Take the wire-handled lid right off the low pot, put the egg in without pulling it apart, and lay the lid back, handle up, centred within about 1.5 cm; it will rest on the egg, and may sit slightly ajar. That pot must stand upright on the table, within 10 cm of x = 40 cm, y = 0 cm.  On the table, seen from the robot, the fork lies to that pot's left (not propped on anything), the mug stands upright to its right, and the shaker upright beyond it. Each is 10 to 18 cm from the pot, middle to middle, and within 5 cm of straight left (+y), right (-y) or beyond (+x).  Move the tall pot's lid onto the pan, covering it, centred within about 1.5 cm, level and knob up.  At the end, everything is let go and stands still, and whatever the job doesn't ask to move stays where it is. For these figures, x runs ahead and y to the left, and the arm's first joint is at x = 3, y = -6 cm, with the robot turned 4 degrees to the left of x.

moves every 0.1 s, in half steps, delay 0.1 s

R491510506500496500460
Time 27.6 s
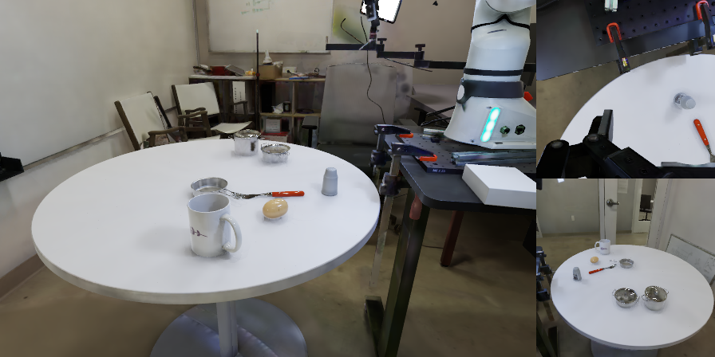C523 R570495484519596480459489409088e657399440

R480522510500494502460
R459548523499482504460
R441572532499472506460
R423602542499456508465
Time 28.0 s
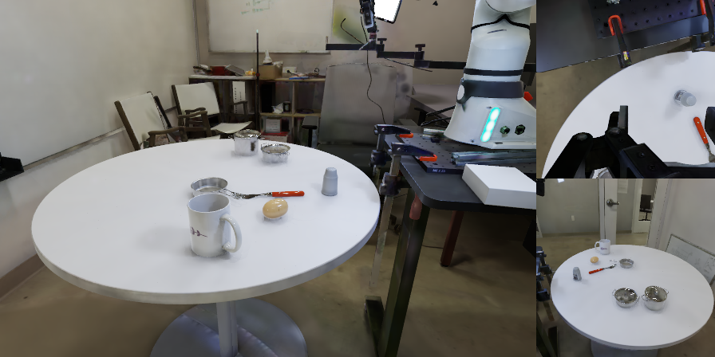C523 R566498485519596481463489408060e653398442

R409624552500442508474
R401638561500428510484
R396642564502418511494
R393642569502410513500
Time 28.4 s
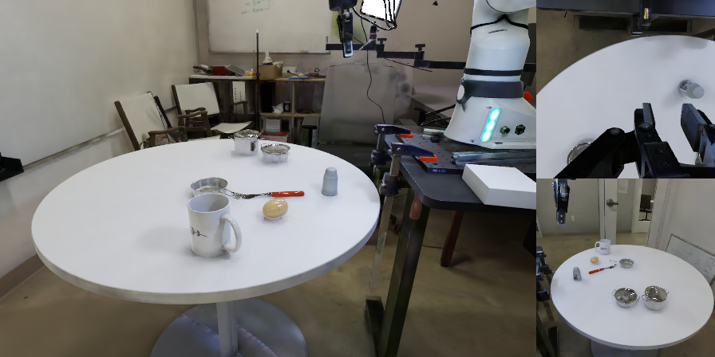C523 R553515491516598486493487401029e636395450

R391642569502406513500
R389640569501406514500
R388640566499406516500
R386642566499406516500
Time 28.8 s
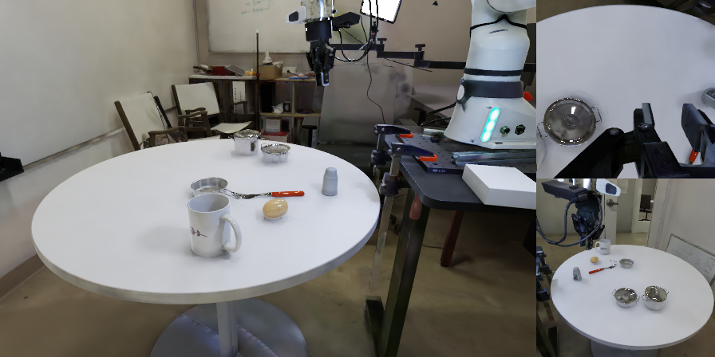C523 R538536500512599495540490409030e610397457

R386644566501408516500
R388640562501418514500
R393634559500426512500
R404616553500442512500
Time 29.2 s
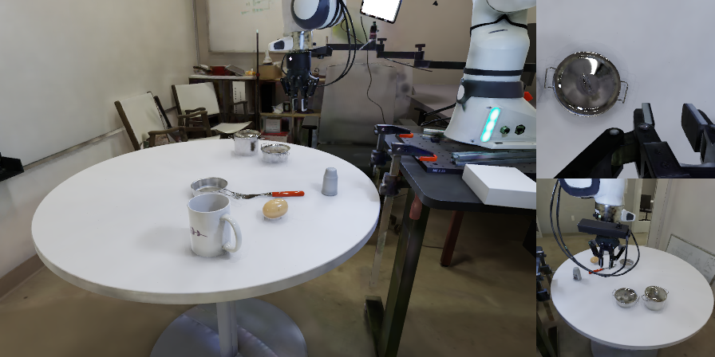C523 R523556508506600500577495437030e587407462

R414600547498454510500
R430576538498468510500
R441558530499476508500
R455540520499484508500
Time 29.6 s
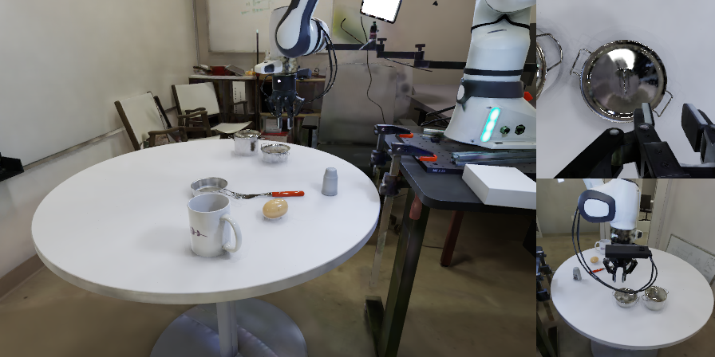C523 R512571514503600501590498457030e574419470

R467528512497488506500
R478514506497494506500
R485506503497496506500
R489500502
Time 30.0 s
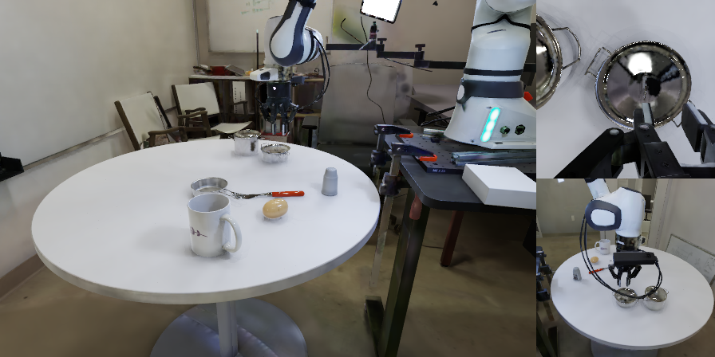C523 R508575516502600500593498462030e570424472

R491498502
R494498501
R494498501
R496498499
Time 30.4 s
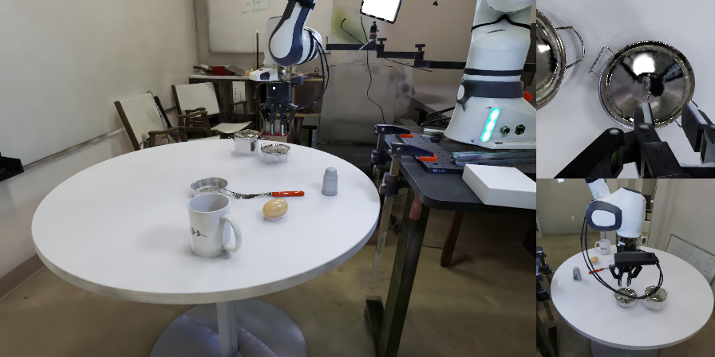C523 R508576516501600500593499463030e570424473

hold
hold
hold
hold
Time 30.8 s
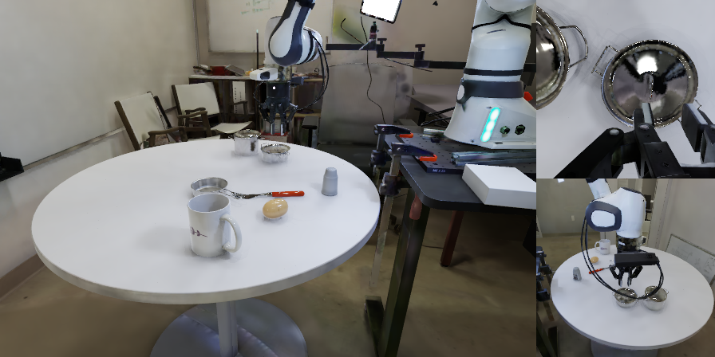C523 R507576516500600499593500463030e571424474

hold
R500504500
R500510502
R499514504
R497518506502498500500
R495522507
R493522507
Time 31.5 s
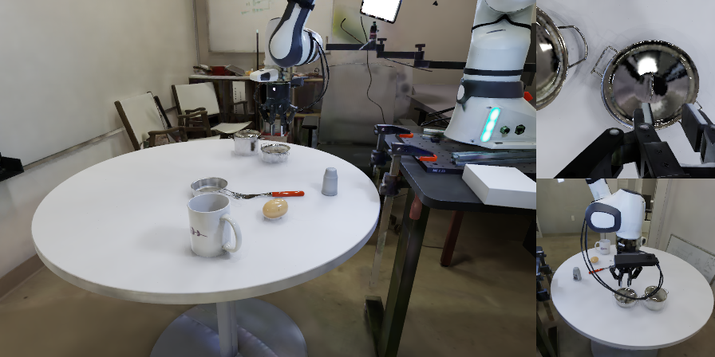C523 R507577516499600500593500463030e570425474

R492522509500496500500
R490522510
R490520510500496500500
R490520510
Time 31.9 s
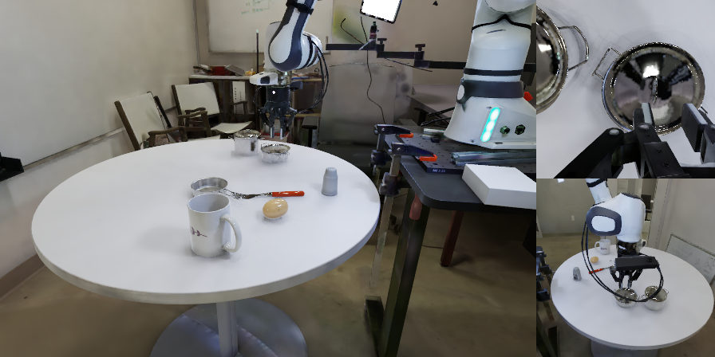C523 R507579517499600500593501464030e569427475

R490522510500496498500
R490522508
R492522509
R492524509500496498500
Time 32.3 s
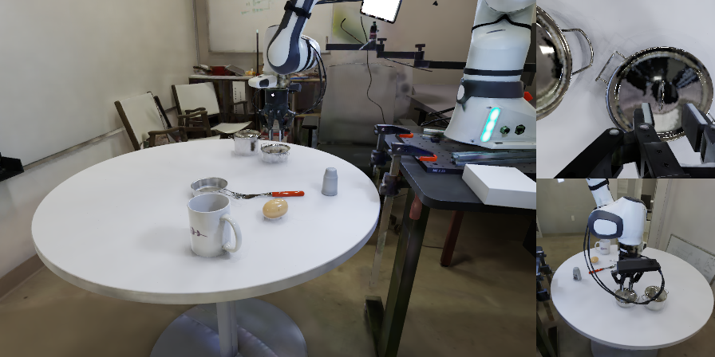C523 R506581518499600500594500465030e568429476

R495522507
R495522507
R497522506
R497520506
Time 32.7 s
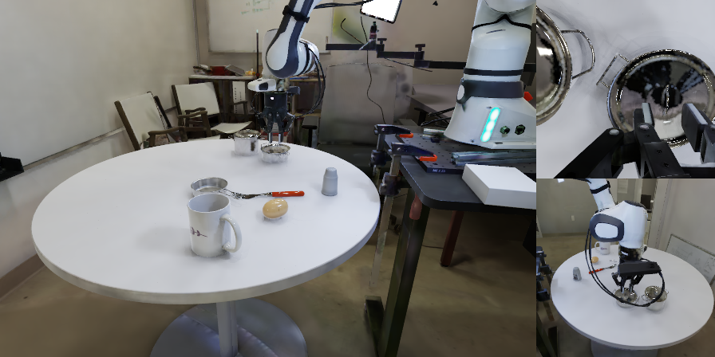C523 R505584518500600499594500466030e567431477

R497518506
R497516506
R497516506
R497516504
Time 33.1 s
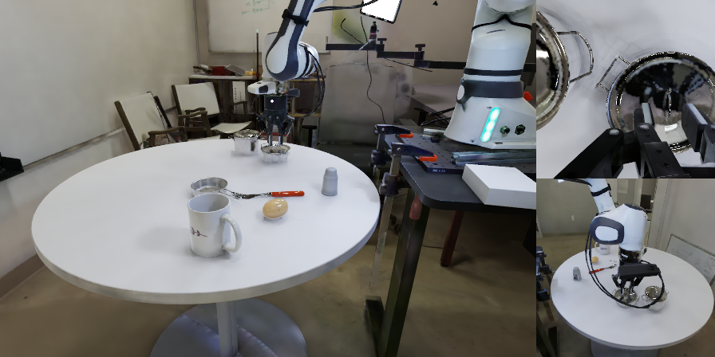C523 R505586518500600499594500466030e566433477

R497516504
R497516504
R497514504
R497514506
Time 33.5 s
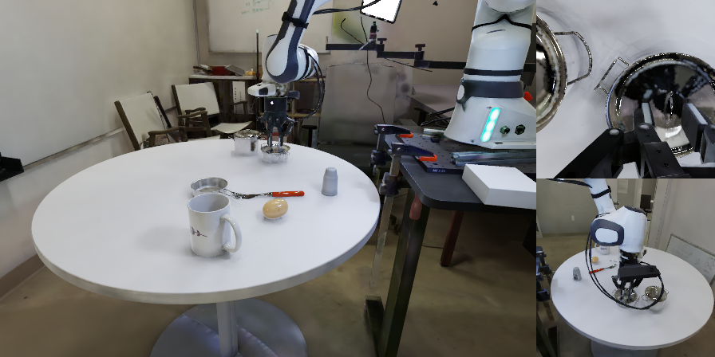C523 R505587518500600499594500466030e565434478

R497516506
R499520504
R499520504
R499520504
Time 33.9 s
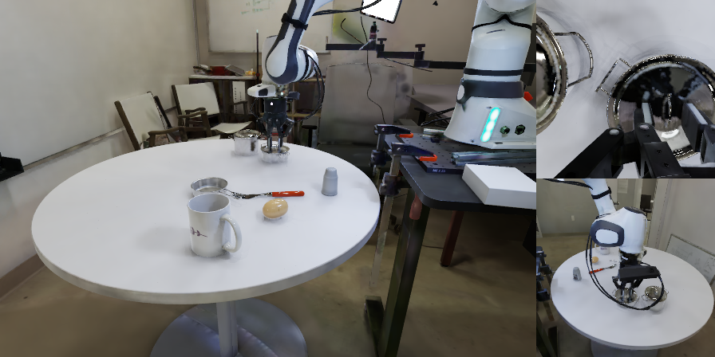C523 R505588518500600499594500466030e565434478

R499524504
R500500500500500500500
hold
hold
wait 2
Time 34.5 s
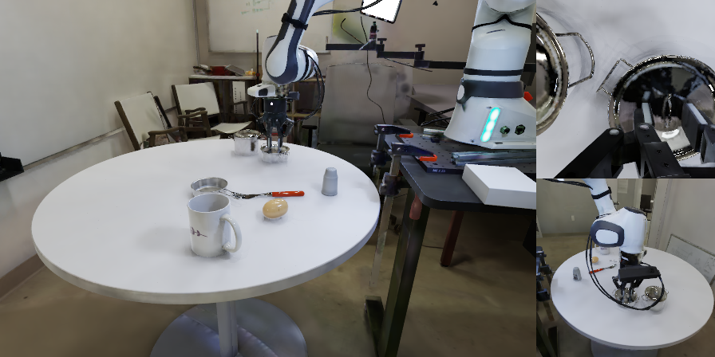C523 R505588518499600499594501466030e565434478

hold
R500500500500500500470
R500500500500500500470
R502500500500500498473
R502500500500500498483
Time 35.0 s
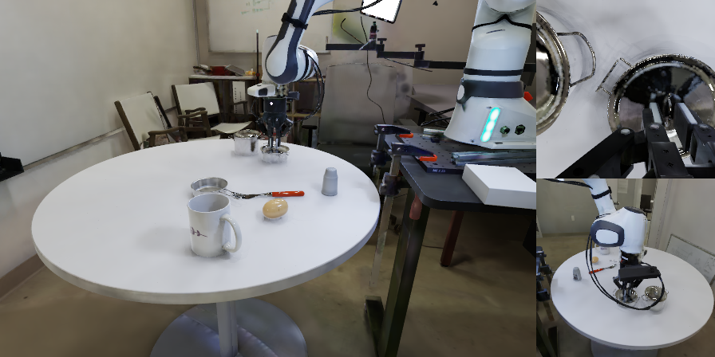C523 R505588518499600499594501466012e565434478

R504500501500500498492
hold
hold
hold
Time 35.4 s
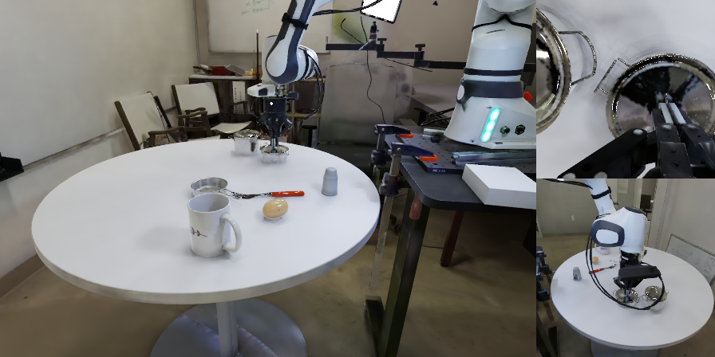C523 R505588518499600499594501467002e565434478

hold
hold
hold
R502490498
R502478498502500498498
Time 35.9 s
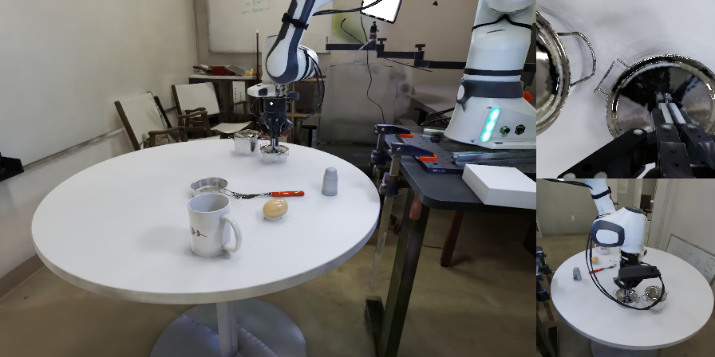C523 R505588518499600499594501466002e565434478

R502456500
R502436500
R502426498
R507424495
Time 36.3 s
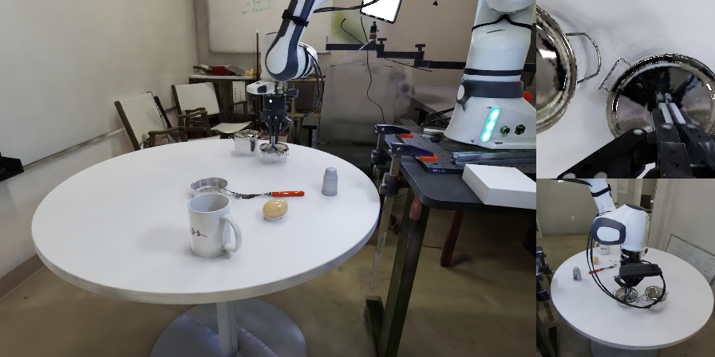C523 R504585519499600499594500466002e566433478

R509444494
R512462492
R512478492
R512486492
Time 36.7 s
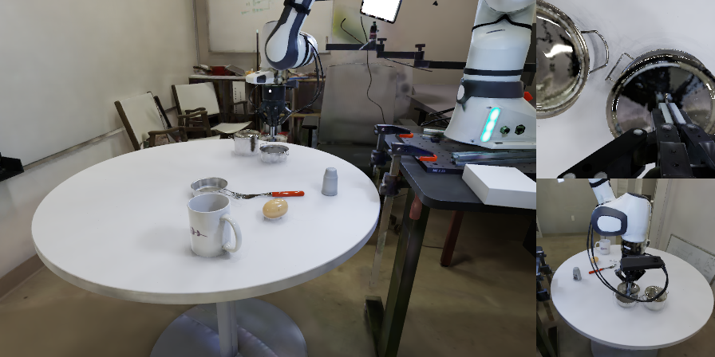C523 R504578519499600499594501466002e569428477

R509488494
R507486495
R503486496
R503488496
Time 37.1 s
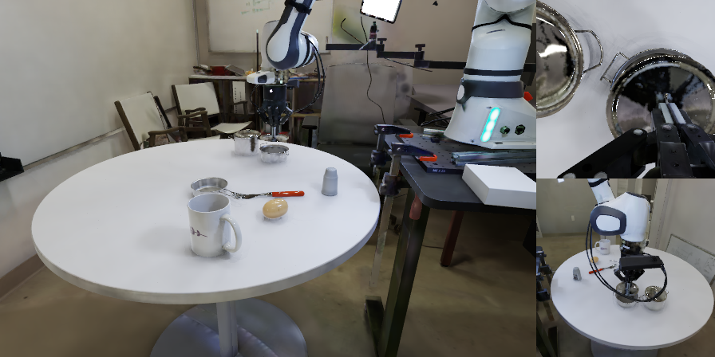C523 R505578519500600500594500466002e569427476

R502492498
hold
hold
hold
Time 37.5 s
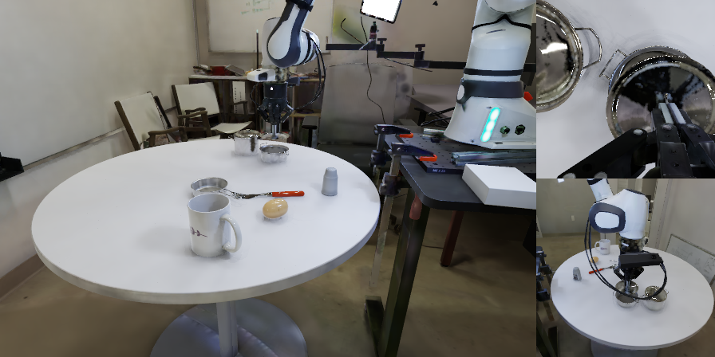C523 R505576518500600500594500466002e570426475

hold
R496502499
R496502501
R496502501
R496502501
R496502501
R496502501
R496502501
R496502501
R496502501
R496502501
R496502501
R498504500
hold
R498504500
R503502486498504500498
R505500472498508500498
R516496436500522500498
R526494403500536500498
R538486373500554500498
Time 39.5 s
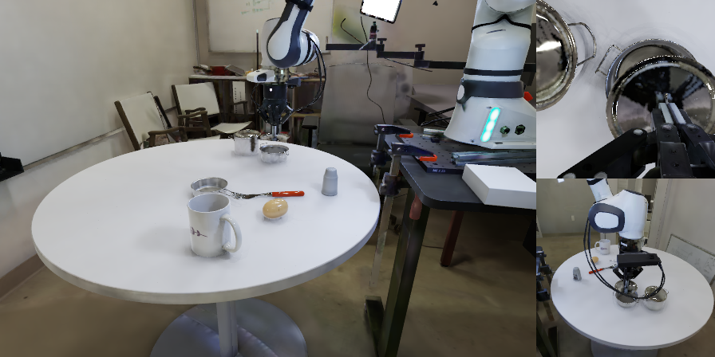C523 R505577515501600500592499461002e569426473

R547476358502568500498
R551470371504568501498
R551468390504564503498
R546488419504556503498
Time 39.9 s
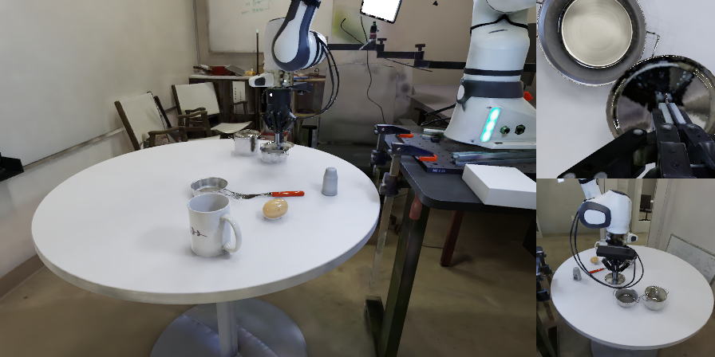C523 R508578494502600499575498434002e568422463

R539508442504552503498
R531542465504550503498
R524570478504552503498
R518582489504544503498
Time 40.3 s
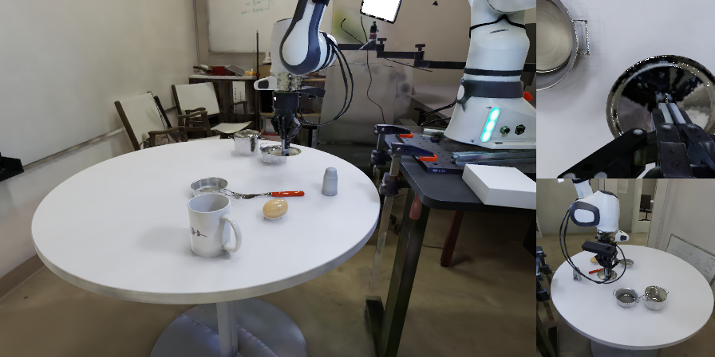C523 R513580483501600498555498417002e568421457

R511586494504534501498
R502572498504524501498
R493556503504516503498
R491540504501510504498
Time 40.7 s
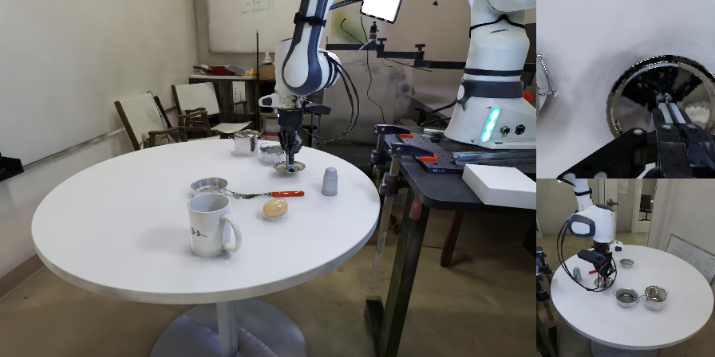C523 R516591482502600500541499409002e562428457

R493528505501506504498
R495520503501504504498
R497514504
R498510502
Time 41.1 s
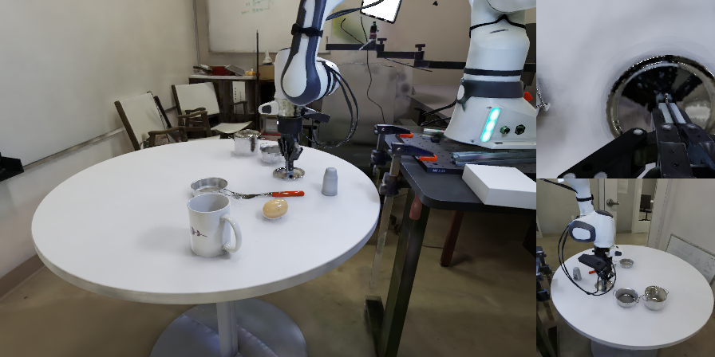C523 R516596482502600500539499408002e559432458

R496506501
R496502501
R496502501
hold
hold
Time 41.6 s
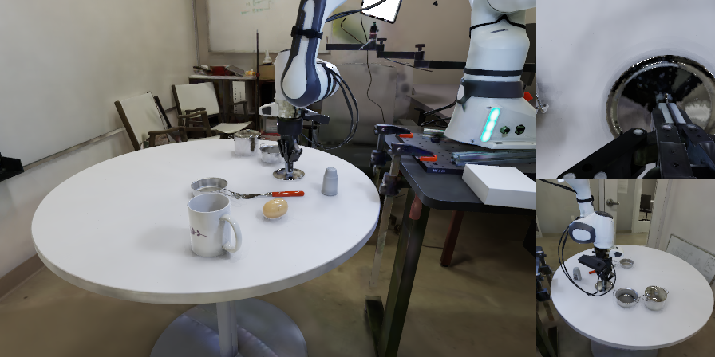C523 R515597482501600500539500408002e559433458

hold
hold
hold
hold
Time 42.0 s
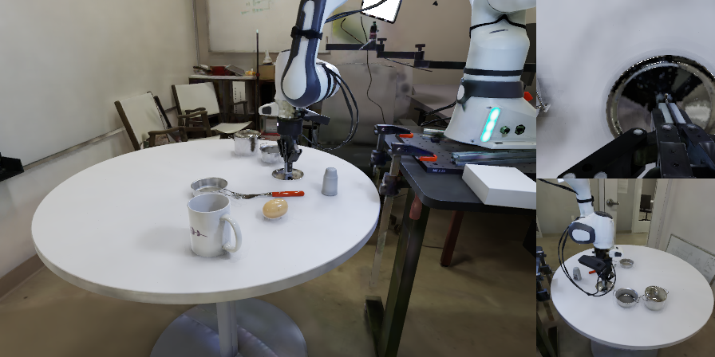C523 R515597482500600500538500407002e559433459

hold
hold
R504500499500500500540
R504500499500500500540
R504498499500500500537
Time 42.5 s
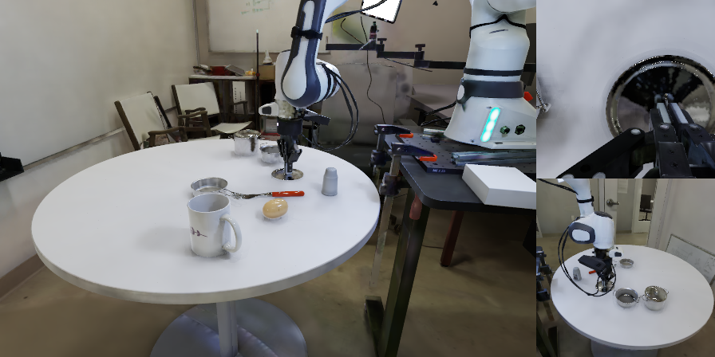C523 R515597482500600500538500407010e559433459

R506498501500500498527
R506488501500500498518
R504478501500500500509
R502460498
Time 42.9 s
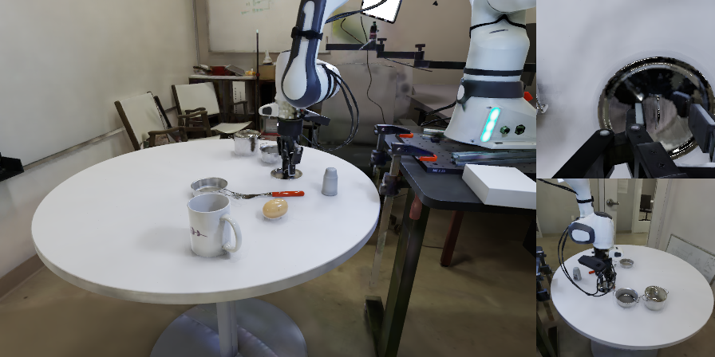C523 R515597482500600500538500407041e559433459

R501442496
R497434475500506500500
R495434452500510498500
R492442415499518496500
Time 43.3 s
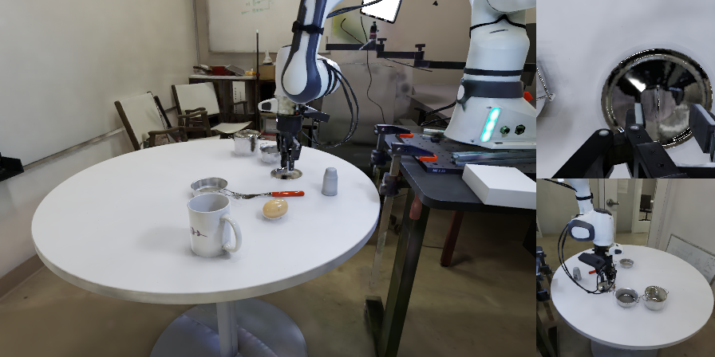C523 R513593481498600501536501407042e560431457

R487452388499526496500
R483458373499534496500
R482462368499538496500
R485466383501534496500
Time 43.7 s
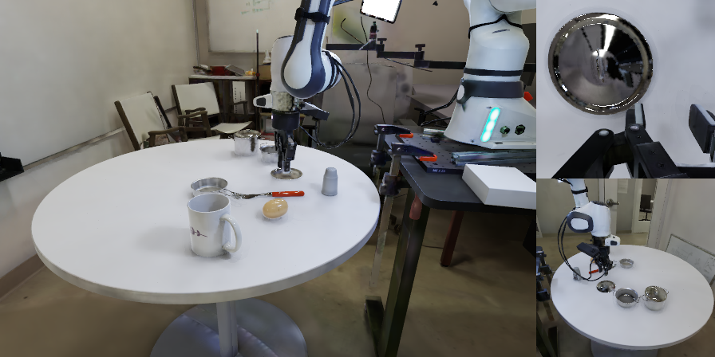C523 R510589465499600500522501403042e562427447

R486466400501530496500
R489470427500522498500
R490472445498516498500
R491474464499510496500
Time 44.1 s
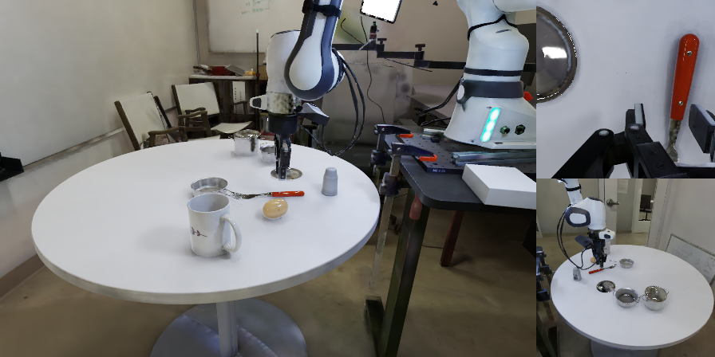C523 R508587448498600501508501400042e563426435

R493476474499508496500
R493478484499504496500
R496480491
R497482495
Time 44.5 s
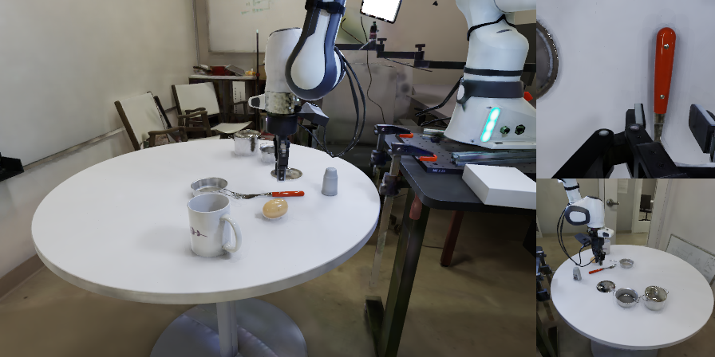C523 R507586445499600501505501400042e564426432

R497482495
R497482495
R497482493
R497484495
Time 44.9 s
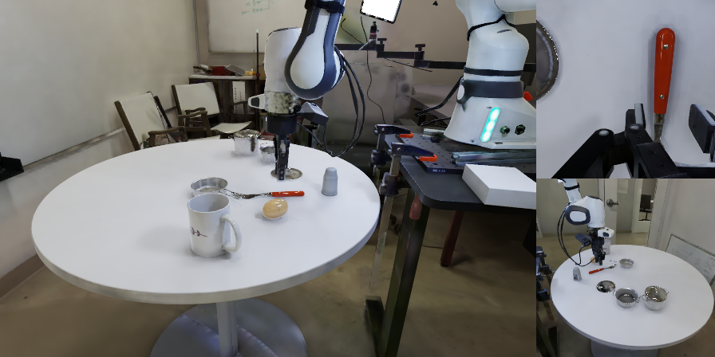C523 R507585445499600501504501400042e564425431

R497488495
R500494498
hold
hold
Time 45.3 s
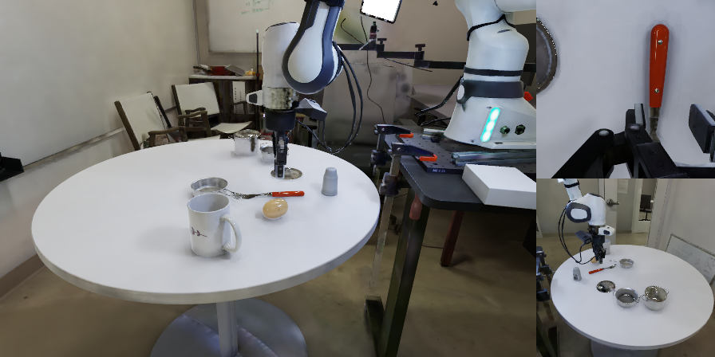C523 R506583444500600500504500400042e566424431

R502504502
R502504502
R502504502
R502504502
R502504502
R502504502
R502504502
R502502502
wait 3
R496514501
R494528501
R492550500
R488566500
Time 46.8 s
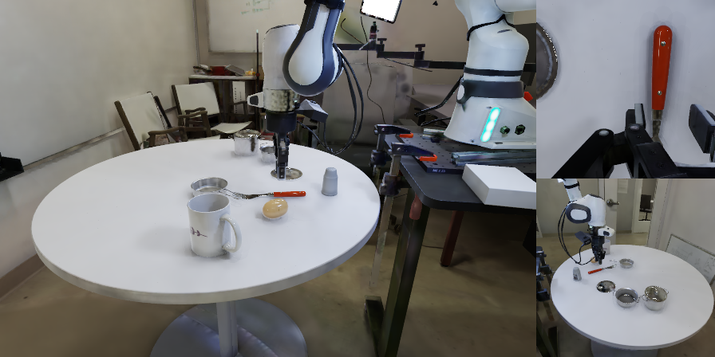C523 R507585444501600501504501400042e565425431

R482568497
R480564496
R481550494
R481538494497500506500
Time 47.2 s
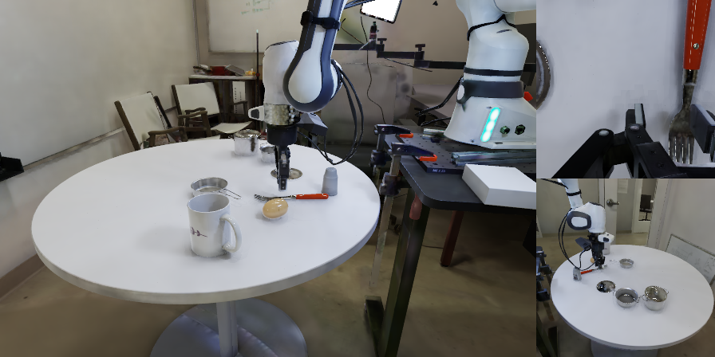C523 R508593445502600502504502400042e560431431

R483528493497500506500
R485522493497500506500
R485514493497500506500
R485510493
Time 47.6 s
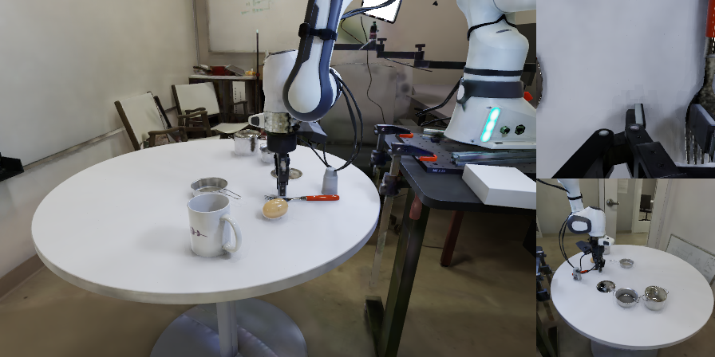C523 R508597445502600502504502400042e558434432

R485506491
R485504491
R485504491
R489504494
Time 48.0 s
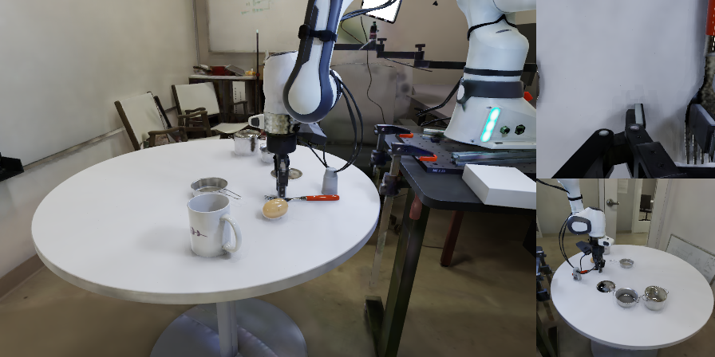C523 R507598445501600502504502400042e558435432

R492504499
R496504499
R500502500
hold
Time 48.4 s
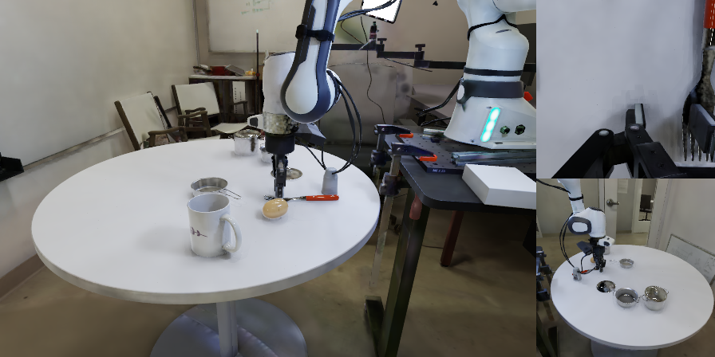C523 R506598444499600500504501400042e557435433

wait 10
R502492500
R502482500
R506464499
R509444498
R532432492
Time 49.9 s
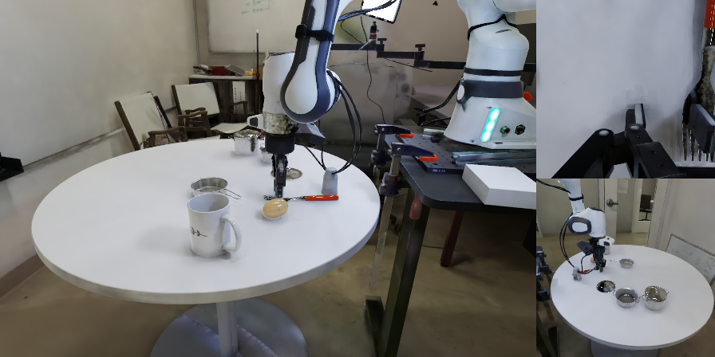C523 R506598444499600500504501400042e558435433

R558422486500498498500
R583422479
R600424478
R594432479
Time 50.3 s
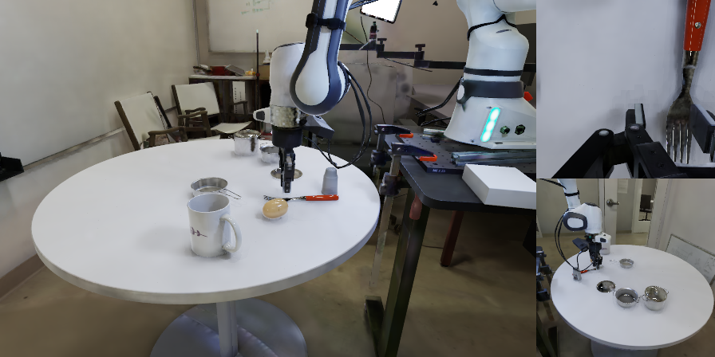C523 R512593442500600501506501400042e561430432

R581440479
R560448483
R545454488
R528460493
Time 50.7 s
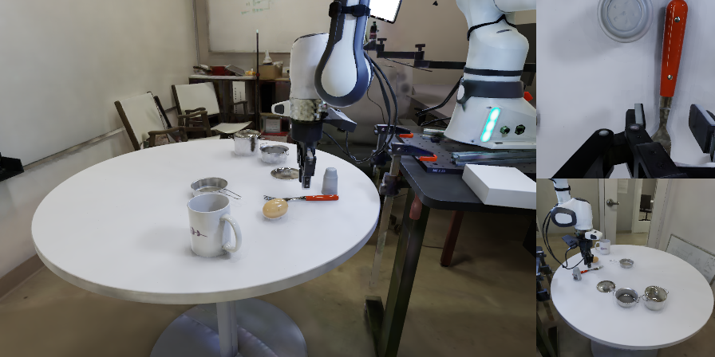C523 R523588439501600501507501400042e566424431

R515466495
R509468496
R505470495
R505472495
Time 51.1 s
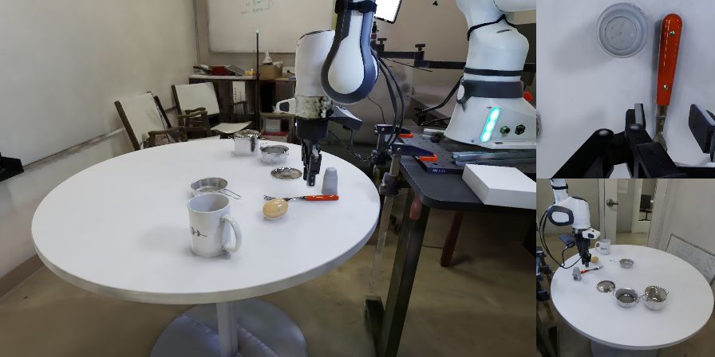C523 R525587439501600501507501400042e567422432

R503472494
R503474494
R503480496
R505490497
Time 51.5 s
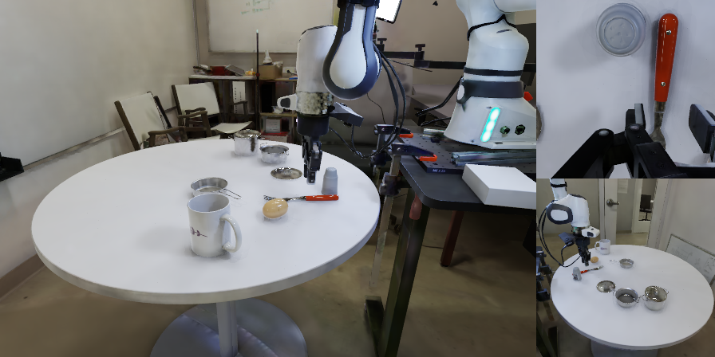C523 R525584439500600501506501400042e569420432

R504498499
R502504500
R500506500
R498506500
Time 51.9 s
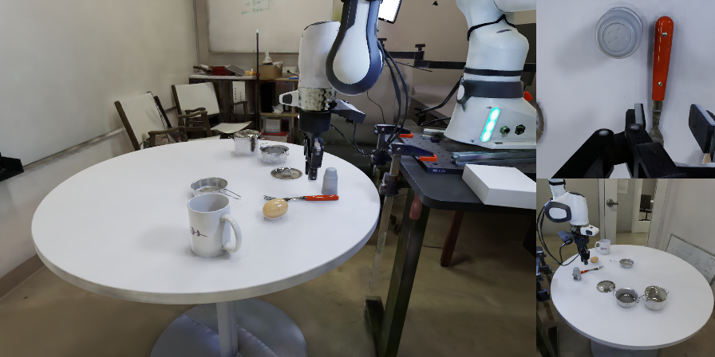C523 R526583438500600501505501400042e570418432

R498506500
R498506500
R498506500
R498506500
R498506500
R496506499
R496504501
R496504501
R496502501
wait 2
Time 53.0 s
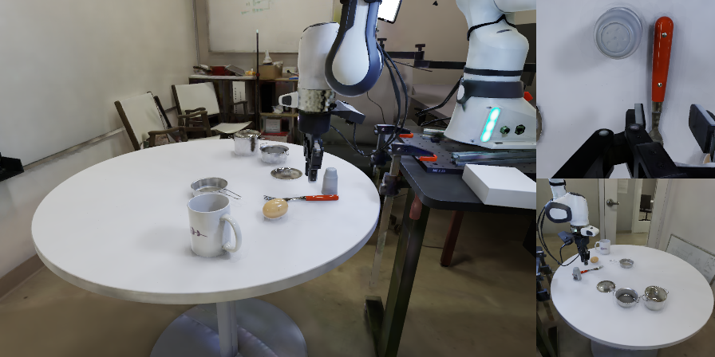C523 R526584438500600501505501400042e570419432

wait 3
R498514502
R498526502
R498548500500502500500
R498564500498504500500
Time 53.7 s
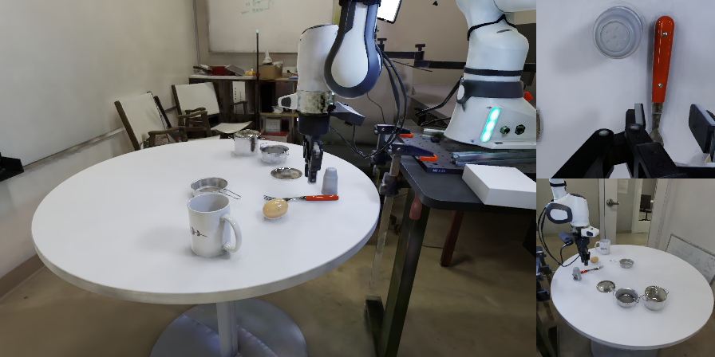C523 R526585438501600501505501400042e568420432

R496566499
R494562501
R494548501
R494536499
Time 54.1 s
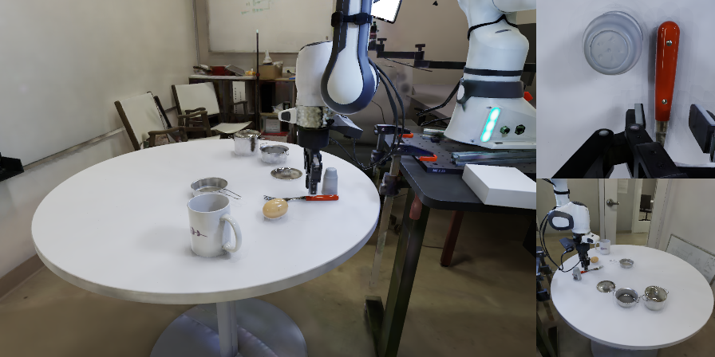C523 R527594438502600500503500400042e563427434

R494526499
R496518499501498506500
R496510499501498506500
R496506499
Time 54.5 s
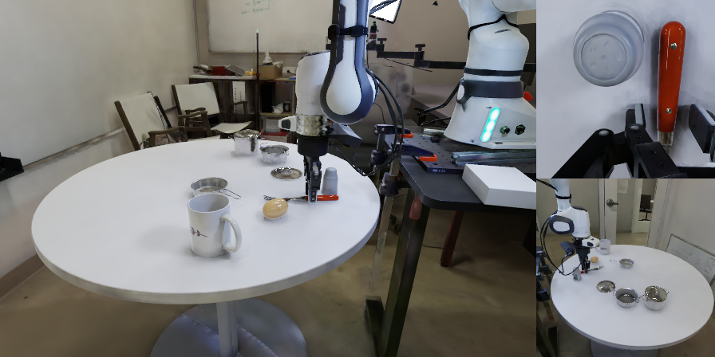C523 R527598438502600500502500400042e560431435

R496502499
R494500499
R496498501
R496500501
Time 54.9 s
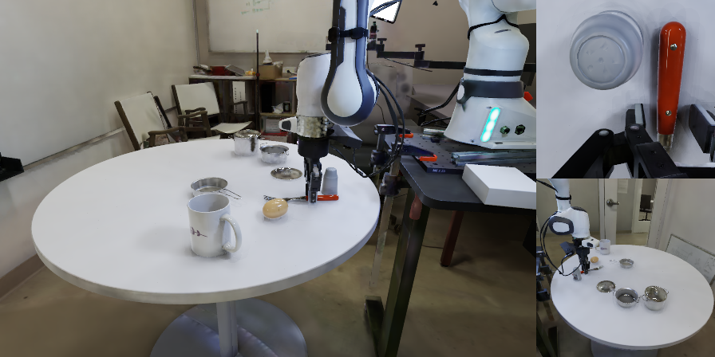C523 R527598438501600500502500400042e559431435

hold
hold
hold
hold
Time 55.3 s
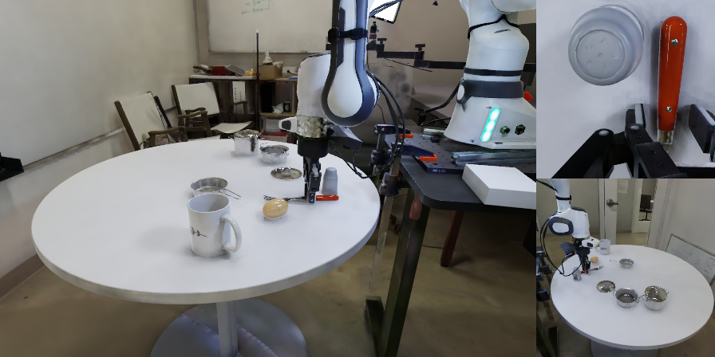C523 R526598438500600500503500400042e559432436

hold
R502496498
R502496500
R502496500
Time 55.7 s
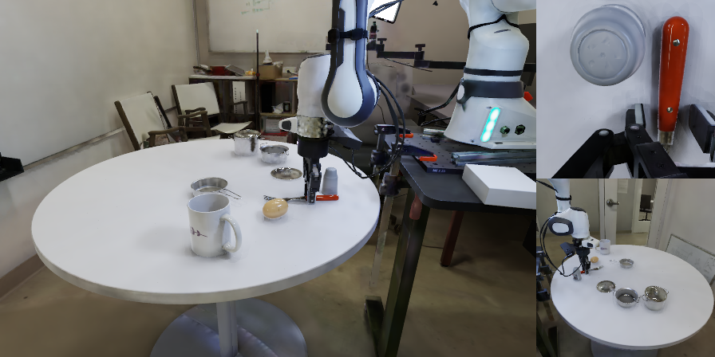C523 R526598438500600500503500400042e559432436

R502496500
R502496500
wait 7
R500496500500500500460
R500498500500500500460
R502500498500500500462
R502500498500500498471
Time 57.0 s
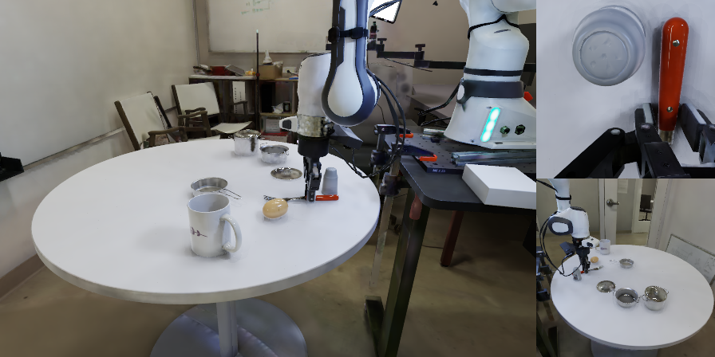C523 R526598438500600500503500400024e559432436

R500500498500500498481
R500500500500500500485
R500500502500500500485
R499500504500500500485
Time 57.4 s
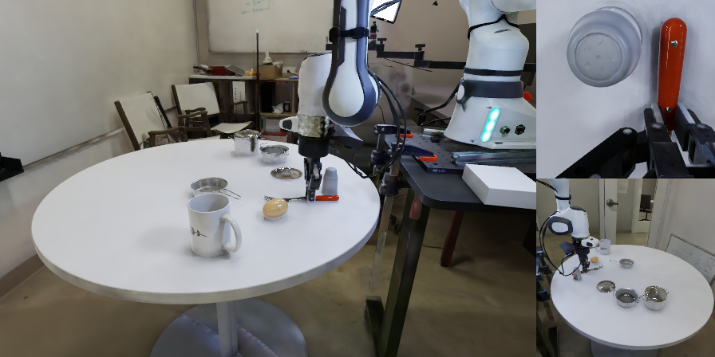C523 R526598438500600500503500400015e559431436

R499500504
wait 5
R496492497
R491482494
R484466489
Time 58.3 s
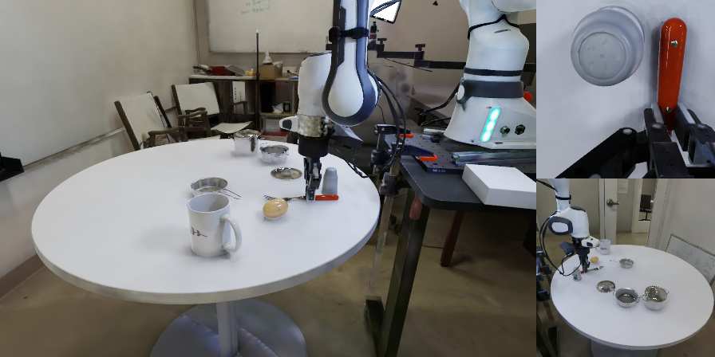C523 R526598438499600500503500400015e560431435

R477454483
R491450472500512498490
R507452461500524498490
R535468442500552498490
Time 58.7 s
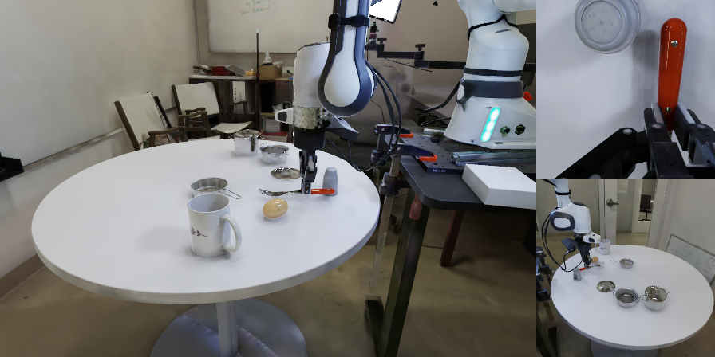C523 R523592437499600500502500400015e563427432

R556484429500574498490
R558508432500564498490
R549524436500544498490
R528534459500526500490
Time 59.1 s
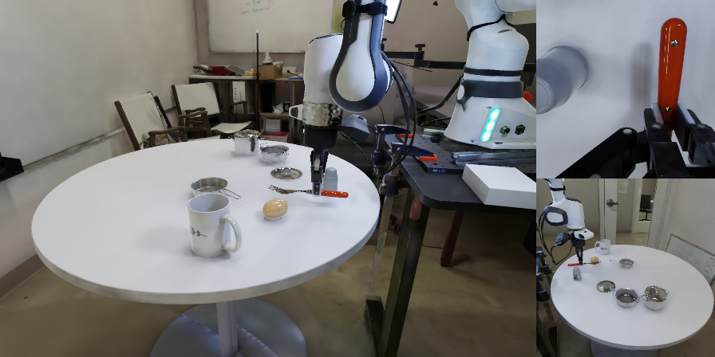C523 R530590427501600500474500403015e567424426

R514544478502516502490
R505546493502510502490
R501546496502508502490
R497540495502508502490
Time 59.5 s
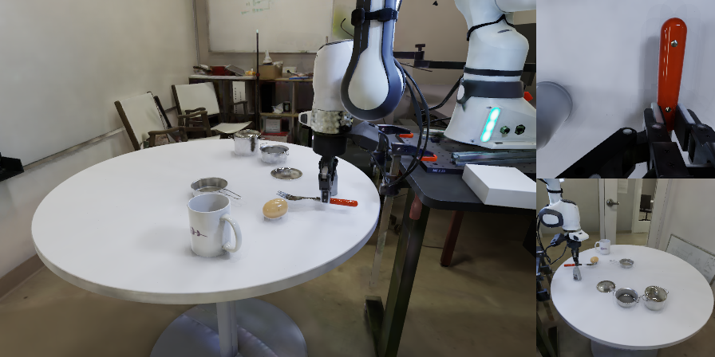C523 R534593424501600500469500405015e566426424

R493536493500508502490
R490528490500506502490
R490524490500506502490
R488520490
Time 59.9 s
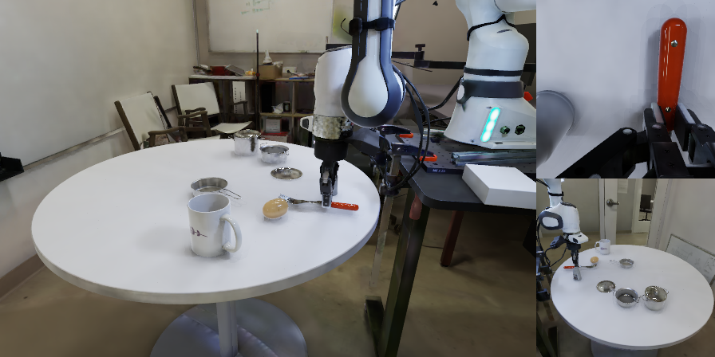C523 R535595424501600501468501405015e564428425

R490518490
R490518490
R492518490
R492516490
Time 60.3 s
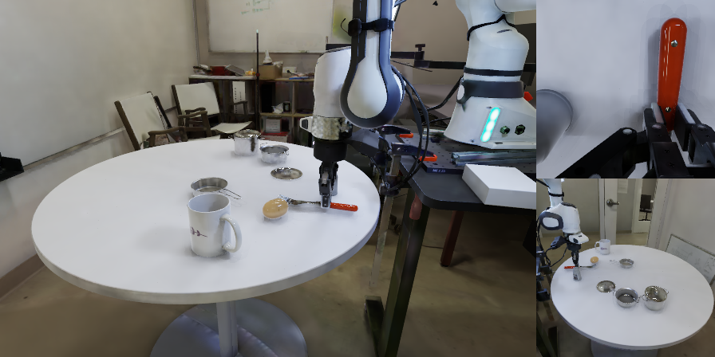C523 R534596424501600500467501405015e563429425

R495514493
R496508497
hold
hold
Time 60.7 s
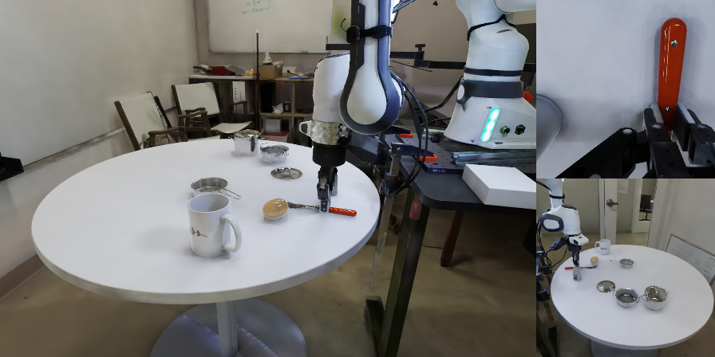C523 R533598423500600501466501406015e562431425

hold
hold
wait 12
R502498498500500500533
R502496498500500500533
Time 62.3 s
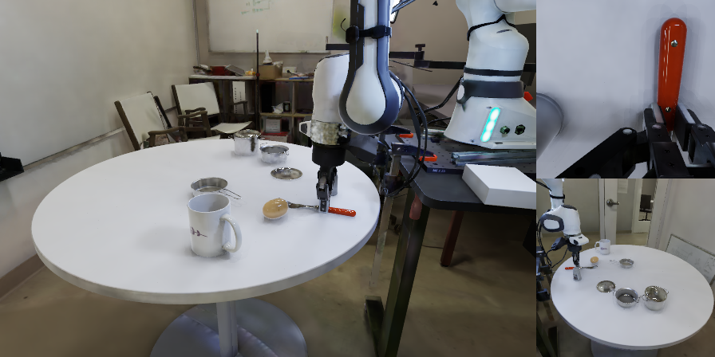C523 R533598423500600501465501406015e562431425

R502496500500500500533
R502496500500500500524
R502486500500500500515
R502476500500500500506
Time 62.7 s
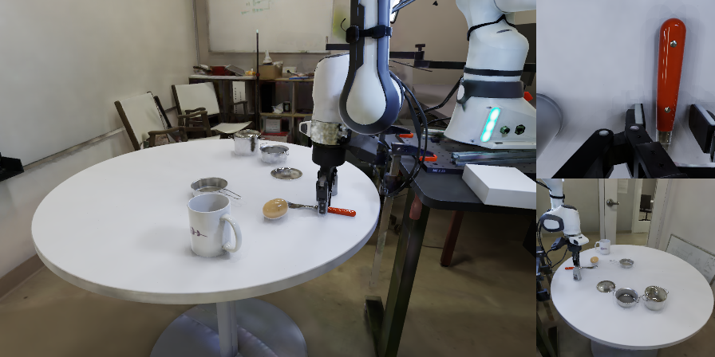C523 R533598423500600500465500406045e562431425

R502450500
R504428503
R506402511500496498500
R509384518
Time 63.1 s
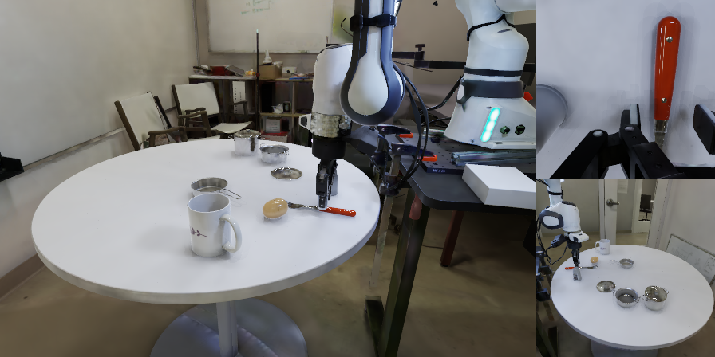C523 R533592423500600500466500406049e566426424

R516388532500494500500
R522398543498494500500
R531426561498494500500
R534450578498494498500
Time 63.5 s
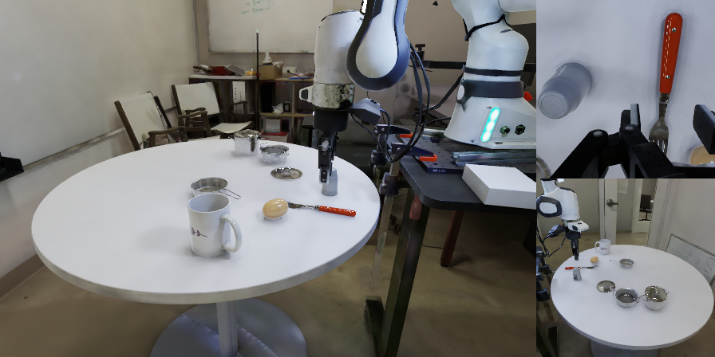C523 R533578428500600501469500405049e578414424

R532476589500492498500
R528494597500490498500
R520502587500490500500
R513506574500492502500
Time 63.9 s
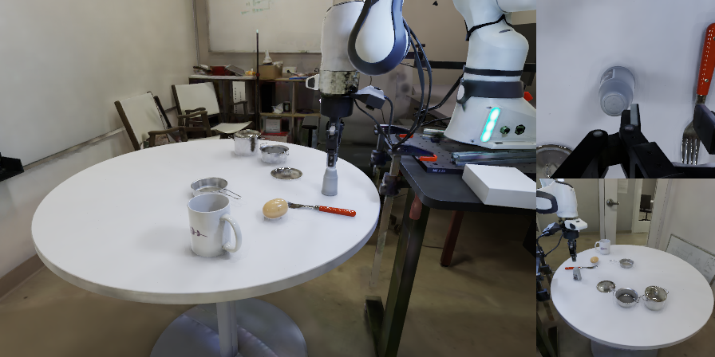C523 R539574440501600500471501404049e582409431

R504504552499492504500
R499502536501494504500
R494500521501494504500
R492498511501494504500
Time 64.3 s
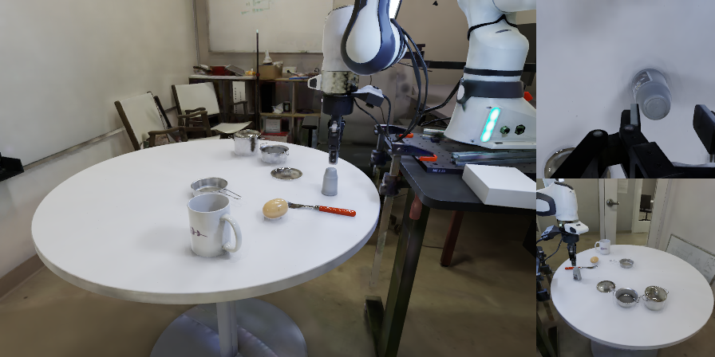C523 R542575448502600500472500404049e580409438

R491498506501496504500
R491498506
R490498508
R490498508
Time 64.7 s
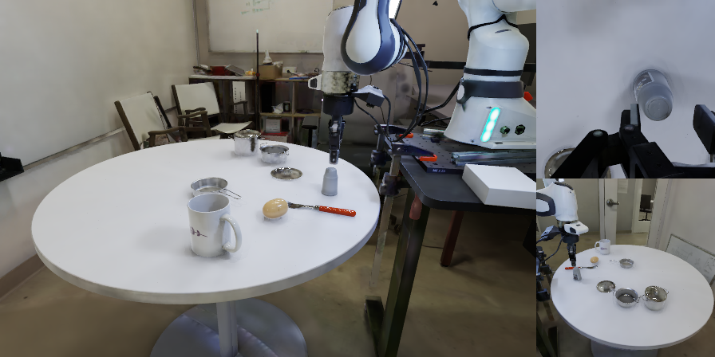C523 R542575448502600499473500404048e580409439

R491498506
R495500503
hold
hold
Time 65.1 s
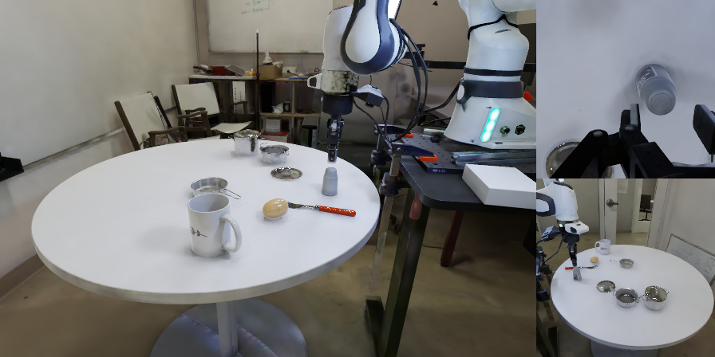C523 R541575449500600500474500403048e580409439

hold
R496512501500500500520
R494524501500500500520
R493546503500500500516
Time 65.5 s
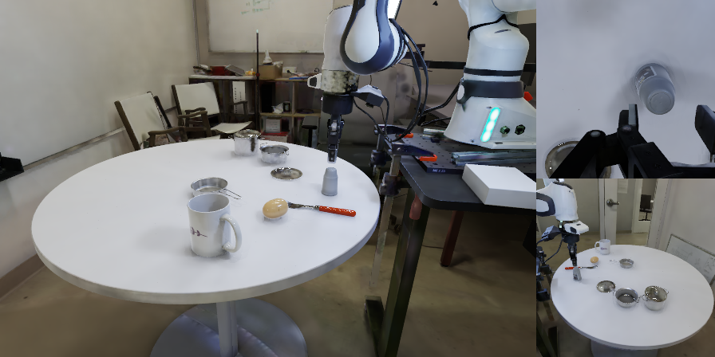C523 R541575449500600500474500403056e579410440

R493570503500500498507
R493580503
R494582501
R494574499
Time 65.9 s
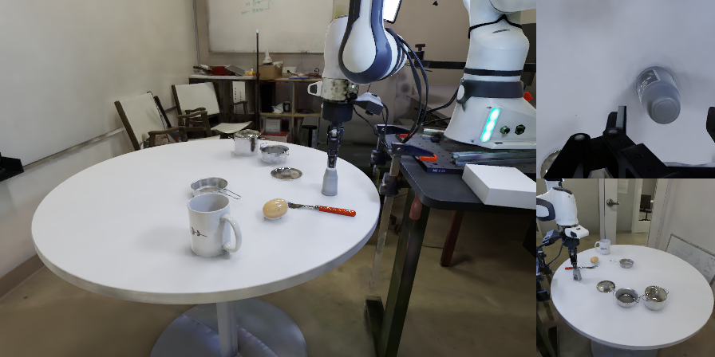C523 R541581449499600500475500403068e574414444

R493562497
R493550497
R493540497
R494534497
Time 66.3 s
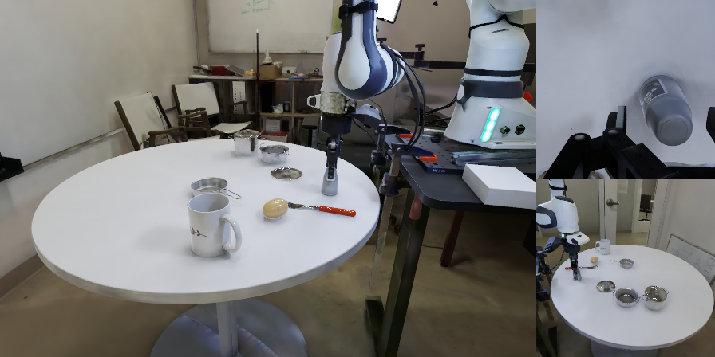C523 R541587449500600500474500403068e567421447

R496530497
R496524497
R496520497
R494518497
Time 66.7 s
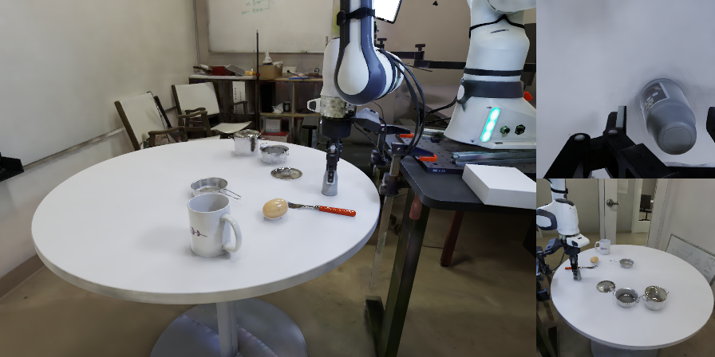C523 R542589449500600501474501404068e565423448

R494516497
R494516497
R496514497
R498510500
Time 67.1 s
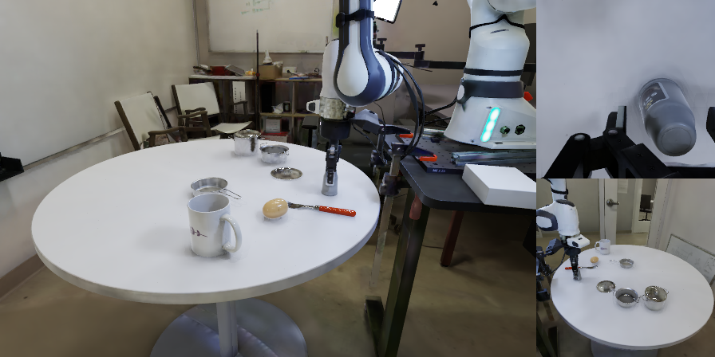C523 R541590449500600500474500403068e564424449

R498506500
hold
hold
hold
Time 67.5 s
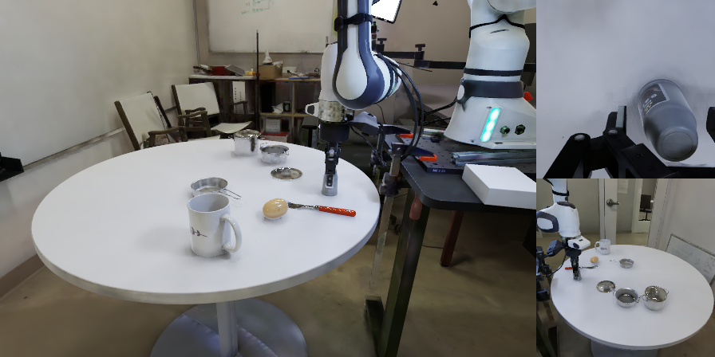C523 R541592449500600500475500403068e563425449

hold
hold
hold
hold
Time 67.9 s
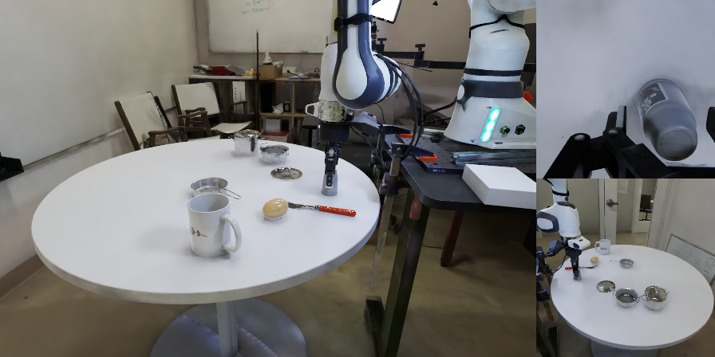C523 R541592449500600500474500403068e563425449

R502498502
R502498502
R502498502
R502498502
R502498502
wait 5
R502496498500500500460
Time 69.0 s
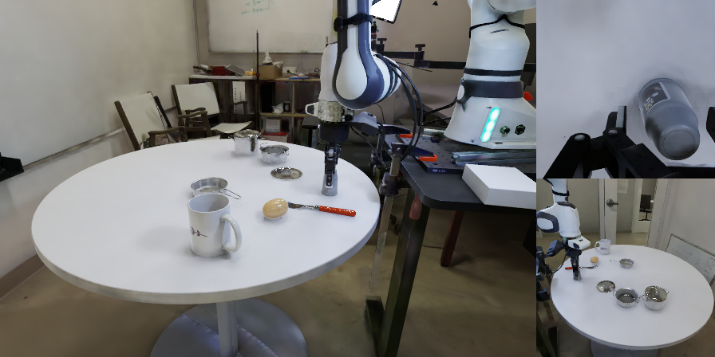C523 R541592449500600500474500403068e563425449

R502496498500500500460
R502496498500500500460
R502496498500500500460
R502498500500500500460
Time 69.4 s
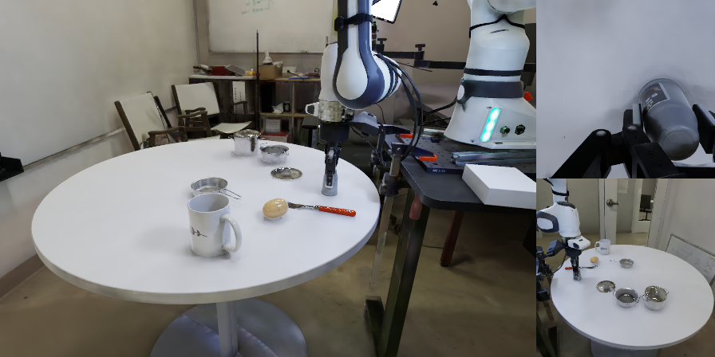C523 R541592449500600500474500403042e563425449

R500498500500500500461
R500498500500500500461
R500500500500500500461
hold
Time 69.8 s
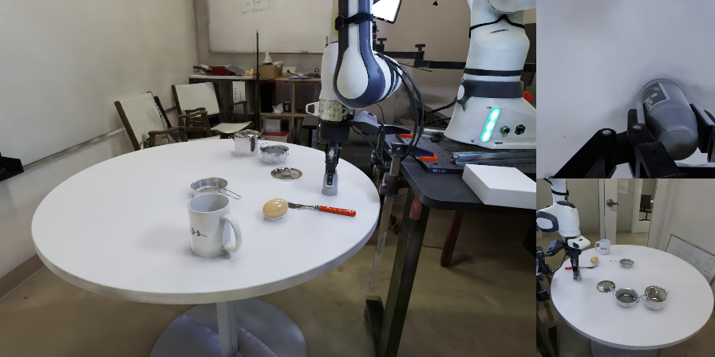C523 R541591449500600500474500403039e564424449

hold
R500490500
R500480500
R496462501
R494448499
R473450505
R451456511
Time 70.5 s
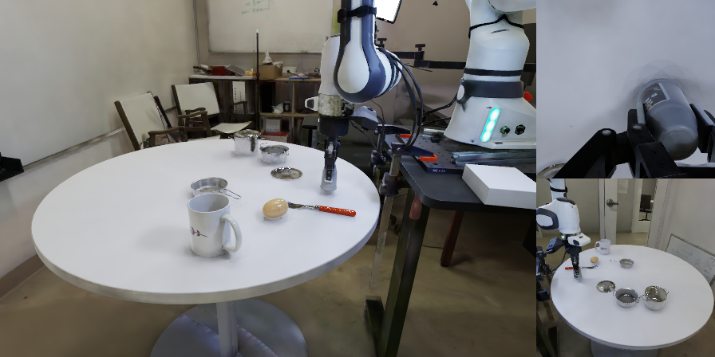C523 R540587450500600501475501403039e567421446

R416472523498498500490
R388486532
R364498539498496500490
R351508547498494498490
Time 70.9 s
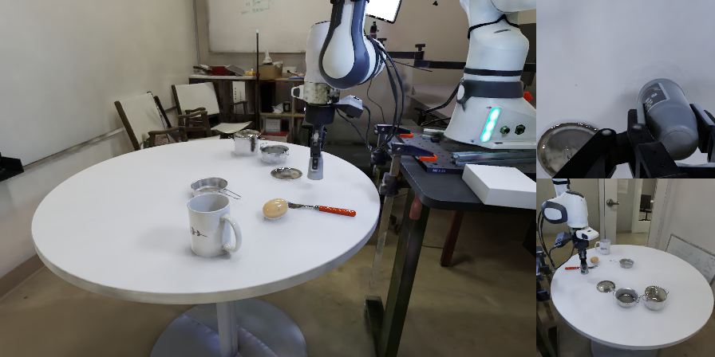C523 R529581454499600501475501403039e571417440

R359522549498494498490
R371534547
R397552538
R419562529
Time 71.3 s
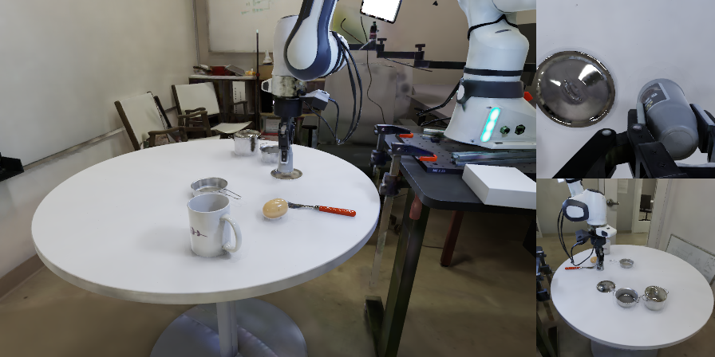C523 R509579460498600500477499403039e568420439

R443566520
R463566515
R477560512
R484552509
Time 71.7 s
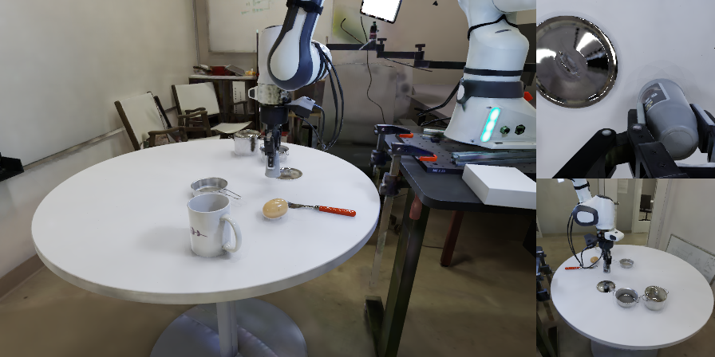C523 R502585462499600501478501403039e562426439

R489544504
R489538502
R490532500
R490528500
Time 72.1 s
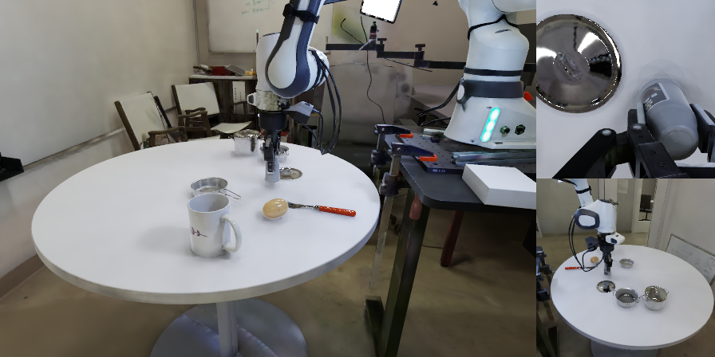C523 R502588463500600501478501403039e560429439

R488526500
R488524498
R490522500
R494516501
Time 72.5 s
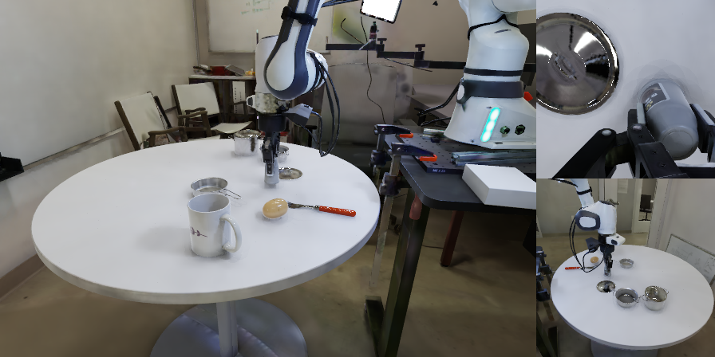C523 R502590463500600500477500403039e559431440

R496510501
hold
hold
R500496500
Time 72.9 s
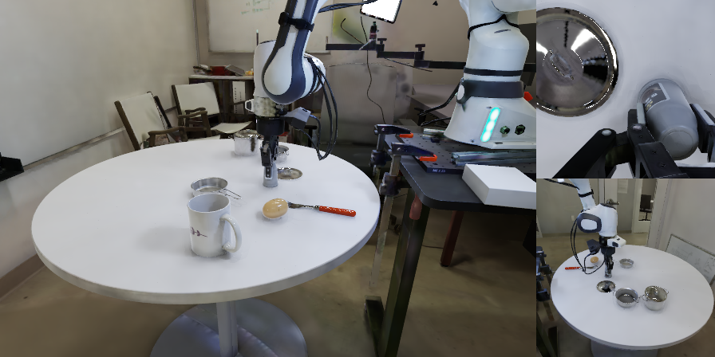C523 R501592463500600500478500403039e558433441

R502496500
R502496500
R504496501
R504496501
R504496501
R504496499
R504496499
R504496499
R504496501
R504496499
R504496501
R502496500
R502496498
R500496498
hold
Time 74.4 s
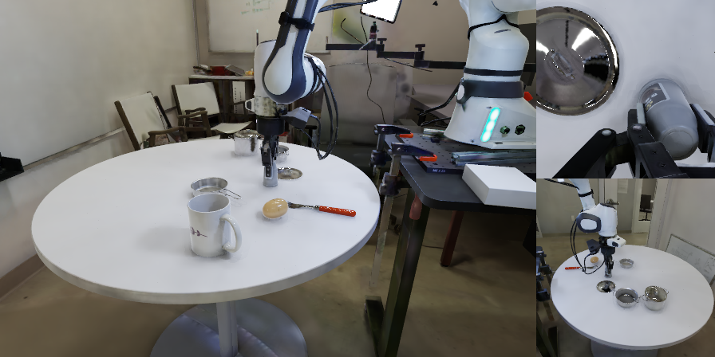C523 R501591463500600500478500402039e558432441

hold
hold
hold
hold
R500500500500498500521
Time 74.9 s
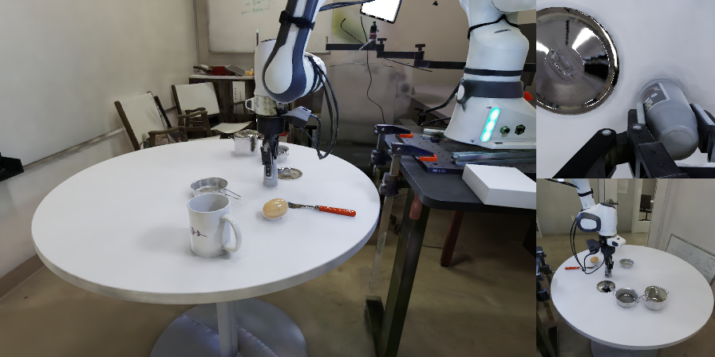C523 R501591463500600500478500402039e558432441

R500500500500498500521
R500500500500498500521
R500500500500500500514
R500488500500500500505
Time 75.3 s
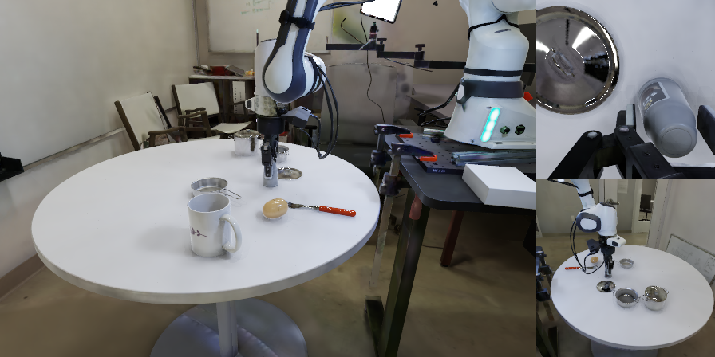C523 R501591463500600500479500402057e559432441

R500478500
R500450500
R502426502
R501404514
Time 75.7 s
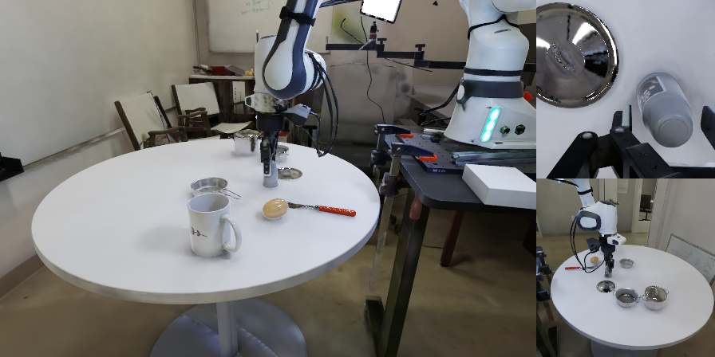C523 R500588463499600500479500402060e560430441

R501390525
R498392553
R494402574501502494500
R486422607501502494500
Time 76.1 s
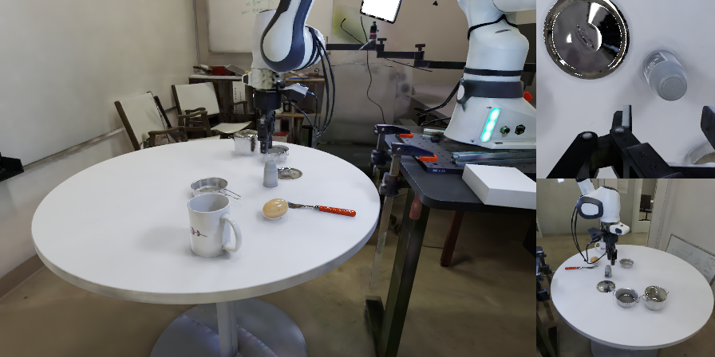C523 R498573468498600500480499402060e567421441

R477440630501502494500
R465462654
R453476672
R447494683503498494500
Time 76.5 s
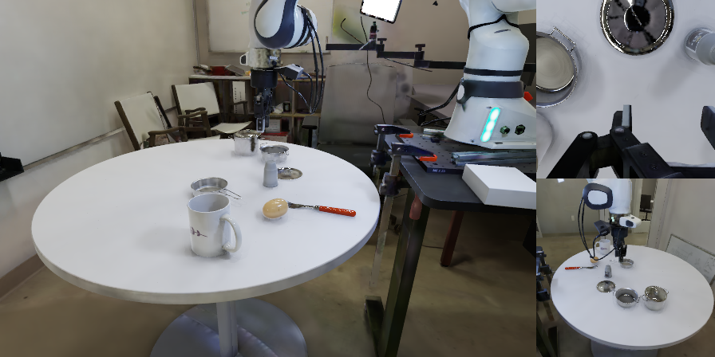C523 R495563485498600499478499402060e570418448

R440512688503496494500
R439528680503496493500
R439538672503496493500
R443542648503496493500
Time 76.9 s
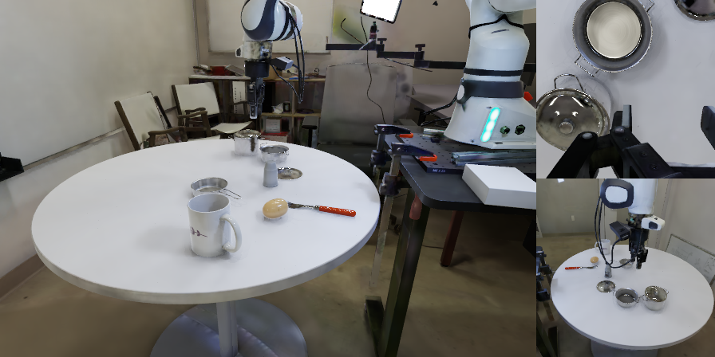C523 R489560512497600499478498403060e567423458

R447542628503496493500
R455538599503496493500
R462534580503496494500
R470528560501496494500
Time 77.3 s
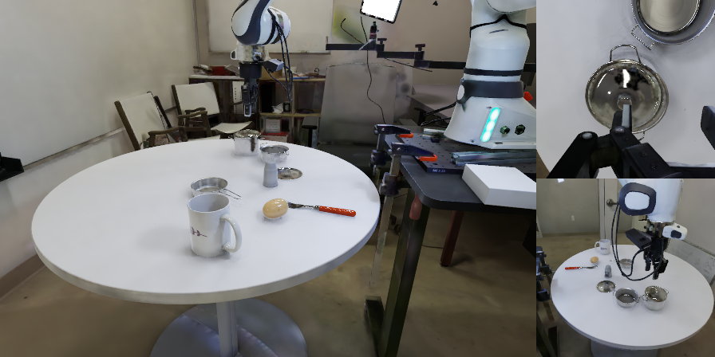C523 R484563530498600500478499403060e562432467

R477524545501496494500
R484522530501496494500
R488520520501496494500
R493518513501496494500
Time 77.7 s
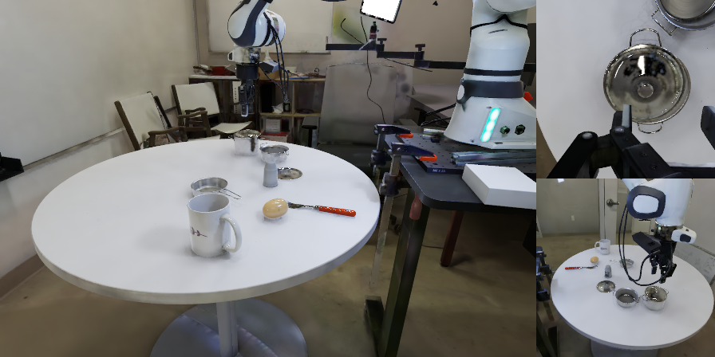C523 R481564535497600500478499402060e560437470

R496518511501496494500
R498516510501498494500
R498516510501498494500
R498514510
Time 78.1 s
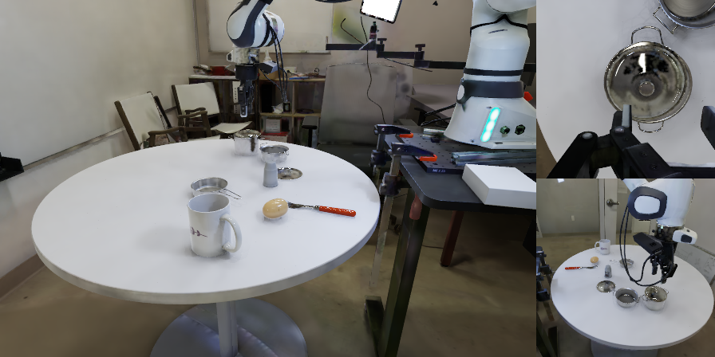C523 R480564535498600500479499402060e559438470

R499512508
R497506504
R498502502
hold
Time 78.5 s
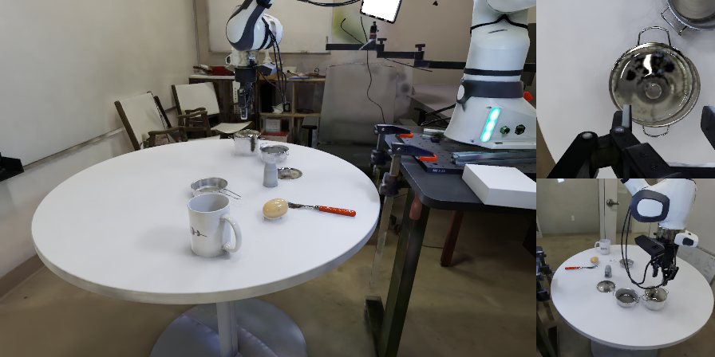C523 R480566537500600500480500402060e559440471

R500496498
R502496498
R503498496
R503498496
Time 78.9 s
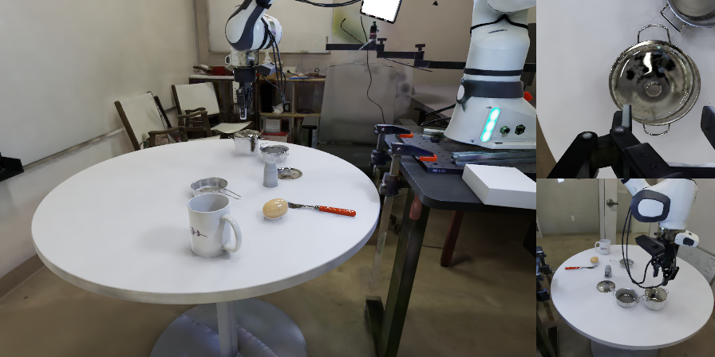C523 R480566537500600500479500402060e559441472

R503498496
R503498496
R502498498
R503498496
R503498496
R502498498
R504498499
R504498499
R504498499
R504498499
R504508501500500500478
R503520505500500500478
R505536507500500500481
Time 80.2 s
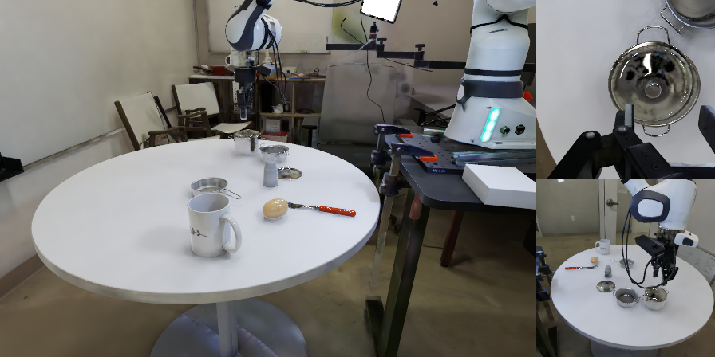C523 R480567537500600500479500402052e559441472

R504552511500498500492
R502558513
R497558516
R491548517
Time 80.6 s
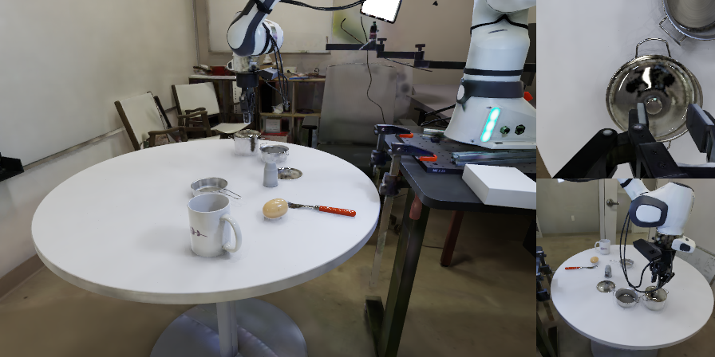C523 R483571536502600499479499402038e558442472

R487540516503498505500
R483530515503498505500
R483526513503498505500
R483520515503498505500
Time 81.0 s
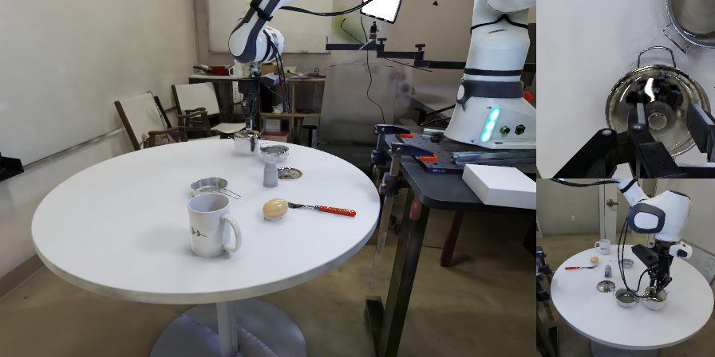C523 R484576536503600499479500402038e557444473

R481518515503498507500
R483516515503498507500
R483516515503498505500
R485516515
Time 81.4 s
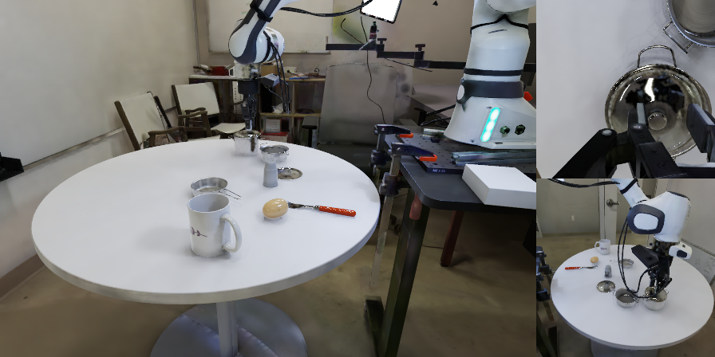C523 R484576536502600499479500402038e557445473

R485516515
R485514513
R488512510
R491506504
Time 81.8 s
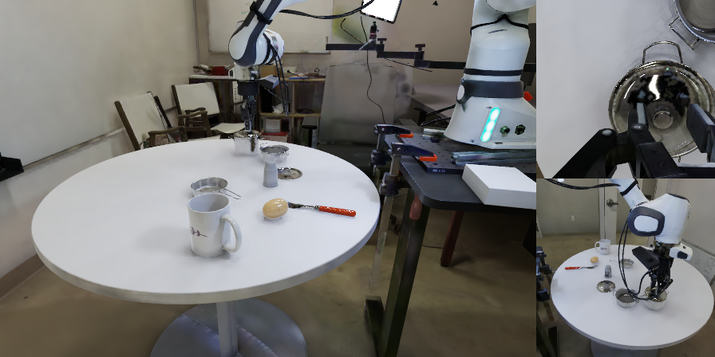C523 R483577537501600501479501402038e557446473

R494502501
R496498499
R498496498
R501498496
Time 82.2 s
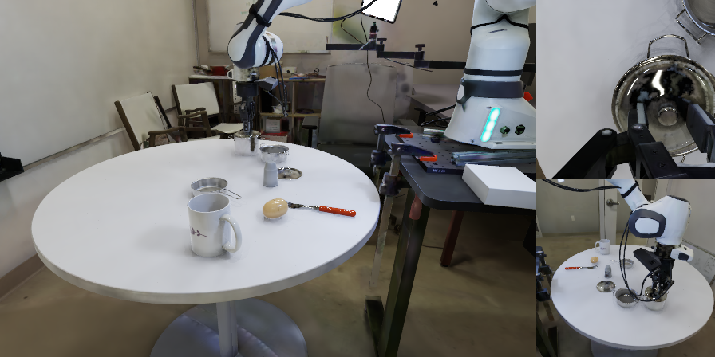C523 R482578538501600501480501402038e556448474

R503498496
R503498496
R503498496
R503498496
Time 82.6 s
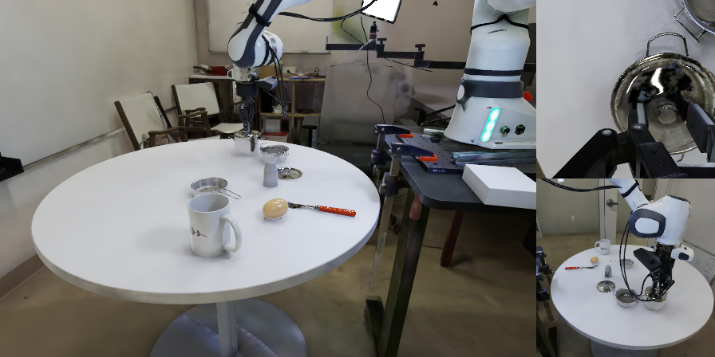C523 R481578538500600501480501402038e556448474

R503498496
R503498496
R503498496
R503498496
R502498498
R504498499
R504498499
R502498498
R502498498498500500462
R504498499498500500462
R502498498498500500465
R502498498500500500475
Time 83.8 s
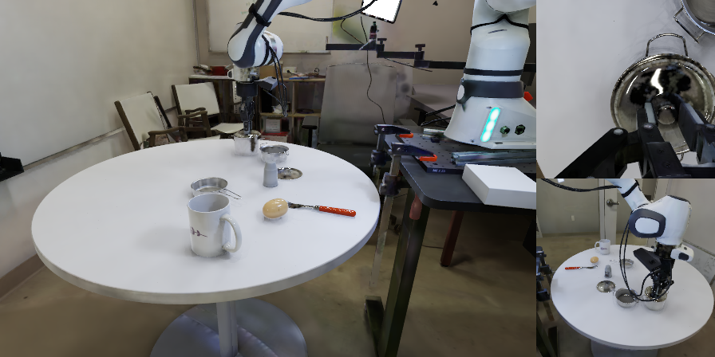C523 R481578538500600501480501402021e556448474

R502498498500500500484
R502498498500500500484
R502488498500500500484
R502478498
R500454498
R501432496
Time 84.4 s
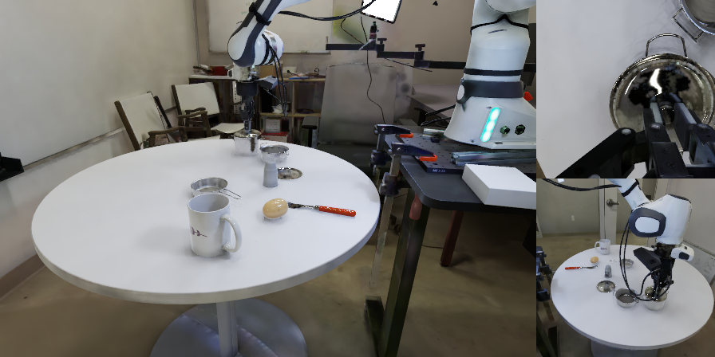C523 R481577538500600500479500402016e557446474

R499428482
R498432467
R492456435
R487476408505498497490
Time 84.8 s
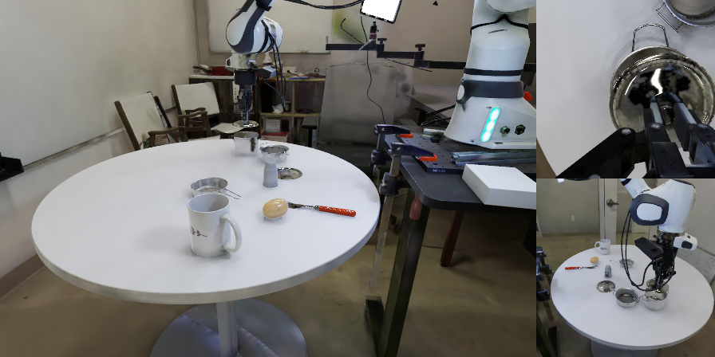C523 R479568535498600498480498402016e559441472

R478500380505500495490
R467516361507500495490
R461524352509502498490
R457528349510502500490
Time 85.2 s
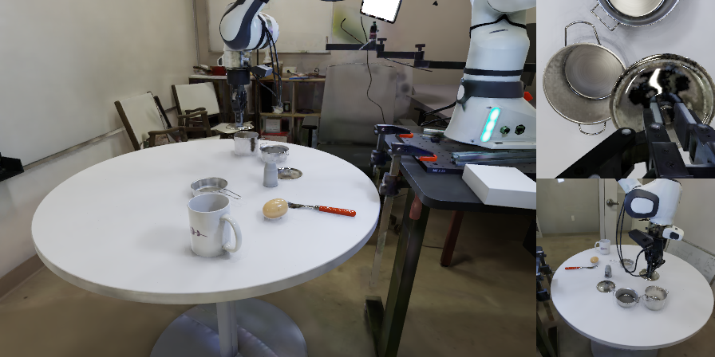C523 R475567515500600496482496402016e558437464

R457526349510502500490
R457526353510502500490
R454526357510502502490
R451528360510502502490
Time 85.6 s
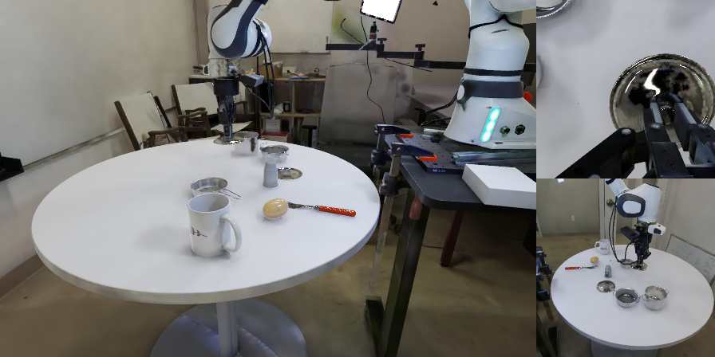C523 R468571488501600496484496401016e556437453

R452530375510502502490
R454534388510502502490
R456532412510504502490
R454530430510504502490
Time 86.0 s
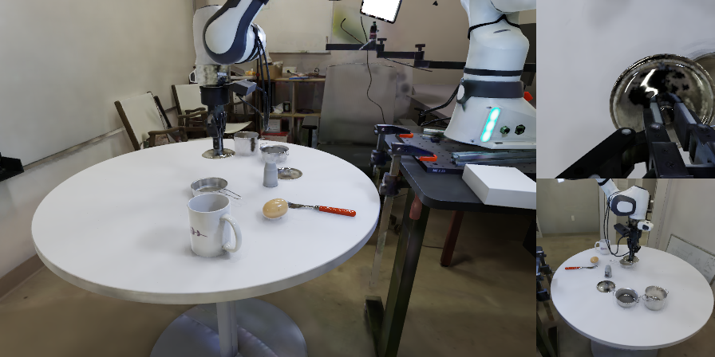C523 R464574465502600496485496401016e555438444

R458526455509504504490
R461524470509504504490
R466520483509504504490
R469518492509504504490
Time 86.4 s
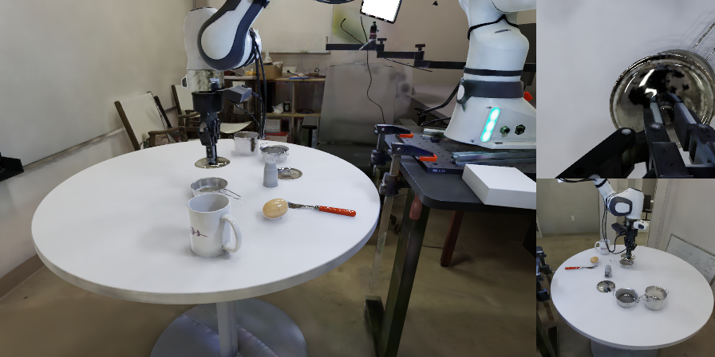C523 R462576454502600496485496401016e554440440

R471516501509504504490
R475516505510504502490
R476514510510504502490
R478514510510504502490
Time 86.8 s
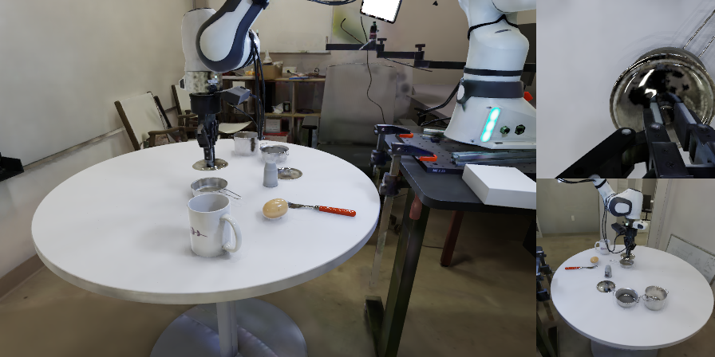C523 R461576452501600496485496401016e554441439

R478514510510504502490
R480514510510504502490
R482512509507504503490
R486510508506502503490
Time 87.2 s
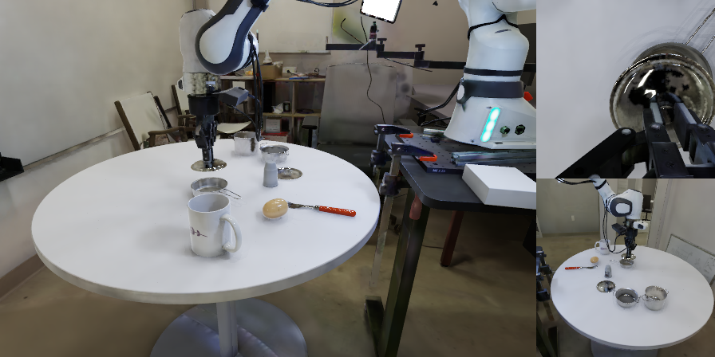C523 R459577453501600498484498401016e553442438

R490506508
R495500507
R499498506
R502496502
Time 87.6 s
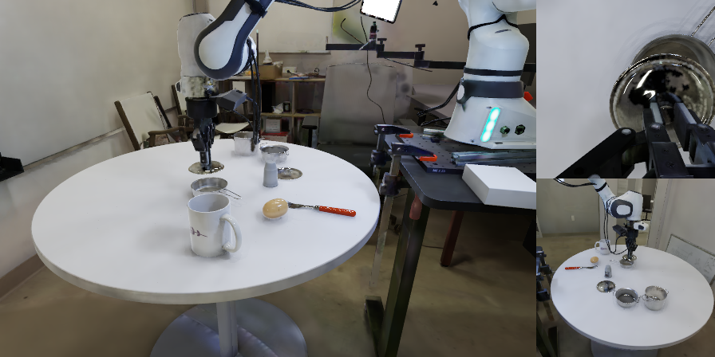C523 R458578454500600500484500401016e552444438

R504496501
R504498499
R504498499
R504498499
R504498499
R504498499
R504498499
R504498499
R504498499
R504498499
R504498499
R504498499
R502496498
R502496498
R502496498
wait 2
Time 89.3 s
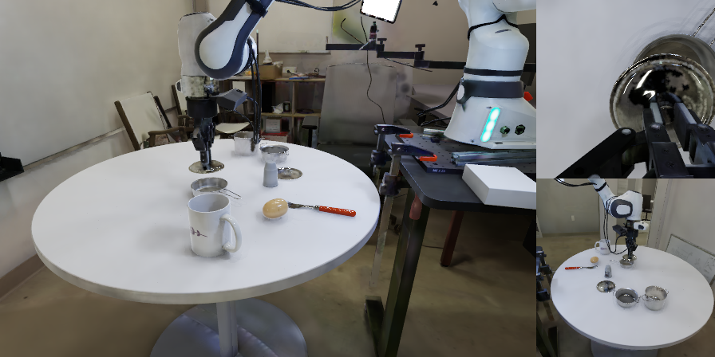C523 R458578454500600500484500401016e552444438

hold
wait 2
R500508492
R501516482
R505530472
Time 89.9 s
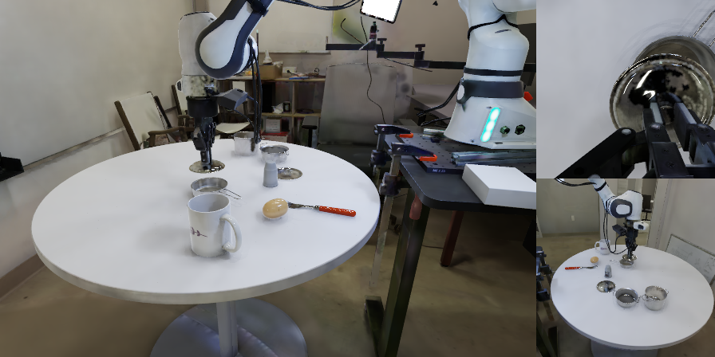C523 R458578453500600500484500401016e553444438

R506542467
R505548472
R502550480
R498544489
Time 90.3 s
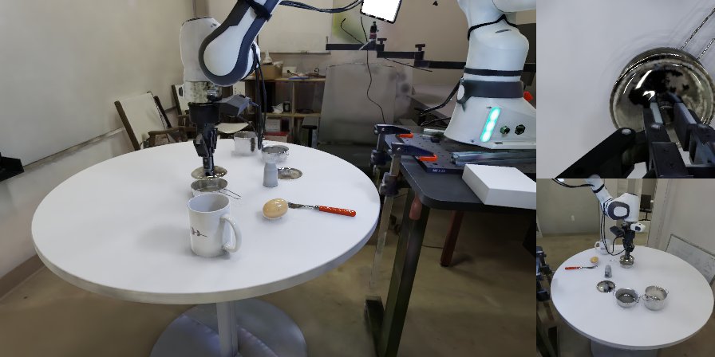C523 R460581449500600501485501401016e552444436

R495538495
R493532497
R493526497
R491522494
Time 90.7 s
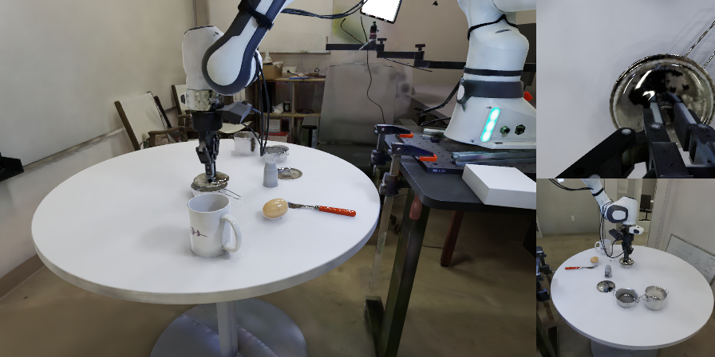C523 R461585449500600501485501401016e552446435

R489518494
R489516494
R489516494
R489516496
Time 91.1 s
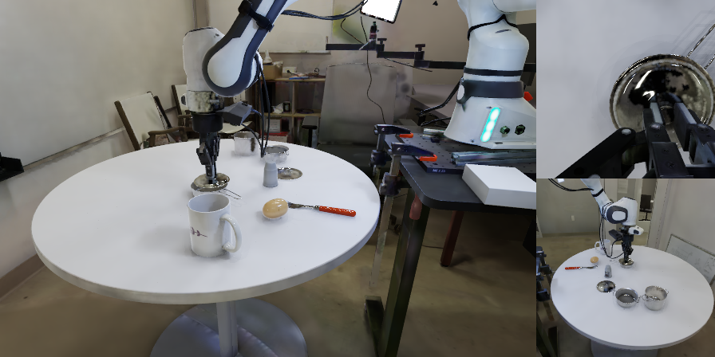C523 R462586449500600501485502401016e552447435

R489514496
R488512498
R490506500
R492502500
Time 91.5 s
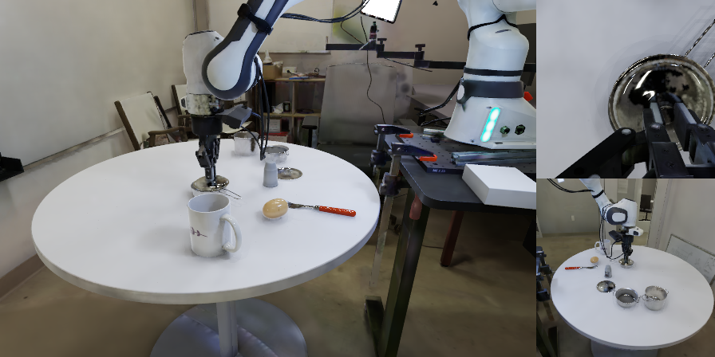C523 R461588448500600501484501401016e551448436

R496500501
hold
hold
R504498499
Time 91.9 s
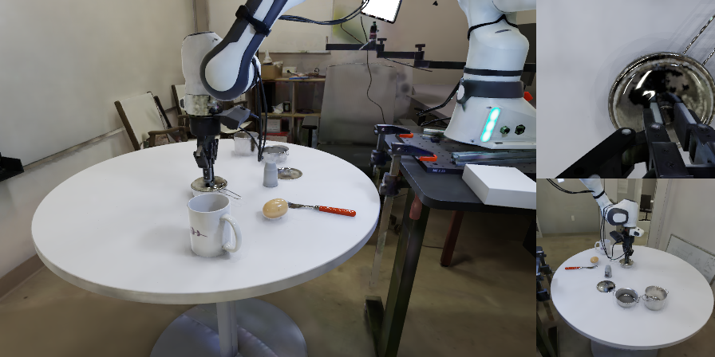C523 R460588449500600500483500401016e551449436

R504498499
R504498499
R504498499
R504498499
R504498499
R504498499
R504498499
R504498499
R504498501
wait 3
R502498500500500500520
R502498500500500500520
R502496500500500500520
R502496500500500500511
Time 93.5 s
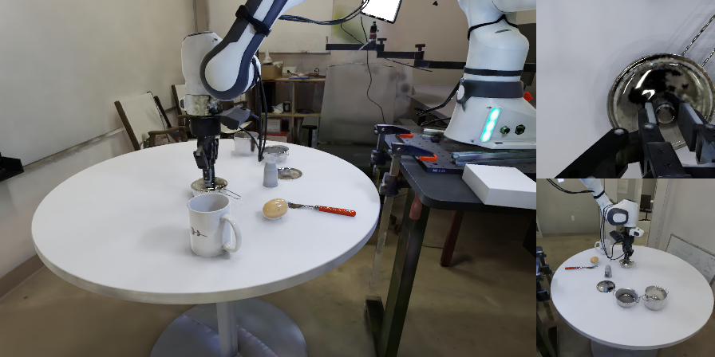C523 R460588448500600500483500401029e551449436

R502486500
R502478500
R505460497
R507444493
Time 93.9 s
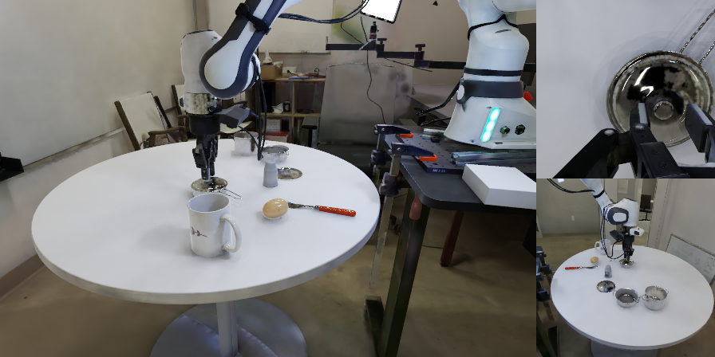C523 R459587448499600500483500401036e551448436

R516440470
R524442450
R534448417
R543452392
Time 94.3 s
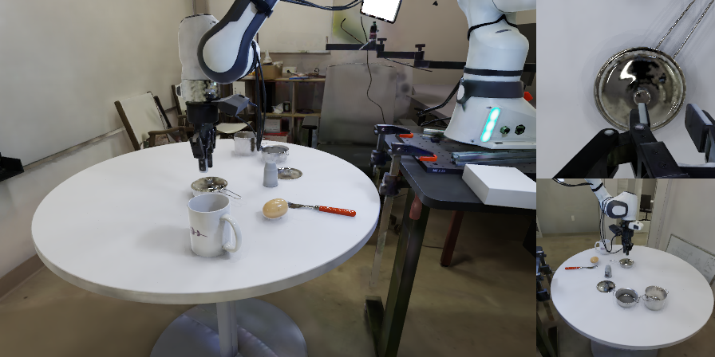C523 R460579443499600498484498401036e554442434

R550452373
R552448363507500497500
R551448371506502499500
R547448383506502499500
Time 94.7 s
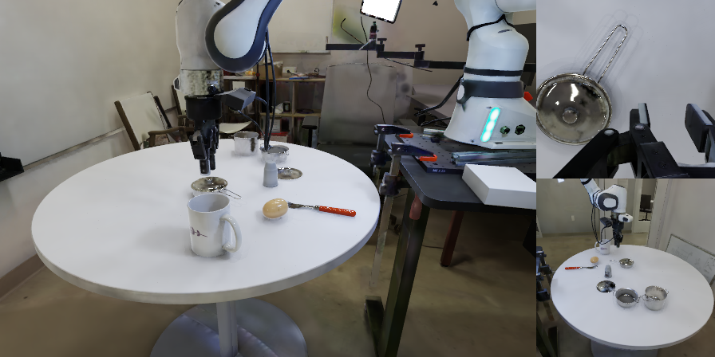C523 R465572420500600497484497401036e559436426

R540456408506502499500
R534464427508502500500
R524478450508502501500
R517490465508502501500
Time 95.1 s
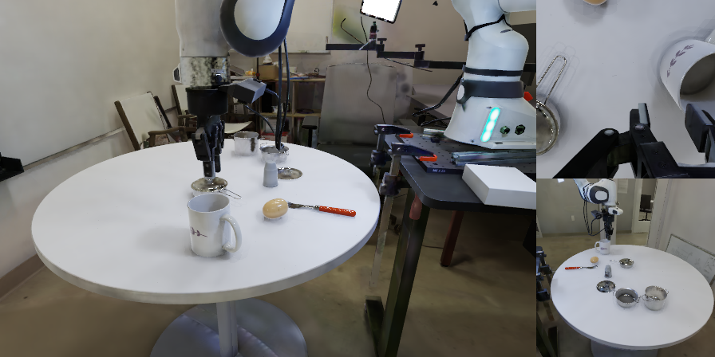C523 R471566402501600497484497401036e564431419

R511504486506500501500
R506512499506500501500
R500512510506502501500
R496510511506502503500
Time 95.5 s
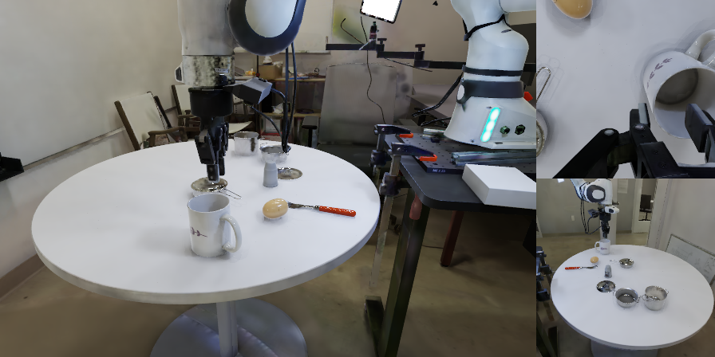C523 R474566397501600498484498401036e566430416

R492508511506502503500
R492506511506500503500
R490506510506500503500
R490506510506500503500
R490506508
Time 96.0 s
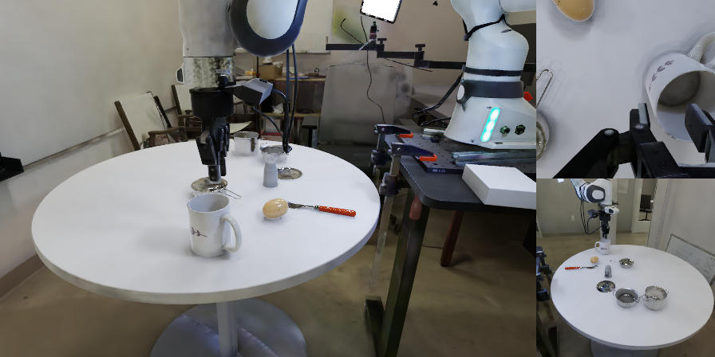C523 R474566397502600498484499401036e566430416

R491506506
R491506502
R494504501
R494502499
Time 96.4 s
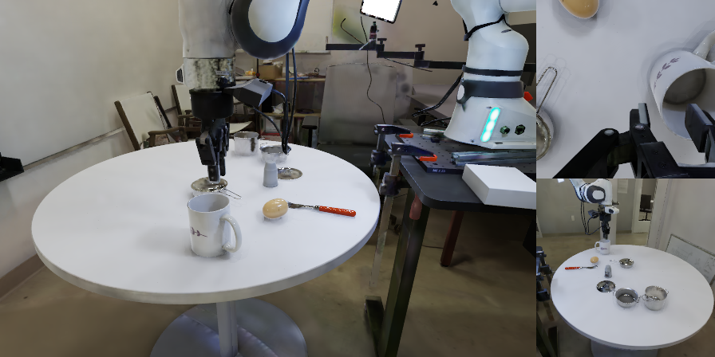C523 R474566398501600500484500401036e566430416

R496500499
R496500497
R496500497
hold
hold
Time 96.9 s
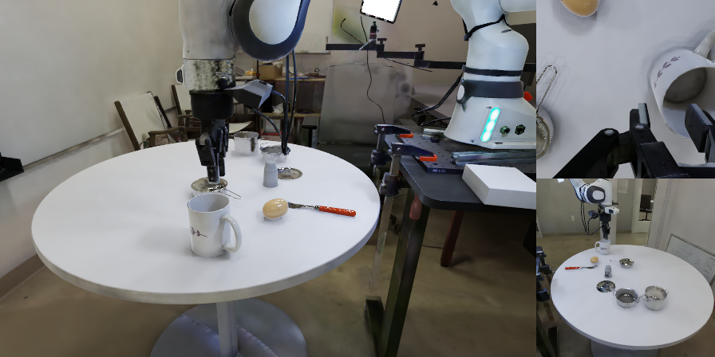C523 R473567398500600500484500401036e566431416

hold
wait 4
R496512497
R493524495
R493544495
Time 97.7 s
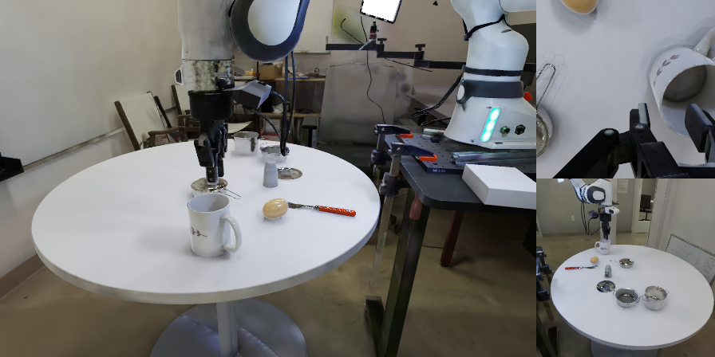C523 R473567398500600500484500401036e565432416

R493560495
R493562495
R493556493
R496542491
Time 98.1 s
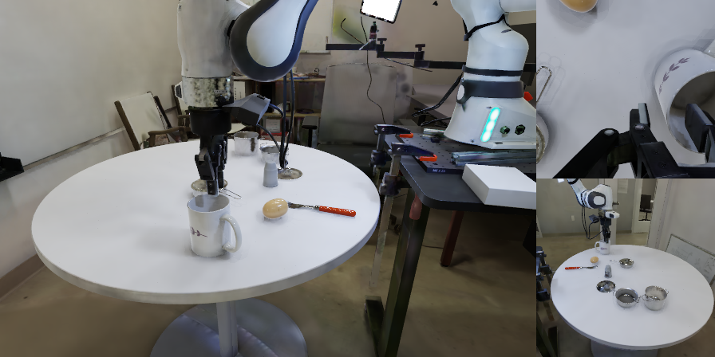C523 R473575399501600502484502401036e563436414

R498530489
R498520489494502501500
R500514490494502501500
R500508488494502501500
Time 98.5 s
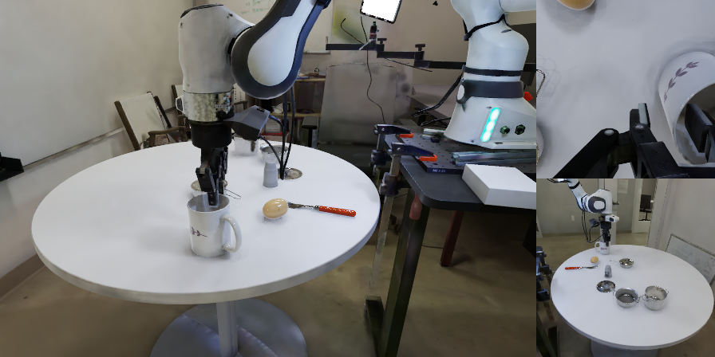C523 R472580399500600503485503401036e561440413

R502504488492502500500
R500502488492502499500
R502502490492502499500
R502502490494502499500
R502502490494502499500
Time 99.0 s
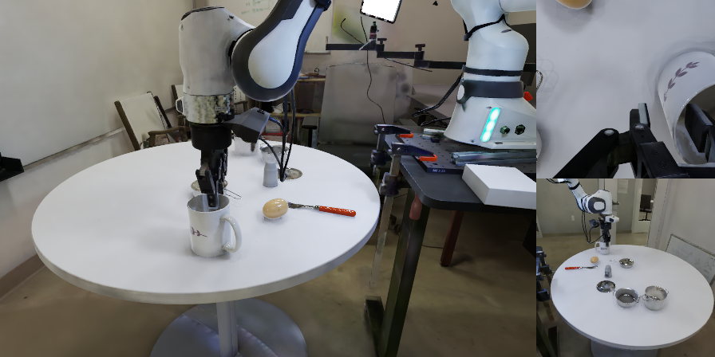C523 R472580399500600503485503401036e561440413

R501500492494502499500
R501500494
hold
hold
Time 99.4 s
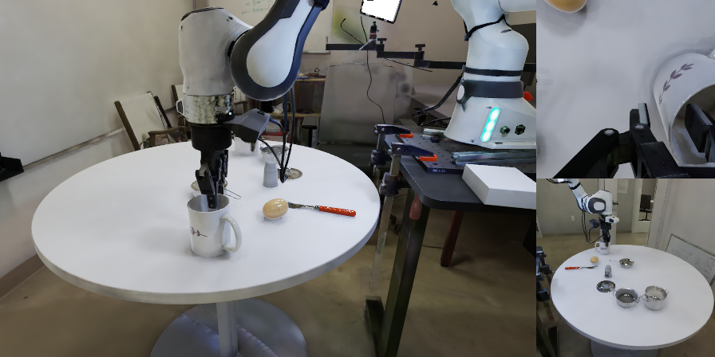C523 R472581398501600501483501401036e560440414

hold
hold
hold
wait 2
R500498502500500500464
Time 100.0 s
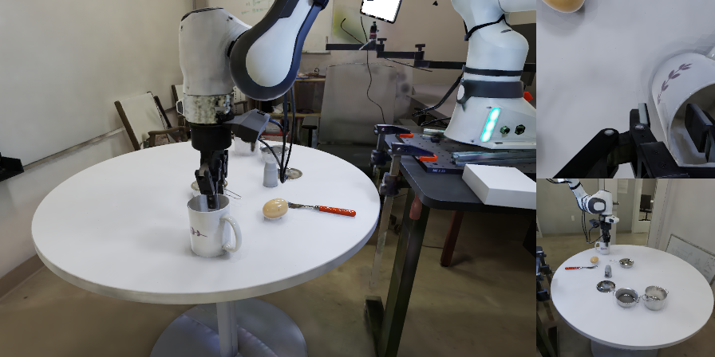C523 R472581397500600500483500401036e560440415

R500498502500500500464
R502498502500500500467
R502498502500500500478
R502498502500500500487
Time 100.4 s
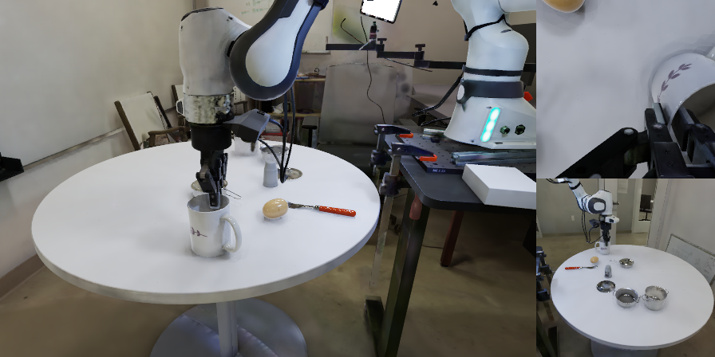C523 R472581397500600500483500401009e560440415

R502498502500500500495
R502498502500500500495
R502498500500500500495
R502486500
R502476500
R502454500
R502432500
R504424503
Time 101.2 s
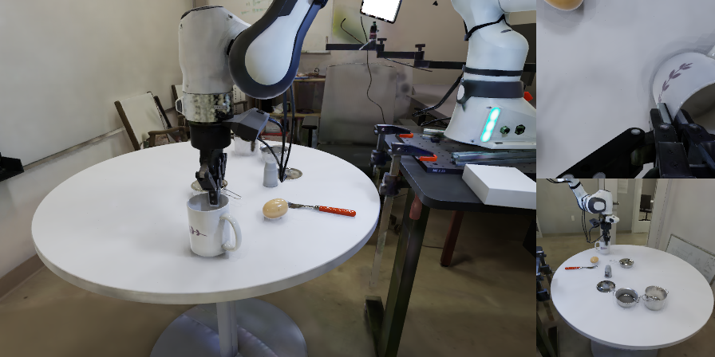C523 R472579397500600500484500401005e561439415

R511424506
R515444507
R517462509
R517478509
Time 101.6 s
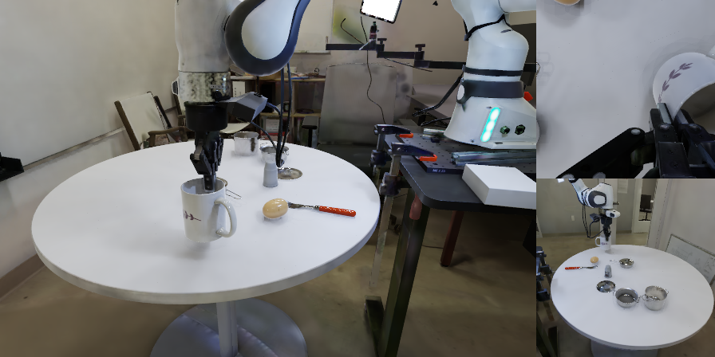C523 R470571396499600498483498401005e563435416

R517486509505498497495
R515486509505498497495
R511484506
R506486503
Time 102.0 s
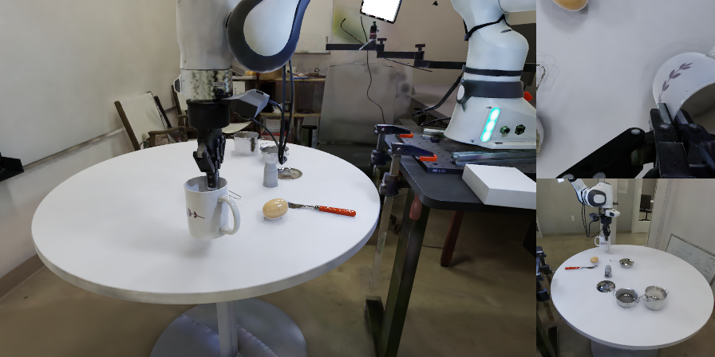C523 R472570397500600499483499401005e563434416

R502490502
R500496502
hold
hold
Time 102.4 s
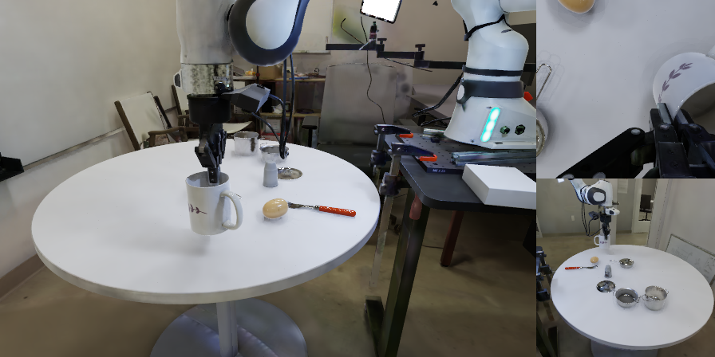C523 R473568397501600500485500401005e564432416

R498504500
R498504498
R498502498
R496502497
R496502497
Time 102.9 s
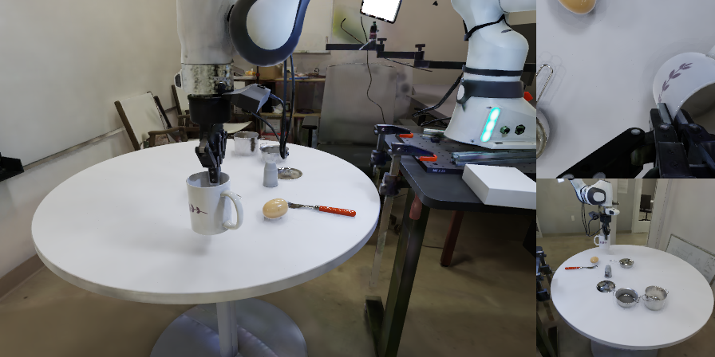C523 R473568398501600500484500401005e564432416

R496502497
R496502497
R496502499
R496502499
R496502499
R496502499
R496502499
R496502499
R496502499
R499488504
R503476507
R520462532
R540448556
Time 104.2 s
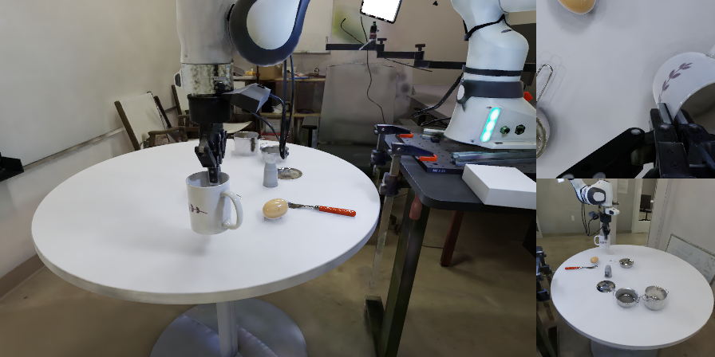C523 R472568398500600500484500401005e565431417

R575448598
R602452625
R623458645
R634462652
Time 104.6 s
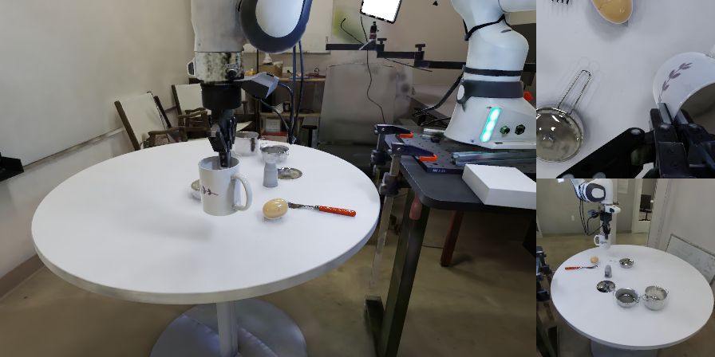C523 R479564411501600501482501402005e569424421

R638462650
R639462646497496504495
R638462644497496504495
R636462642497496504495
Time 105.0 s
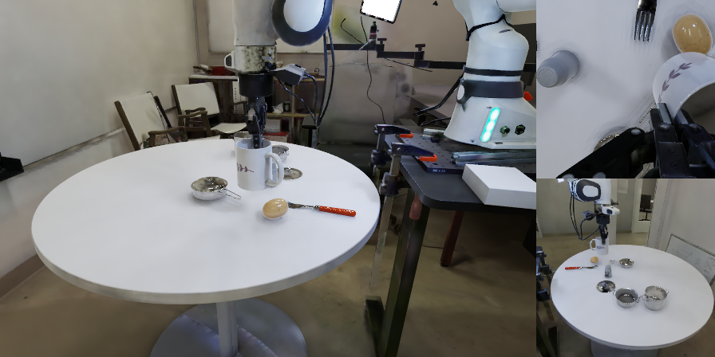C523 R495561435502600502481502402005e576414431

R632462641495494503495
R630464641495494503495
R626468640495494505495
R622474639497494506495
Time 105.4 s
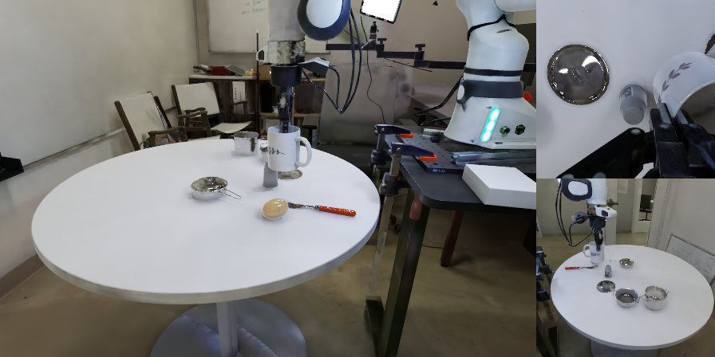C523 R513559458503600502480502402005e584407441

R618486638497494506495
R614498638497494506495
R606518630497496506495
R599536623499496508495
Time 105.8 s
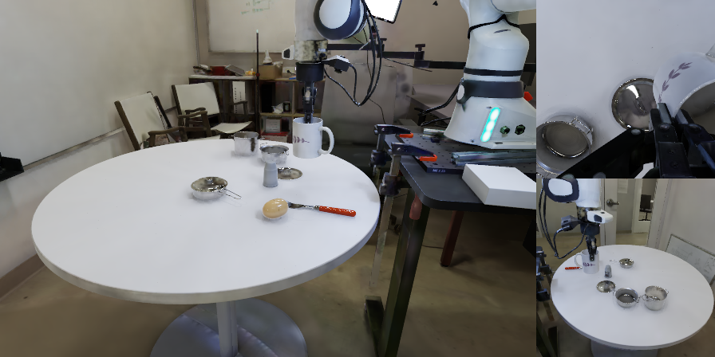C523 R530559480503600501481501402005e590403451

R577556598499496506495
R559574574499496506495
R534578547
R519578530
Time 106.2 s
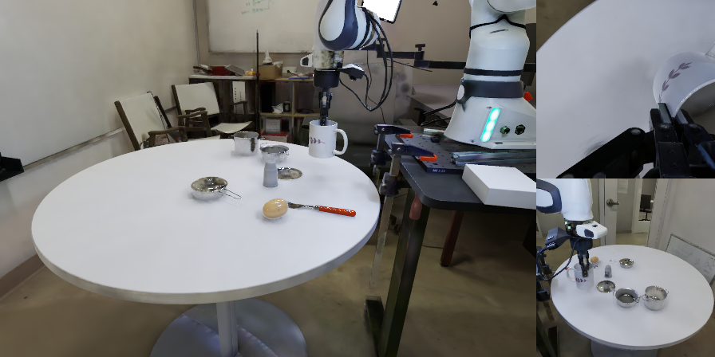C523 R543567496501600500481500402005e588406459

R503566517
R496554511
R492540509
R494530509
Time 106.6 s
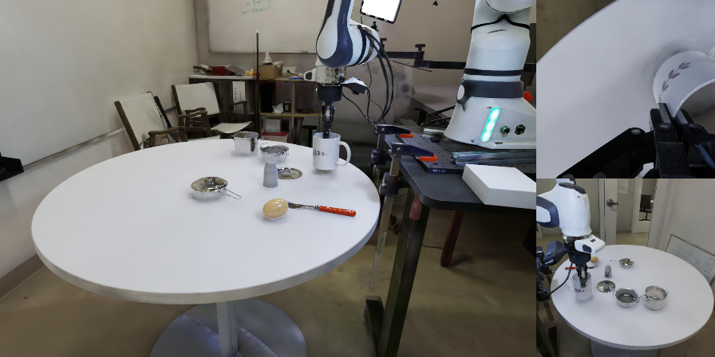C523 R546576498501600499481500402005e581412466

R497522507
R499516508
R499510506
R499504506
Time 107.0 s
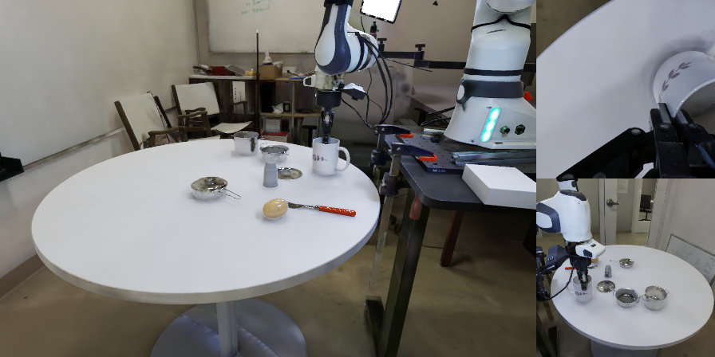C523 R546580498501600499482500402005e578415468

R497500507
R497500507
R497500507
R499500506
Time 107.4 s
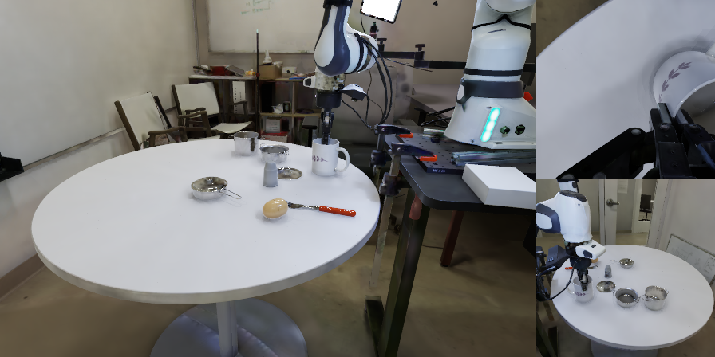C523 R545580498501600499482500402005e578415469

hold
hold
hold
hold
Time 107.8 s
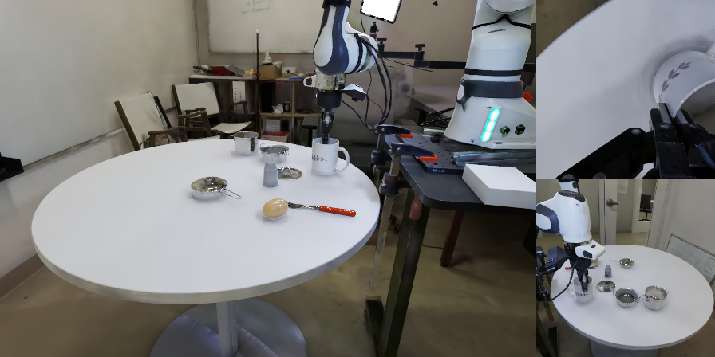C523 R545580499500600500482500402005e578415469

hold
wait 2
R500500500500500498533
R500498500500500498533
R500498500500500498531
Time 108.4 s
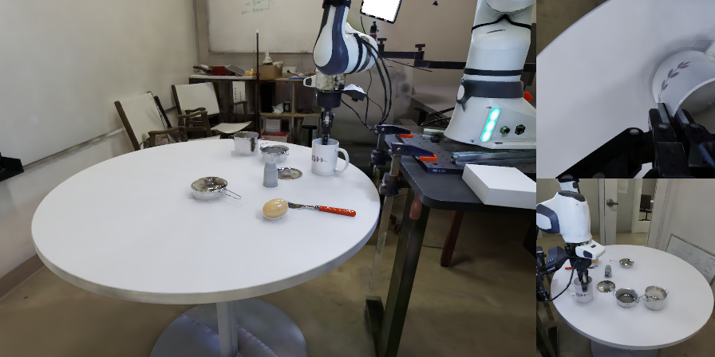C523 R545580499499600500482500402011e578415469

R504500499500500498521
R507490497500500498512
R507478497
R505452497
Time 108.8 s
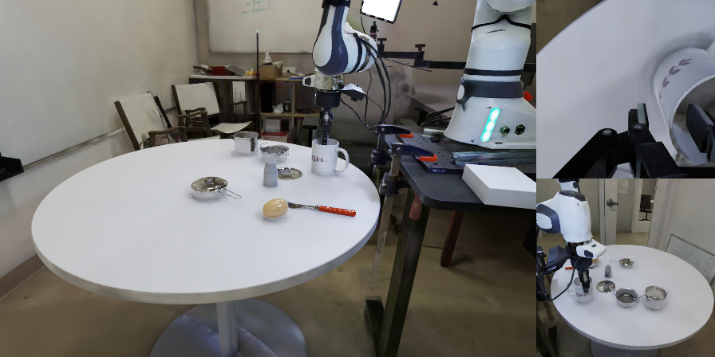C523 R544580499499600501483500401038e578415468

R503426494
R491414492498506500500
R483410491496508499500
R463432493496512499500
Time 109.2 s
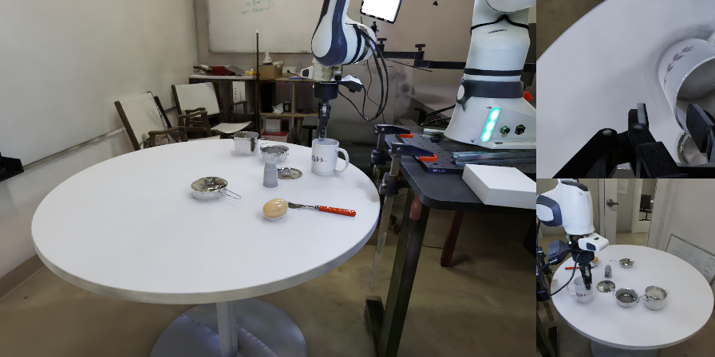C523 R542572501500600502483501402038e581411463

R445456498496514499500
R414494512498518498500
R387526525499522496500
R373558535499526494500
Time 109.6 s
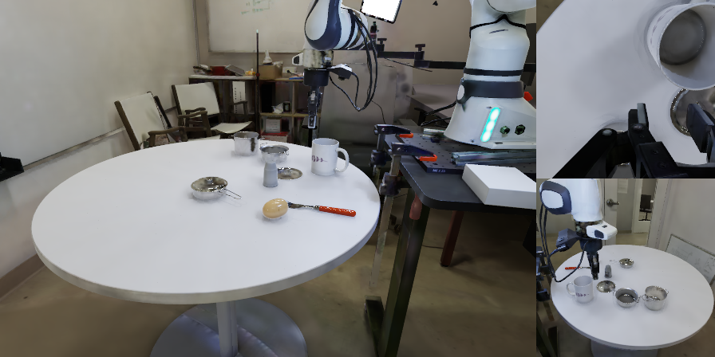C523 R532565501497600500476499403038e583408459

R368584540501528494500
R380594534501524494500
R391596528499522494500
R413582518499518494500
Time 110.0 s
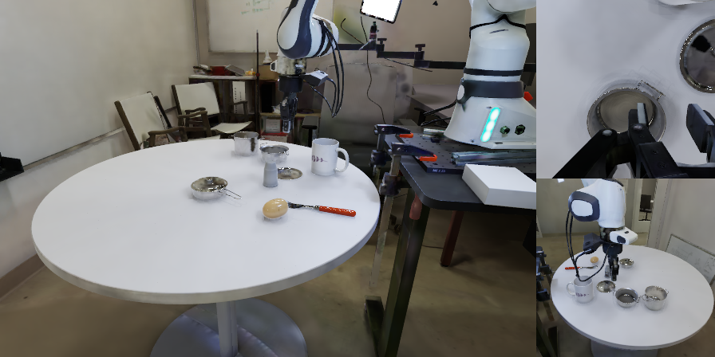C523 R514571506498600501465500406038e572418460

R430566515497514495500
R451550509496512497500
R467536504496510497500
R482526501496508497500
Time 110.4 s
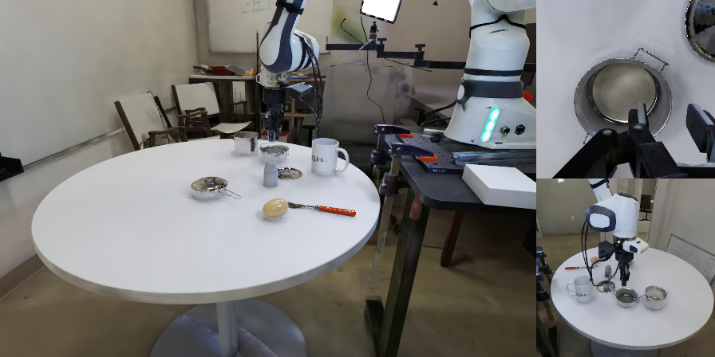C523 R504580508499600501460501408038e563428461

R491518496496506497500
R497514495496504497500
R501512494496504497500
R503512494496504497500
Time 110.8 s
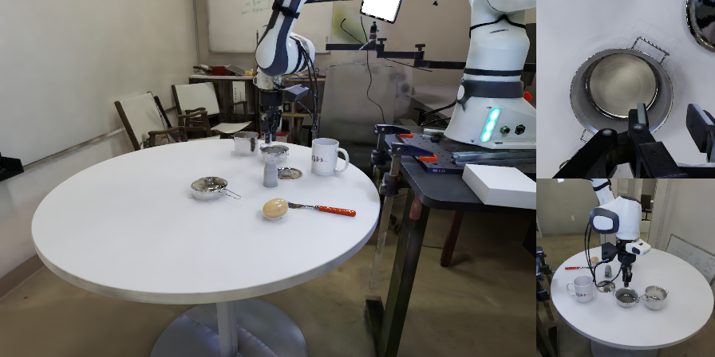C523 R502581509499600502460501408038e562430462

R503512494496504497500
R503510494
R502508498
R502504500
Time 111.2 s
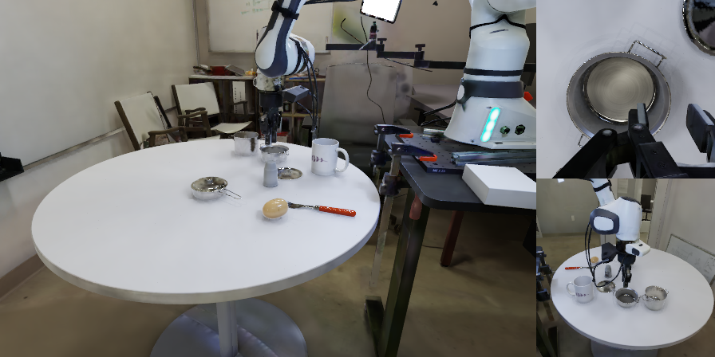C523 R502582508500600500459500409038e562430462

hold
hold
hold
hold
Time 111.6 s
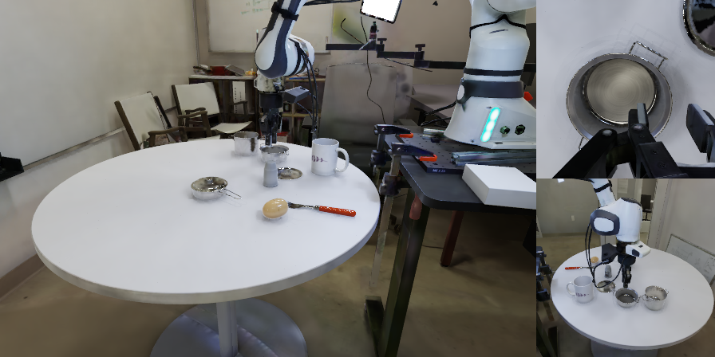C523 R502583508500600500458500409038e561431462

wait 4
R494510501
R486522501
R486544501
R487564504
R491568506
R492562509
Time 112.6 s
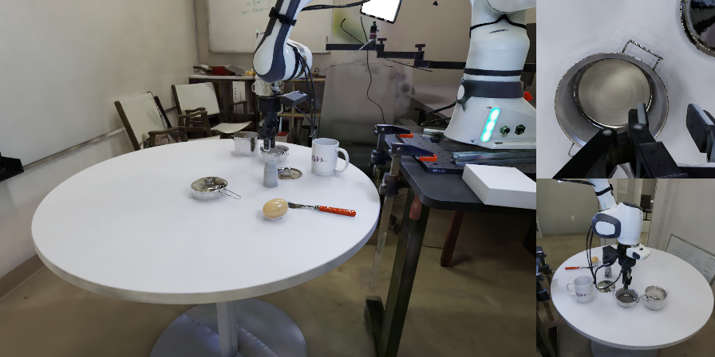C523 R501587507501600499458499409038e560434463

R492550511
R492538509
R493526507
R493520507
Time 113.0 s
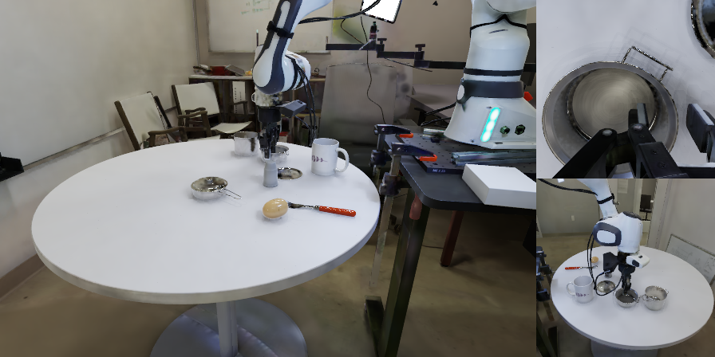C523 R501594507502600499458500409038e557439465

R493514507
R495510507
R495508507
R495506505
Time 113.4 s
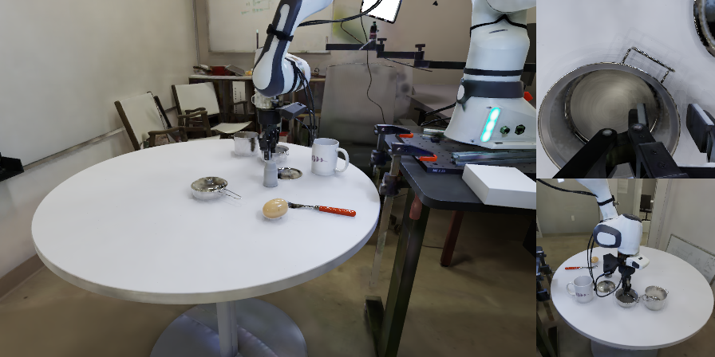C523 R501595507502600499458500409038e557441465

R495506505
R495506505
R497506506
R497506504
hold
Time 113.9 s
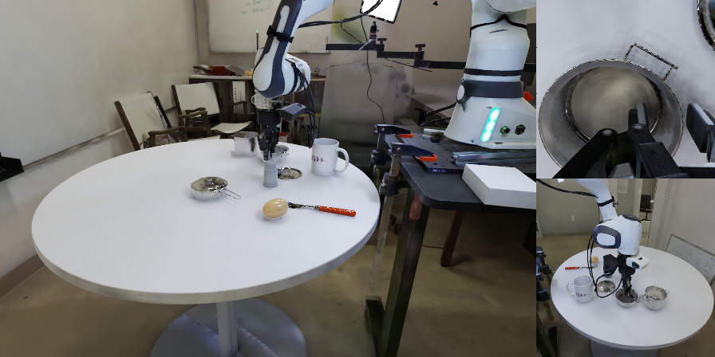C523 R501596508501600500458500409038e556441465

hold
hold
hold
hold
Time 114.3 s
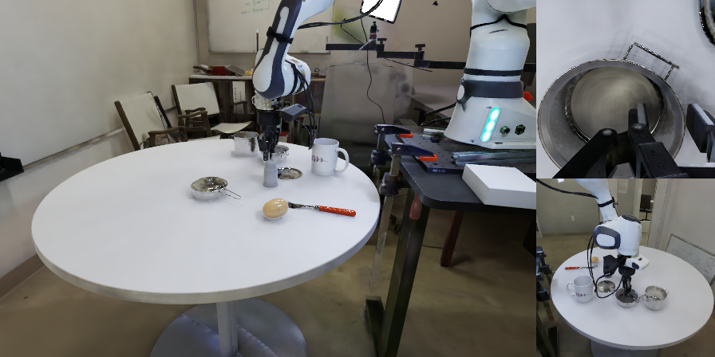C523 R500596508500600500458500409038e556441465

hold
hold
R502498498500500500462
R502498498500500500462
R502498498500500500466
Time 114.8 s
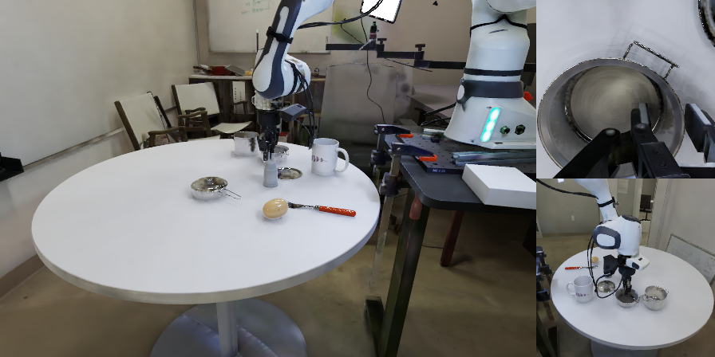C523 R500596508500600500458500409029e556441465

R502498498500500500475
R502498498500500500485
R502498498500500500495
R502498498500500500495
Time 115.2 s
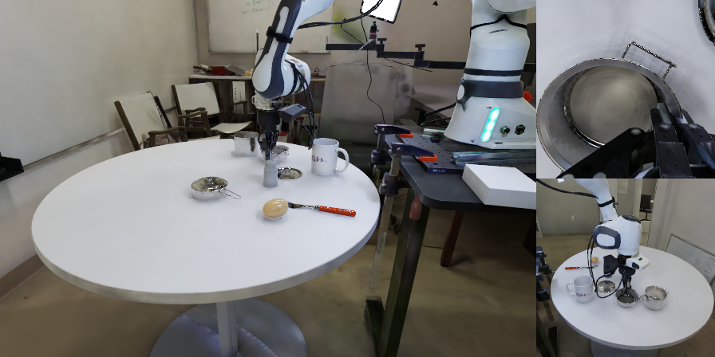C523 R500596508500600500458500409005e556441465

R502500498500500500495
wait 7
R505488493
R507478485
R508456477
R510436469
R509428475
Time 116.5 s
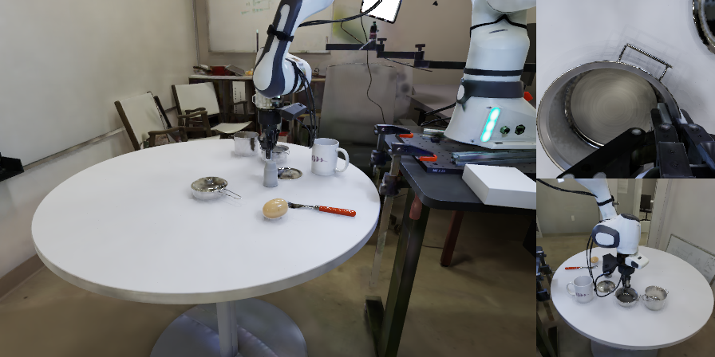C523 R500595506500600500458500409004e557440465

R509424485
R511442496
R514460501
R514476503501504494496
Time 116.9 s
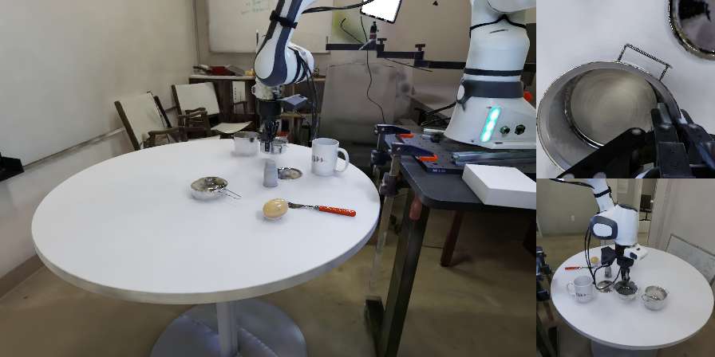C523 R500587504498600500459499409004e559434462

R514484503501502494496
R510486502501502494496
R508484501
R506484503
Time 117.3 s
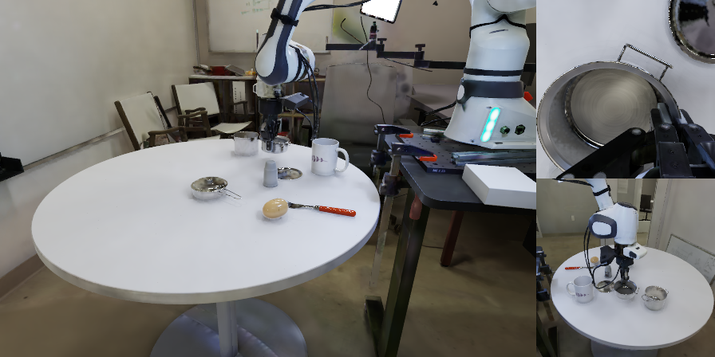C523 R501586504499600500459500409004e560433462

R504486503
R504492501
hold
hold
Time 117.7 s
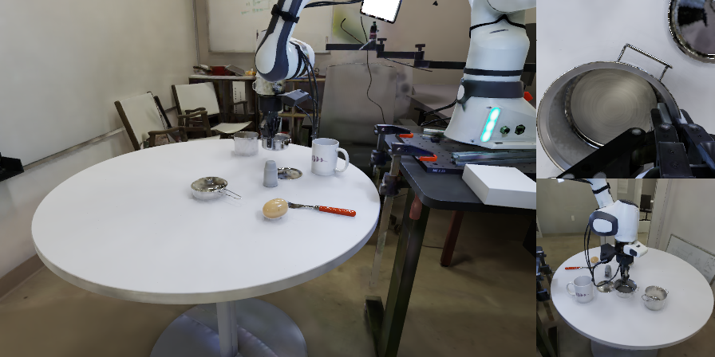C523 R501584504500600500458500409004e561431461

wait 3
R498502502
R498502502
R498502502
R498502502
R498502502
R498502502
R498502502
R498502502
R498502502
R498502502
R498502502
R498488500
R498472500500496502496
R505438487500490502496
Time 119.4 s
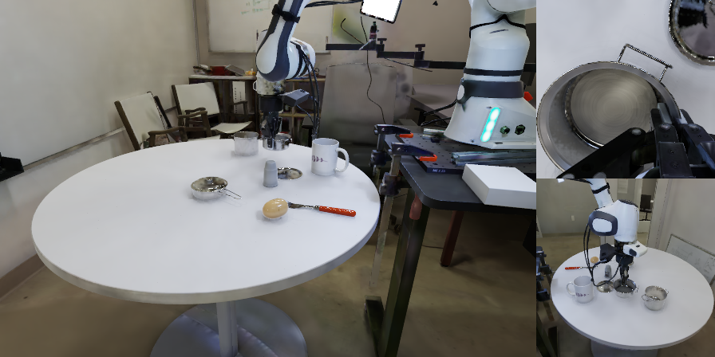C523 R502584504501600500458501409004e561430461

R513404474500482500496
R538384440498472500496
R560374408496464499496
R586386370496456499496
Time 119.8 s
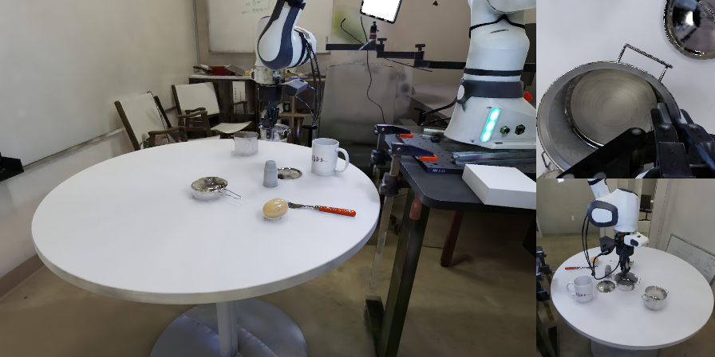C523 R501574501500600502466502406004e566424458

R604400349496448499496
R614424336496446499496
R617442335498444502496
R609468346498450502496
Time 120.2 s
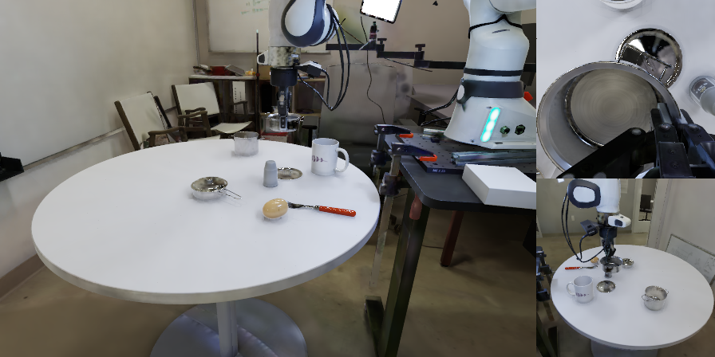C523 R513562480501600501490501401004e580410451

R599488356499454504496
R583520373499464504496
R572544389499474506496
R555578413499484504496
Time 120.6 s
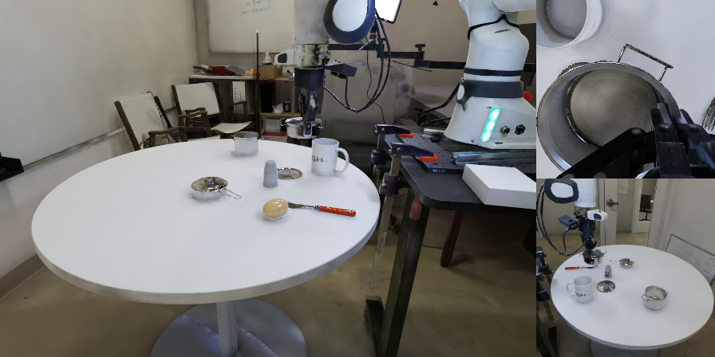C523 R527562458502600501512500401004e588404445

R544606431499494504496
R527624454
R517634475
R506622491
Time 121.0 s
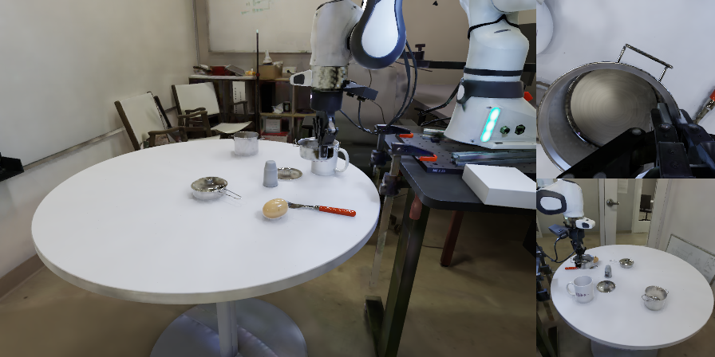C523 R535575446500600500517500401004e580410442

R492606499
R486584501
R482566501
R484548501
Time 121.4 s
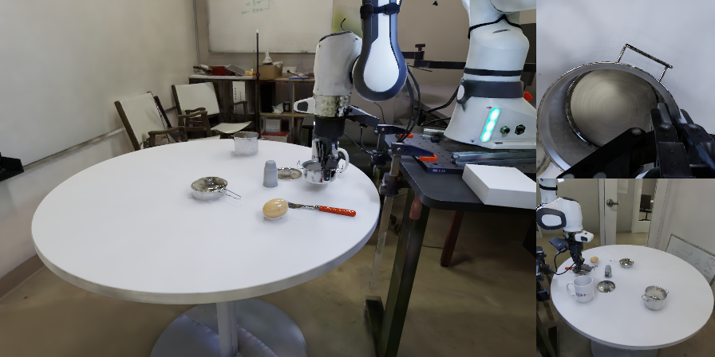C523 R537589445501600501516501401004e567421443

R488536500
R490528500
R494522501
R494516501
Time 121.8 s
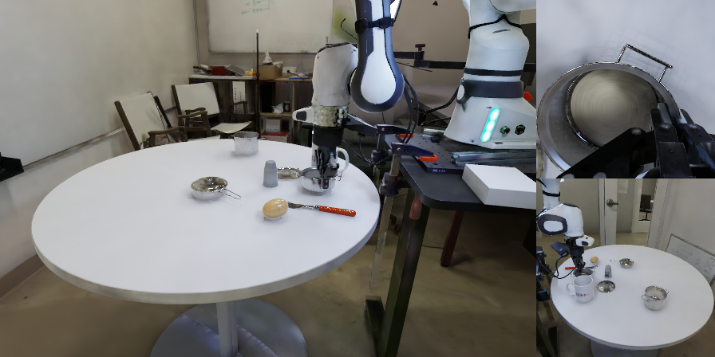C523 R536594445501600501516501401004e562426443

R491512502
R491508502
R491506502
R491506502
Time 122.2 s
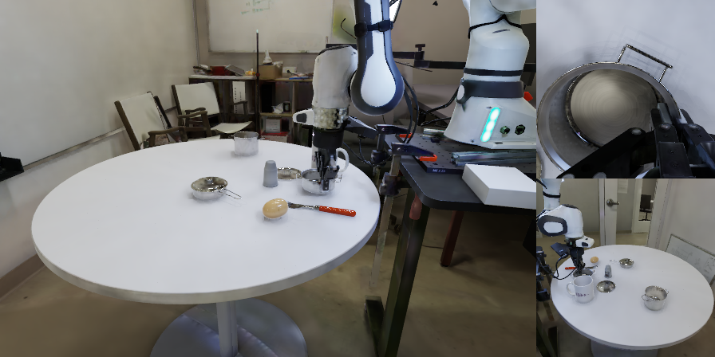C523 R536595445501600501516501401004e562427444

R491506502
R493506503
R496504501
hold
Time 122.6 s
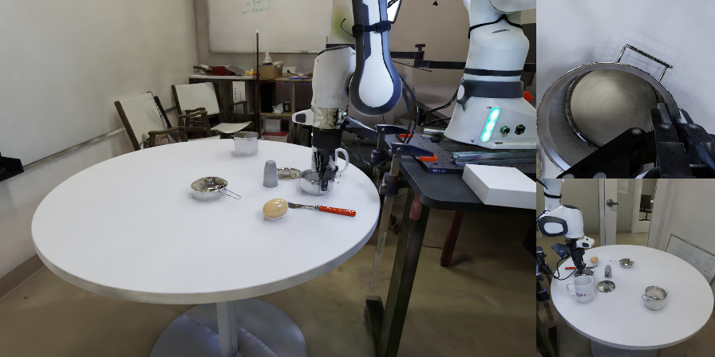C523 R535595445500600500516500401004e561428445

hold
hold
hold
hold
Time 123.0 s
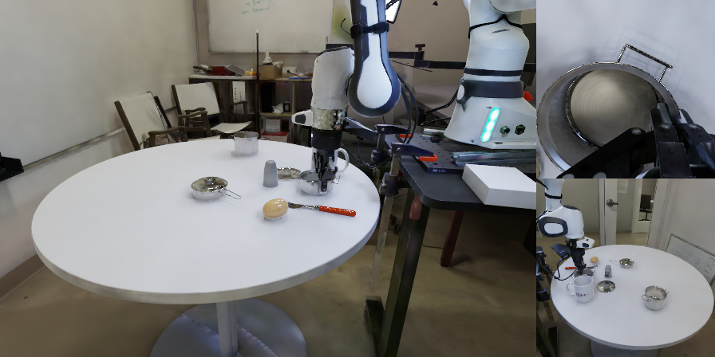C523 R535596445500600500516500401004e561428445

hold
R502498500500500500540
R502498500500500500540
R502498500500500500540
R502498500500500500540
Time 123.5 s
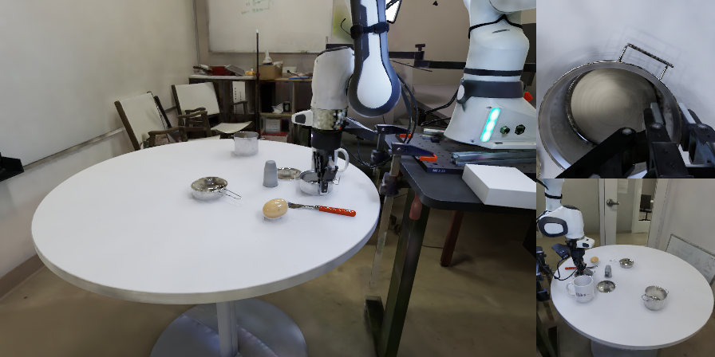C523 R535596445500600500516500401020e561428445

R502486500500500500540
R502476500500500500538
R500452500500500500529
R502430498500500498521
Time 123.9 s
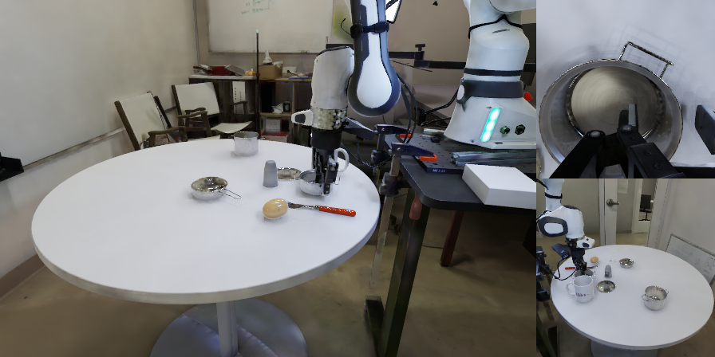C523 R534595445499600500516500401056e562427445

R491424484500496498512
R481424472501492496500
R453434446501486496500
R432446428501482496500
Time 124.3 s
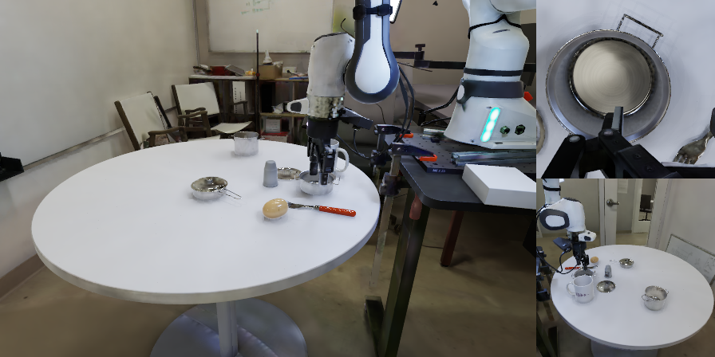C523 R530587442498600500519500402072e566421442

R405456409501476496500
R390464402501474496500
R393472410503476496500
R402478425505478497500
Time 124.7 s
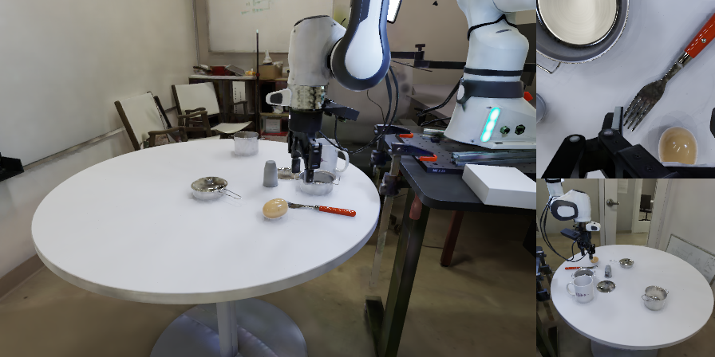C523 R517580427498600498532499405072e570418433

R422496449505484495500
R437510466507490495500
R460526484507496495500
R474534497507498495500
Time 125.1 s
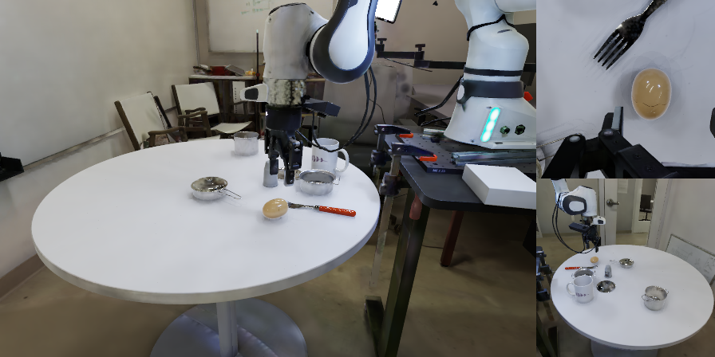C523 R505577417498600497541498409072e570420429

R489530504507500495500
R495520507507500495500
R497510507507500497500
R497504507505502497500
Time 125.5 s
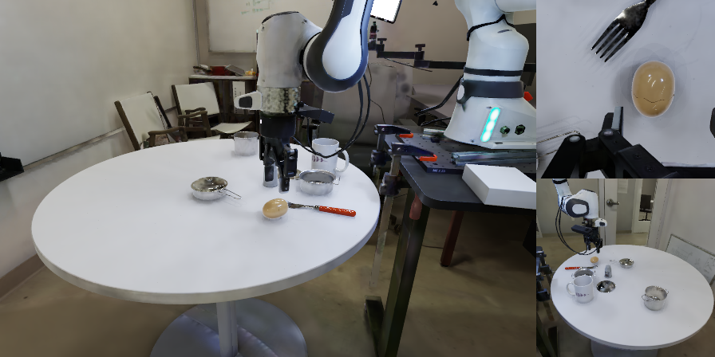C523 R503580416498600498542499409072e568423428

R499502508505502497500
R499504508505502497500
R500504508505502497500
R499504506
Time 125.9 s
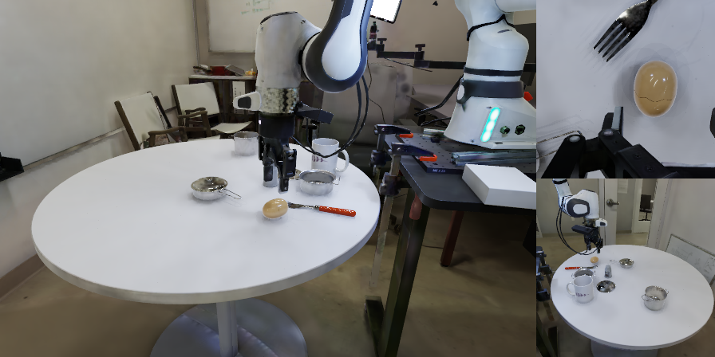C523 R503580416499600499542499409072e567423427

hold
hold
hold
hold
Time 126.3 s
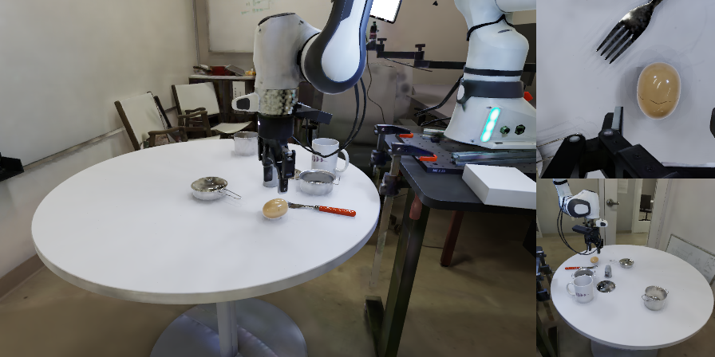C523 R503581417500600500541500409072e567424427

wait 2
R500512500
R498526500500504500500
R498548500500506500500
R498566500500508500500
R494566497500506502500
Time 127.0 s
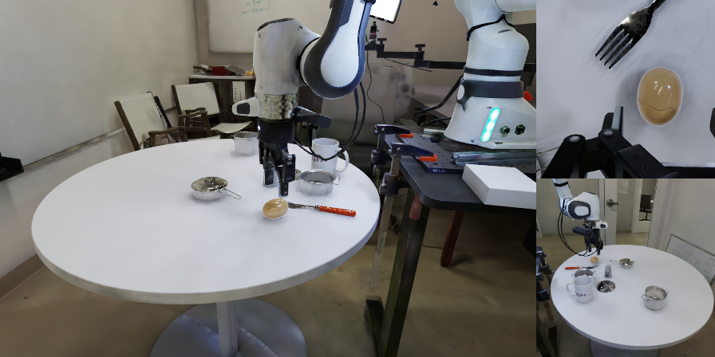C523 R503584417501600501540500408072e566426426

R493562495499504504500
R491548492497504506500
R492536490497502506500
R494524491495502505500
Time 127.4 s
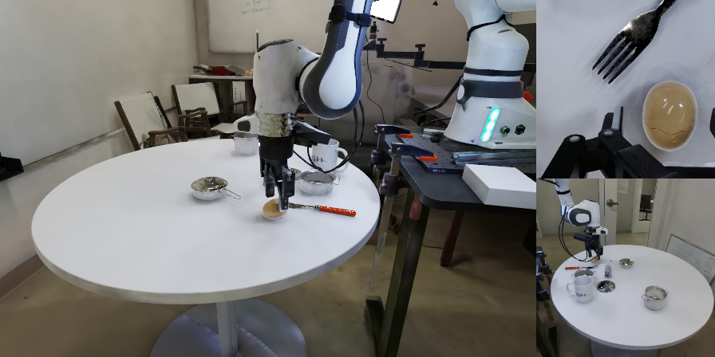C523 R504593418502600502538501408072e561432425

R496516489495502505500
R496510489495502503500
R496506489495502503500
R496502491495502503500
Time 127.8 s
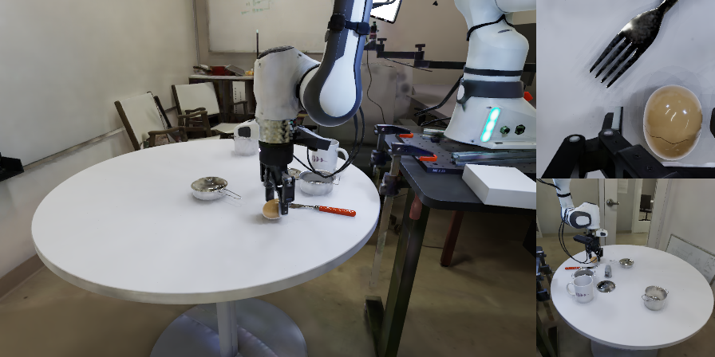C523 R504595418502600502539502408072e560434424

R498502491495502503500
R498502491495502503500
R498502491495502503500
R500502492495502503500
R501502496
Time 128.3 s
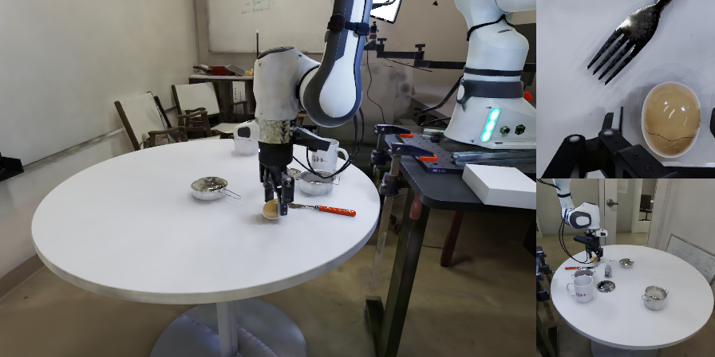C523 R503595417501600502538501408072e560434425

hold
hold
hold
R504498501
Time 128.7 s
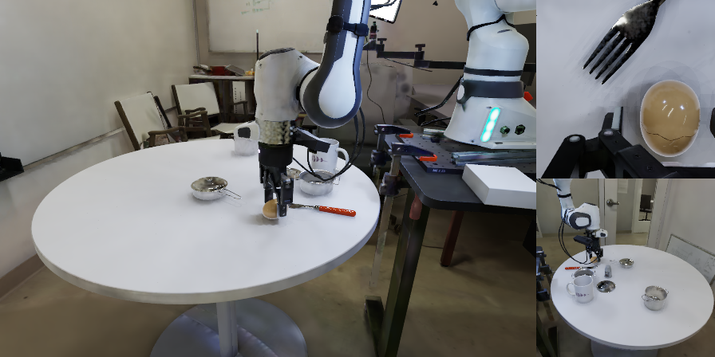C523 R503596417500600500537500407072e559435425

R504498501
R504498501
R502496500
R502496500
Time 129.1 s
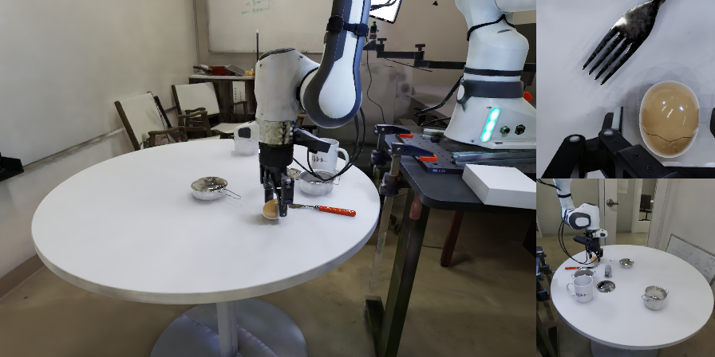C523 R503596417500600500537500407072e559435425

hold
hold
hold
hold
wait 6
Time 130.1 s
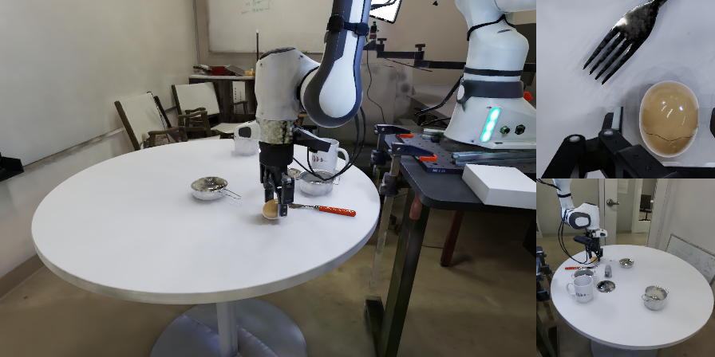C523 R503595417500600500538500407072e560434425

hold
hold
hold
R500500500500502500460
R500500500500502500460
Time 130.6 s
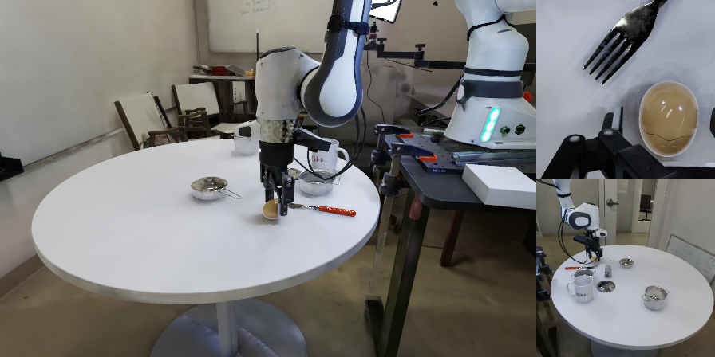C523 R503595417500600500538500407071e560434425

R500500500500500500460
R500500500500500500460
R500500500500500500460
R500500500500500500460
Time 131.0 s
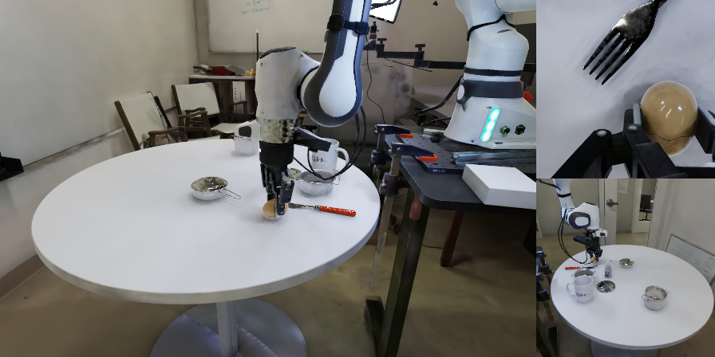C523 R503595417500600500537500407044e560434425

R500500500500500500460
R500490500500500500460
R500480500
R502458502
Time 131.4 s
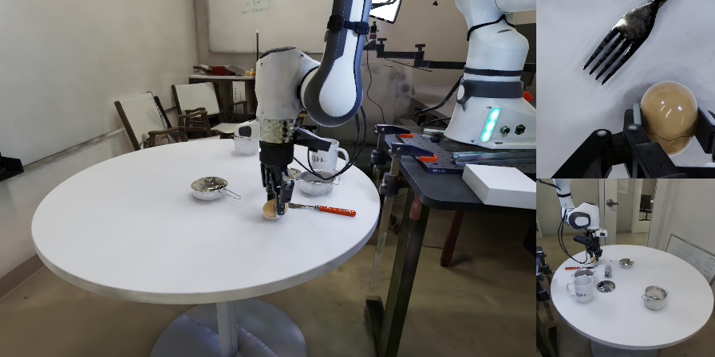C523 R503595417500600500537500407044e560434426

R505438505
R520428524
R535424541
R562432573
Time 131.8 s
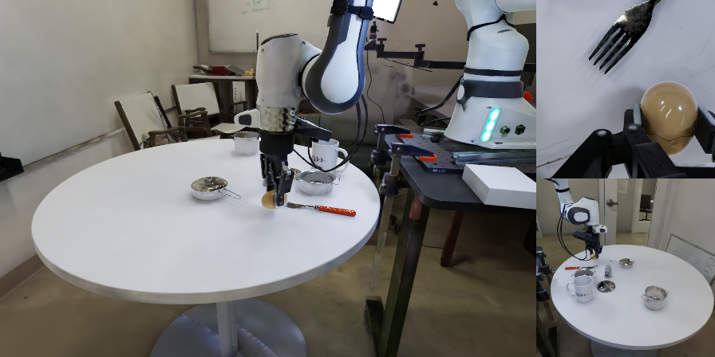C523 R503588417498600499537500407044e563428427

R581442597503502496490
R599454621
R607462634
R602470629
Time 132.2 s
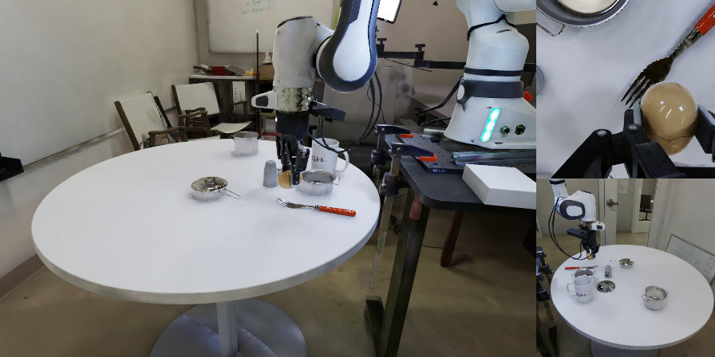C523 R514581431500600500536500407044e569419433

R595472620500500502490
R576478594
R562482573
R539490550
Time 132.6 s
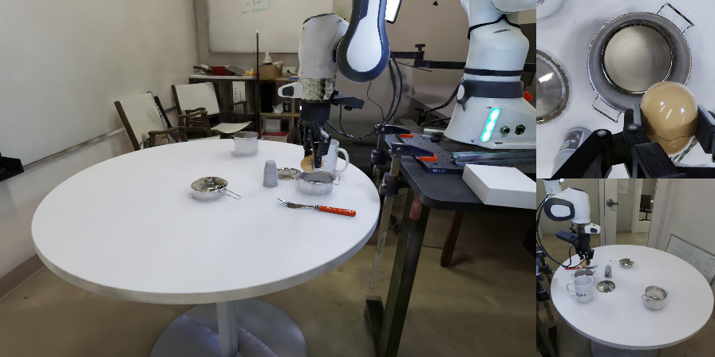C523 R529579449501600501534501406044e574414443

R524500535
R509506518
R500512508
R493510503
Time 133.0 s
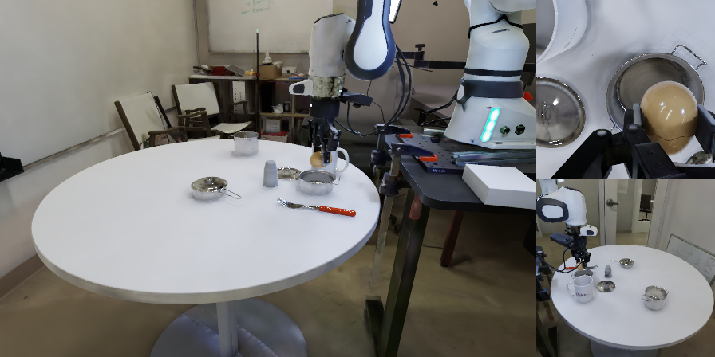C523 R535578455501600501534501406044e575413448

R490510500
R487510502
R487510502
R487510502
R487510502
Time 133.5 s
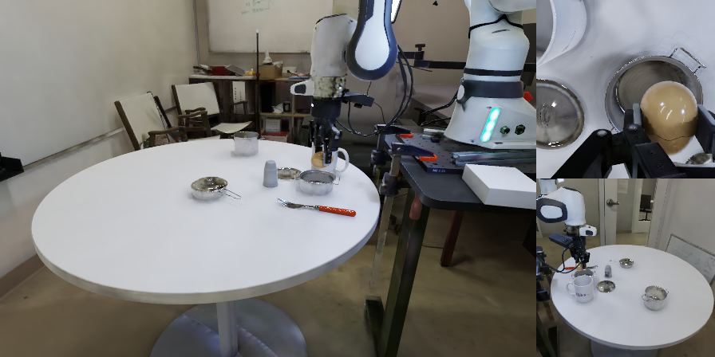C523 R536579455500600501534501406044e575413448

R489508502
R489508502
R490504500
R490502500
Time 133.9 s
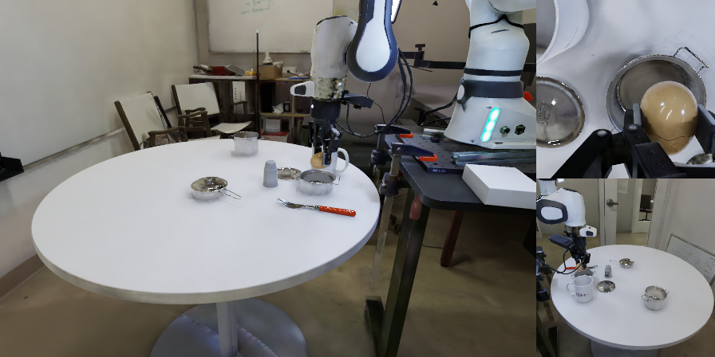C523 R535579456500600500536501407044e575413450

R494502499
hold
hold
hold
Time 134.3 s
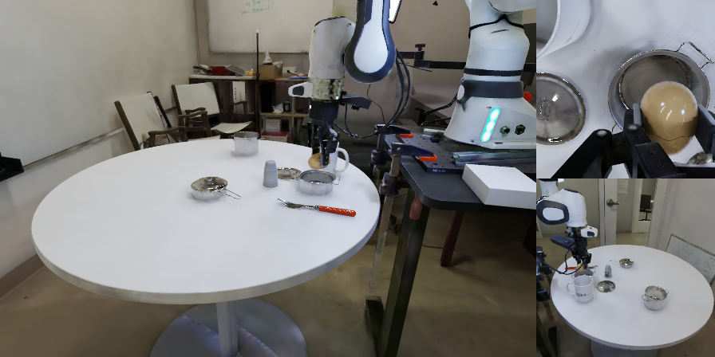C523 R534580456499600500536501407044e574414450

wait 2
R498508500
R494518501
R494532501
R494542501
R494550501
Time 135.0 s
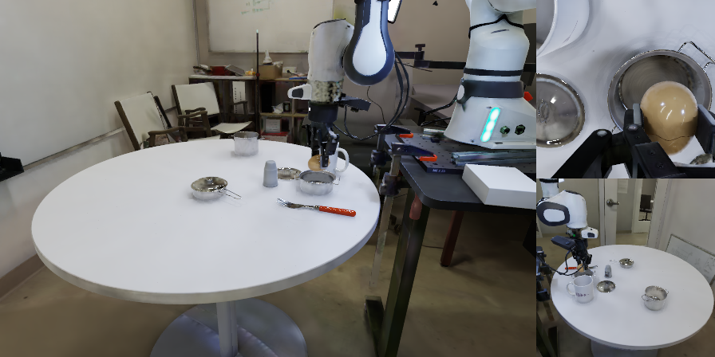C523 R534582456500600500536500407044e572416450

R496554501500502500490
R496552501
R496548501
R496540501
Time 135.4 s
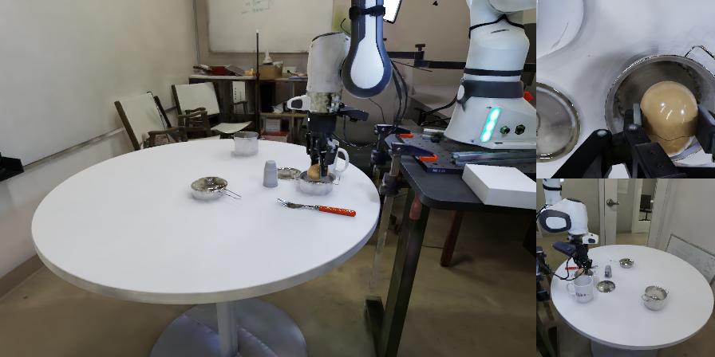C523 R534589456500600500535500406044e567421451

R498532502
R498524500
R500518500
R500510500
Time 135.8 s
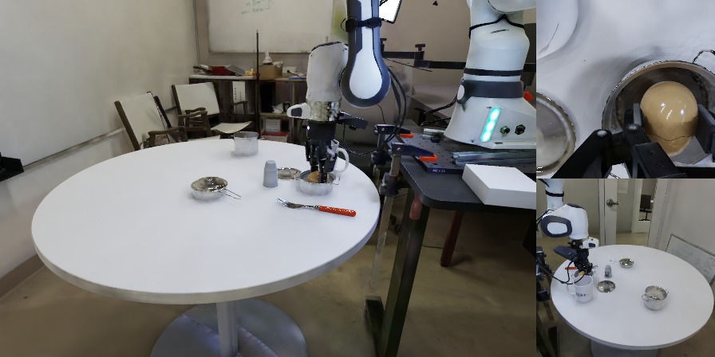C523 R534593456500600500535500406044e563426452

R500506500
hold
hold
hold
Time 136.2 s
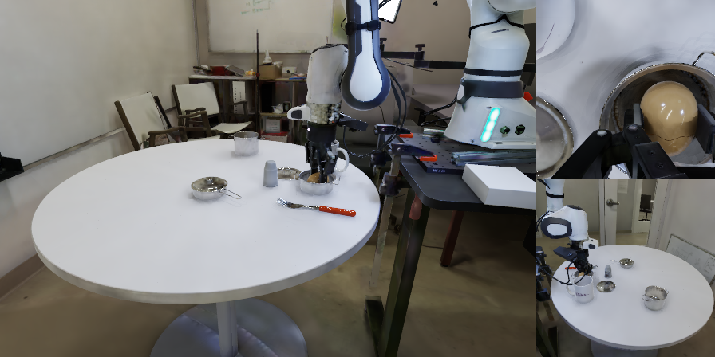C523 R534594455500600500535500406044e562427452

R498500502500500500514
R500500502500500500507
R500500502500500500507
hold
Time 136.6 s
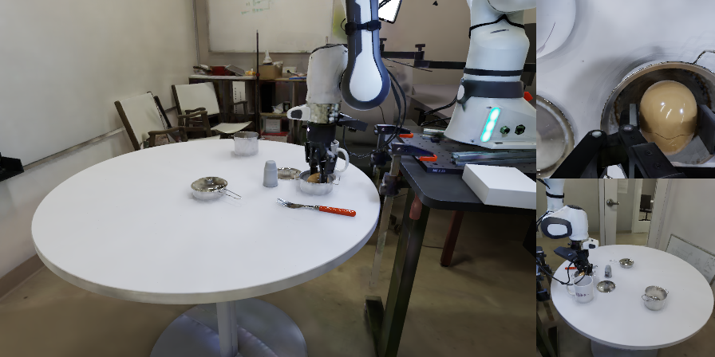C523 R534594455500600500535500406050e562427452

R500490500
R500480500
R500458500
R500436500
R498426510
R498422520
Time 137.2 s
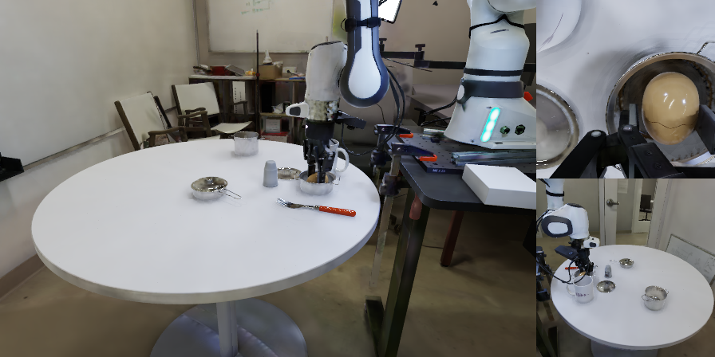C523 R532592456499600500535501406050e564425452

R487430548
R476440573
R461452597501496496500
R446462612501492496500
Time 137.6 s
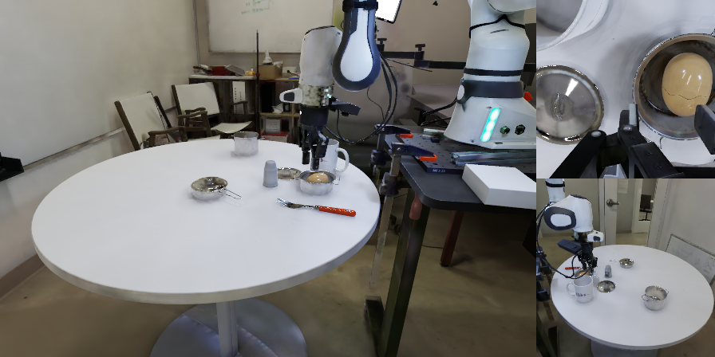C523 R527584462498600500533501406050e570419454

R443476605501492496500
R445488595499492496500
R459506568499492496500
R469522547499492496500
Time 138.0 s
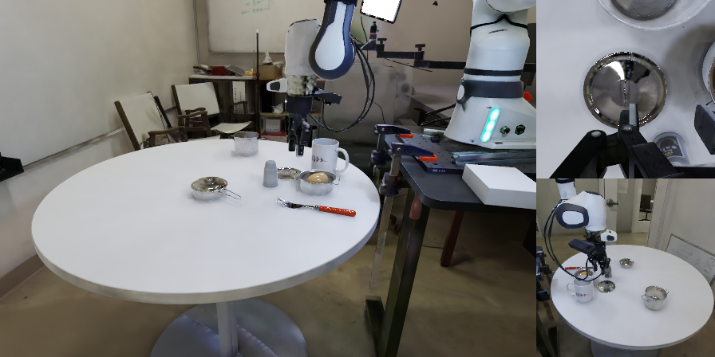C523 R519580478498600501534501406050e572418461

R483532523499492496500
R495536507499492496500
R500526500499492496500
R498514498499492496500
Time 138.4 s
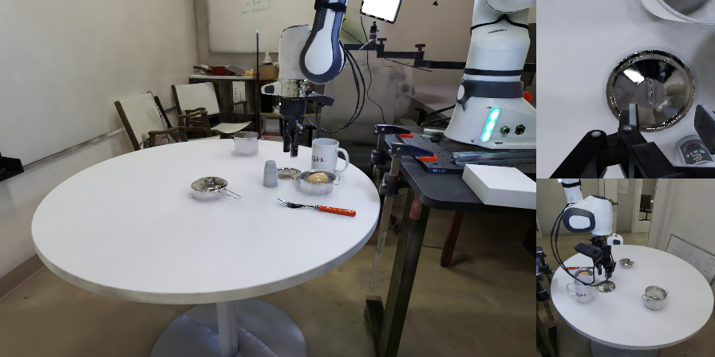C523 R516583482499600501534501406050e569422464

R496504497498494498500
R496498499500494498500
R498498498498494498500
R500498498498494498500
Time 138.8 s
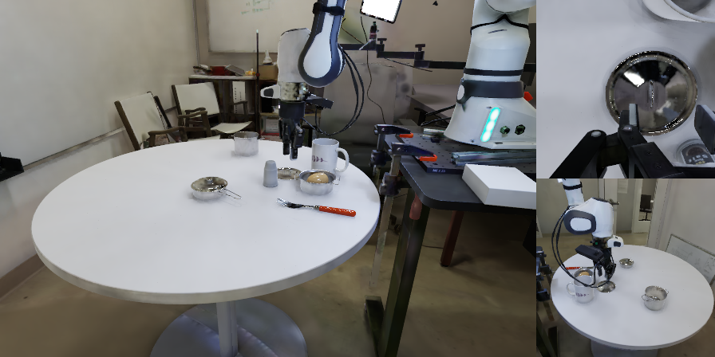C523 R516585482499600500535501406050e568423464

R503498496
R503498496
hold
hold
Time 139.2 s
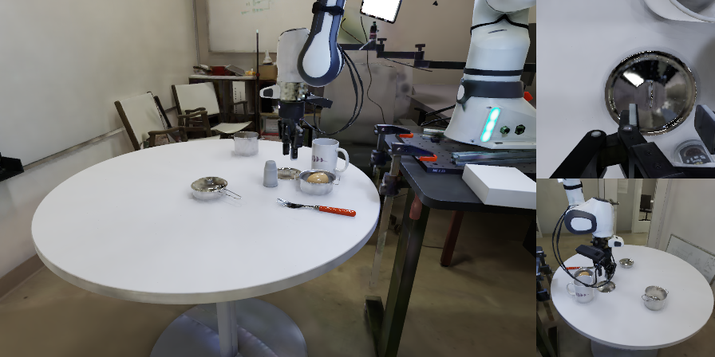C523 R516585482500600500537500407050e568423464

hold
hold
hold
R495508503500500500479
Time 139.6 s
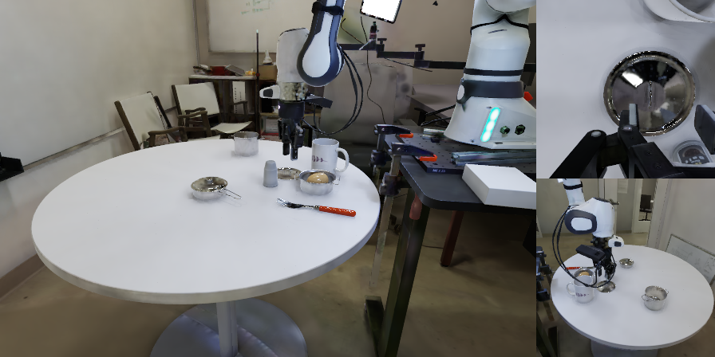C523 R516585482500600500538500407050e568423464

R489520506500500500479
R486538510500500500483
R486554512500502500492
R490560510
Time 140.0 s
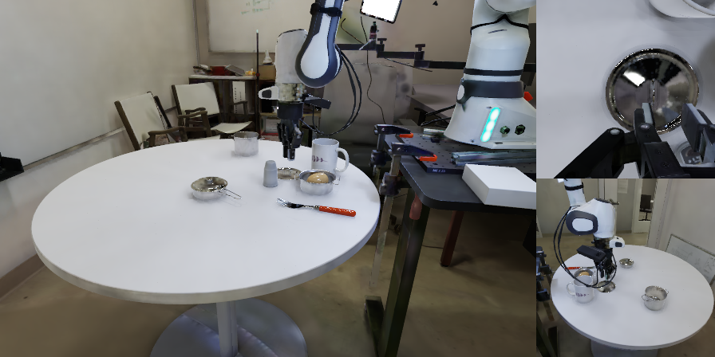C523 R515586482500600500538500407029e567424465

R492558509
R493548507
R491540504
R493530505
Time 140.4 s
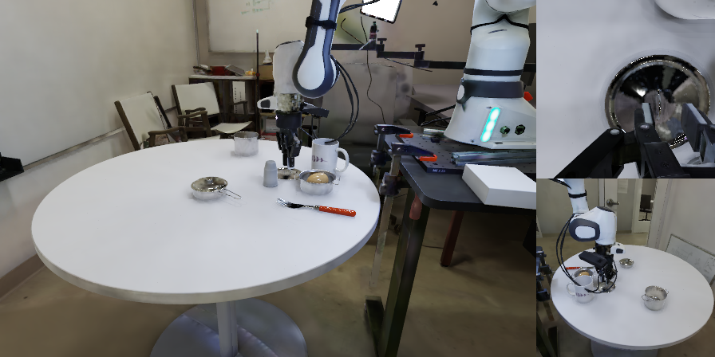C523 R515593483502600499538499407029e563429466

R493524503
R493518503
R493514503
R493510503
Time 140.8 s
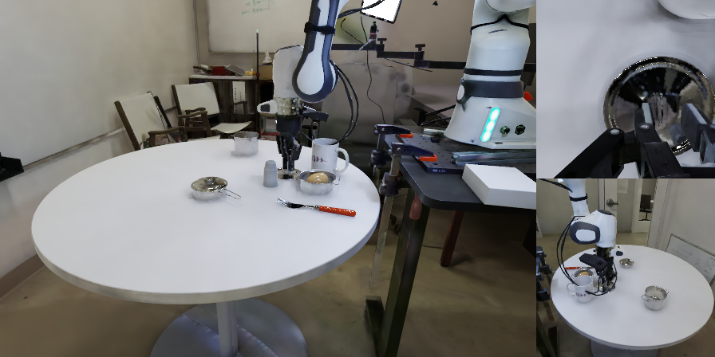C523 R515595483502600499538499407029e562432466

R495508505
R497508504
R500506502
hold
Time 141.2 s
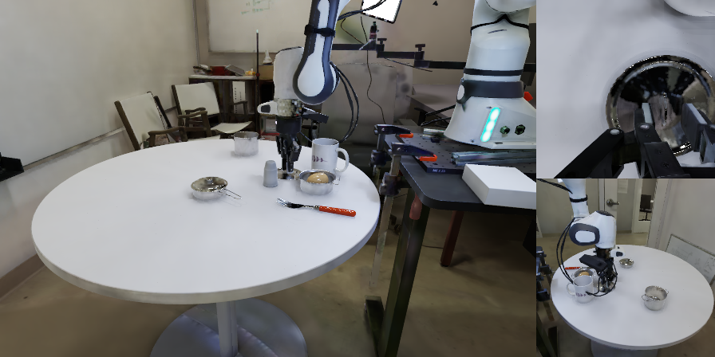C523 R514596483501600500537500407029e562432467

hold
hold
hold
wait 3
R500498500500500500470
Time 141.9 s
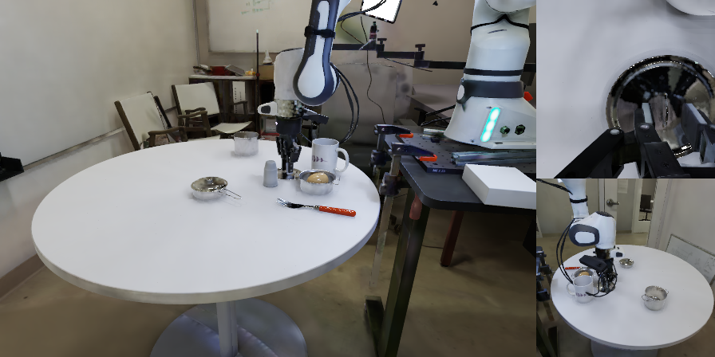C523 R514597483500600500537500407029e561433467

R500498500500500500470
R500498500500500500473
R500498500500500500483
R500498500500500500493
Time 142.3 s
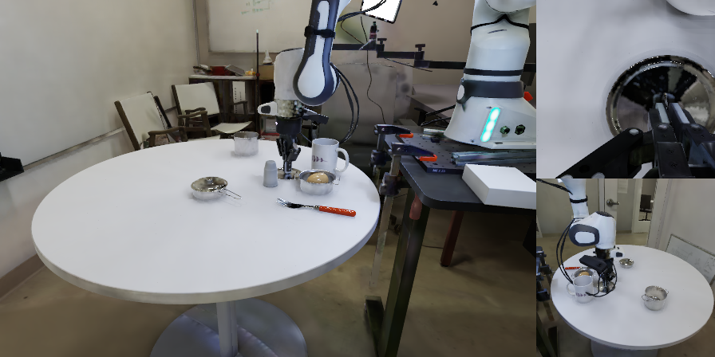C523 R514597483500600500537500407005e561433467

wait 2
R500488500
R500476500
R500454500
R502434498
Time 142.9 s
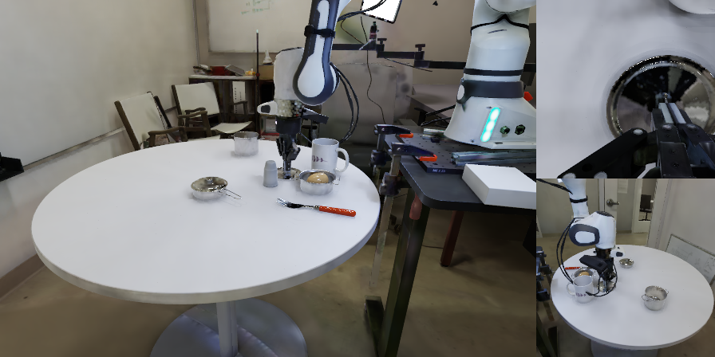C523 R513596484499600500537500407002e562432467

R511430498
R517430495
R522448494
R524466492
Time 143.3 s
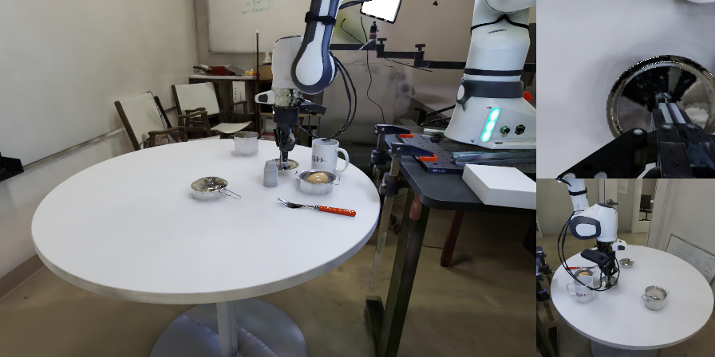C523 R511588484498600500537501407002e565427466

R523480494
R522490494
R519492495
R517492495
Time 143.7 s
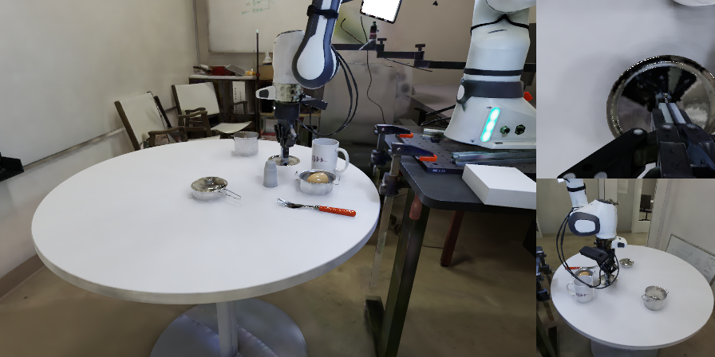C523 R512586484498600500537501407002e567425465

R515490497
R511490498
R506492499
R502496500
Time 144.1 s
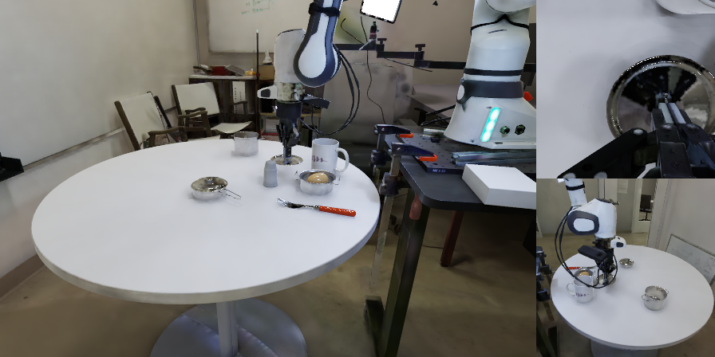C523 R514585483500600500537500407002e568424465

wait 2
R500504502
R500504502
R500504502
R498504502
R498504502
R498504502
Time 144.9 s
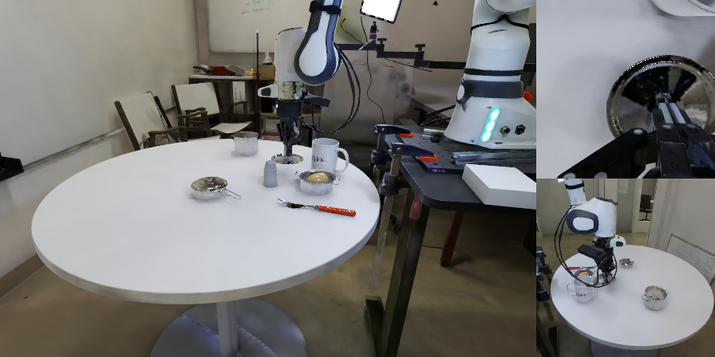C523 R514584483500600500537500407002e568423465

R498504502
R498504502
R498504502
R498504502
R498504502
R498504502
R496502501
R496502501
R496502501
R496502501
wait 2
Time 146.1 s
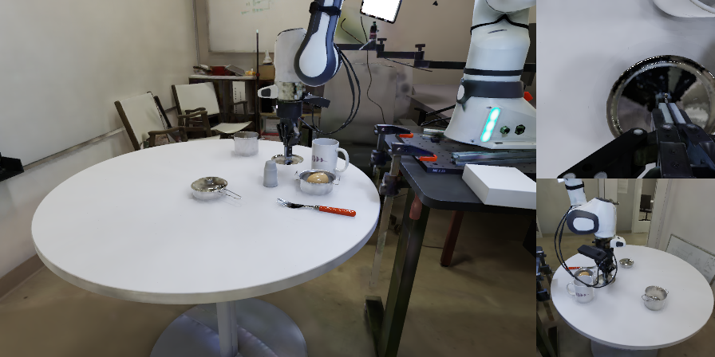C523 R514585483500600500537500407002e568423465

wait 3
R500484498
R500470498
R508442487
R515414476
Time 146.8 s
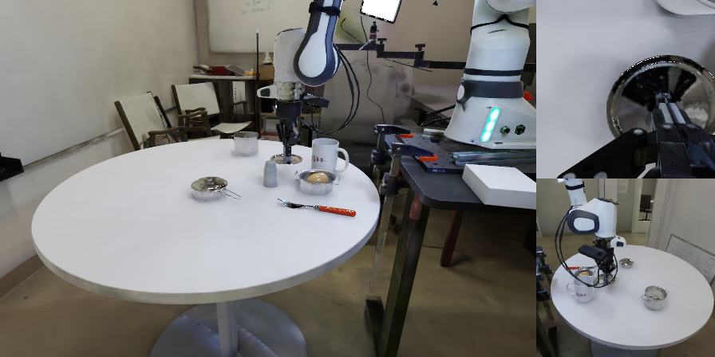C523 R514584484500600500537500407002e568423464

R536408450
R554410429
R574436400
R589460383
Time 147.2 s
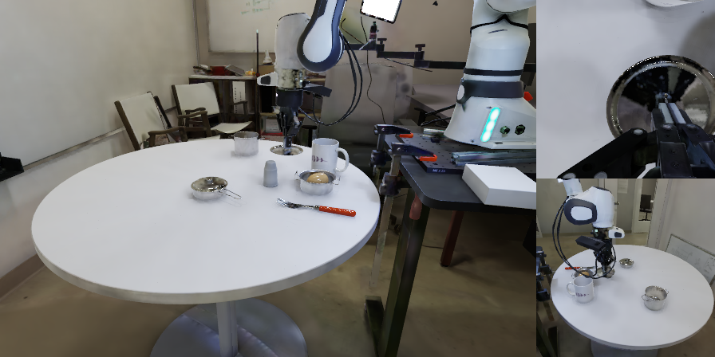C523 R514575478499600500537501407002e573416461

R587482386
R578496399
R563500426
R551502447
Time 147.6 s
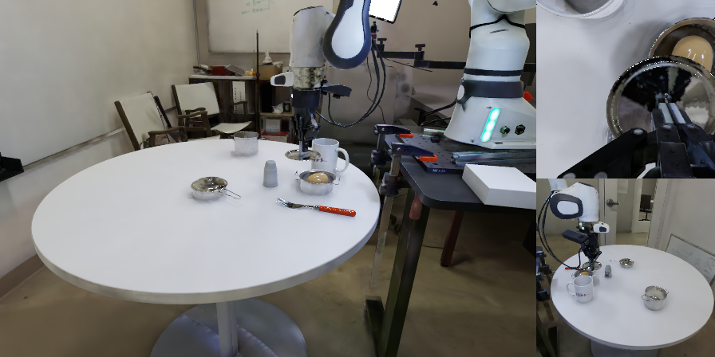C523 R525574461501600500537499407002e577412453

R537498466
R528494479
R520492490
R515490495
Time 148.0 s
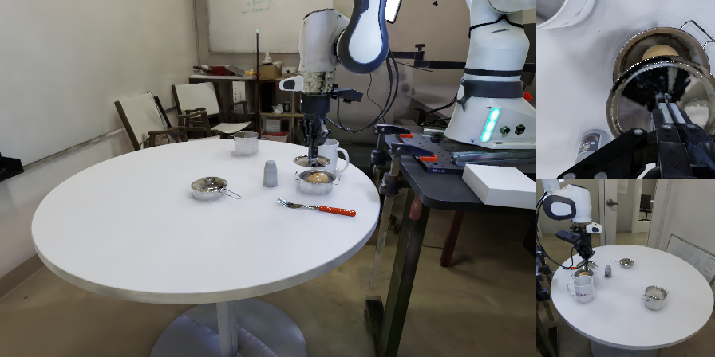C523 R529576455501600500537499407002e577412450

R513490498
R510488500
R510488500
R510488500
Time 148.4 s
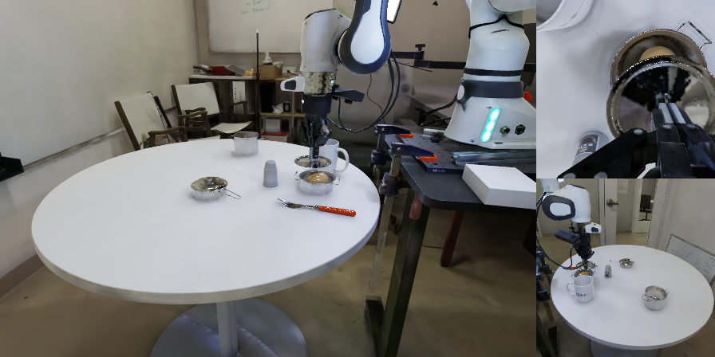C523 R530576454501600500537499407002e577412450

R509488498
R507490497
R502492498
R502494500
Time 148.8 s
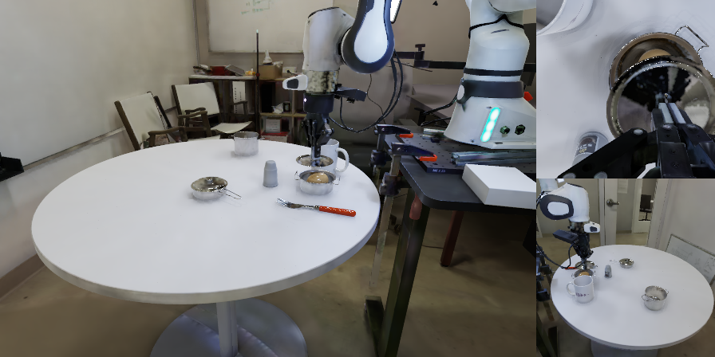C523 R531575454500600500538500407002e578411450

hold
hold
hold
hold
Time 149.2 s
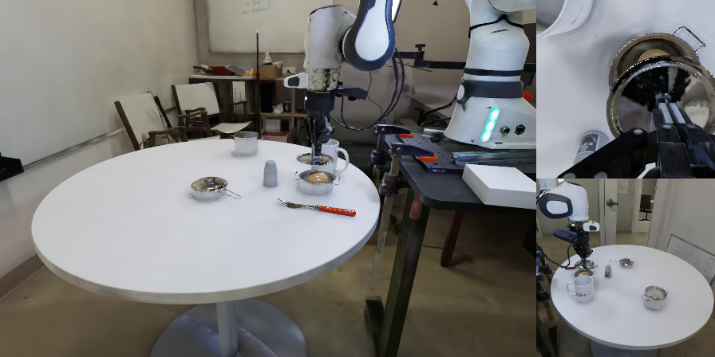C523 R531574454500600500537500407002e579410450

hold
hold
hold
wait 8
R502512502
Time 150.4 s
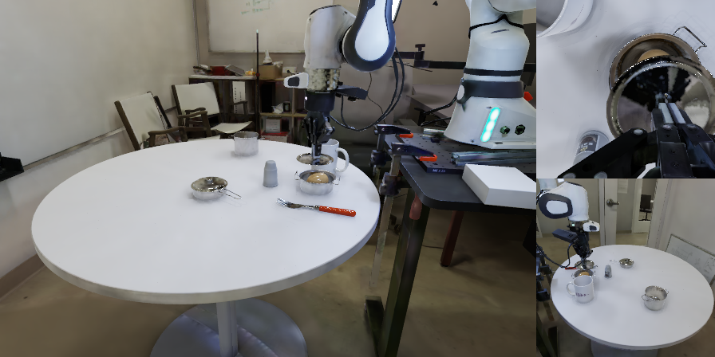C523 R531574454500600500537500407002e578410450

R503522505
R507536507500498500498
R506544509
R502546509
R499544508
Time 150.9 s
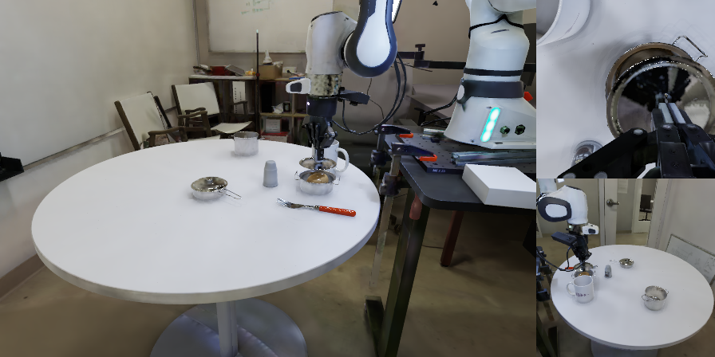C523 R533578454501600500538500407002e576413450

R495536507
R491528504
R491522504
R491516502
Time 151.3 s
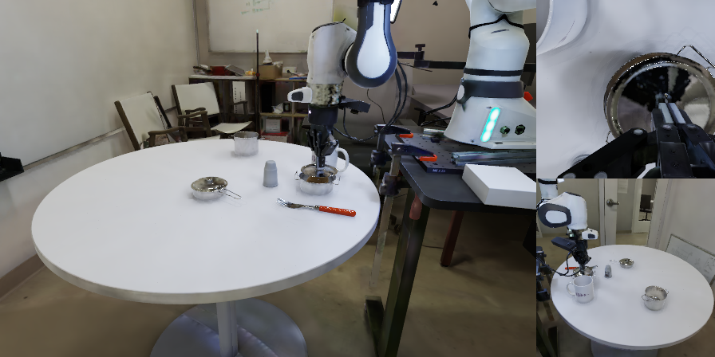C523 R534583455501600500538500408002e571416450

R491512502
R491508502
R491504502
R491502502
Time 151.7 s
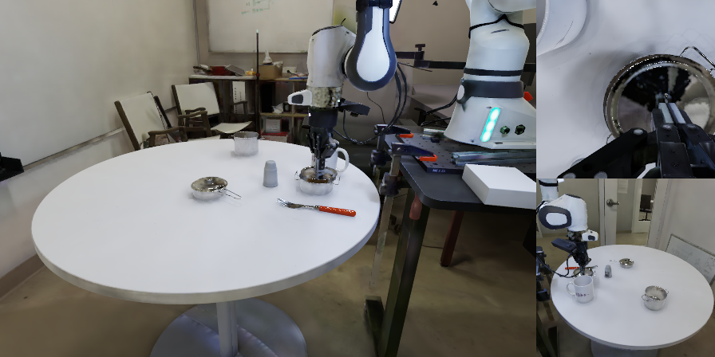C523 R534584455501600501538500408002e570418451

R491502502
R494502501
R496504497
R497502495
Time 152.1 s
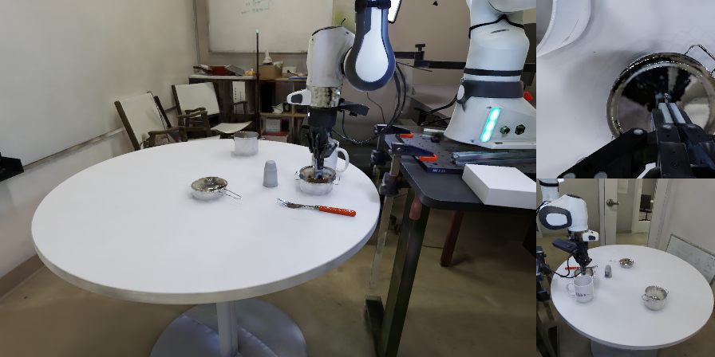C523 R533585456500600501538500407002e570418451

R499502496
hold
hold
hold
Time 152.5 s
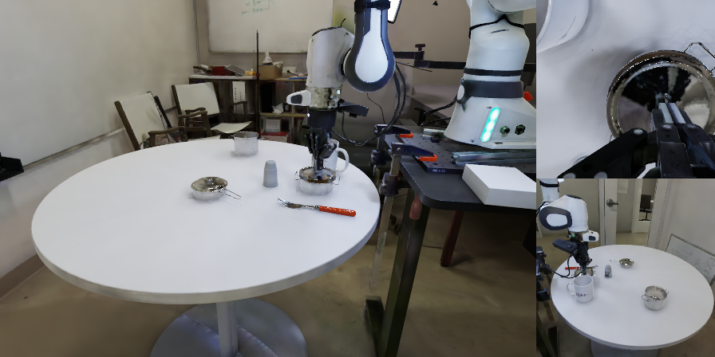C523 R533585456500600500538500407002e569418452

hold
R500498500500500500540
R500498500500500500540
R500498500500502500540
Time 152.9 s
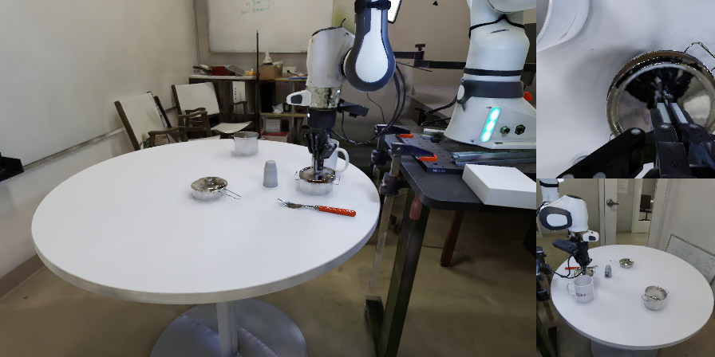C523 R533585456500600500538500408010e570418452

R500498500500502500540
R500488498500502500540
R500476498500502500540
R504448499500502500539
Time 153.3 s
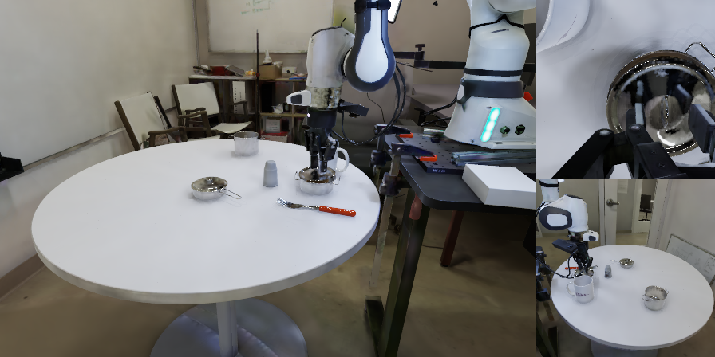C523 R533585456500600500538500408046e570418452

R509420498500502500530
R531382496500502498521
R554350492500502498511
R573328491
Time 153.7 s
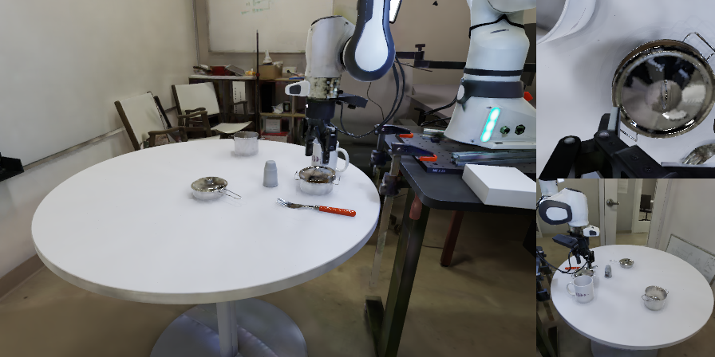C523 R532577456499600500538500408079e577412451

R586318488
R586330486
R583346483
R572378485
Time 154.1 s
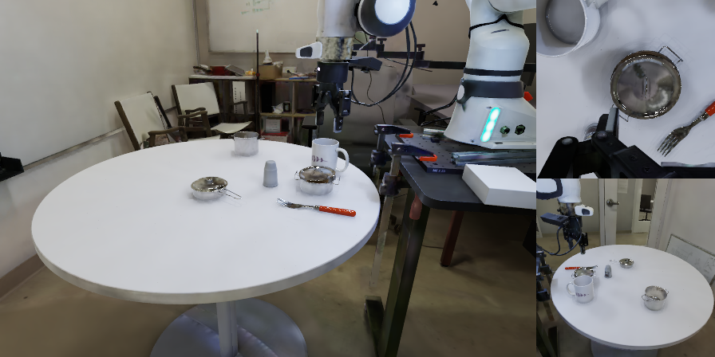C523 R539555456500600501539501408079e603398449

R562404485
R549432487
R539450489
R530470491
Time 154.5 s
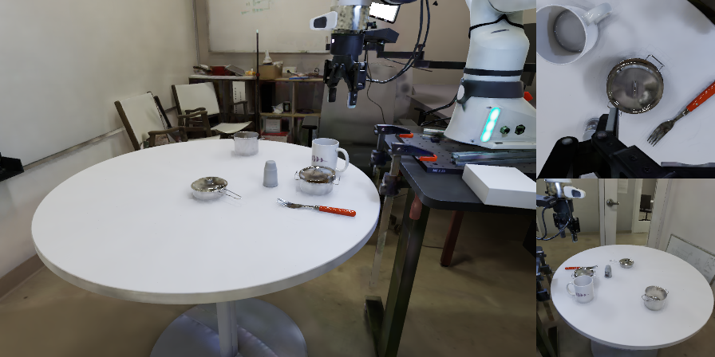C523 R545541455499600501539501408079e626394447

R522482492
R520490492
R518494493
R516496493
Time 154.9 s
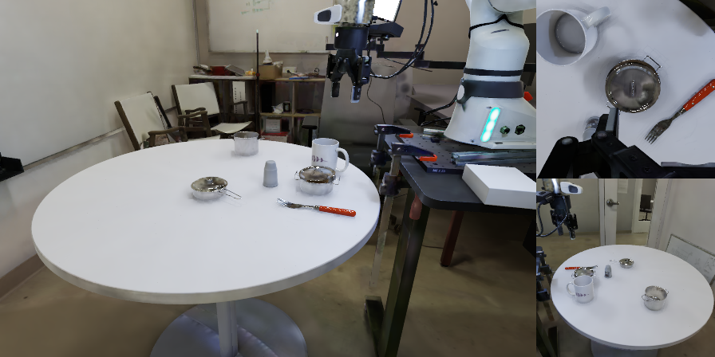C523 R546539455499600501539501408079e632394447

R514496492
R512494492
R507494493
R505496495
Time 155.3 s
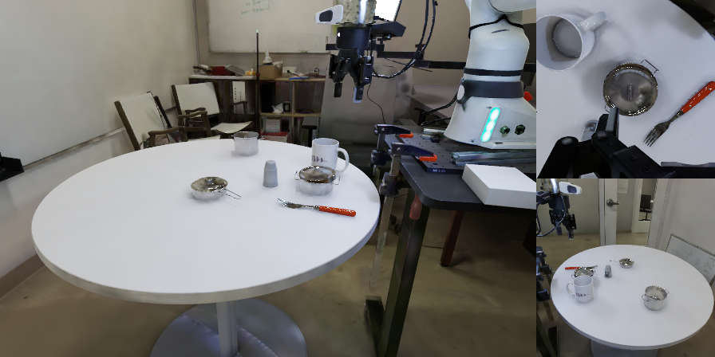C523 R548539454500600500538501407079e633394447

hold
hold
hold
hold
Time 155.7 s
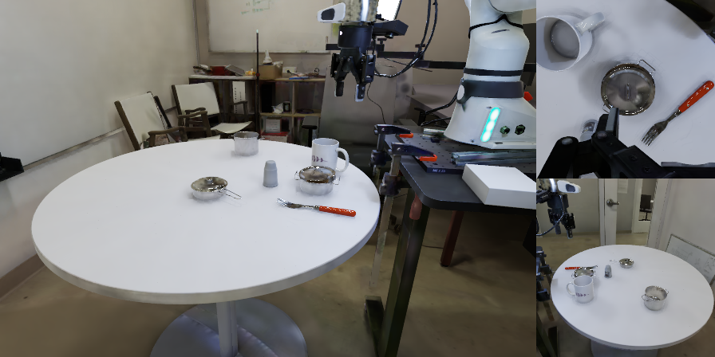C523 R549538453499600500537500407079e635394448

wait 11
R496500501
R496500501
R496498501
R496498501
R496498501
hold
hold
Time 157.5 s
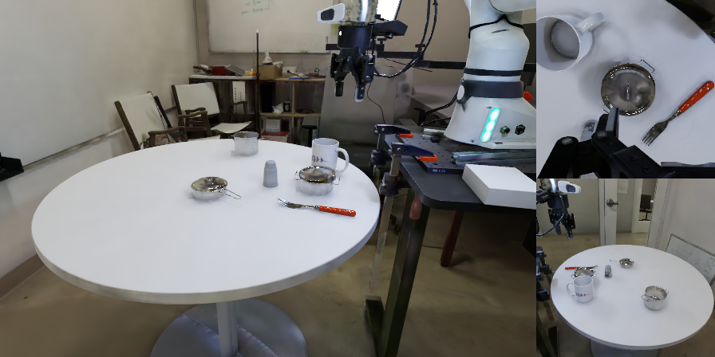C523 R548538454499600500537500407079e634394448

hold
hold
hold
hold
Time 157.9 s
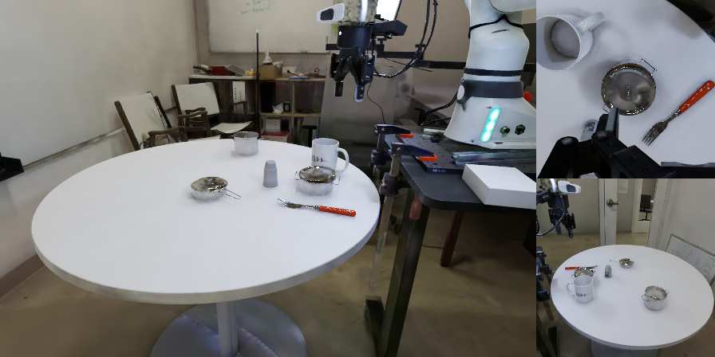C523 R548538454499600500537500407079e634394448

hold
hold
hold
hold
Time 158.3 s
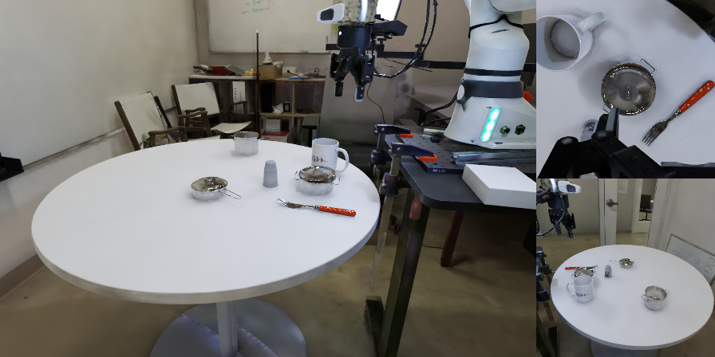C523 R548538454499600500537500407079e634394448

done
